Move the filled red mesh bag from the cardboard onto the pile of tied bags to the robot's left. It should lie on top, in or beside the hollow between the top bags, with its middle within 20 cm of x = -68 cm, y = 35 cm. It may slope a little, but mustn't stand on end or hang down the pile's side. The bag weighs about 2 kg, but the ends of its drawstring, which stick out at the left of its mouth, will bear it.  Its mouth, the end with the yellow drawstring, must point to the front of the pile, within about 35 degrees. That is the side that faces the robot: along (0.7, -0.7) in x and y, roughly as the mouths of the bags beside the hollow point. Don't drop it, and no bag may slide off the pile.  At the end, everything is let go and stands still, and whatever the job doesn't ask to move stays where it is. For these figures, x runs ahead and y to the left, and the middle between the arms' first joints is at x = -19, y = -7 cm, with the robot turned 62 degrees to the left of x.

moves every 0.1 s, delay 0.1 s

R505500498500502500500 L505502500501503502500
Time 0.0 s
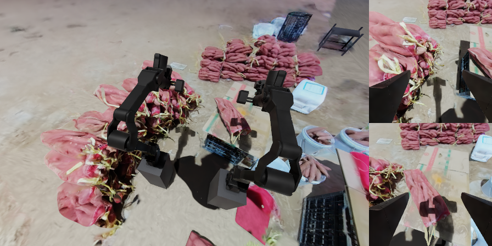C552 R594611372520568571596500473087 L481606406524564573596495473087

R510499496500503500500 L510504499501507504500
R523500492500507500500 L522510498503515508500
R532499488500511500500 L531513497504522511500
R544499479500516500500 L542518494507529515492
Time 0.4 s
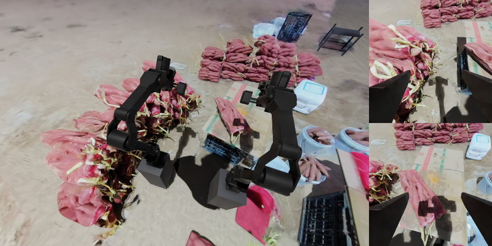C552 R600611369525568569594500465087 L487608405529564571592503460086

R551499473501518500500 L547519492509532517492
R554500467500520500500 L551522488510534518494
R553499463500520500500 L549523487511534517500
R550498459500520500500 L548523484513534516494
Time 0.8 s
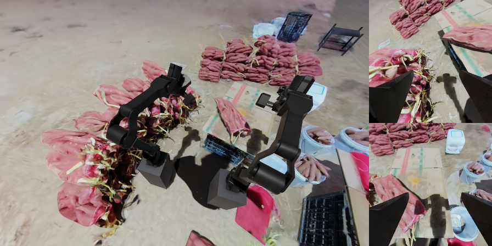C552 R620611357542568560582500443087 L506616401545565561561527426074

R547500456500520500500 L548523482514534515500
R543499453500520499500 L548523479515534514494
R540499450501520500500 L547524478515534514500
R536499446501520500500 L546525476517534513494
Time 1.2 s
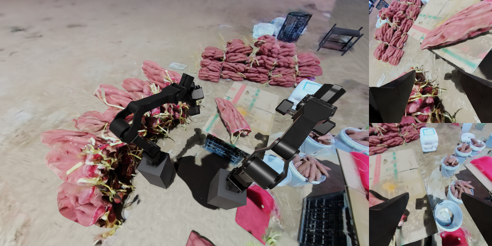C552 R638611339557568546563500422087 L526626393559564548514551415067

R533499444500520500500 L546526475518533511500
R528499442500520500500 L544527474519533510494
R524499441500520499500 L543527473519533510500
R519499440500520500500 L542529471520533509495
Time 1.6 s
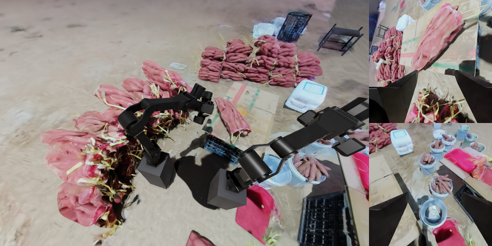C552 R650611315568568528538500408087 L544637382569564533468569435059

R515500440500519500500 L542529470521533507500
R510499449500516500500 L541530468521533506495
R506500457500514500500 L540531467522533505500
R503499472500509499500 L538532466522532503495
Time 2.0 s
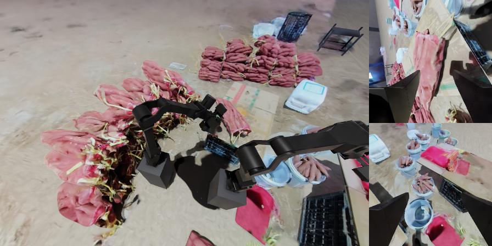C552 R654611293573568510514500401087 L560649369575564517439577478052

R502500482500505500500 L538531465522532502500
R501499493 L532526469519528501495
R500498497 L526522472517524500500
L517515481511516500500
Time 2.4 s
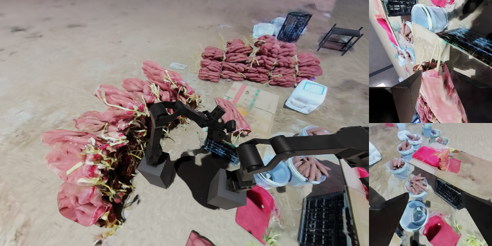C552 R655611286573568505507500400087 L572660357577563503438575522048

L511510488507509500500
L506503495503504500500
L502501498
hold
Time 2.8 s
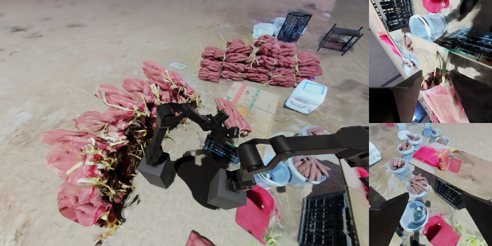C552 R655611287573568505507500400087 L577665351578563497443572540046

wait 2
L502501500
L504503500
L510507500500500499494
L514510500500500499494
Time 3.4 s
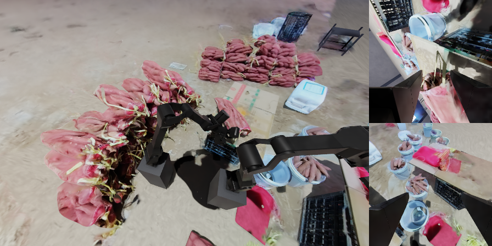C552 R655611287573568505507500400087 L578666351578563497443572540044

L518512499500500500494
L520513499
L519513499500500500493
L517512500
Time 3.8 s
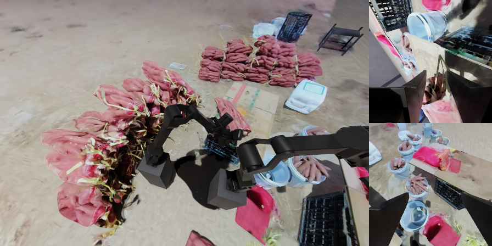C552 R655611287573568505507500400087 L584670351577563497443572540033

L511509499
L507505500
L504501500500500500468
L502500500500500500468
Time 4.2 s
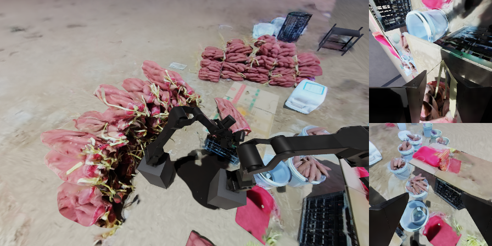C552 R655611287573568505507500400087 L588674351578563497443572541024

L500501499500500500484
L501500499500500500491
L501499500500499500491
L501499500500500500491
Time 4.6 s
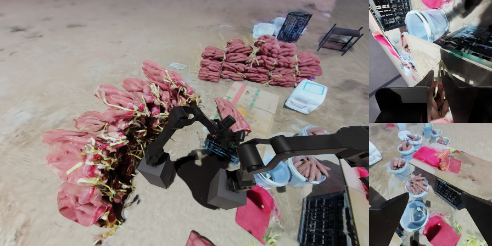C552 R655611287573568505507500400087 L588675351577563497443572540010

hold
hold
hold
hold
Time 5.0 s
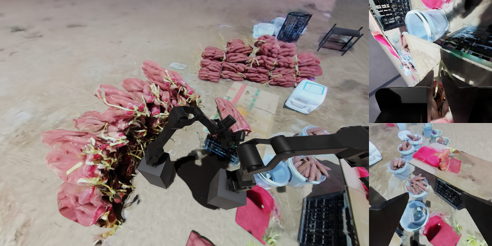C552 R655611287573568505507500400087 L589674351577563497443572540010

L500498499499499500491
L500495500
L500489499497498500491
L501483499496497499491
L502474497494496498491
L504466496494496497491
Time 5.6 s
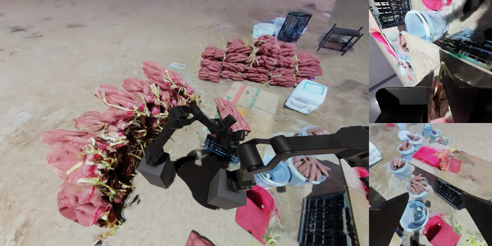C552 R655611287573568505507500400087 L587674351575566497439571535009

L506460493494497496491
L507462489494498496491
L507463485494499495492
L508462483494500494492
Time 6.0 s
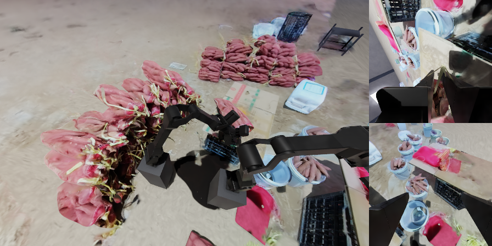C552 R655611287573568505507500400087 L589662349577564497438575524009

L509462482495500493492
L509463481495501492492
L509463479495501492492
L509463479495501493492
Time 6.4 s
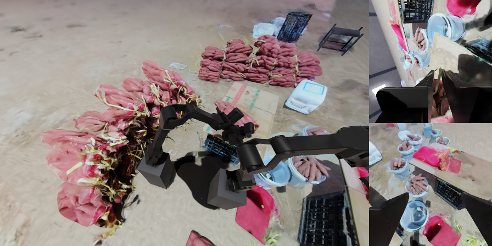C552 R655611287573568505507500400087 L591652343580559494442580517009

L509462479495501493492
L509462479494501494492
L509461480493501494492
L508461479493501494492
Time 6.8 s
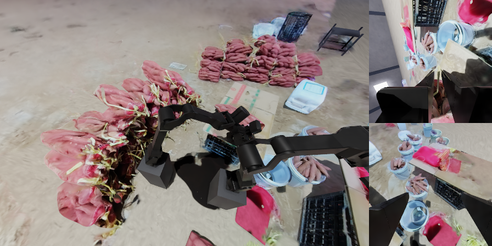C552 R655611287573568505507500400087 L595642337583555491446584509008

L508462480493501494492
L508462480493501495492
L506465483494501495492
L505470485495501495492
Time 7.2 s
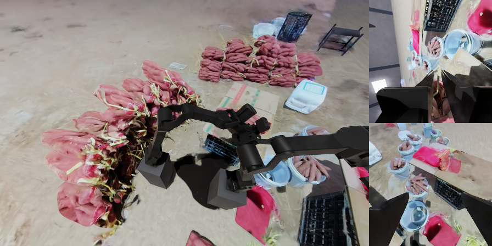C552 R655611287573568505507500400087 L597633331585552487448585500009

L503476489497501496492
L503480491498501496492
L502483494499501496492
L501485496500501496492
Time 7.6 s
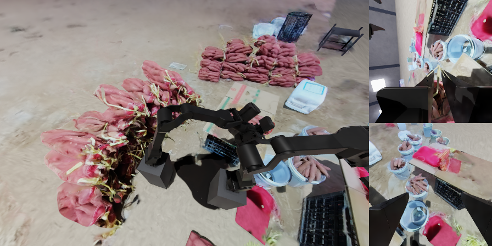C552 R655611287573568505507500400087 L599628328585550485449586495009

L501486497500502496492
L501486497500502497492
L501486497501501497492
L501486497501501496492
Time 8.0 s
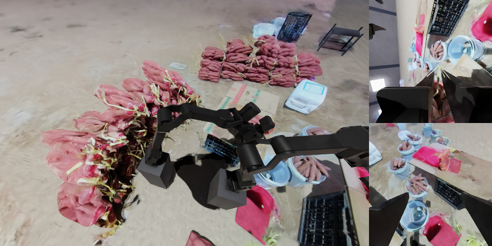C552 R655611287573568505507500400087 L599627328585550484449586495009

L500490497500501497492
L500492497
L500494498
L500494498
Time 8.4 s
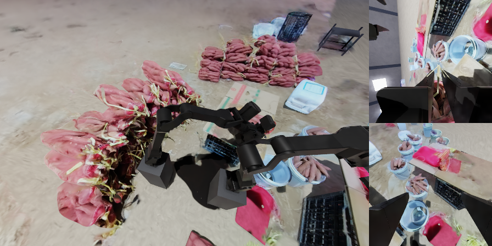C552 R655611287573568505507500400087 L599626327586548484450587495009

L500495498
L501496499
L501496499
L500493501
L499492503499500498492
L499486507498498497492
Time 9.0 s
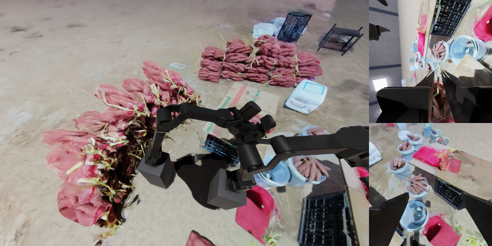C552 R655611287573568505507500400087 L599625327586548484451587495009

L497482511497496497492
L496476517495495495492
L495471522494494494492
L494468528493493494492
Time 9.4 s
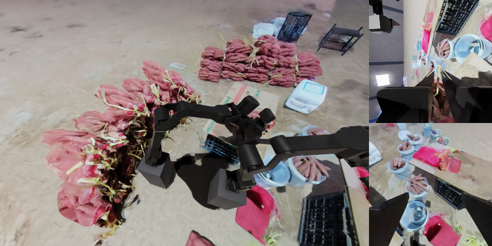C552 R655611287573568505507500400087 L598618332589543486456589488009

L493465531493491493492
L492465534492490493492
L492467535492490493492
L491469537492490492492
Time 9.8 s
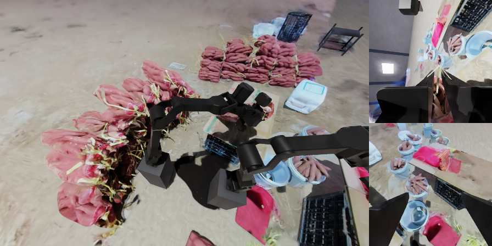C552 R655611287573568505507500400087 L596605345594533493466590474008

L491472539492489492492
L491474540492489493492
L490475541492489493492
L489478543493488493492
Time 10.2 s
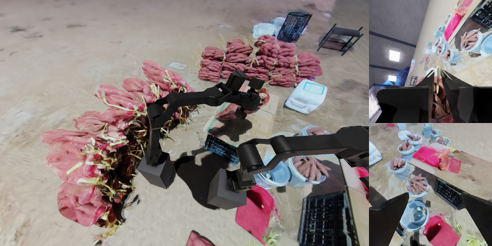C552 R655611287573568505507500400087 L593594360597524504480589460008

L489480544494488493492
L489483545495489493492
L489485546495489493492
L488487547496489493492
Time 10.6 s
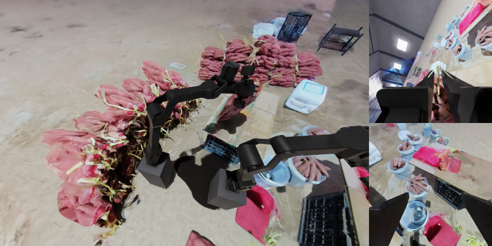C552 R655611287573568505507500400087 L590588374597517515493587451009

L488490548496489493491
L489494544497490494491
L489496541498491495490
L491498533499493496490
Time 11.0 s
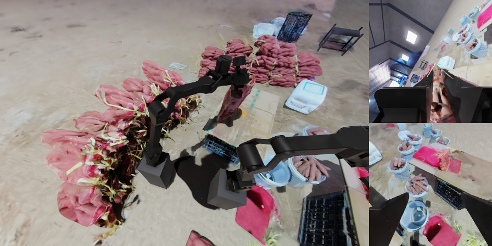C552 R655611287573568505507500400087 L586582393596507528510584447011

L492500528500494497490
L494502520500496498490
L496502515500497499490
L498503509
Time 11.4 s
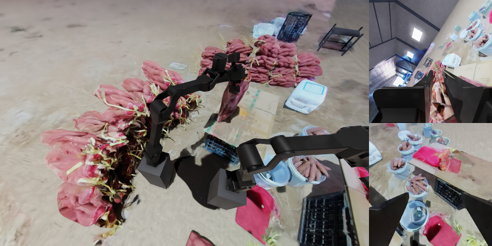C552 R655611287573568505507500400087 L583581402594503534516583447012

L499503505
L499503504
L499504505
L498503505
L498503505
L499503504
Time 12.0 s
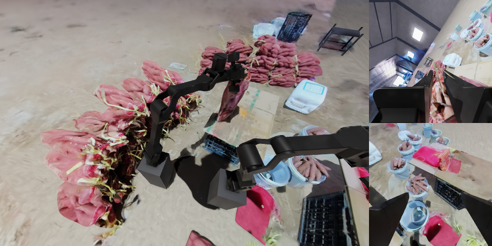C552 R655611287573568505507500400087 L583581403594503534517583447012

L500503502
L500502501
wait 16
L499500501496499498490
L499500500491499496490
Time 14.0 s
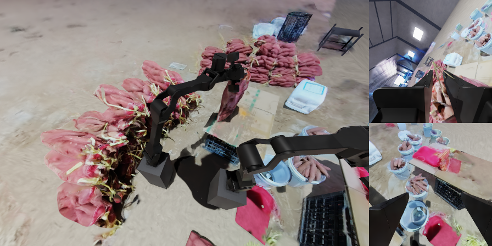C552 R655611287573568505507500400087 L583581403594502535518583447013

L497500501481498492490
L496500501473498489490
L494499501467498485490
L493499502464497484491
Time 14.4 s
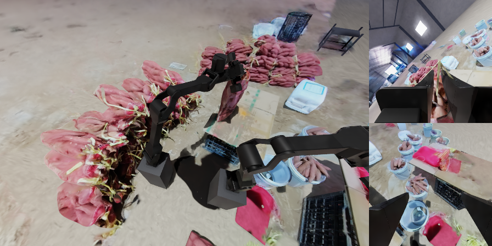C552 R655611287573568505507500400087 L581581404592502539529563428009

L493500502463497483491
L493498502464496482491
L493499503464497481491
L493499503464497480491
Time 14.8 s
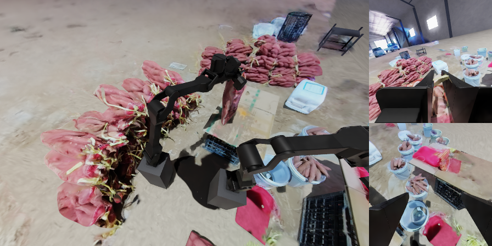C552 R655611287573568505507500400087 L578581406589501545545514412009

L493499502465497479491
L493499502466496479491
L493499502466496478492
L493499502466497478493
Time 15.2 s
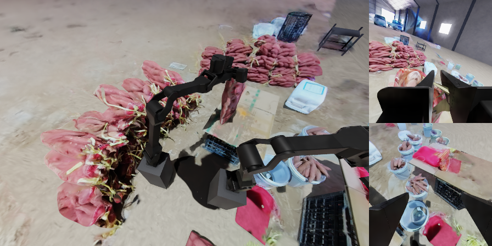C552 R655611287573568505507500400087 L576581408586500551548466419008

L493499501469497478494
L494499501472497479494
L496498499480498485494
L498498499487499490494
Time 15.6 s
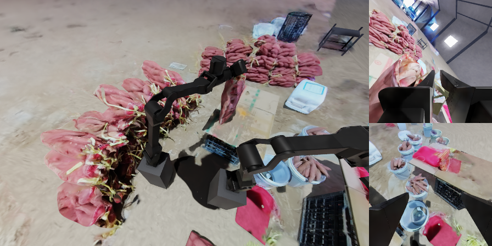C552 R655611287573568505507500400087 L573582409582500557537423447007

L499497499495500495494
L499496498498501497494
L499496498
L499495498
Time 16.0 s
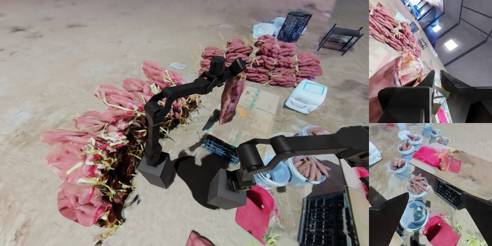C552 R655611287573568505507500400087 L573582409581500559531415457007

L499496499
L500496498
L499496498
L500497499
L499498500
L499497500
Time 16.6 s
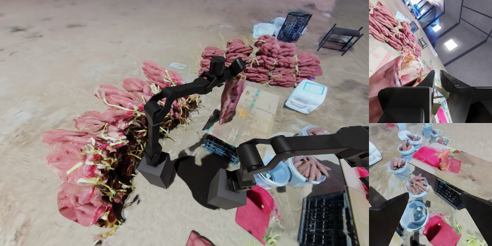C552 R655611287573568505507500400087 L573582409581500559531415457007

hold
L500496500
L500495500
L499488500
L499483499501499498493
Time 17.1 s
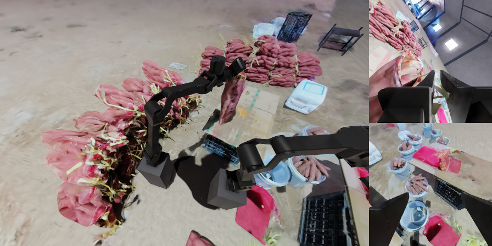C552 R655611287573568505507500400087 L573582409581501559532415458007

L498478500501499497493
L498473499502500497493
L495467499502500496493
L494465499502500495493
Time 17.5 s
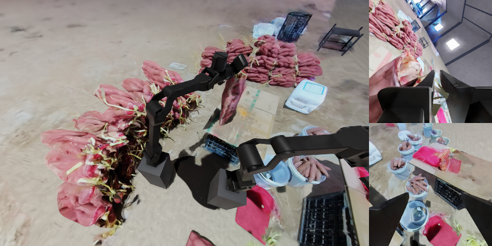C552 R655611287573568505507500400087 L574579410581503559533415459007

L500500500500500500494
L500500500500500500494
L499497497502501497494
L499497498
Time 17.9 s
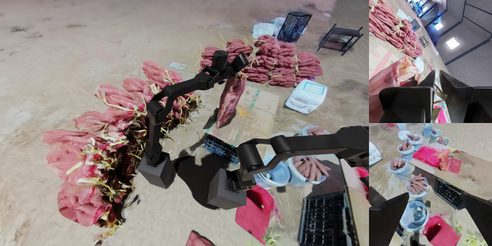C552 R655611287573568505507500400087 L574579410581503558532414460006

L499497499
L499496500
L499496500
L499497500
L499496500
L499496500
L499494500500499499495
L500492500499499497495
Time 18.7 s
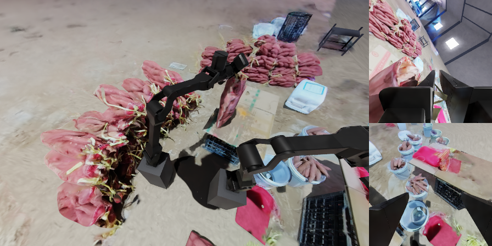C552 R655611287573568505507500400087 L574579410581503558532414459006

L500490500499500497495
L500486499499500496495
L499481499499500495494
L498480498499500494494
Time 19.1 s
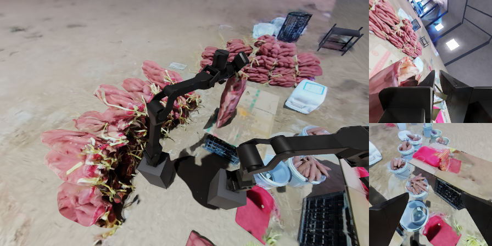C552 R655611287573568505507500400087 L575578411581503559531413462006

L497480498499500495494
L496480499499500495494
L500500500500500500495
L500500500500500500494
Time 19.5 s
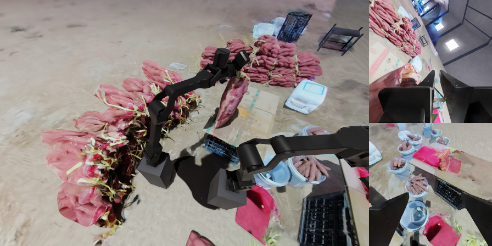C552 R655611287573568505507500400087 L575577411581503559529411465007

L497491496504500496494
L499498498
L501507500500500500494
L502512500499500501494
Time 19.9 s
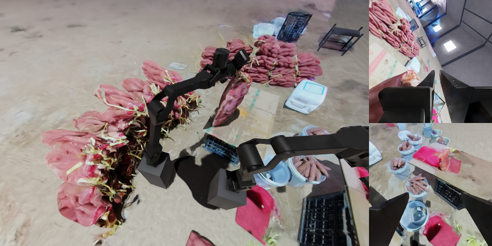C552 R655611287573568505507500400087 L575576410581500558527411463006

L502511501499500501494
L502509501
L502507501
L503508501
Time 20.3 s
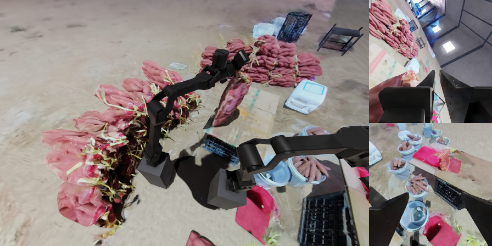C552 R655611287573568505507500400087 L575576410581499559526411462006

R499501505500499499500 L502507501
R497502509500498499500 L502508502
R494502520500494497500 L502507501
R491502528501491496500 L501506501
R485504540501486495500 L501506500
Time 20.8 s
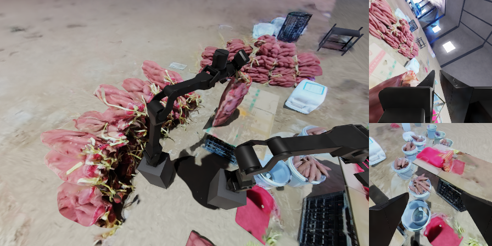C552 R654611290574567508511499401087 L575576410581499559525411463006

R479504547501483494500 L501505501
R473505552502481493500 L500504501
R470506553503480492500 L501502500
R466506552503480492500 L501503500
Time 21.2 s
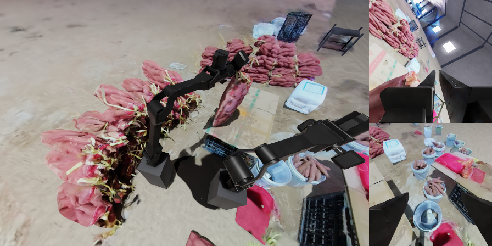C552 R646614311576559529536499407087 L575576410581499559526411463005

R463506550504479493500 L501502500
R458505547505478493500
R457506543505479493500
R453506543506478493500
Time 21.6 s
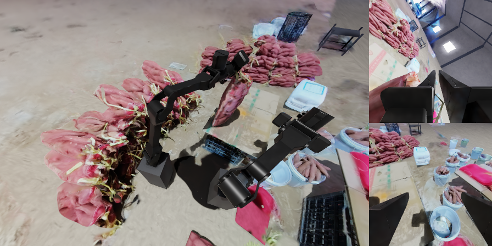C552 R632616332569549553562499421087 L575577410581499559526411463004

R452506540506478493500
R449506536507478494500
R448505533508478494500
R445505529508478495500
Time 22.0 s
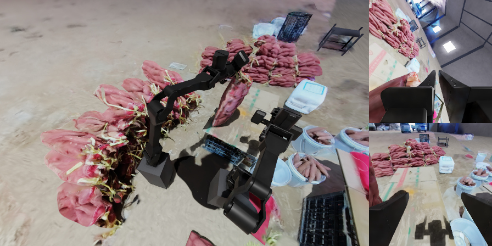C552 R613618349552537577583499444087 L575577410581499559526411463004

R444506526508478495500
R445506520508478497500
R446506516508479497500
R455503511507483498500
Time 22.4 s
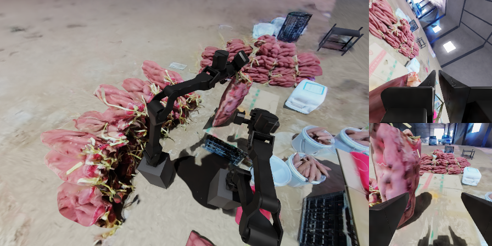C552 R591621360528525593596498472087 L575577410581499559526411463004

R463503507506486499500
R477502503504492499500
R485501502503495500500
R494500501
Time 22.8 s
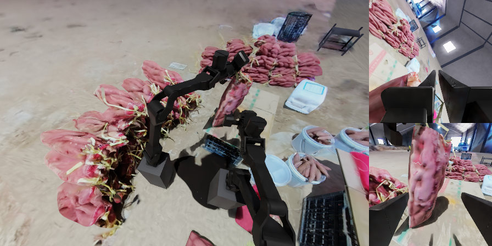C552 R577622364511518598599498489087 L575577410581499559526411463004

hold
hold
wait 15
R502500502500500500495
R503499503500499500495
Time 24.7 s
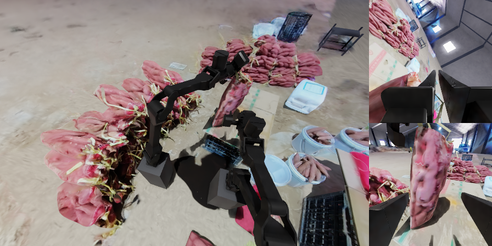C552 R577622364511517598599498489085 L575577410581499559526411463004

R509500508500499500485
R513500512500500500489
R518499516500499499475
R520499518500498499485
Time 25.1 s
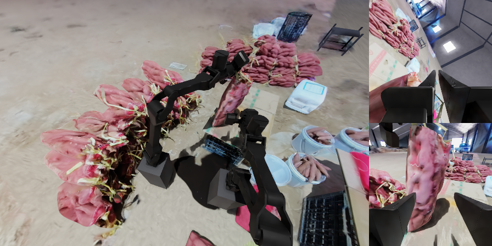C552 R581622368510517598599499490061 L575577410581499559526411463004

R522499520501498500471
R521500522501497500489
R519499524501496500480
R516500525500495500500
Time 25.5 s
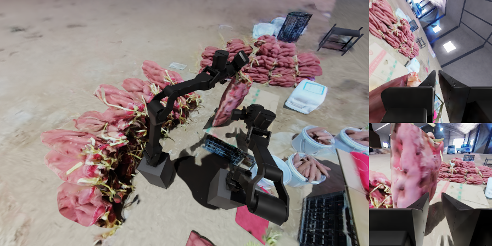C552 R590622376507516598600500493023 L575577410581499559526411463004

R514500526500495500484
R513499527500494500495
R508500517500496500493
R502500506
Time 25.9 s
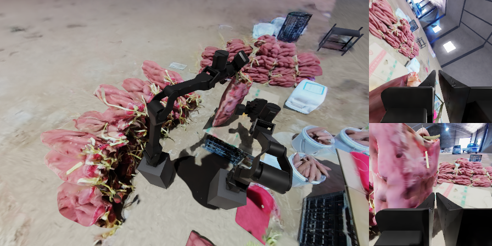C552 R595622386500515599600501500005 L575577410581499559526411463004

hold
R500501500500500500506
R501501500500500500505
R501501500499500500505
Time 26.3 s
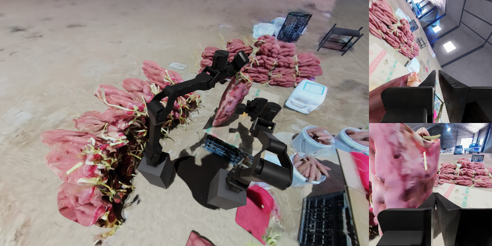C552 R595621387499515599600501501000 L575577410581499559526411463004

R500501500500500500505
R500501500500500500505
R500500500500500500505
R500500500500500500505
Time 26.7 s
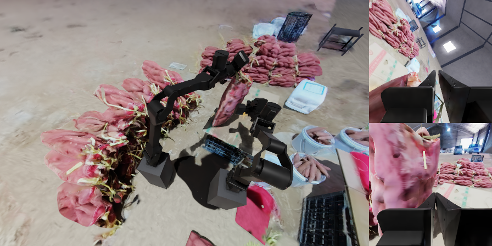C552 R595622387499515599600501501001 L575577410581499559526411463004

R500500500500500500505
R500501500500500500505
R500500500500500499505
R500500500500500500505
R500499500500500500505
R500500500500500500505
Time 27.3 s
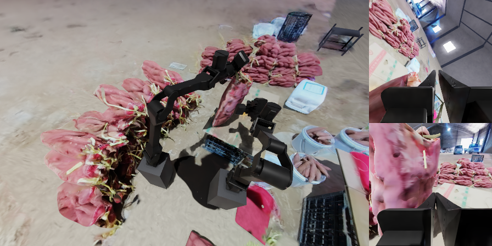C552 R595622387499516599600501501001 L575577410581499559526411463004

R500500500500500500505
R500500500500500500505
R500500500500500500505
R500500500500500500505
R500500500500500500505
R500500500500500500505
R500500500500500500505
R501500501500502500496
R501500504500503500500
R501500505500504500500
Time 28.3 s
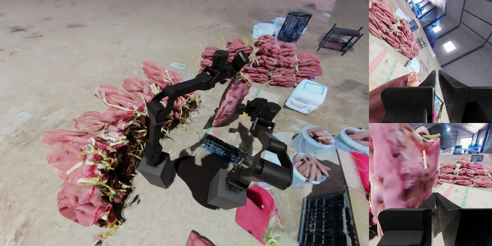C552 R595622387500516599600500500000 L575577410581499559526411463004

R501500505500504500500
R501499504
R502499504
R501499505
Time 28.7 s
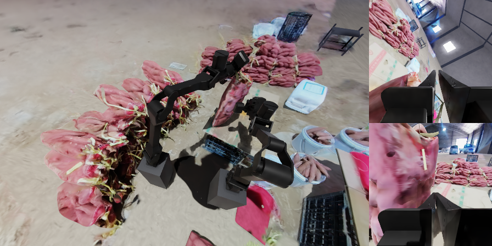C552 R596622389505516599600500495000 L575577410581499559526411463004

R501499505
R501499504
R500500505
R500500505
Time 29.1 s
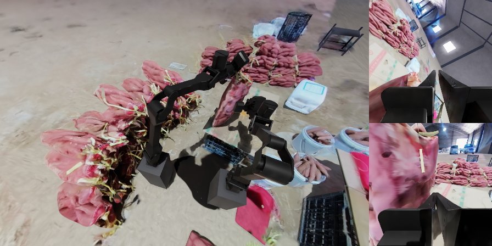C552 R596622391504516599600500496000 L575577410581499559526411463004

R500500504
R499499503
R497500502
R496499502
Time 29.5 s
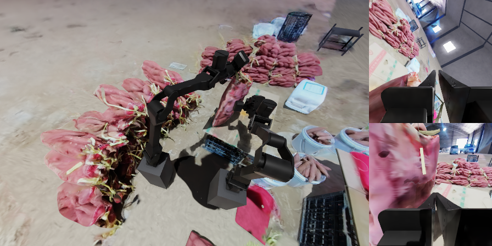C552 R596622392504516599600500496000 L575577410581499559526411463004

R496501502
R496501501
R497500501
R497500501
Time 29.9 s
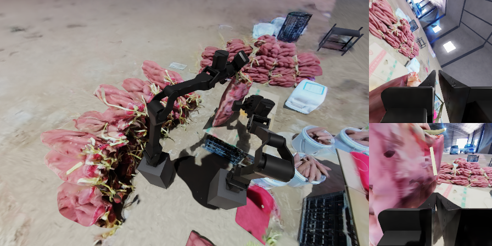C552 R594622393504516599600500496000 L575577410581499559526411463004

R496499502
R497499501
R497499501
R496500501
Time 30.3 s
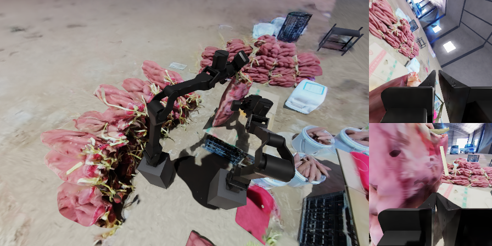C552 R593622393504516599600499496000 L575577410581499559526411463004

R496499501
R496499501
R495500501
R500500500
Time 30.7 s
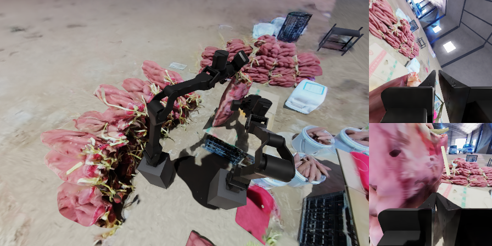C552 R593622394506516598600499494000 L575577411581499559526411463004

R500500500
hold
hold
hold
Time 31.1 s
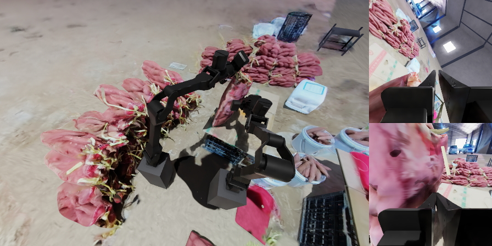C552 R593622393506516599600499494000 L575577411581499559526411463004

L501501498500500500509
L501501496
L502503495
L503504493
L504506492
L504506492
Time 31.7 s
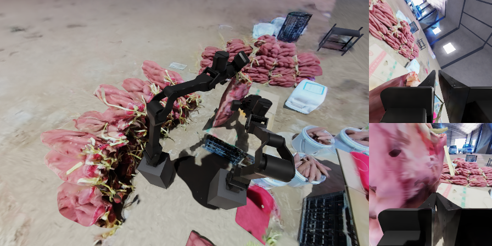C552 R593622393506516598600499494000 L575577409580498560526411463004

L504506494
L505507494
R498499501 L505508493
R497499501 L505508493
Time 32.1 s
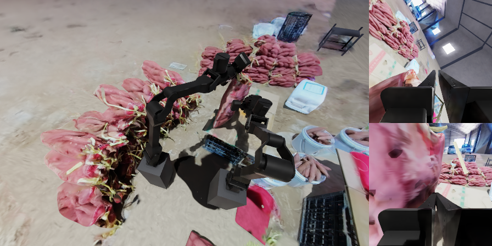C552 R594622393507516598600499493000 L575577407580497560525411462004

R497499501 L504508495
R497500501 L504508496
R496499501 L505509495
R497499500 L505510495
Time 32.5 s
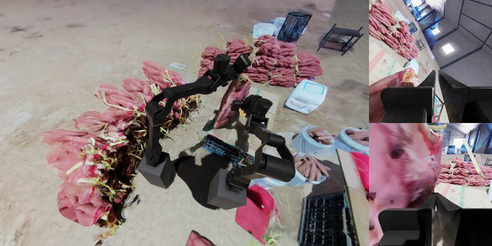C552 R594623393508516598600499492000 L576577406580496560525411462004

R497499500 L505510495
R496500501 L505509495
R496499501 L506509495
R496498501 L506511495
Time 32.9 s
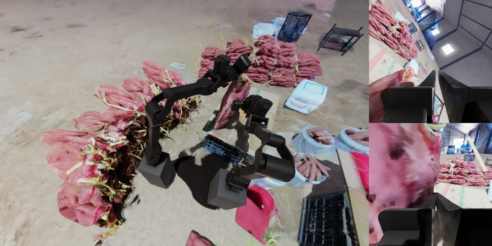C552 R594623393508516598600499492000 L576577405579496561524411462004

R496500501 L506511494
R496500501 L506512494
R495499501 L507512494
R495499501 L507512493
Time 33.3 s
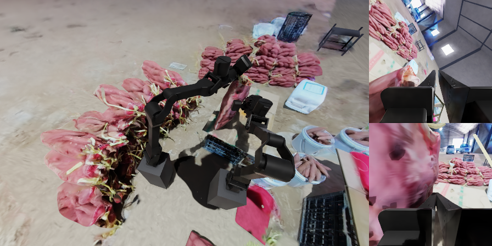C552 R595623393509517598600499491000 L576577403579495561524411462004

R494499501 L507513494499502502500
R494499501 L506512496499502502500
R495499501 L505511497499501503500
R494499501 L506512498498501503500
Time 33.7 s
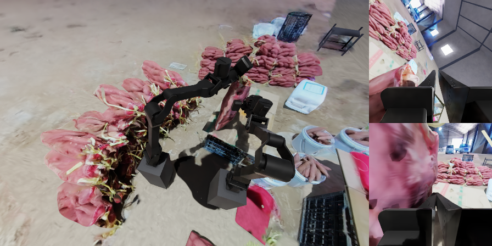C552 R595623393510517598600499490000 L576577402579494561523411461004

R494499501 L505511498498501502500
R494499501 L505511498
R494499501 L505511498499502503500
R494499501 L505511498499502503500
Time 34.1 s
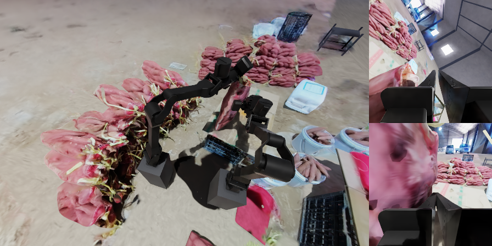C552 R595623393510517598600499490000 L576578402579495561523411462004

R494499501 L505511499
R494499501 L505511499
R494499501 L505511499
R494499501 L505510499
R494499501 L505511499
R494499501 L505510499
R494499501 L505511499
R494499501 L505510499
R494499501 L504511497
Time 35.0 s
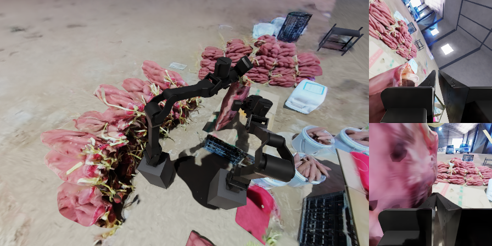C552 R595623393510517598600499490000 L577578402580495560523411461004

R494499501 L503511496
R495499501 L502511496
R496499501 L500500500500500500500
R498499501 L500500500500500500500
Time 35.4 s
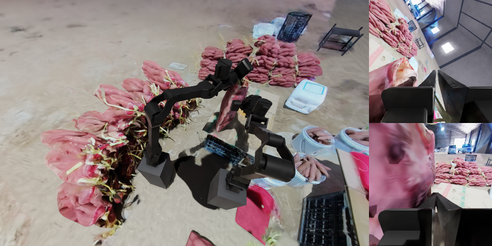C552 R593623393507516598600499493000 L577580400581496559524411462003

L501503499
R497499500 L500503500
R498499500 L501503500
L500503499500499501514
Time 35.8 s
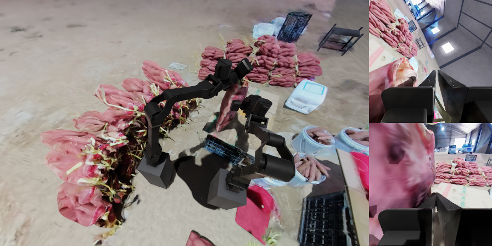C552 R593623393507517598600499493000 L577580400581496559524411462003

L499503498500498501500
L499505497500497501496
L498505498500497501489
L499503498500498500500
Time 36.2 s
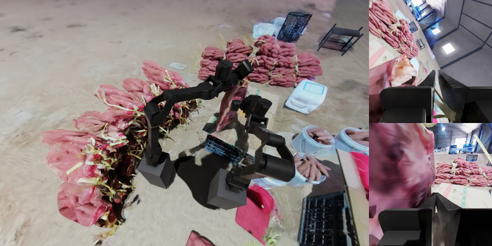C552 R593623393506516598600499494000 L577580399579497561525411462005

L498502498500497500500
L498503497500497500500
L499503497
L499502498500497501500
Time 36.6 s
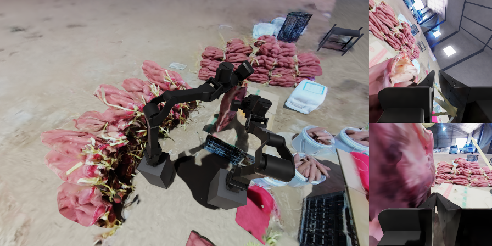C552 R592623394505516599600499495000 L577581398577496563526411463007

L498502497500497501500
L499501498
L499502500
hold
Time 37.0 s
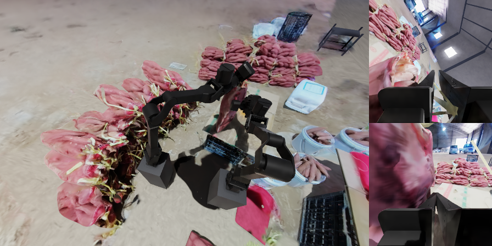C552 R592623394505516599600499495000 L576581396576497565527411464007

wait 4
L499501499500499500500
L498502498500498500500
L499503496500498500500
L499503496500498500500
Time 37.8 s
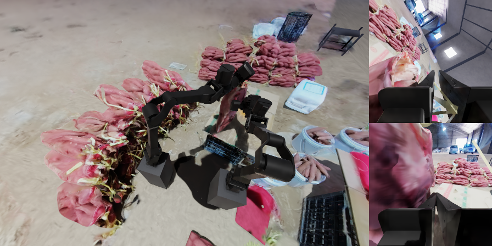C552 R592622394505516599600499495000 L576582396575497566528411464007

L499502496500498500500
L499501497
L499501496500498500500
L500501495
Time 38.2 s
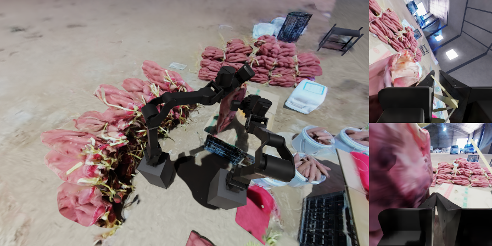C552 R592622394504516599600499496000 L575583395573497568529411465007

L500502495500498500500
L500503495
L500503494500499500500
L501503494500499500500
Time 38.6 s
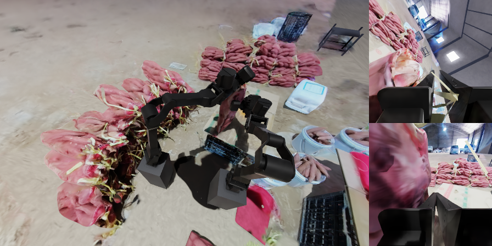C552 R592622394504516599600499496000 L574583394571496571530411465007

L500502494
L501501494500499500500
L501502495
L502501496
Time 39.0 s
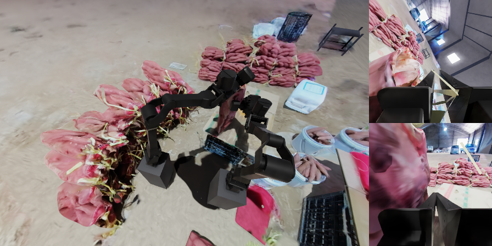C552 R591622393504516599600499496000 L574584393569496573531411466008

L502501496
L502500497
L502501497
L502500497
L502501497
L502500497
L501500498
L499500498
L498500499
L497500499
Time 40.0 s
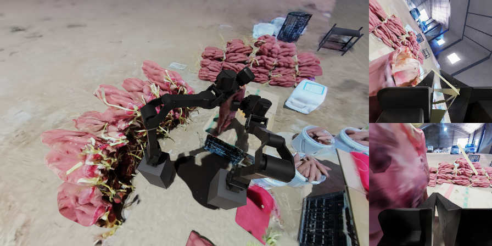C552 R591622393503516599600499497000 L573584392569496573531411466008

L498500498
L497500496
L498500496
L498500495
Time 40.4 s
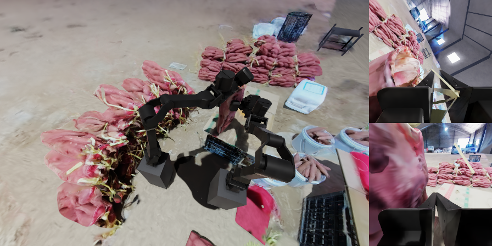C552 R591622394503516599600499497000 L572584392569496572531411466008

R502500501 L498500495
R502500501 L498500495
L499498496
R502499500 L501499497
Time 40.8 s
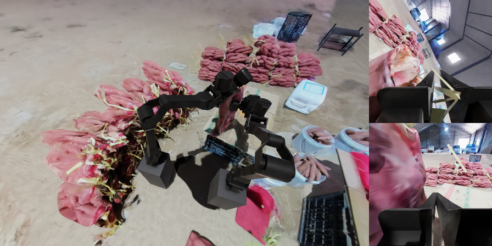C552 R591622394502516599600499498000 L571584391569497573532411466008

R502499500 L501498497
R502499500 L501499497
R502499500 L501498497
R502500500 L501498497
R502500500 L501498497
R502500500 L502499497
R502499501 L502499497
R502499501 L501499498
R502499500 L501498498500501500492
R502499500 L501499497500501500492
R502500500 L501498497500501500493
R502500500 L501499497500501500494
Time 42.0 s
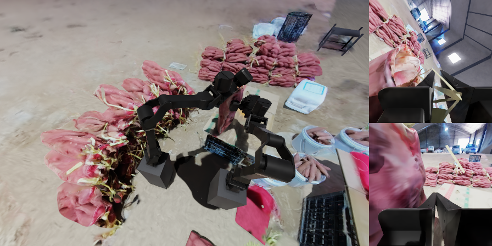C552 R591622394503516599600499497000 L571585391569497573532411466007

R502500500 L501498497500501499494
R502499501 L501498497
R502499501 L501498497
R503499496500502500500 L501498497
R504499492500503500500 L501498497
R508500481500506500500 L502498498
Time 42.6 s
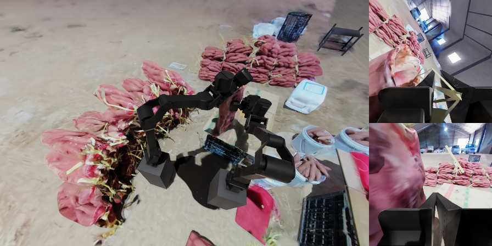C552 R591622393504516599600499496000 L571585391569497572532411466007

R510500471500507500500 L500498499
R518500462499512500500 L499497500
R525499457499516500500 L500498501
R534499456498521501500 L500498500
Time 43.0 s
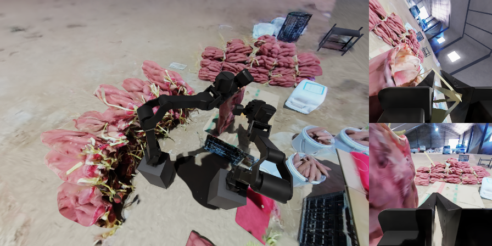C552 R595622382514516598599499486000 L572585390570497571531411466007

R539499457498522501500
R541498458498523501500
R542497458498524501500
R539497456498523501500
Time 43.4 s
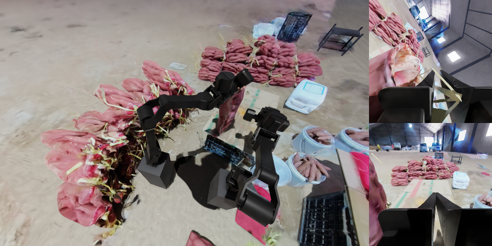C552 R611621364543519589590498457000 L572585390570497571532411466007

R538496454498522502500
R535497453498521502500
R533496452499521502500
R529496451499520502500
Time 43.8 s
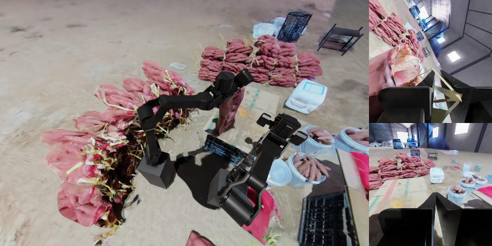C552 R627619342570523568570498429000 L572585390570497571532411466007

R525495451499519502500
R519497459499516501500
R514498466499513501500
R508498478499508501500
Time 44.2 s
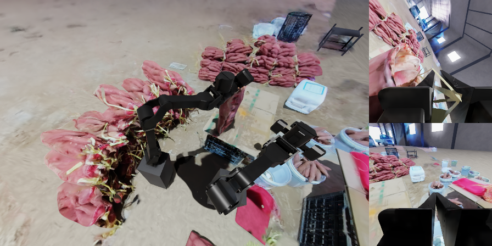C552 R636618323584525549551498414000 L572585390570497571532411466007

R504499485499505501500
R501500494
R501500498
hold
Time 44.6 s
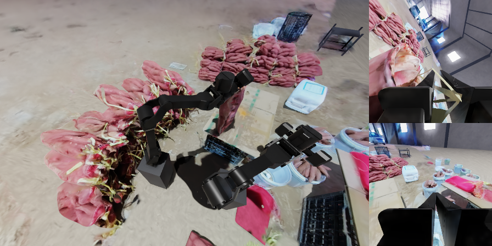C552 R638617318587527543545498411000 L572585390570497571532411466007

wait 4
L501500499501501501494
L502500498
L505500494501502504494
L508500491502504506494
L509500489503505507494
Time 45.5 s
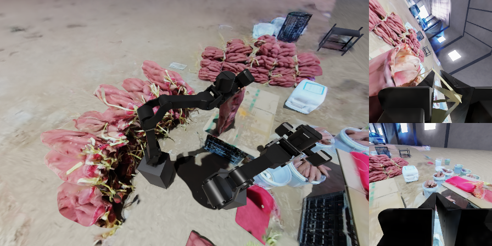C552 R638617318587526543545498411000 L572585389571498571533412465007

L510500489504506506494
L509499489504505506494
L510500488503506507494
L510500487503506507494
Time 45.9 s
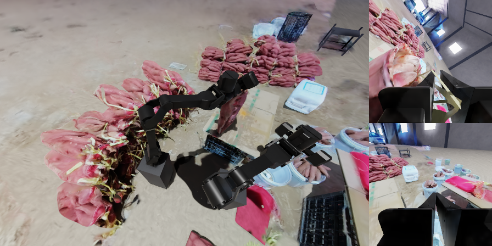C552 R638617318587526543545498411000 L576585385576503565539418458006

L510499486504506506494
L509499487504506506494
L509499487504506506494
L505498492503504503494
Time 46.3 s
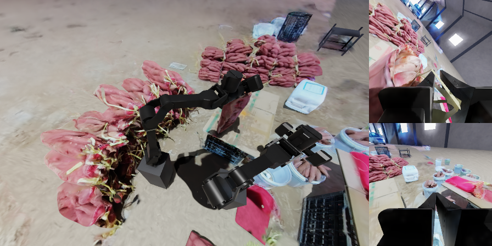C552 R638617318587526543545498411000 L580585380580507559542423452006

L505499492503504503494
L505499491503504504494
L505497491503504504494
L505498491502504503494
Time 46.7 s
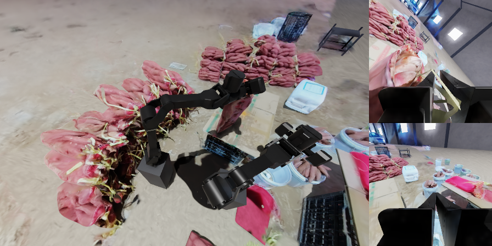C552 R638617318587526543545498411000 L582586377583509555544428447006

L505498491502504503494
L505498491503504502494
L504497493502503502494
L503497494502503502494
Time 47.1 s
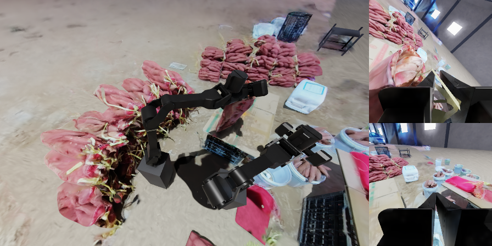C552 R638617318587526543545498411000 L584586374585512552544431443006

L502496494502503501494
L502496494502503501494
L503496494502503501494
L502495494502502501494
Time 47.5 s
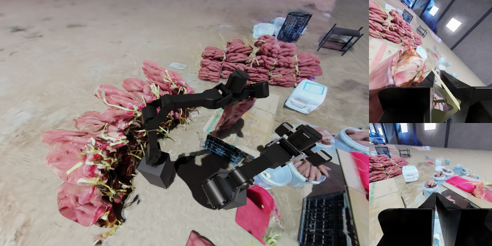C552 R638617318587526543545498411000 L586587372586514549545434440006

L502496495
L502496495502502500494
L502495495502503501494
L502495495502503501494
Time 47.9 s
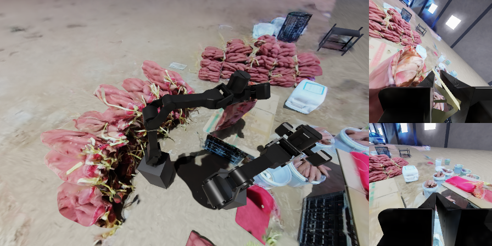C552 R638617318587526543545498411000 L587587371587515547545436438006

L502495494502502501494
L501495494502502500494
L501495495
L501494496502502500494
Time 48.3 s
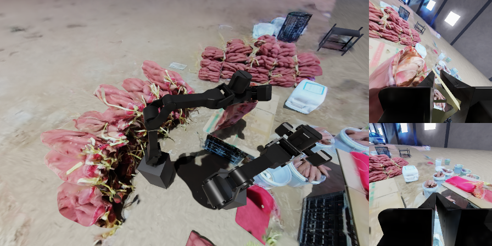C552 R638617318587526543545498411000 L588588369588517545545438436006

L501494495502503501494
L501493495
L500494497
L499493498
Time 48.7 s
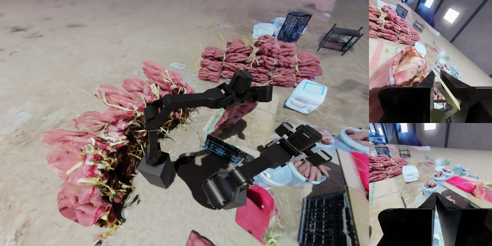C552 R638617318587526543545498411000 L588588368588518543545440434006

L499493499
L499493498
L499494498
L499495499
L499495499
L499496499
L499497499
hold
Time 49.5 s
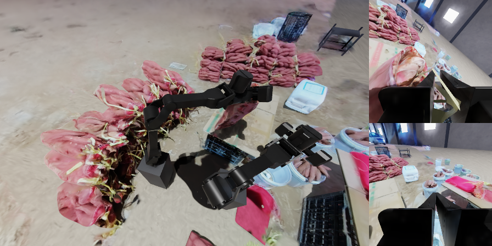C552 R638617318587526543545498411000 L588588368588518543545440433006

L500498500
hold
L501499501501500499494
L502499501502500499494
L506500502505501500494
L509501503508502500494
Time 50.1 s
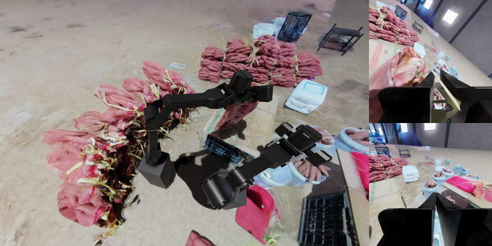C552 R638617318587526543545498411000 L589587368589516543544441432007

L512501505510501500494
L513504505510501501494
L509504504507501501495
L508504503506501501495
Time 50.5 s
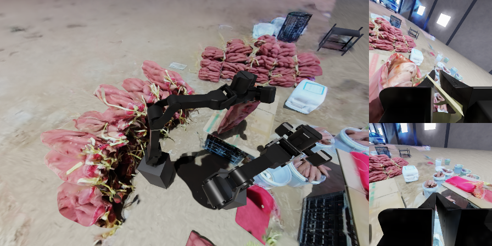C552 R638617318587526543545498411000 L593585369590509542540450424005

L509506504507501501495
L510507504507501501495
L509508505506500501495
L509507505506500501495
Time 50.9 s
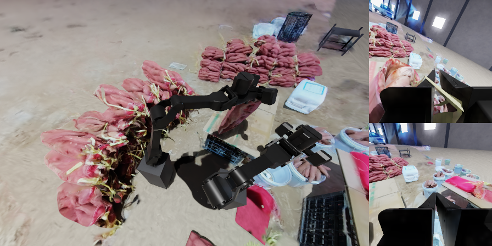C552 R638617318587526543545498411000 L596584370591504540538456419005

L509508504506500502496
L507509505504500502496
L507509504504500502496
L507509505504500502496
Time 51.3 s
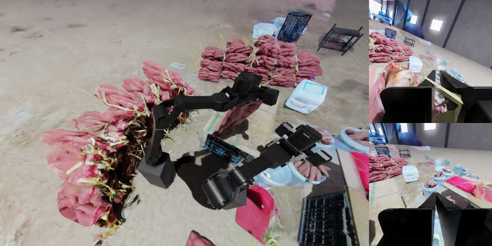C552 R638617318587526543545498411000 L598584371592500540537462415004

L507510505504500502496
L507511504503500502496
L507511504503500502496
L506512505503499503496
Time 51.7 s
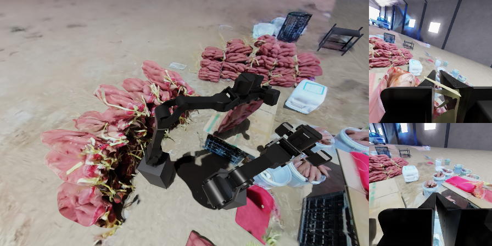C552 R638617318587526543545498411000 L600583371592497539536466413004

L506512504503499503496
L507513504503500503496
L508513505503500502496
L507512505503500502496
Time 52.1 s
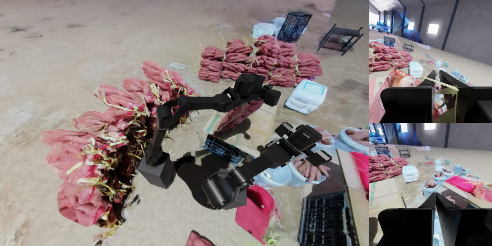C552 R638617318587526543545498411000 L601582372592494539536471411004

L507513504502500503496
L506514505502499503496
L507514505502499503496
L506514504501500503496
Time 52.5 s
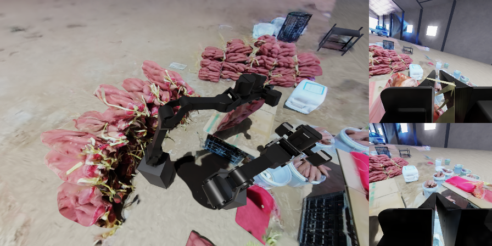C552 R638617318587526543545498411000 L603582372592492538535475410004

L504514503
L503516504500499503496
L503515504499499503496
L504515503499500503496
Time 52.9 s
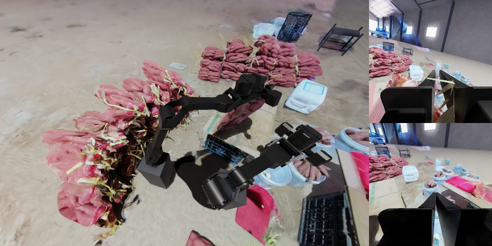C552 R638617318587526543545498411000 L603582372592491538535476409004

L504515503499500504496
L503513503499499503496
L503512502
L502512503
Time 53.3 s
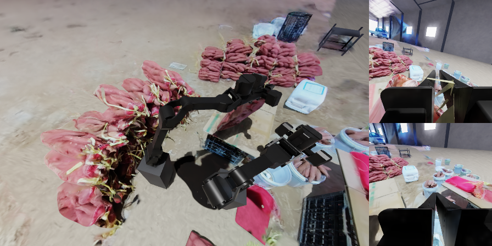C552 R638617318587526543545498411000 L603582372592491538535476409004

L502511502
L502511502
L502510502
L502510502
L502510502
L502510502
L502511502
L502510502
L502510502
L502511500500501503496
L502510499502502504496
L501510496505504506496
L501509494507506507496
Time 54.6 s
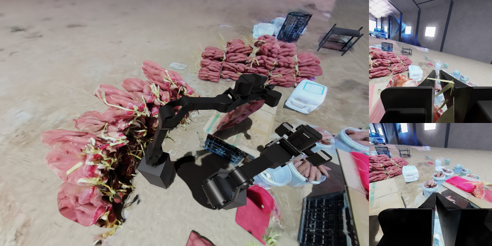C552 R638617318587526543545498411000 L603582371593491535533478408004

L501508496504504505496
L501509496504503504496
L500508496505504505496
L500507495506505505496
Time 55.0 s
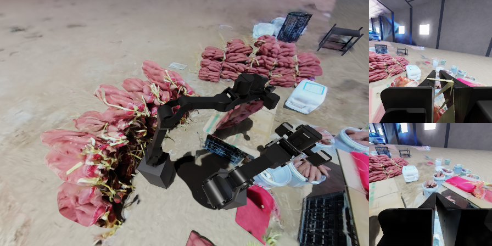C552 R638617318587526543545498411000 L603582369595493529528485405004

L500506495505505504496
L500506496505504504496
L500506496505503504496
L500505497504503503496
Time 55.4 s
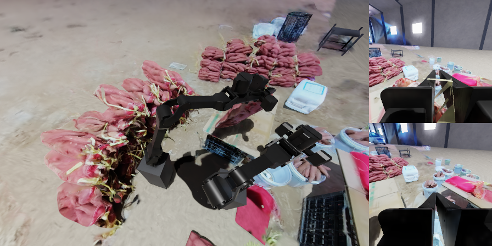C552 R638617318587526543545498411000 L603583366598496520520494402004

L500505497504503503496
L500505497504503503496
L500505497504503503496
L499503497504503502496
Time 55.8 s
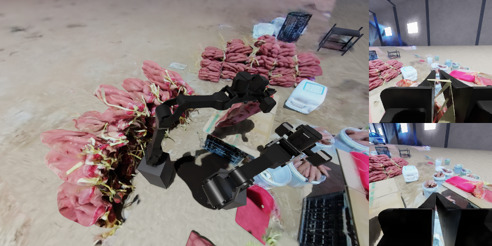C552 R638617318587526543545498411000 L603583364599497515515500401004

L499503497504503502496
L499503496504503502496
L500503496504503503496
L500502498503502502496
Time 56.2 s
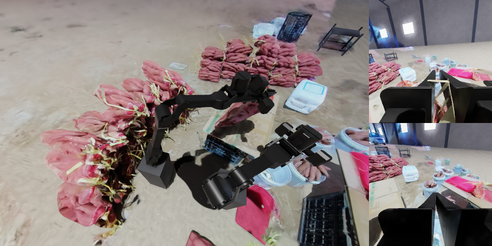C552 R638617318587526543545498411000 L603583362599498511511506401004

L500502498503502501496
L499502497503503501496
L499501498
hold
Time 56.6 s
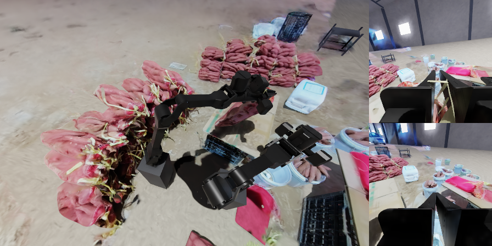C552 R638617318587526543545498411000 L602584361600499507507509401005

L500502501
hold
L500502501
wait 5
R498500502501499500514 L499500500501499500496
R496502504500498500506 L498501498502500500496
R494505507500496500507 L496501496504500500496
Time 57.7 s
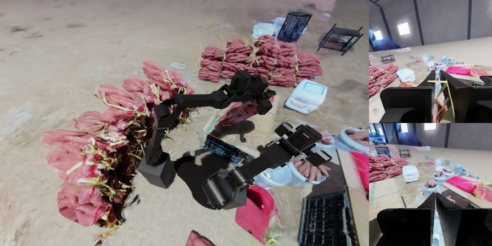C552 R638617318586526543545498411005 L602584361600500506507511401005

R492506509500494500500 L494501495505500500496
R492507510500494501506 L494501495505500501496
R492506509500494501506 L495501496504501501496
R491506509500494500507 L496502496504501500496
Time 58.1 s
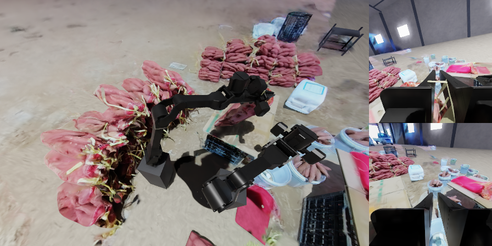C552 R635620322583527550552499415008 L600584359600500506506517402005

R490507510499494500505 L495501496504500500496
R490507510499494501500 L495502496505500500496
R493504506500496500500 L497500497503500500496
R493505506500496500508 L497500497503500500496
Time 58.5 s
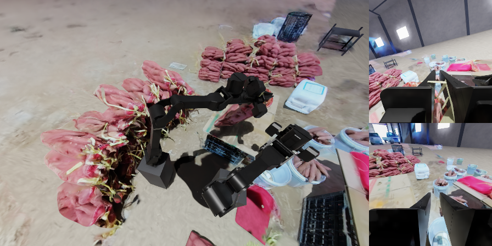C552 R631622326578528556559498419015 L598584358600499505505522403005

R491506508500495501508 L496500496504501500496
R490507509499494501505 L495501495504501501496
R490507509499494501500 L495500496504500500496
R493505506500495500500 L496499497503500500496
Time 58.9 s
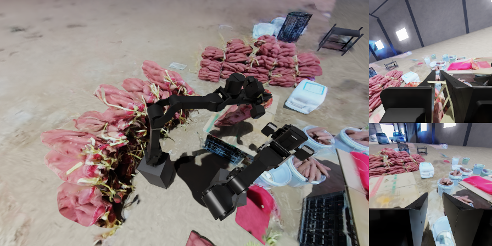C552 R628624329574528561564499423023 L596585356600499505505527404005

R492505506500495500507 L496499496504500500496
R490507507500495500507 L496500496504500500496
R489508508499494501505 L495499495505501500496
R489508508499494501500 L495500496504501500496
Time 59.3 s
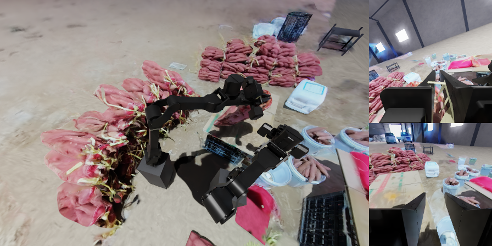C552 R624627332569529566570499428031 L595585355600500505505532405005

R492505506500495500500 L496499497503500499496
R491505506500495500508 L496499496503500499496
R490506506500494500508 L495498496504501500496
R488507507499493501505 L495498496505501500496
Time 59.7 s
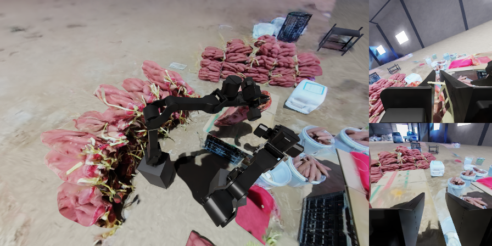C552 R621629335564529571575499434037 L593585354600499504504536407005

R488507507499494501500 L495499496505500500496
R492505505500496500500 L496498496504500499496
R492506505500496500508 L496498496503501499496
R490507505499495501508 L495498495503501499496
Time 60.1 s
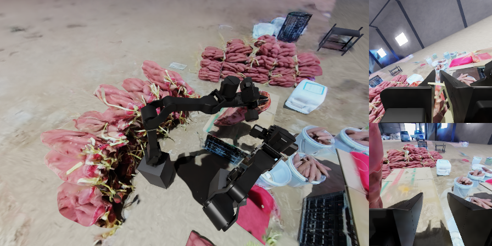C552 R617632338558530576580499440041 L591586353600500504503541409005

R487507506499493501505 L495498495505500499496
R488507506500493500500 L495498496505500500496
R491505504500495500500 L496498496503501500496
R491506504499495500508 L496497497503501499496
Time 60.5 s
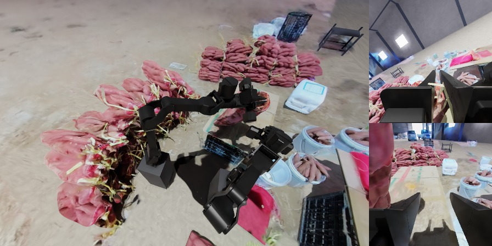C552 R612634340551531580585500447049 L590586352600500503503546411004

R489506505499494500508 L495496496504500499496
R487508506500493501505 L495497496504500499496
R487507505500494501500 L495497496504500499496
R491506503500496500500 L496496496503501499496
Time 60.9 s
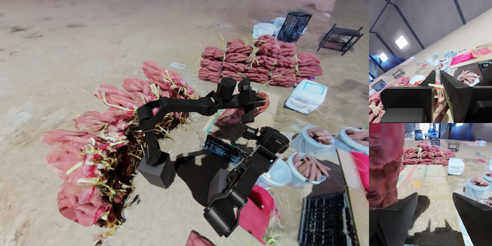C552 R608637342544532584589500454057 L588587351600500503503549413004

R492505503499495500507 L497496497
R492506503499495501507 L498495498
R490504503500495500505 L498495498502500499496
R491505502500496500500 L498495497
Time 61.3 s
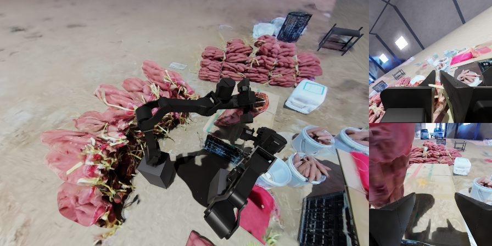C552 R604638344538532587592500460065 L587587351600500503502551414004

R493505502500497500500 L498496498
R494504502500497500500 L499496498
R494503502499497500500 L499496498
R496502501 L499496498
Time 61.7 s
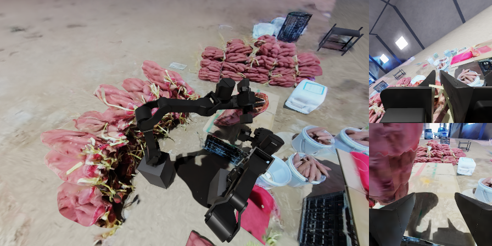C552 R602640345534533588593500464065 L587587350600501503502552414004

R496501501500498500505 L499496498
R496502501500498500505 L499496499
R496503501500498500500 L499497499
R496502501500497500500 L499497499
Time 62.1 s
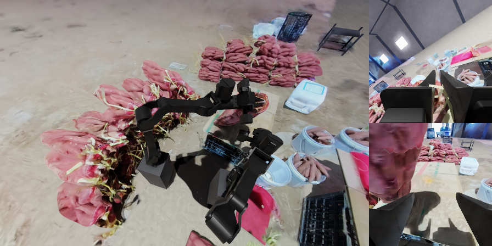C552 R600641345532533589594500466069 L587587350600501503502552414004

R496502501 L500498499
R496503501500498500500 L500498499
R496504501500498501500
R496503500500498500500
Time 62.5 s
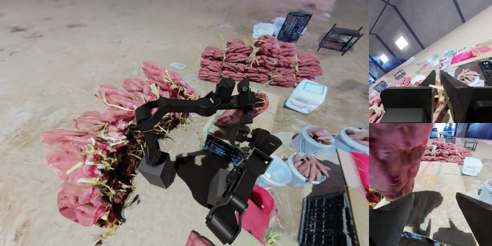C552 R598642346529533590595500470069 L587587350600501503502552414004

R497501500
R497501501499498500500
R496502501
R495503501500498500500
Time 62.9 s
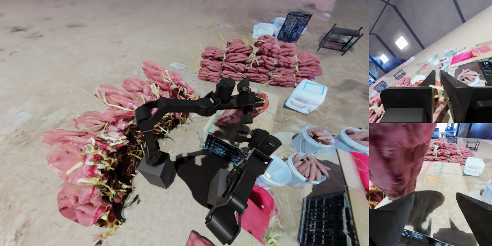C552 R597642346526533591596500472069 L587587350600501503502552414004

R497503500
hold
hold
hold
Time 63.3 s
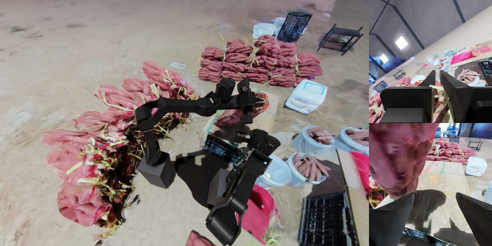C552 R596643346525533591596500473069 L587587350600501503502552414004

hold
R498499501500499500500
R497500502500498500500
R496500502
R496500502501498500500
R496500502
R496500502501498500500
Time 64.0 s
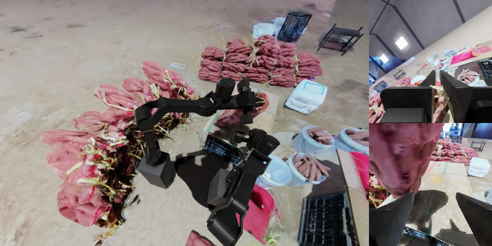C552 R594643347523533592597500476069 L587587350600501503502552414004

R496500502501498500500
R497500502501498500500
R497500502
R497501501501499500500
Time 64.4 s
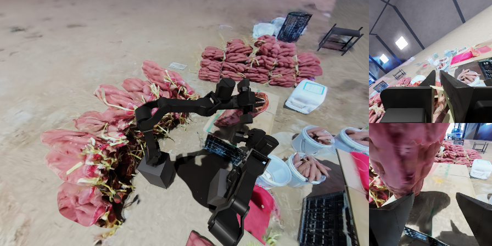C552 R593643348520531593598500479069 L587587350600501503502552414004

R496501502501498500500
R496500502
R496499502501498499500
R496501502501498500500
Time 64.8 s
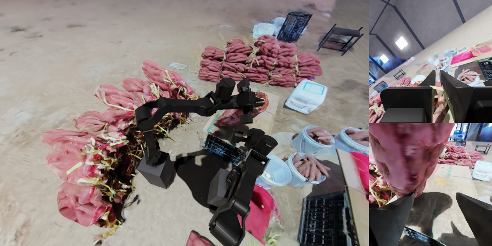C552 R591643349518530594598500482069 L587587350600501503502552414004

R498501502
R498500502501499500500
R496501502501498500500
R496501503
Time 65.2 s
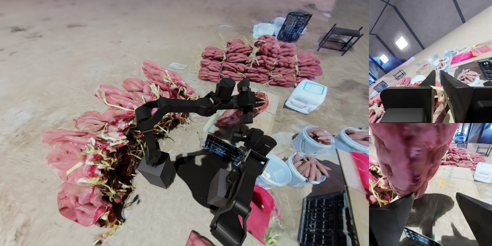C552 R590642350516528595599500483069 L587587350600501503502552414004

R496500503502498500500
R496500503502498500500
R498500501
R498500502501499500500
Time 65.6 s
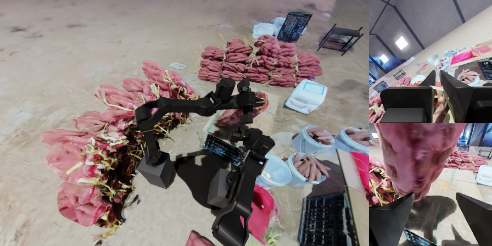C552 R589641351514525596599499486069 L587587350600501503502552414004

R497501503501498500500
R497501504
R497501504501498500500
R497501503502498500500
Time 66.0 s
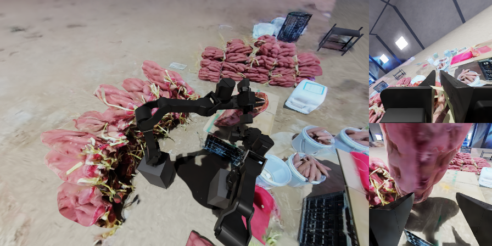C552 R587641352512523597599499488069 L587587350600501503502552414004

R499500502
R499501503
R498500504501499500500
R499500504502499500500
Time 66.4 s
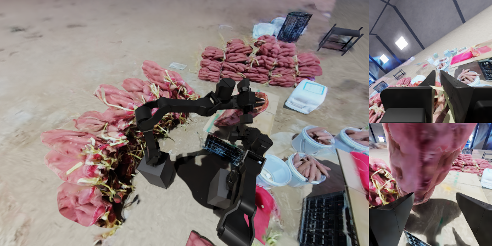C552 R587641354510521597599499490069 L587587350600501503502552414004

R499500504502499500500
R498501504502498500500
R499502504
R499501505
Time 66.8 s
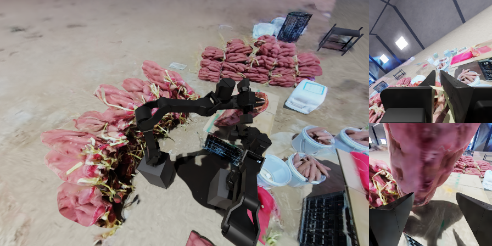C552 R586642356509519598600499491069 L587587350600501503502552414004

R500500505501500500500
R500500505502499500500
R500500500500500500500
R500500500500500500500
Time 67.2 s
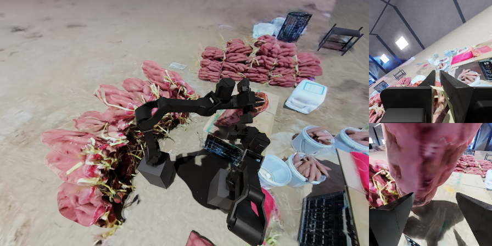C552 R586643357508519598600500492069 L587587350600500503503552414005

hold
hold
hold
hold
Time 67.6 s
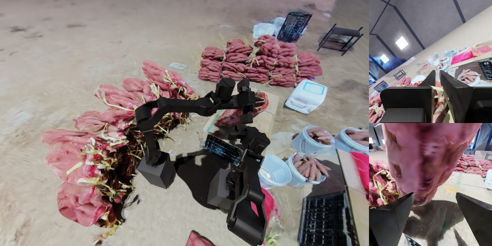C552 R586643357508519598600500492069 L587587350600500503502552414005

L499501500
R499499500 L499501500
R498500500 L498502500
R497500501 L497503500
R497500501500501500500 L496504500
R496500501 L496504500
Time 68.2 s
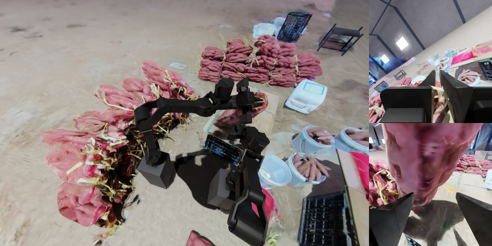C552 R585643357508519598600499492069 L586587350600500503503552415005

R495500501500502500500 L495504501
R495500501 L495503501499501500496
R495499501500502500500 L495503500
R494499501 L494503500
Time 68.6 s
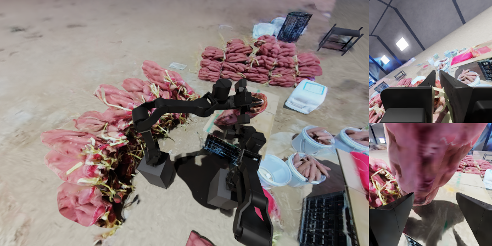C552 R584643358510520598599499490069 L584587350600499503503552415004

R494500502500502500500 L493504501498499501496
R494500502500503500500 L493504501
R494500502 L492503502
R494499501501502500500 L492502502498500500497
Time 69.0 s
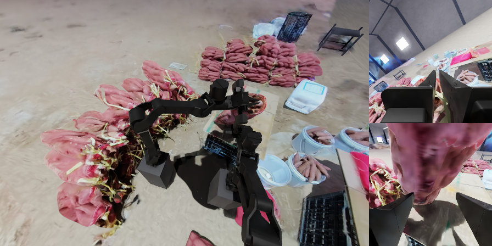C552 R581643358512520597599498488069 L581587350600499503503551414004

R494500501501502501500 L492503502
R494501502500503501500 L492503502
R494500502 L493503502
R495499502500502500500 L493503502498500501497
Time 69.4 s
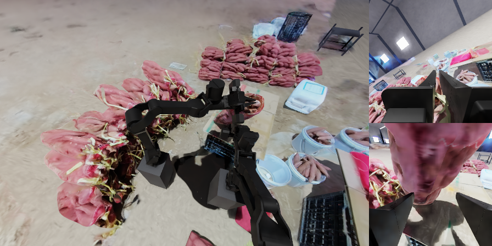C552 R579643359516520597599497484069 L578587350600499503503549413003

R496499501 L495503501
R496499501500502500500 L496503501
R497499502 L496503501
R497499502 L496503501499499500497
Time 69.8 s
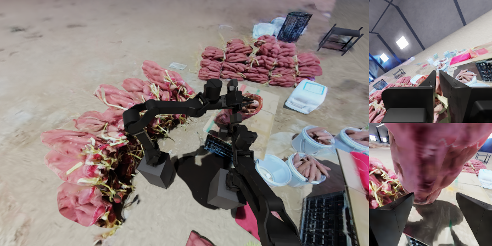C552 R577643359518521596598496482069 L575587351600499503503548413003

R496499501501501500500 L496503501
R497499501 L496503502
R497499502501502500500 L495503502498500501497
R498499501 L497502501
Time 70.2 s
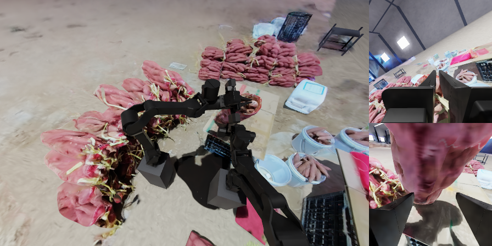C552 R576644360520520596598496481069 L574587351600498504504548412003

R498499501 L498503501
R497499501 L497503502
R497498502500501500500 L496503502
R497498502 L496503502
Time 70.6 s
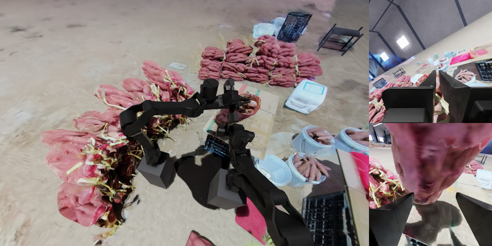C552 R575644360521520596598495480069 L572587352600499504504547412003

R497498502 L496503502499499500497
R498499501 L498503501
R499499501501501501500 L499503501
R498498501 L498503501
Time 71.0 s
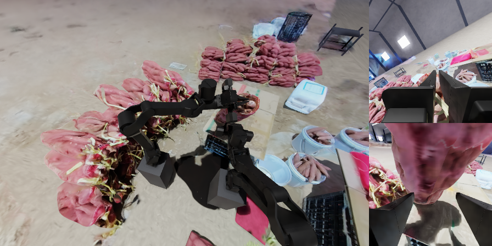C552 R574644361522520595598495479069 L571587352600498505505546412003

R498499501 L498503502
R499498501500501500500 L499503501
R500498500 L499503500
R500498500 L500503501
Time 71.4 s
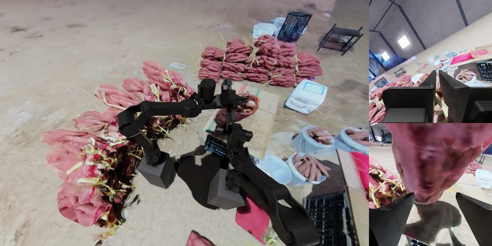C552 R574644361523520595597495478069 L570587352600498505505546412003

R500498500 L500503501
L500502500
L500502500
L500502500
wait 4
L501501500499500500498
L501501499498500500498
L501503499496500500498
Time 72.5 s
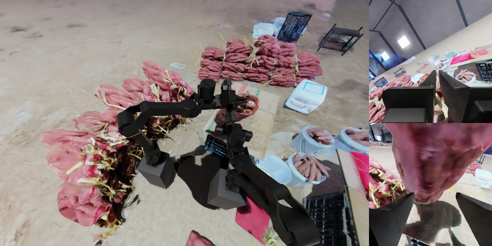C552 R573644361523521595597495478069 L570587352600498505505546411003

L502504498496500500498
L502504498
L501503498497500501498
L502505498496501501498
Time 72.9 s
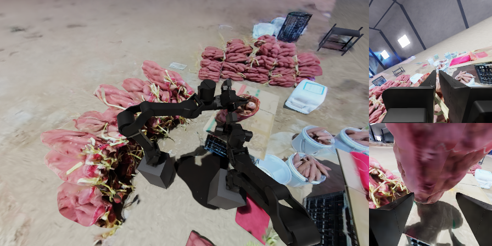C552 R573644361523520595597495478069 L570587351600497505506542410003

L501504499497500500498
L502505499498500501498
L502505499498500501498
L501504499
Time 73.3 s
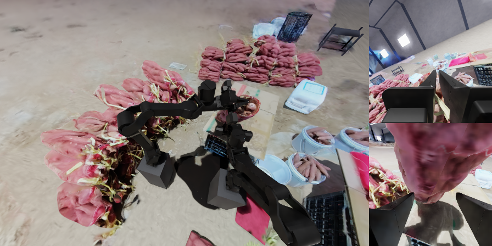C552 R573644361523520595597495478069 L571587351600497505506540408002

L501504500
L501504500
L501504500
L501504500
L501504500
L501503500
hold
L500502500
hold
L500501500500500500540
L500501500500500500540
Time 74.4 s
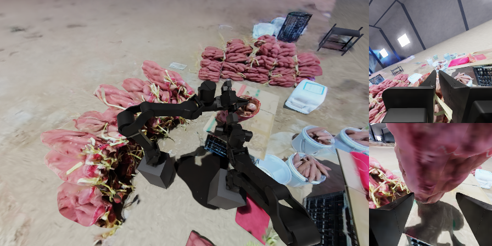C552 R573644361523521595597495478069 L571587350600496504505539408006

L500502501500500501534
L500501502500500501512
L500501502
hold
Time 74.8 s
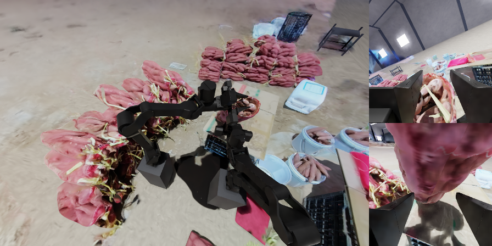C552 R573644361523520595597495478069 L570587350600497504505539408045

hold
hold
L498500500498500500500
L496500499495499501500
L490501498491498502500
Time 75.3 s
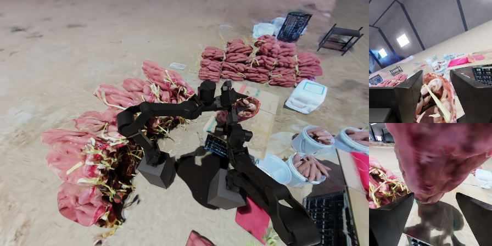C552 R573644361523520595597495478069 L570587350600497504505537407044

L487501499489498502500
L488501499490498502500
L490501499491498502500
L490501498490497502500
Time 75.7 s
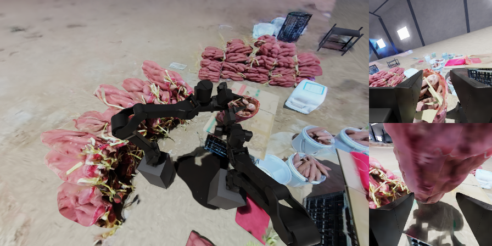C552 R573643361522520595597495478069 L566587349600501507507525403044

L490500498490497502500
L492500499492498502500
L492500499491497501500
L493500499490497501500
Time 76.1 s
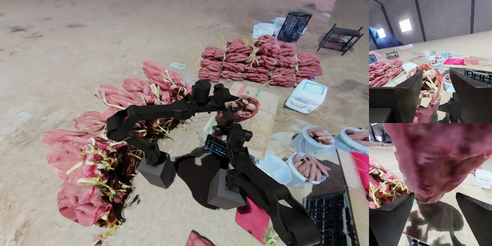C552 R573643361522520595597495478069 L563588349599505510510514401044

L493500499490496501500
L494500499492497501500
L495499498491497500500
L495498499490496500500
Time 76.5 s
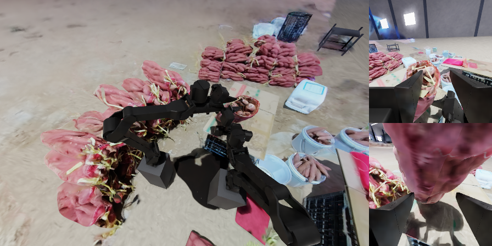C552 R573643361522520595597495478069 L560588348599508515515500401044

L495498499490495500500
L496498499493496500500
L497500499490496500500
L496499499487494500500
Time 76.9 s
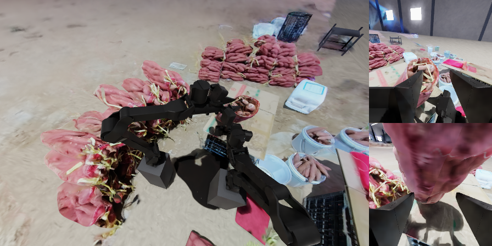C552 R573643361522520595597495478069 L558588348597511520521488403044

L496498499489495499500
L497499499488494499500
L497499499485493499500
L497498498483491498500
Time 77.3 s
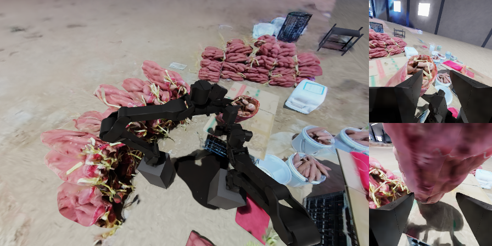C552 R573643361522520595597495478069 L557588347596514526529472409044

L498498499483490497500
L498498498483490497500
L499498499484490497500
L499500499484490497500
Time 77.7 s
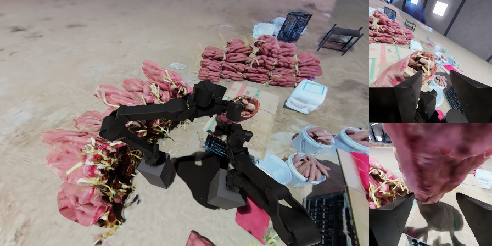C552 R573643361522520595597495478069 L556587347592518535540451423044

L499499499484490496500
L499498499488492496500
L500499499492494497500
L500499500496497499500
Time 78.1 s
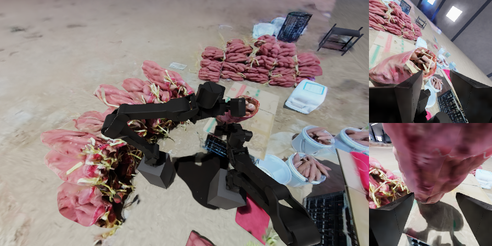C552 R573643361522520595597495478069 L556587347588521543546436438044

hold
hold
hold
hold
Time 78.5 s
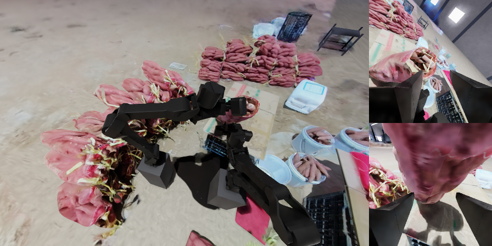C552 R573643361522520595597495478069 L556587347587522544547434441044

L501501502501500499500
L501502504501499498500
L501505508503498496500
L502506511504498494500
L501505508503499496500
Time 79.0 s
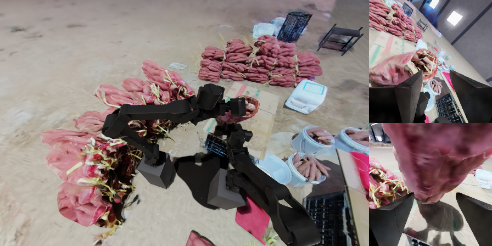C552 R573643361522520595597495478069 L556588349587517546545434440044

L502504506503499496493
L503504507503498495493
L503505509504498494500
L502503505502499497500
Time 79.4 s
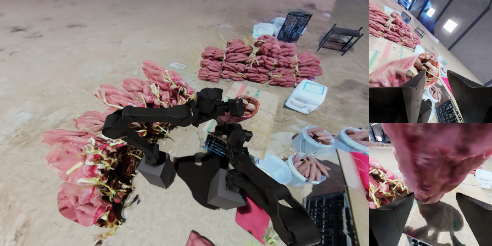C552 R573643361522520595597495478069 L557589352587509548541434438037

L503504504502499498495
L504503503503499496500
L504504505503499496500
L504503504503499497500
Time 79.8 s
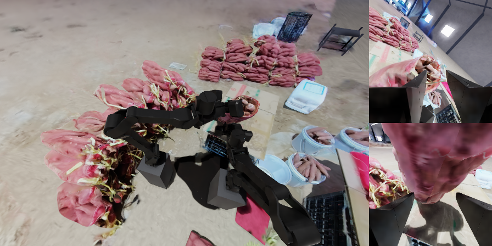C552 R573643361522520595597495478069 L559590354587503550539434436032

L504503503503499497500
L504504502503499497500
L504502502502499497500
L504502502502499497500
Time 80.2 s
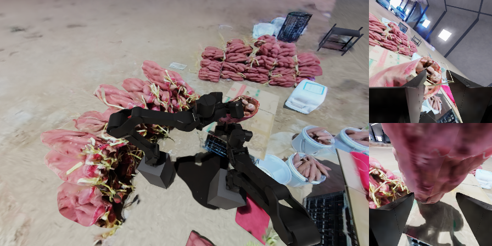C552 R573643361522520595597495478069 L560591355586497551537435434033

L504503502502499498500
L502502502
L502502502501499499500
L503502501502499498500
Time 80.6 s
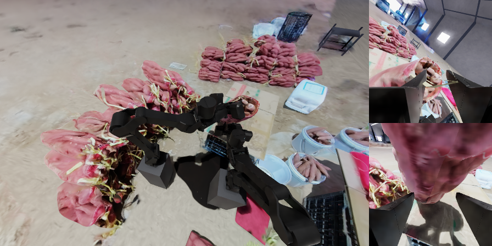C552 R573643361522520595597495478069 L562592356585493551535435432033

L504503501502499498500
L503502502502499498500
L503502502502499498500
L503502501502500498495
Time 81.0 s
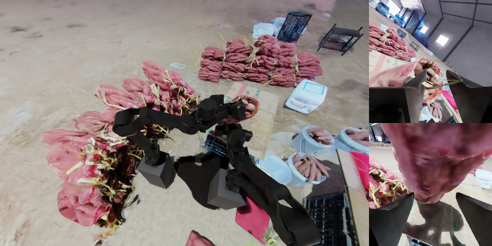C552 R573643361522520595597495478069 L563592356585489552534436431033

L504502501502500498495
L503502501
L501502500
hold
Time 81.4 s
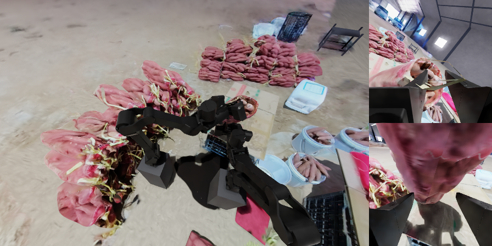C552 R573643361522520595597495478069 L564593357584486552533437430029

hold
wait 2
L498500500
L496500499
L496500499
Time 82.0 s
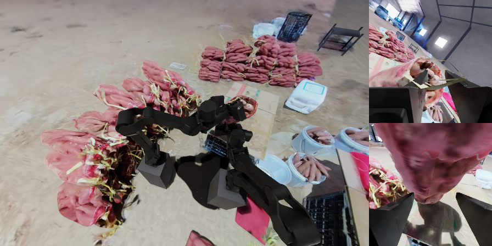C552 R573643361522520595597495478069 L564593357584486552533437430029

L496501499
L496501499500499500493
L496500499500499500493
L498500500500500500479
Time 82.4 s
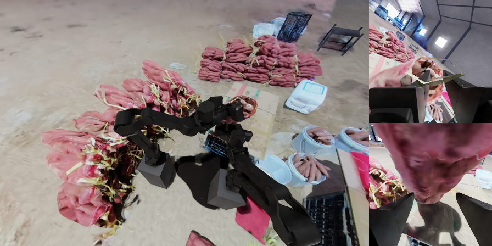C552 R573643361522520595597495478069 L562593356584486552533437430021

L499500500500500500479
L499500500500500500489
L500500499500500499490
R499502500 L500500500500500499491
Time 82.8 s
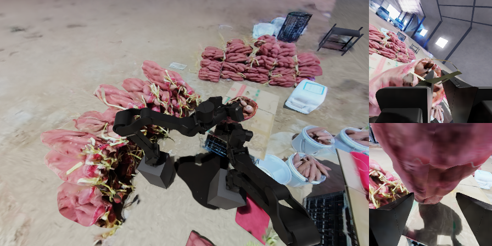C552 R573642361523519595597496477069 L562594356584486553534438430009

L500499500500500500491
hold
hold
hold
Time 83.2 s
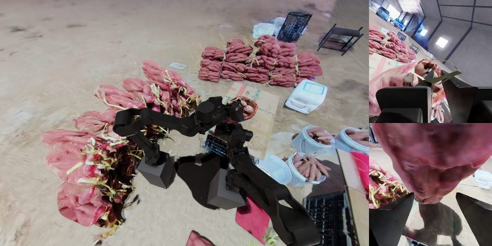C552 R573642361523519595597496477069 L562594356584487553535438430009

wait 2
L500498502
L499498504
L499495508499499499491
L499493511498498499491
L498492513498498498492
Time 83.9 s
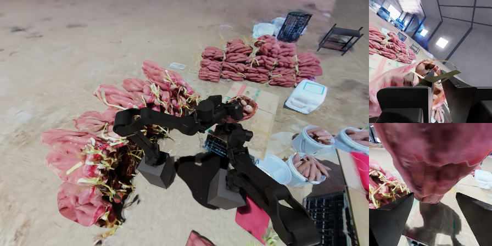C552 R574643361523519595597496477069 L561593359583487554535437431008

L498492513498498498493
L499494508499498499494
L499493508499498499494
L498492511499498499494
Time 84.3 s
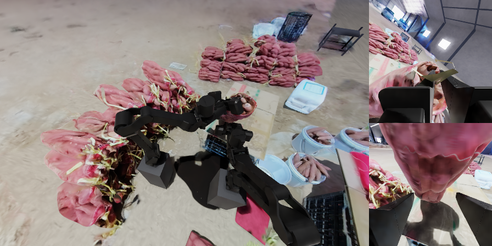C552 R574643361523519595597495477069 L561592363581488557536435433006

L499492509
L499493509499498498494
L499491511499498497494
L499492509
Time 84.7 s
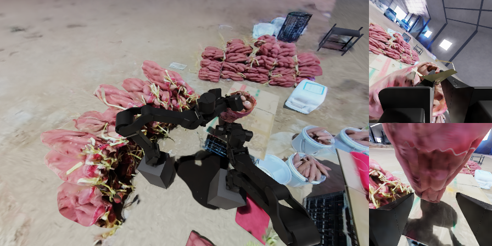C552 R574643361523519595597495477069 L561590367580488559537433435006

L500492510500498498494
L500492511500498498494
L499492509
L500492508499498498494
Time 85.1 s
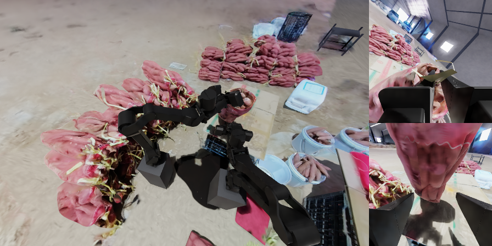C552 R574643361523519595597495477069 L561589371579488560538432437006

L501492510499498498494
L500492510
L499492509500499498494
L500492508500499497494
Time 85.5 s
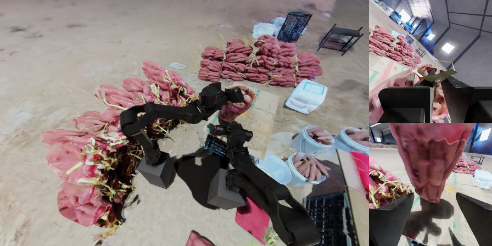C552 R574643361523519595597495477069 L562588375577488562538431439006

L501492507
L501493505500499498494
L501493505
L500492505500499498494
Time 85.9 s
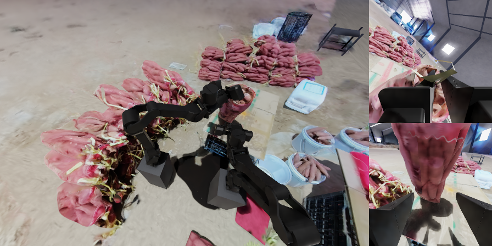C552 R574643361523519595597495477069 L562587378576487563538430440006

L500492506
L500492504500499498494
L500492504
L500493503
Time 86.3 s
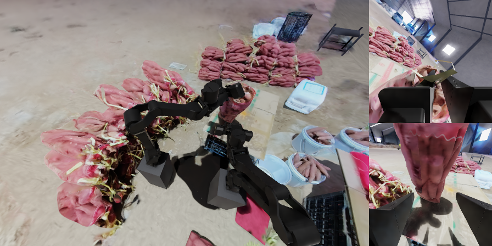C552 R574643361523519595597495477069 L563587380576487564539429441006

L500492503
L499492503500499498494
L499493503
L500493503
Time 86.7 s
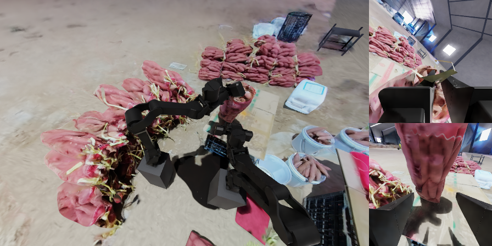C552 R574643361523519595597495477069 L564587382575488565539429442006

L500493504500500498494
L500492504
L499492502
L499493502500499498494
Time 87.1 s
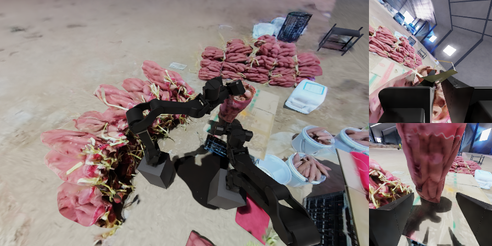C552 R574643361523519595597495477069 L564586384575488565539428442006

L499491502
L500492503
L499492501
L498493500
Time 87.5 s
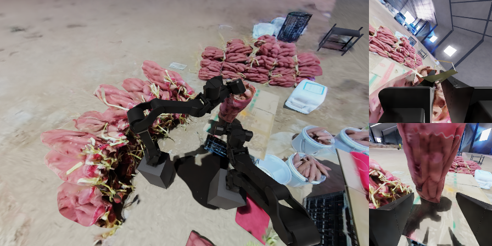C552 R574643361523519595597495477069 L564586385574488566539427443006

L498492499
L499493498
L499492498
L498493499
L498494500
L499496499
L499496499
L500497499
L499497500
L499497500
L500498500
hold
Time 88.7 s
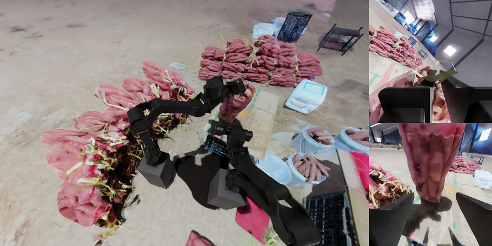C552 R574643361523519595597495477069 L564586385574489566539427443006

hold
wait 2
L501499502
L502499503
L504497507500500498494
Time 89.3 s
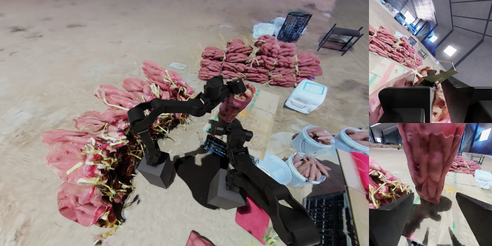C552 R574643361523519595597495477069 L565586385574488566539427443006

L506496510
L507496513
L507497513499500498494
L505498508
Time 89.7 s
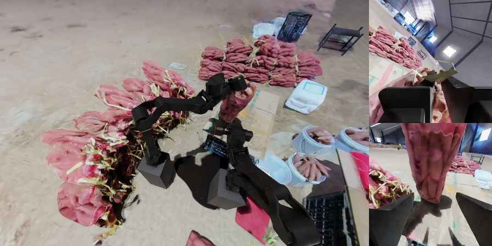C552 R574643361523519595597495477069 L567585389574487566538427443006

L505498508
L506497510
L504498508
L504497508500500498494
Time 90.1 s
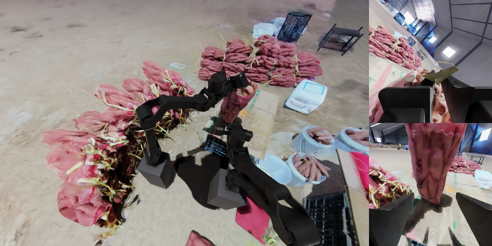C552 R574643361523519595597495477069 L570584393574487566537426444006

L507497510
L505498508
L505498508499500499494
L506496510
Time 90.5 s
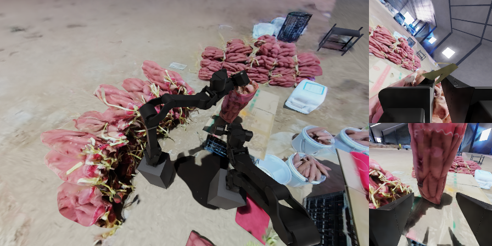C552 R574643361523519595597495477069 L572583396574486566536425444006

L505497507500500498494
L505497507
L507497510500501498494
L506497507
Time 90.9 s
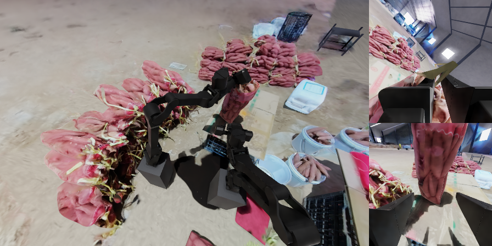C552 R574643361523519595597495477069 L575583400574485566534424444007

L505498507
L507498507499501499494
L506498507
L505498507
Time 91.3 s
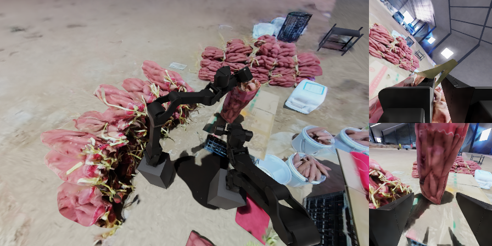C552 R574643361523519595597495477069 L577582402574485565533424444007

L506497507500500498494
L507498506
L504497504
L504498504500501498494
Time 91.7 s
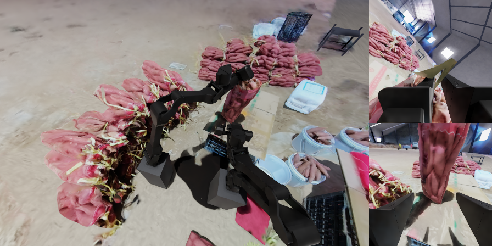C552 R574643361523519595597495477069 L579582405575485565533423445007

L504497505
L505499504
L505499503500501498493
L504498503
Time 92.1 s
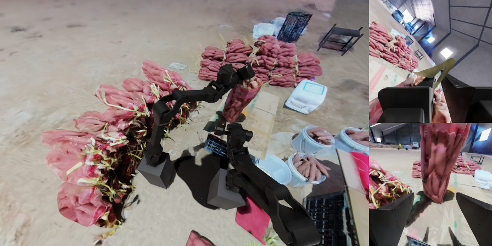C552 R574643361523519595597495477069 L581582407575485564532423445007

L503497502
L503496502
L503496503500501497493
L503495503501501496493
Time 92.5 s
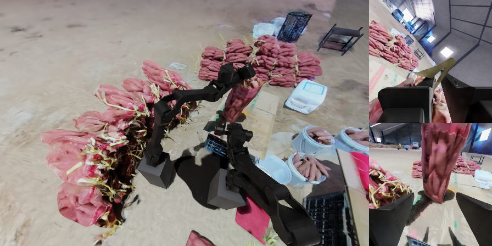C552 R574643361523519595597495477069 L582582408576486564532423445007

L504495502501501496493
L504494502501501496493
L504494502501501496493
L503493501502501495493
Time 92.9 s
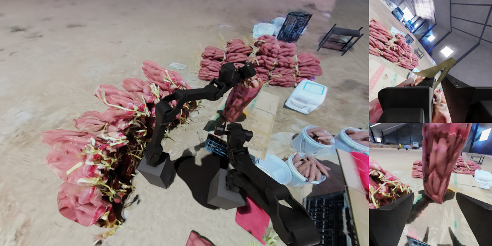C552 R574643361523519595597495477069 L584582409576487563532422446007

L503493501502501495493
L503493501502501494493
L502493501502500495493
L501493500502500495493
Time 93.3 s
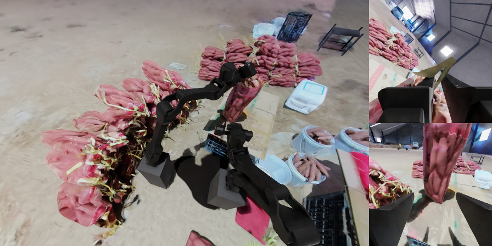C552 R574643361523519595597495477069 L585582410577487563531422446007

L501494500502500495493
L501494499502501495493
L500493499502501495493
L500493500502500495493
L501494499502500495493
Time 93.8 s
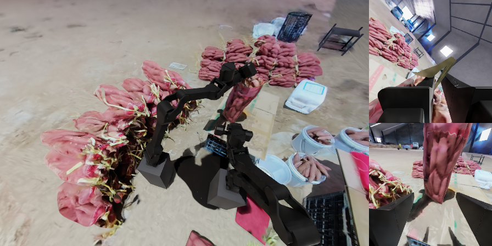C552 R574643361523519595597495477069 L585582410577487563531422445007

L500493499502500495493
L500493499502500495493
L500493498502500496493
L499493498502500497493
L498495498501499499493
L497497498500498502493
L496499497499497505493
L495500498499496506493
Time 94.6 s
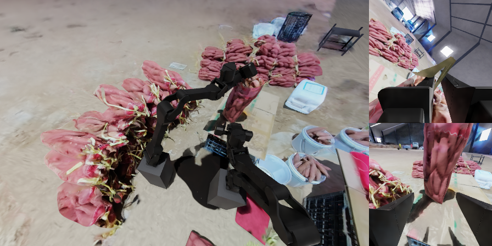C552 R574643361523519595597495477069 L585582409576488564533423446007

L495499497499496507494
L495500498500497507494
L497500498500498505494
L497500499500497504494
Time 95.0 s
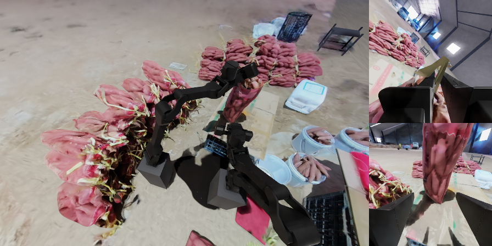C552 R574643361523519595597495477069 L584582408575495566542426448006

L495499499500496505494
L495499499500497504494
L496499499500496504494
L495500499500495506494
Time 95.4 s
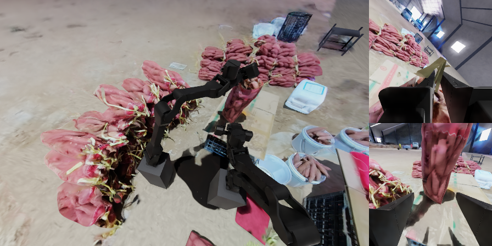C552 R574643361523519595597495477069 L582583407572500569548429449006

L496499500500497504494
L496499500501497504494
L496499499501495505494
L495499498501494505494
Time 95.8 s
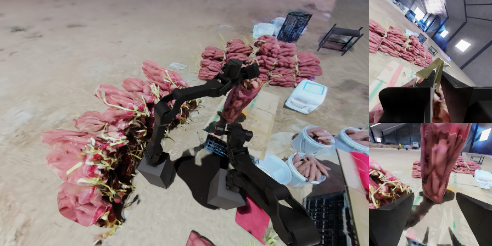C552 R574643361523519595597495477069 L581583407569504572555433451006

L495499498501495505494
L496499500501496504495
L496498501501497502495
L497498501
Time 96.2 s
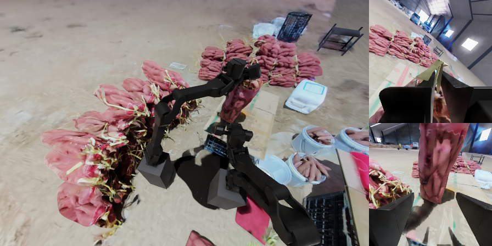C552 R574643361523519595597495477069 L580582406565507576562437453006

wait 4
L500500500
L501498500
L503498500
L504497500
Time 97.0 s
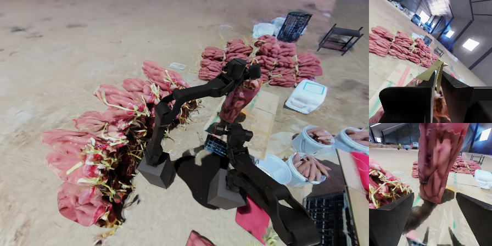C552 R574643361523519595597495477069 L580582406564507576562438453006

L504497500
L504495500500501500495
L504494500
L503492499
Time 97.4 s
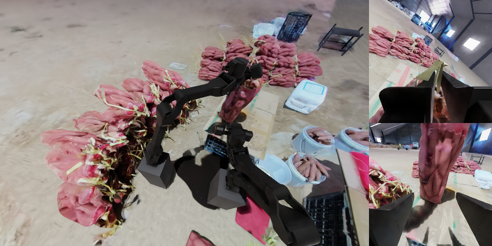C552 R574643361523519595597495477069 L582582406564508576563438453006

L501491499
L499490499
L498490499
L498490500
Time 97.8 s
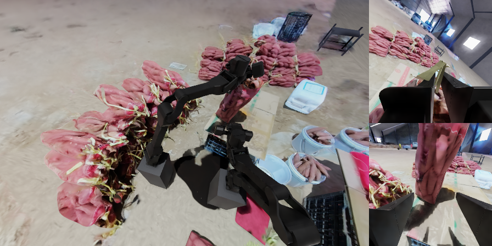C552 R574643361523519595597495477069 L583580406564508576564439453006

L498489499
L497488498
L497488498
L497487498
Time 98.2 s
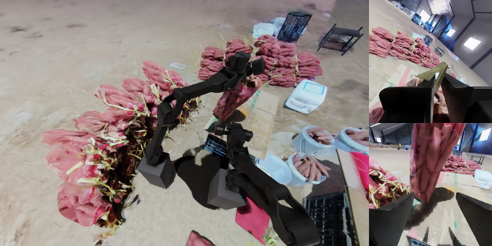C552 R574643361523519595597495477069 L581577407564508576564439453006

L496486497
L494486497
L494489498
L496489498
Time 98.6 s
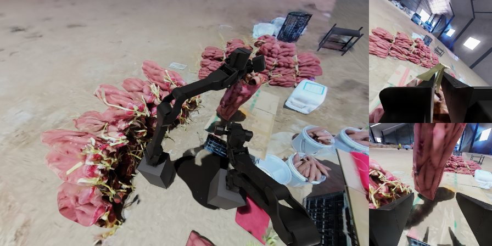C552 R574643361523519595597495477069 L580573406564509576564439453006

L497491498
L498492497
L499496498
L500497499
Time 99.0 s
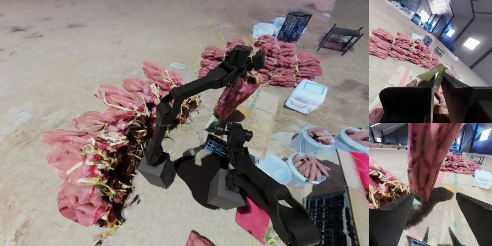C552 R574643361523519595597495477069 L579571406564508576564439453005

L500497499
L500497499
L500497499
L500497499
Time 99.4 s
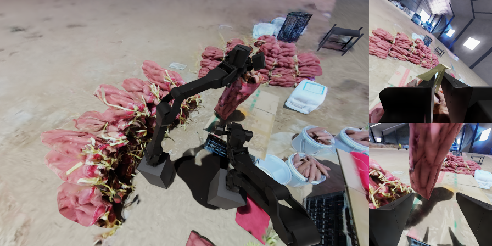C552 R574643361523519595597495477069 L579571406564508576564439453005

L500498499
hold
hold
hold
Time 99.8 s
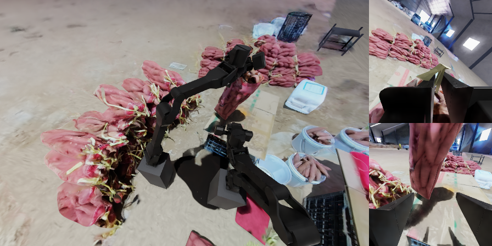C552 R574643361523519595597495477069 L579571406564508576563438453005

hold
hold
hold
hold
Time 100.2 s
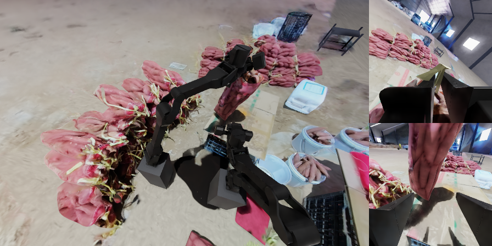C552 R574643361523519595597495477069 L579571406564508576563438453005

hold
hold
hold
hold
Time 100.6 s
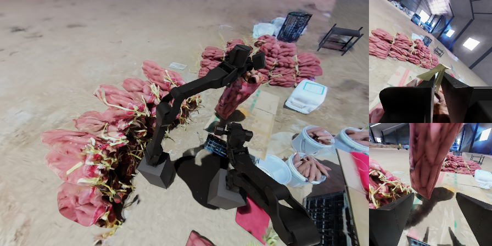C552 R574643361523519595597495477069 L579571406564508576563438453005

hold
hold
hold
hold
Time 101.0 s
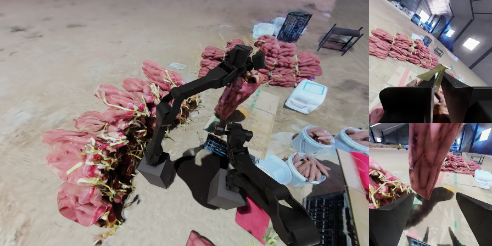C552 R574643361523519595597495477069 L579571406564508576563438453005

hold
L498498500
L497496500
L491492500500499499495
L487487500501498499495
L481483500
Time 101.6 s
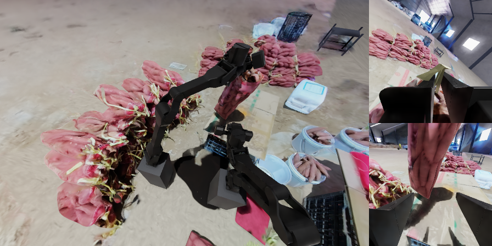C552 R574643361523519595597495477069 L577568405564507576563438453005

L477479500501498499495
L471474499502497498495
L467470499502496498495
L460468497502496499495
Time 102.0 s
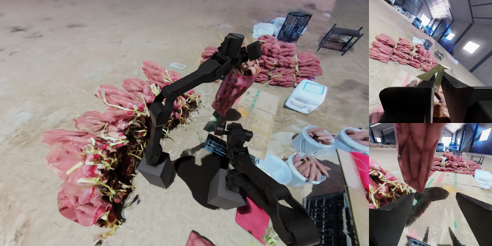C552 R574643361523519595597495477069 L567559405562504579563438454005

L454466496502496499495
L450468496502495499495
L448470495503495499495
L446474494503494499495
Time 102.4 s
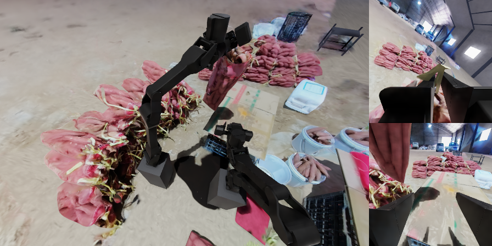C552 R574643361523519595597495477069 L548544404557500582565438456006

L446478493502493499495
L446482493501493500495
L445483492502492500495
L443485492502491500495
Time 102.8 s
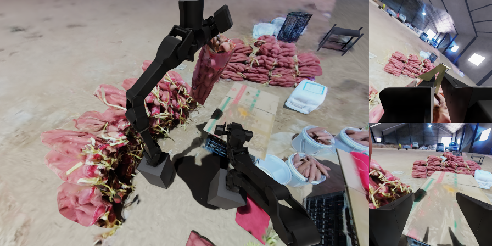C552 R574643361523519595597495477069 L525533401548496588568438460006

L444487491502490501495
L444490492501489501495
L444491492501488501495
L443492491501487501495
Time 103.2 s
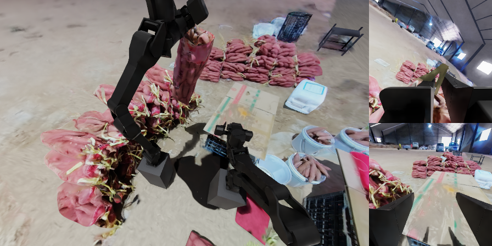C552 R574643361523519595597495477069 L500525397535492593573439468005

L443493490501485501495
L443494489500483501495
L444496490500482501495
L443497489500480501495
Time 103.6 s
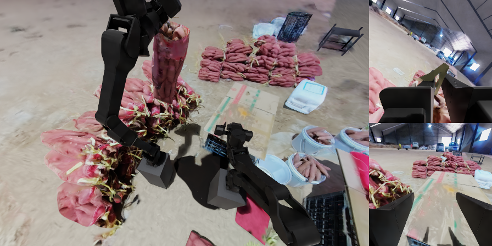C552 R574643361523519595597495477069 L475520391514489598578440483005

L443499489499479501495
L443500488498477501495
L443501487498475500495
L444502484498473500495
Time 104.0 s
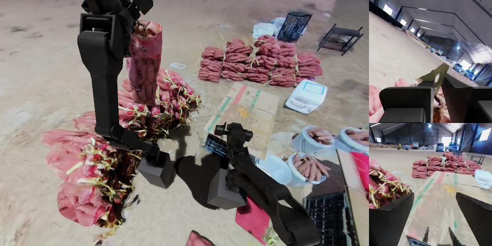C552 R574643361523519595597495477069 L452518385487488598580440503006

L444503482498472500495
L446503477498472500495
L447504474498471500495
L448504472498471499495
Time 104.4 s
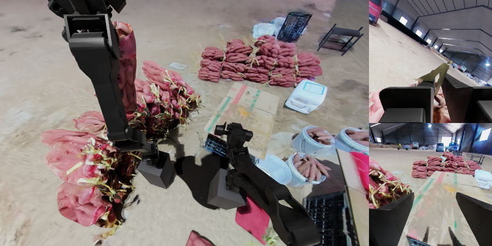C552 R574643361523519595597495477069 L426517372446488583571440538006

L448504472498471499495
L445504479498472499495
L441506487498473499495
L435507500499477499495
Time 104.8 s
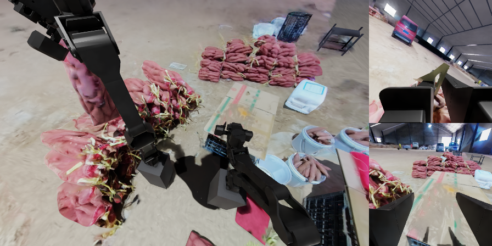C552 R574643361523519595597495477069 L405517358417489555550441563006

L433506507499482499495
L436507515500487500495
L439511518500490499495
L446516522499493498495
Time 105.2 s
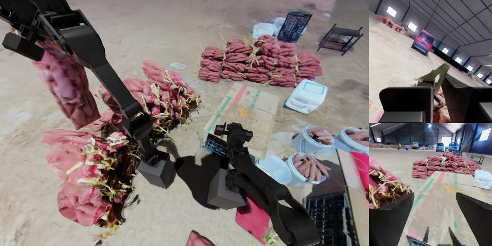C552 R574643361523519595597495477069 L380520359407489534534441573006

L452516522500496498495
L461516522500498498495
L467513519500498498495
L474511516
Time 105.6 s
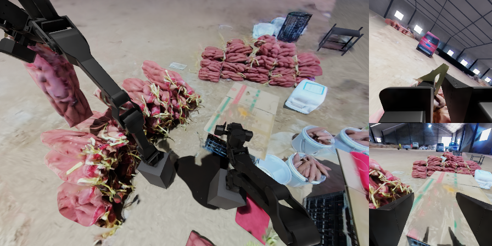C552 R574643361523519595597495477069 L362525367404491528528440575006

L479510513
L485508510
L490507507
L494504504
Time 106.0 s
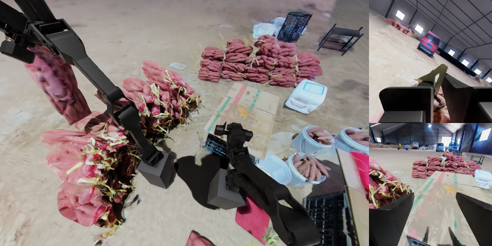C552 R574643361523519595597495477069 L355528371404492527527440576006

L496503503
L497503503
L497504502
L497504502
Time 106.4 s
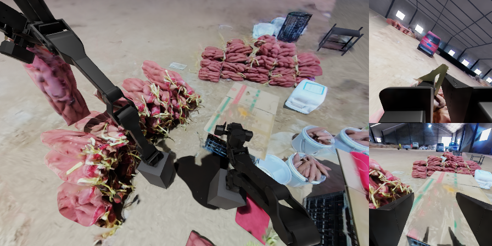C552 R574643361523519595597495477069 L355528371404492527527440576006

L498503503
L499502502
L499502501
hold
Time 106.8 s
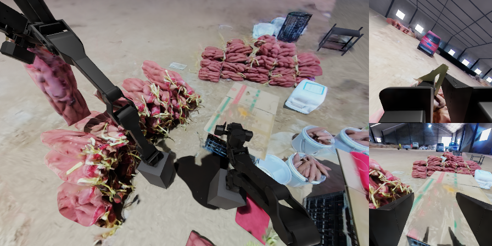C552 R574643361523519595597495477069 L355529371404492527526440576006

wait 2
L499500501
L497501502
L494502504
L491504506
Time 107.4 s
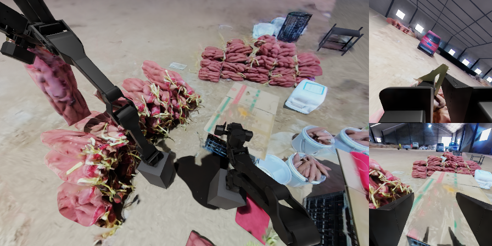C552 R574643361523519595597495477069 L354530372404492527526440576006

L488505509501499500495
L485506510
L483507512
L481509512
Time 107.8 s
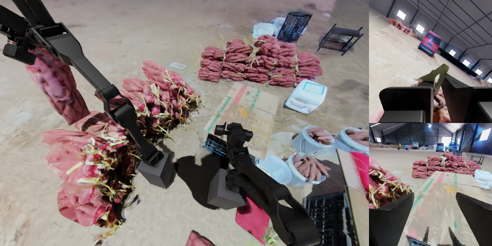C552 R574643361523519595597495477069 L348532376404492526525440576006

L481511513
L482511513501501500495
L484510511
L486510510
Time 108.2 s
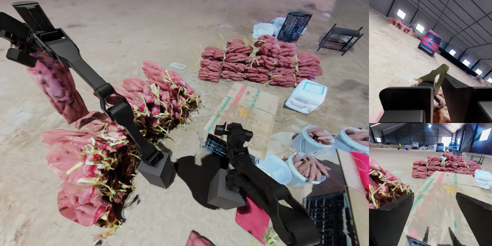C552 R574643361523519595597495477069 L341537381404493527525439575006

L490508507501500501495
L492506506
L495504504
L498501502
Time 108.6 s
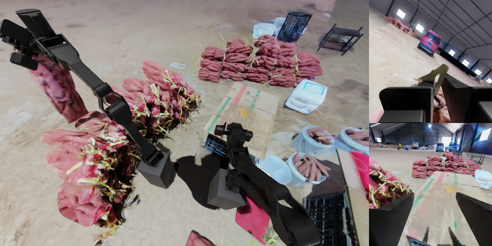C552 R574643361523519595597495477069 L336542384404492527526439575006

hold
L501498499
L501498499
L501498499
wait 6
L500501499
L500503500
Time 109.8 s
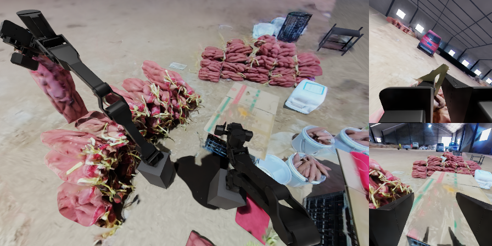C552 R574643361523519595597495477069 L336542384404492527526439575006

L500504500
L500505500
L499506501
L499506501
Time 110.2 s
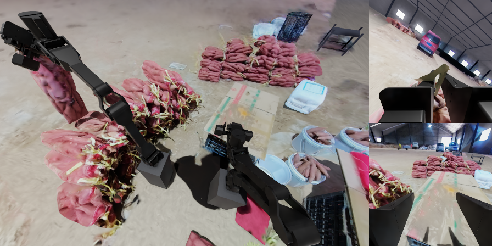C552 R574643361523519595597495477069 L336542384404491527527438574006

L498507500
L498507500
L500500500500500500495
L500500500
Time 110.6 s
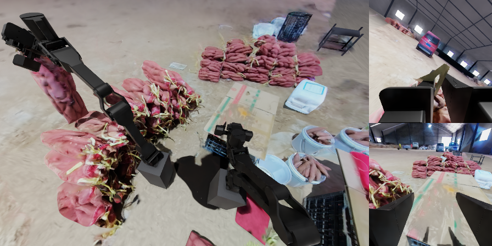C552 R574643361523519595597495477069 L337542384404490527528438574006

hold
L499502500
L498503500
L500503499
L503502498
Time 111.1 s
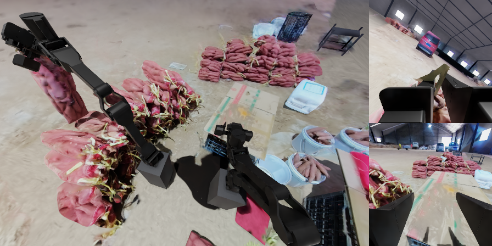C552 R574643361523519595597495477069 L337542384404490527528438574006

L507502495500501499495
L511503492500502498495
L516503489500503497495
L519504487501504497495
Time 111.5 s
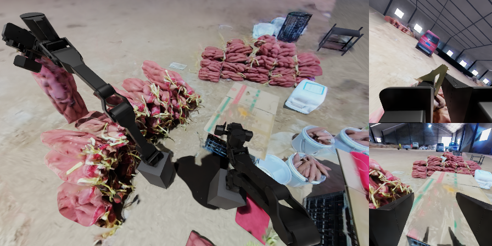C552 R574643361523519595597495477069 L341542382405491529528437573005

L522505486502504497495
L523506485502504497495
L522507486502504497495
L520507486502504497495
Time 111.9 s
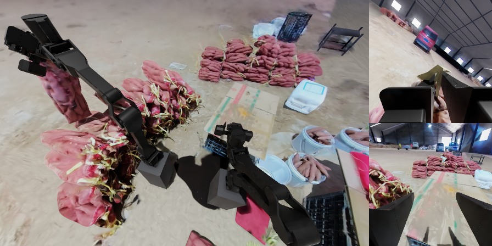C552 R574643361523519595597495477069 L351543376406493534530434569005

L516507489502503497495
L513506491501502498495
L508506494
L504505496500501498495
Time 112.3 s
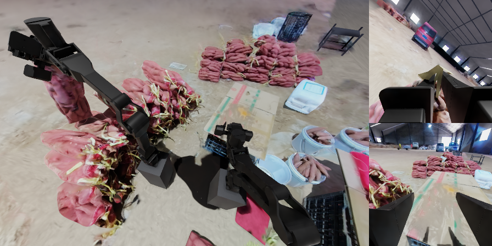C552 R574643361523519595597495477069 L357544371408495538531431566006

L501504499
hold
L498502500
L498501500
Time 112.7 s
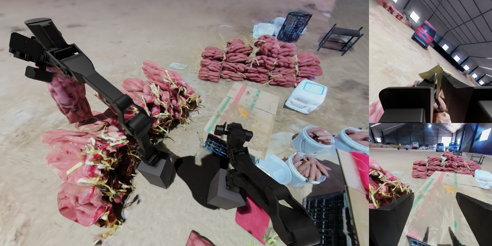C552 R574643361523519595597495477069 L359545370408496539531430565006

L498502500
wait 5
L502501499
L504501498
L508503496
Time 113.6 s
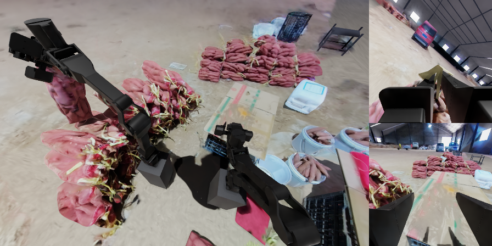C552 R574643361523519595597495477069 L359545370408496539530430565006

L512504494
L517507491
L521507488500501499495
L523509485499503498494
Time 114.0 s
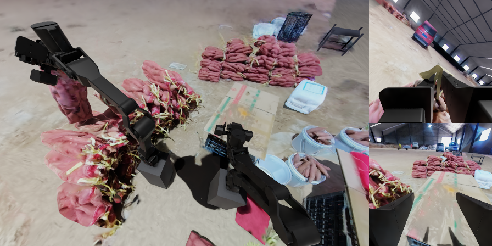C552 R574643361523519595597495477069 L363546368408496539530430565006

L525509484499504496494
L525512483499503496494
L525513484499503496494
L523514486499503496494
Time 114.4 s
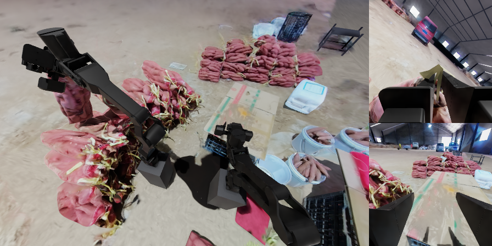C552 R574643361523519595597495477069 L375549360409500542530429564006

L521514487499502495494
L516513490499501495494
L512512493498501496494
L507508496498501497494
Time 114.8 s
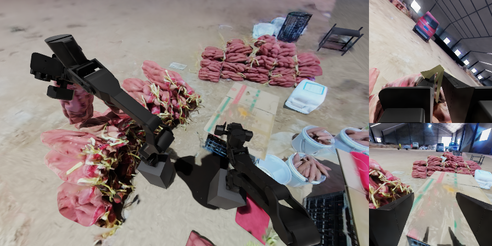C552 R574643361523519595597495477069 L383553354410504544528428564006

L504507498
L501504500
L499504501
L499504502
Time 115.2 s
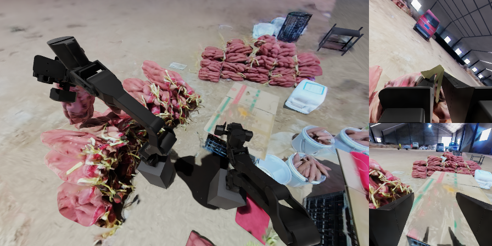C552 R574643361523519595597495477069 L385554353410506544527428564006

L499503502
L499503502
L499503502
L499503502
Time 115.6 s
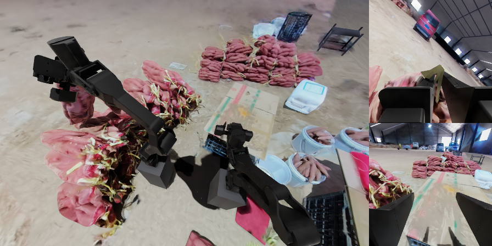C552 R574643361523519595597495477069 L385554353410506544527428564006

L498503501
L499502501
L501503499
L503503498500501499494
L506507496499501497494
L509509494498500496494
L513512491498500495494
L515515489498501495494
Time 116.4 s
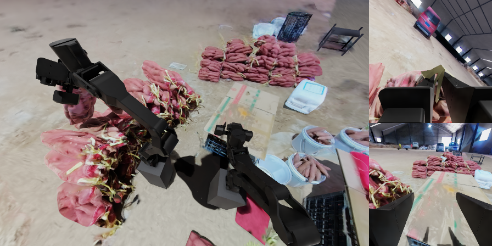C552 R574643361523519595597495477069 L388556351411509545526428565006

L518519487497500493494
L520521487496500492494
L520523487495499491494
L519524487495499490494
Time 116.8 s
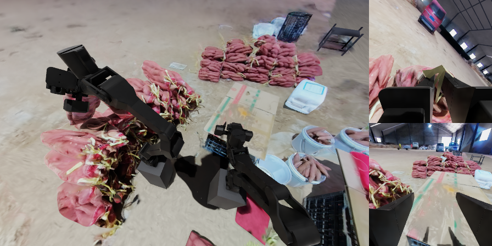C552 R574643361523519595597495477069 L395562346412517545520428567006

L519525488495499489494
L518526487495498488494
L517526489495498488494
L516527489495498488494
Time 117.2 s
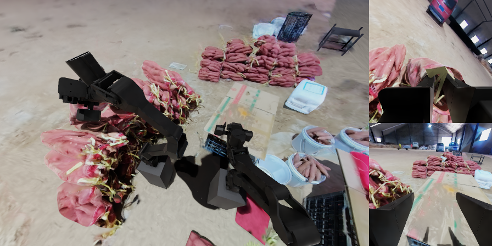C552 R574643361523519595597495477069 L405572340415533542509431572007

L515527491495498489494
L515526491495499489494
L514526492495499488494
L514524493495499488494
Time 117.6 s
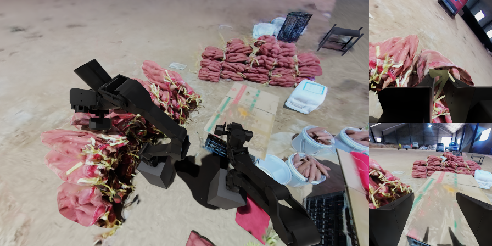C552 R574643361523519595597495477069 L412581336420547537497436577007

L512523494496499489494
L511523494497499490494
L508523497497500492494
L505523498498500493494
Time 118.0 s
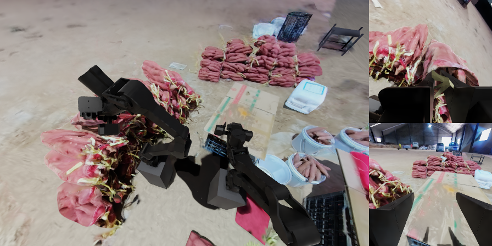C552 R574643361523519595597495477069 L417588333425557533489440579006

L502520498498499495494
L500520500499500496494
L500515501
L500510500
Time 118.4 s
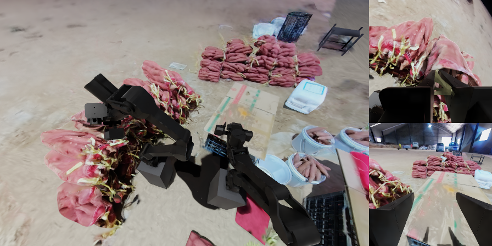C552 R574643361523519595597495477069 L419596332428562532486443581006

L500505500
L500503500
L500502501
hold
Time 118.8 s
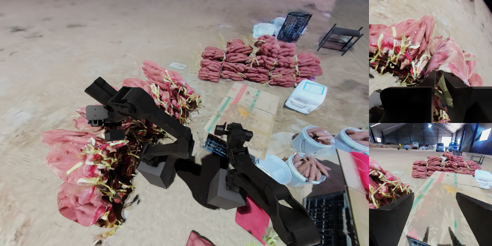C552 R574643361523519595597495477069 L419598332429563532485443581005

hold
hold
hold
L499502500
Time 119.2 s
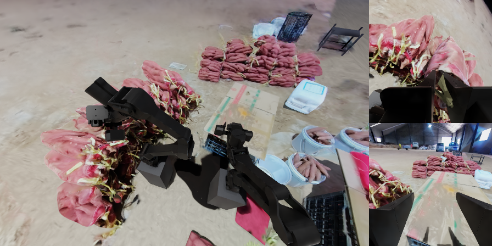C552 R574643361523519595597495477069 L419598332429563532485443581005

L499503500
L498507500500499500496
L497511501500499500496
L495515501501498499496
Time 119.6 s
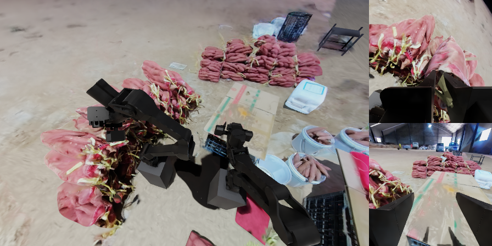C552 R574643361523519595597495477069 L419600332428563531485443581005

L494516501501498500496
L492516502502499500495
L490516504502499500495
L488514505503499501495
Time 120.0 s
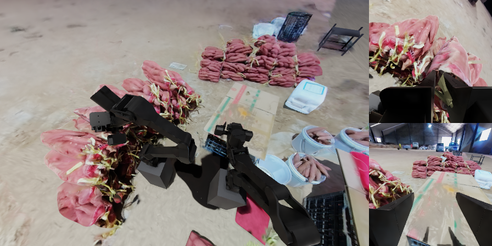C552 R574643361523519595597495477069 L416605332427562529482442579005

L487512505503499501495
L486510505503498501495
L486509506503499501495
L485508506503499501495
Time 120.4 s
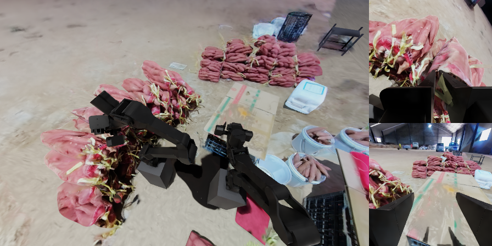C552 R574643361523519595597495477069 L411610333425559529481439577005

L485508506503499501495
L487507506
L488506505502499500495
L492504504
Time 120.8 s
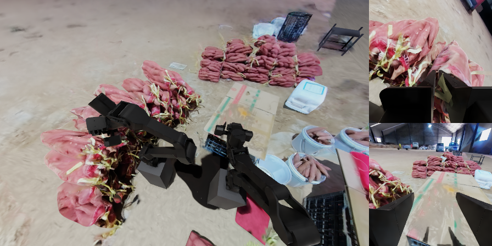C552 R574643361523519595597495477069 L406612334423557529481437575005

L495504503
L498502503
L499501502
hold
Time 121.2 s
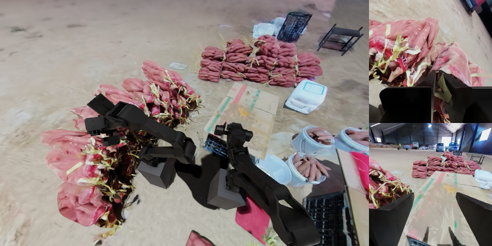C552 R574643361523519595597495477069 L403613335423557529480436574005

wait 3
L498501501501500501495
L497501501
L494503502
L491503503500499500495
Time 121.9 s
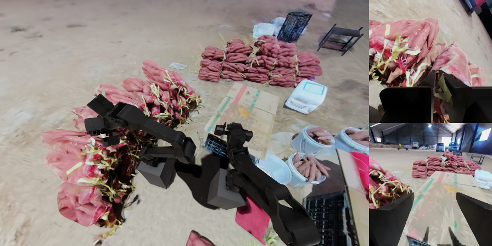C552 R574643361523519595597495477069 L403614335423556529480435574005

L488504503
L487506503501499501495
L488507504
L489508504
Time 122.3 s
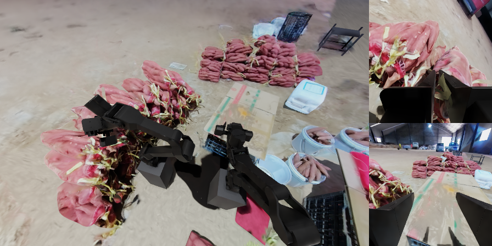C552 R574643361523519595597495477069 L398614335421555527479435573005

L490507504501500500496
L491507504
L494507503
L496506503500501500496
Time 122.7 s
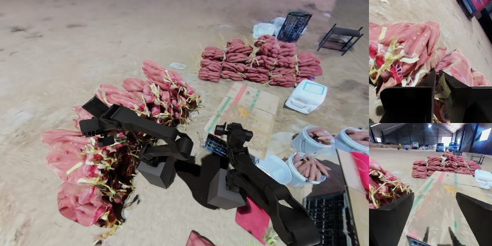C552 R574643361523519595597495477069 L393618336421555526479435573005

L498504502
L500503502
L501502501
L501502501
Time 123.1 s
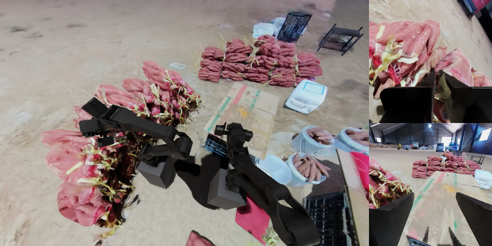C552 R574643361523519595597495477069 L392619337421555527479435573005

L500502501
hold
L501502501
L501502501
hold
L500503499
L499504498
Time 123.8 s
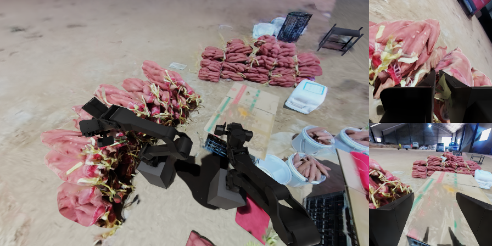C552 R574643361523519595597495477069 L392619337421555527479435573005

L499505498500500500496
L499506497500499499496
L499506496
L499507496499498499496
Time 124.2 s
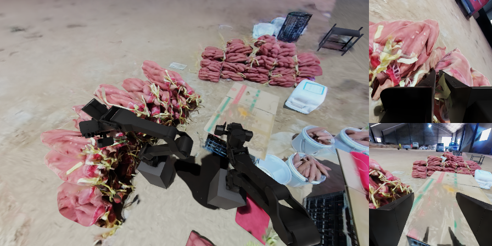C552 R574643361523519595597495477069 L392619337420554528480433572004

L499508496
L499509495
L499509495
L500509495499498497496
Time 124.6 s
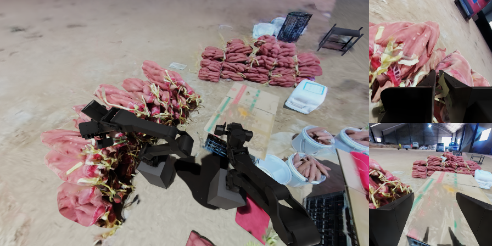C552 R574643361523519595597495477069 L391619336419552528480432571004

L500510495499498497496
L499510495
L500510495499498498496
L500510495
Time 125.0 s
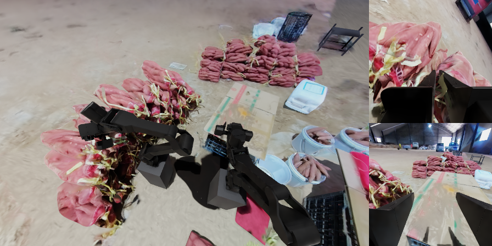C552 R574643361523519595597495477069 L391620335419553526479432571004

L500510495
L500509496
L500507498
L501506499
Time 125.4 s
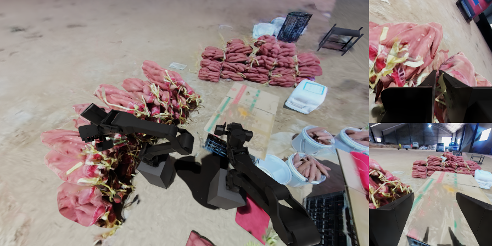C552 R574643361523519595597495477069 L391621334419553526478432570004

L501506499
L501506499
L501506498
L500505499
L501505499
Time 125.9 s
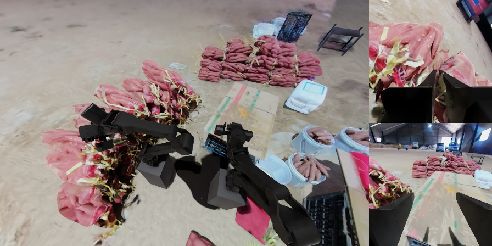C552 R574643361523519595597495477069 L391622333419553525478432570004

L501505499
L501504499500499499532
L500504499500499499532
L500505499499500498526
hold
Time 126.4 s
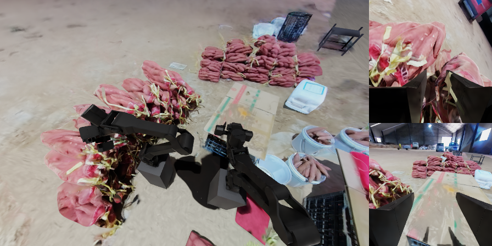C552 R574643361523519595597495477069 L391623333420555524476434571035

hold
hold
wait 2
L501498498500499500500
L501496496
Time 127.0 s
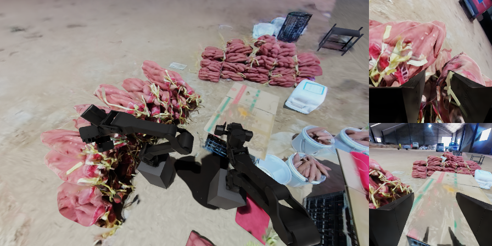C552 R574643361523519595597495477069 L391623333420555524476434571037

L503490490501497500500
L504484486501495500500
L506476485499495501500
L508470485498496501500
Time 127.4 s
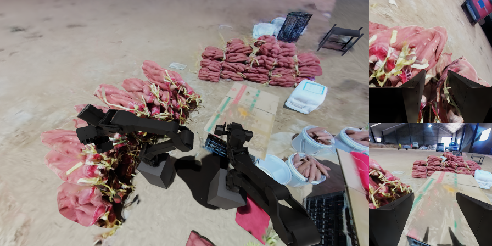C552 R574643361523519595597495477069 L392620329419555521473433569037

L508466490495499503500
L506463496494502505500
L505463503492505506500
L504464505491506507500
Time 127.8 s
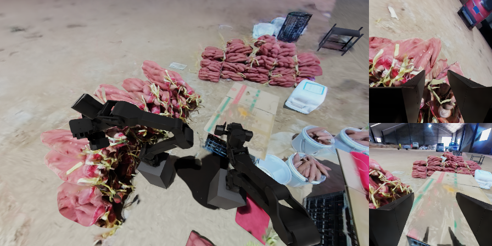C552 R574643361523519595597495477069 L395603326415550517477436573037

L503470507491506506500
L502475506492505505500
L502484505495504503500
L501490503497502502500
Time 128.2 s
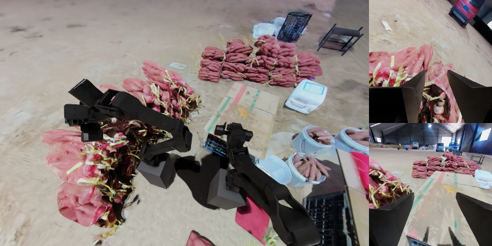C552 R574643361523519595597495477069 L397592328413545518488443581037

L500496501
hold
hold
hold
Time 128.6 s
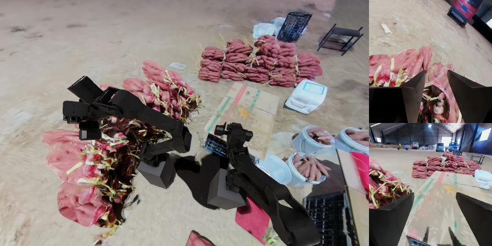C552 R574643361523519595597495477069 L397590328412545518489445583037

hold
hold
hold
hold
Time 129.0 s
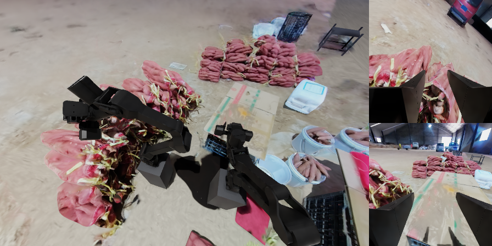C552 R574643361523519595597495477069 L397590328412545518489445583037

hold
hold
hold
hold
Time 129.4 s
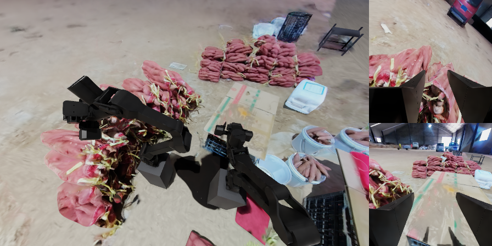C552 R574643361523519595597495477069 L397590328412545518489445583037

hold
hold
hold
hold
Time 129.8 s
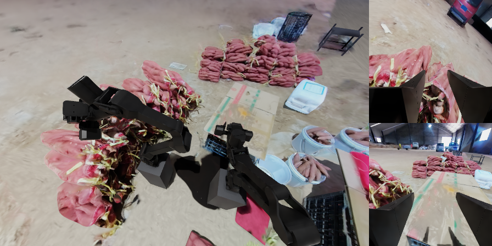C552 R574643361523519595597495477069 L397590328412545518489445583037

done
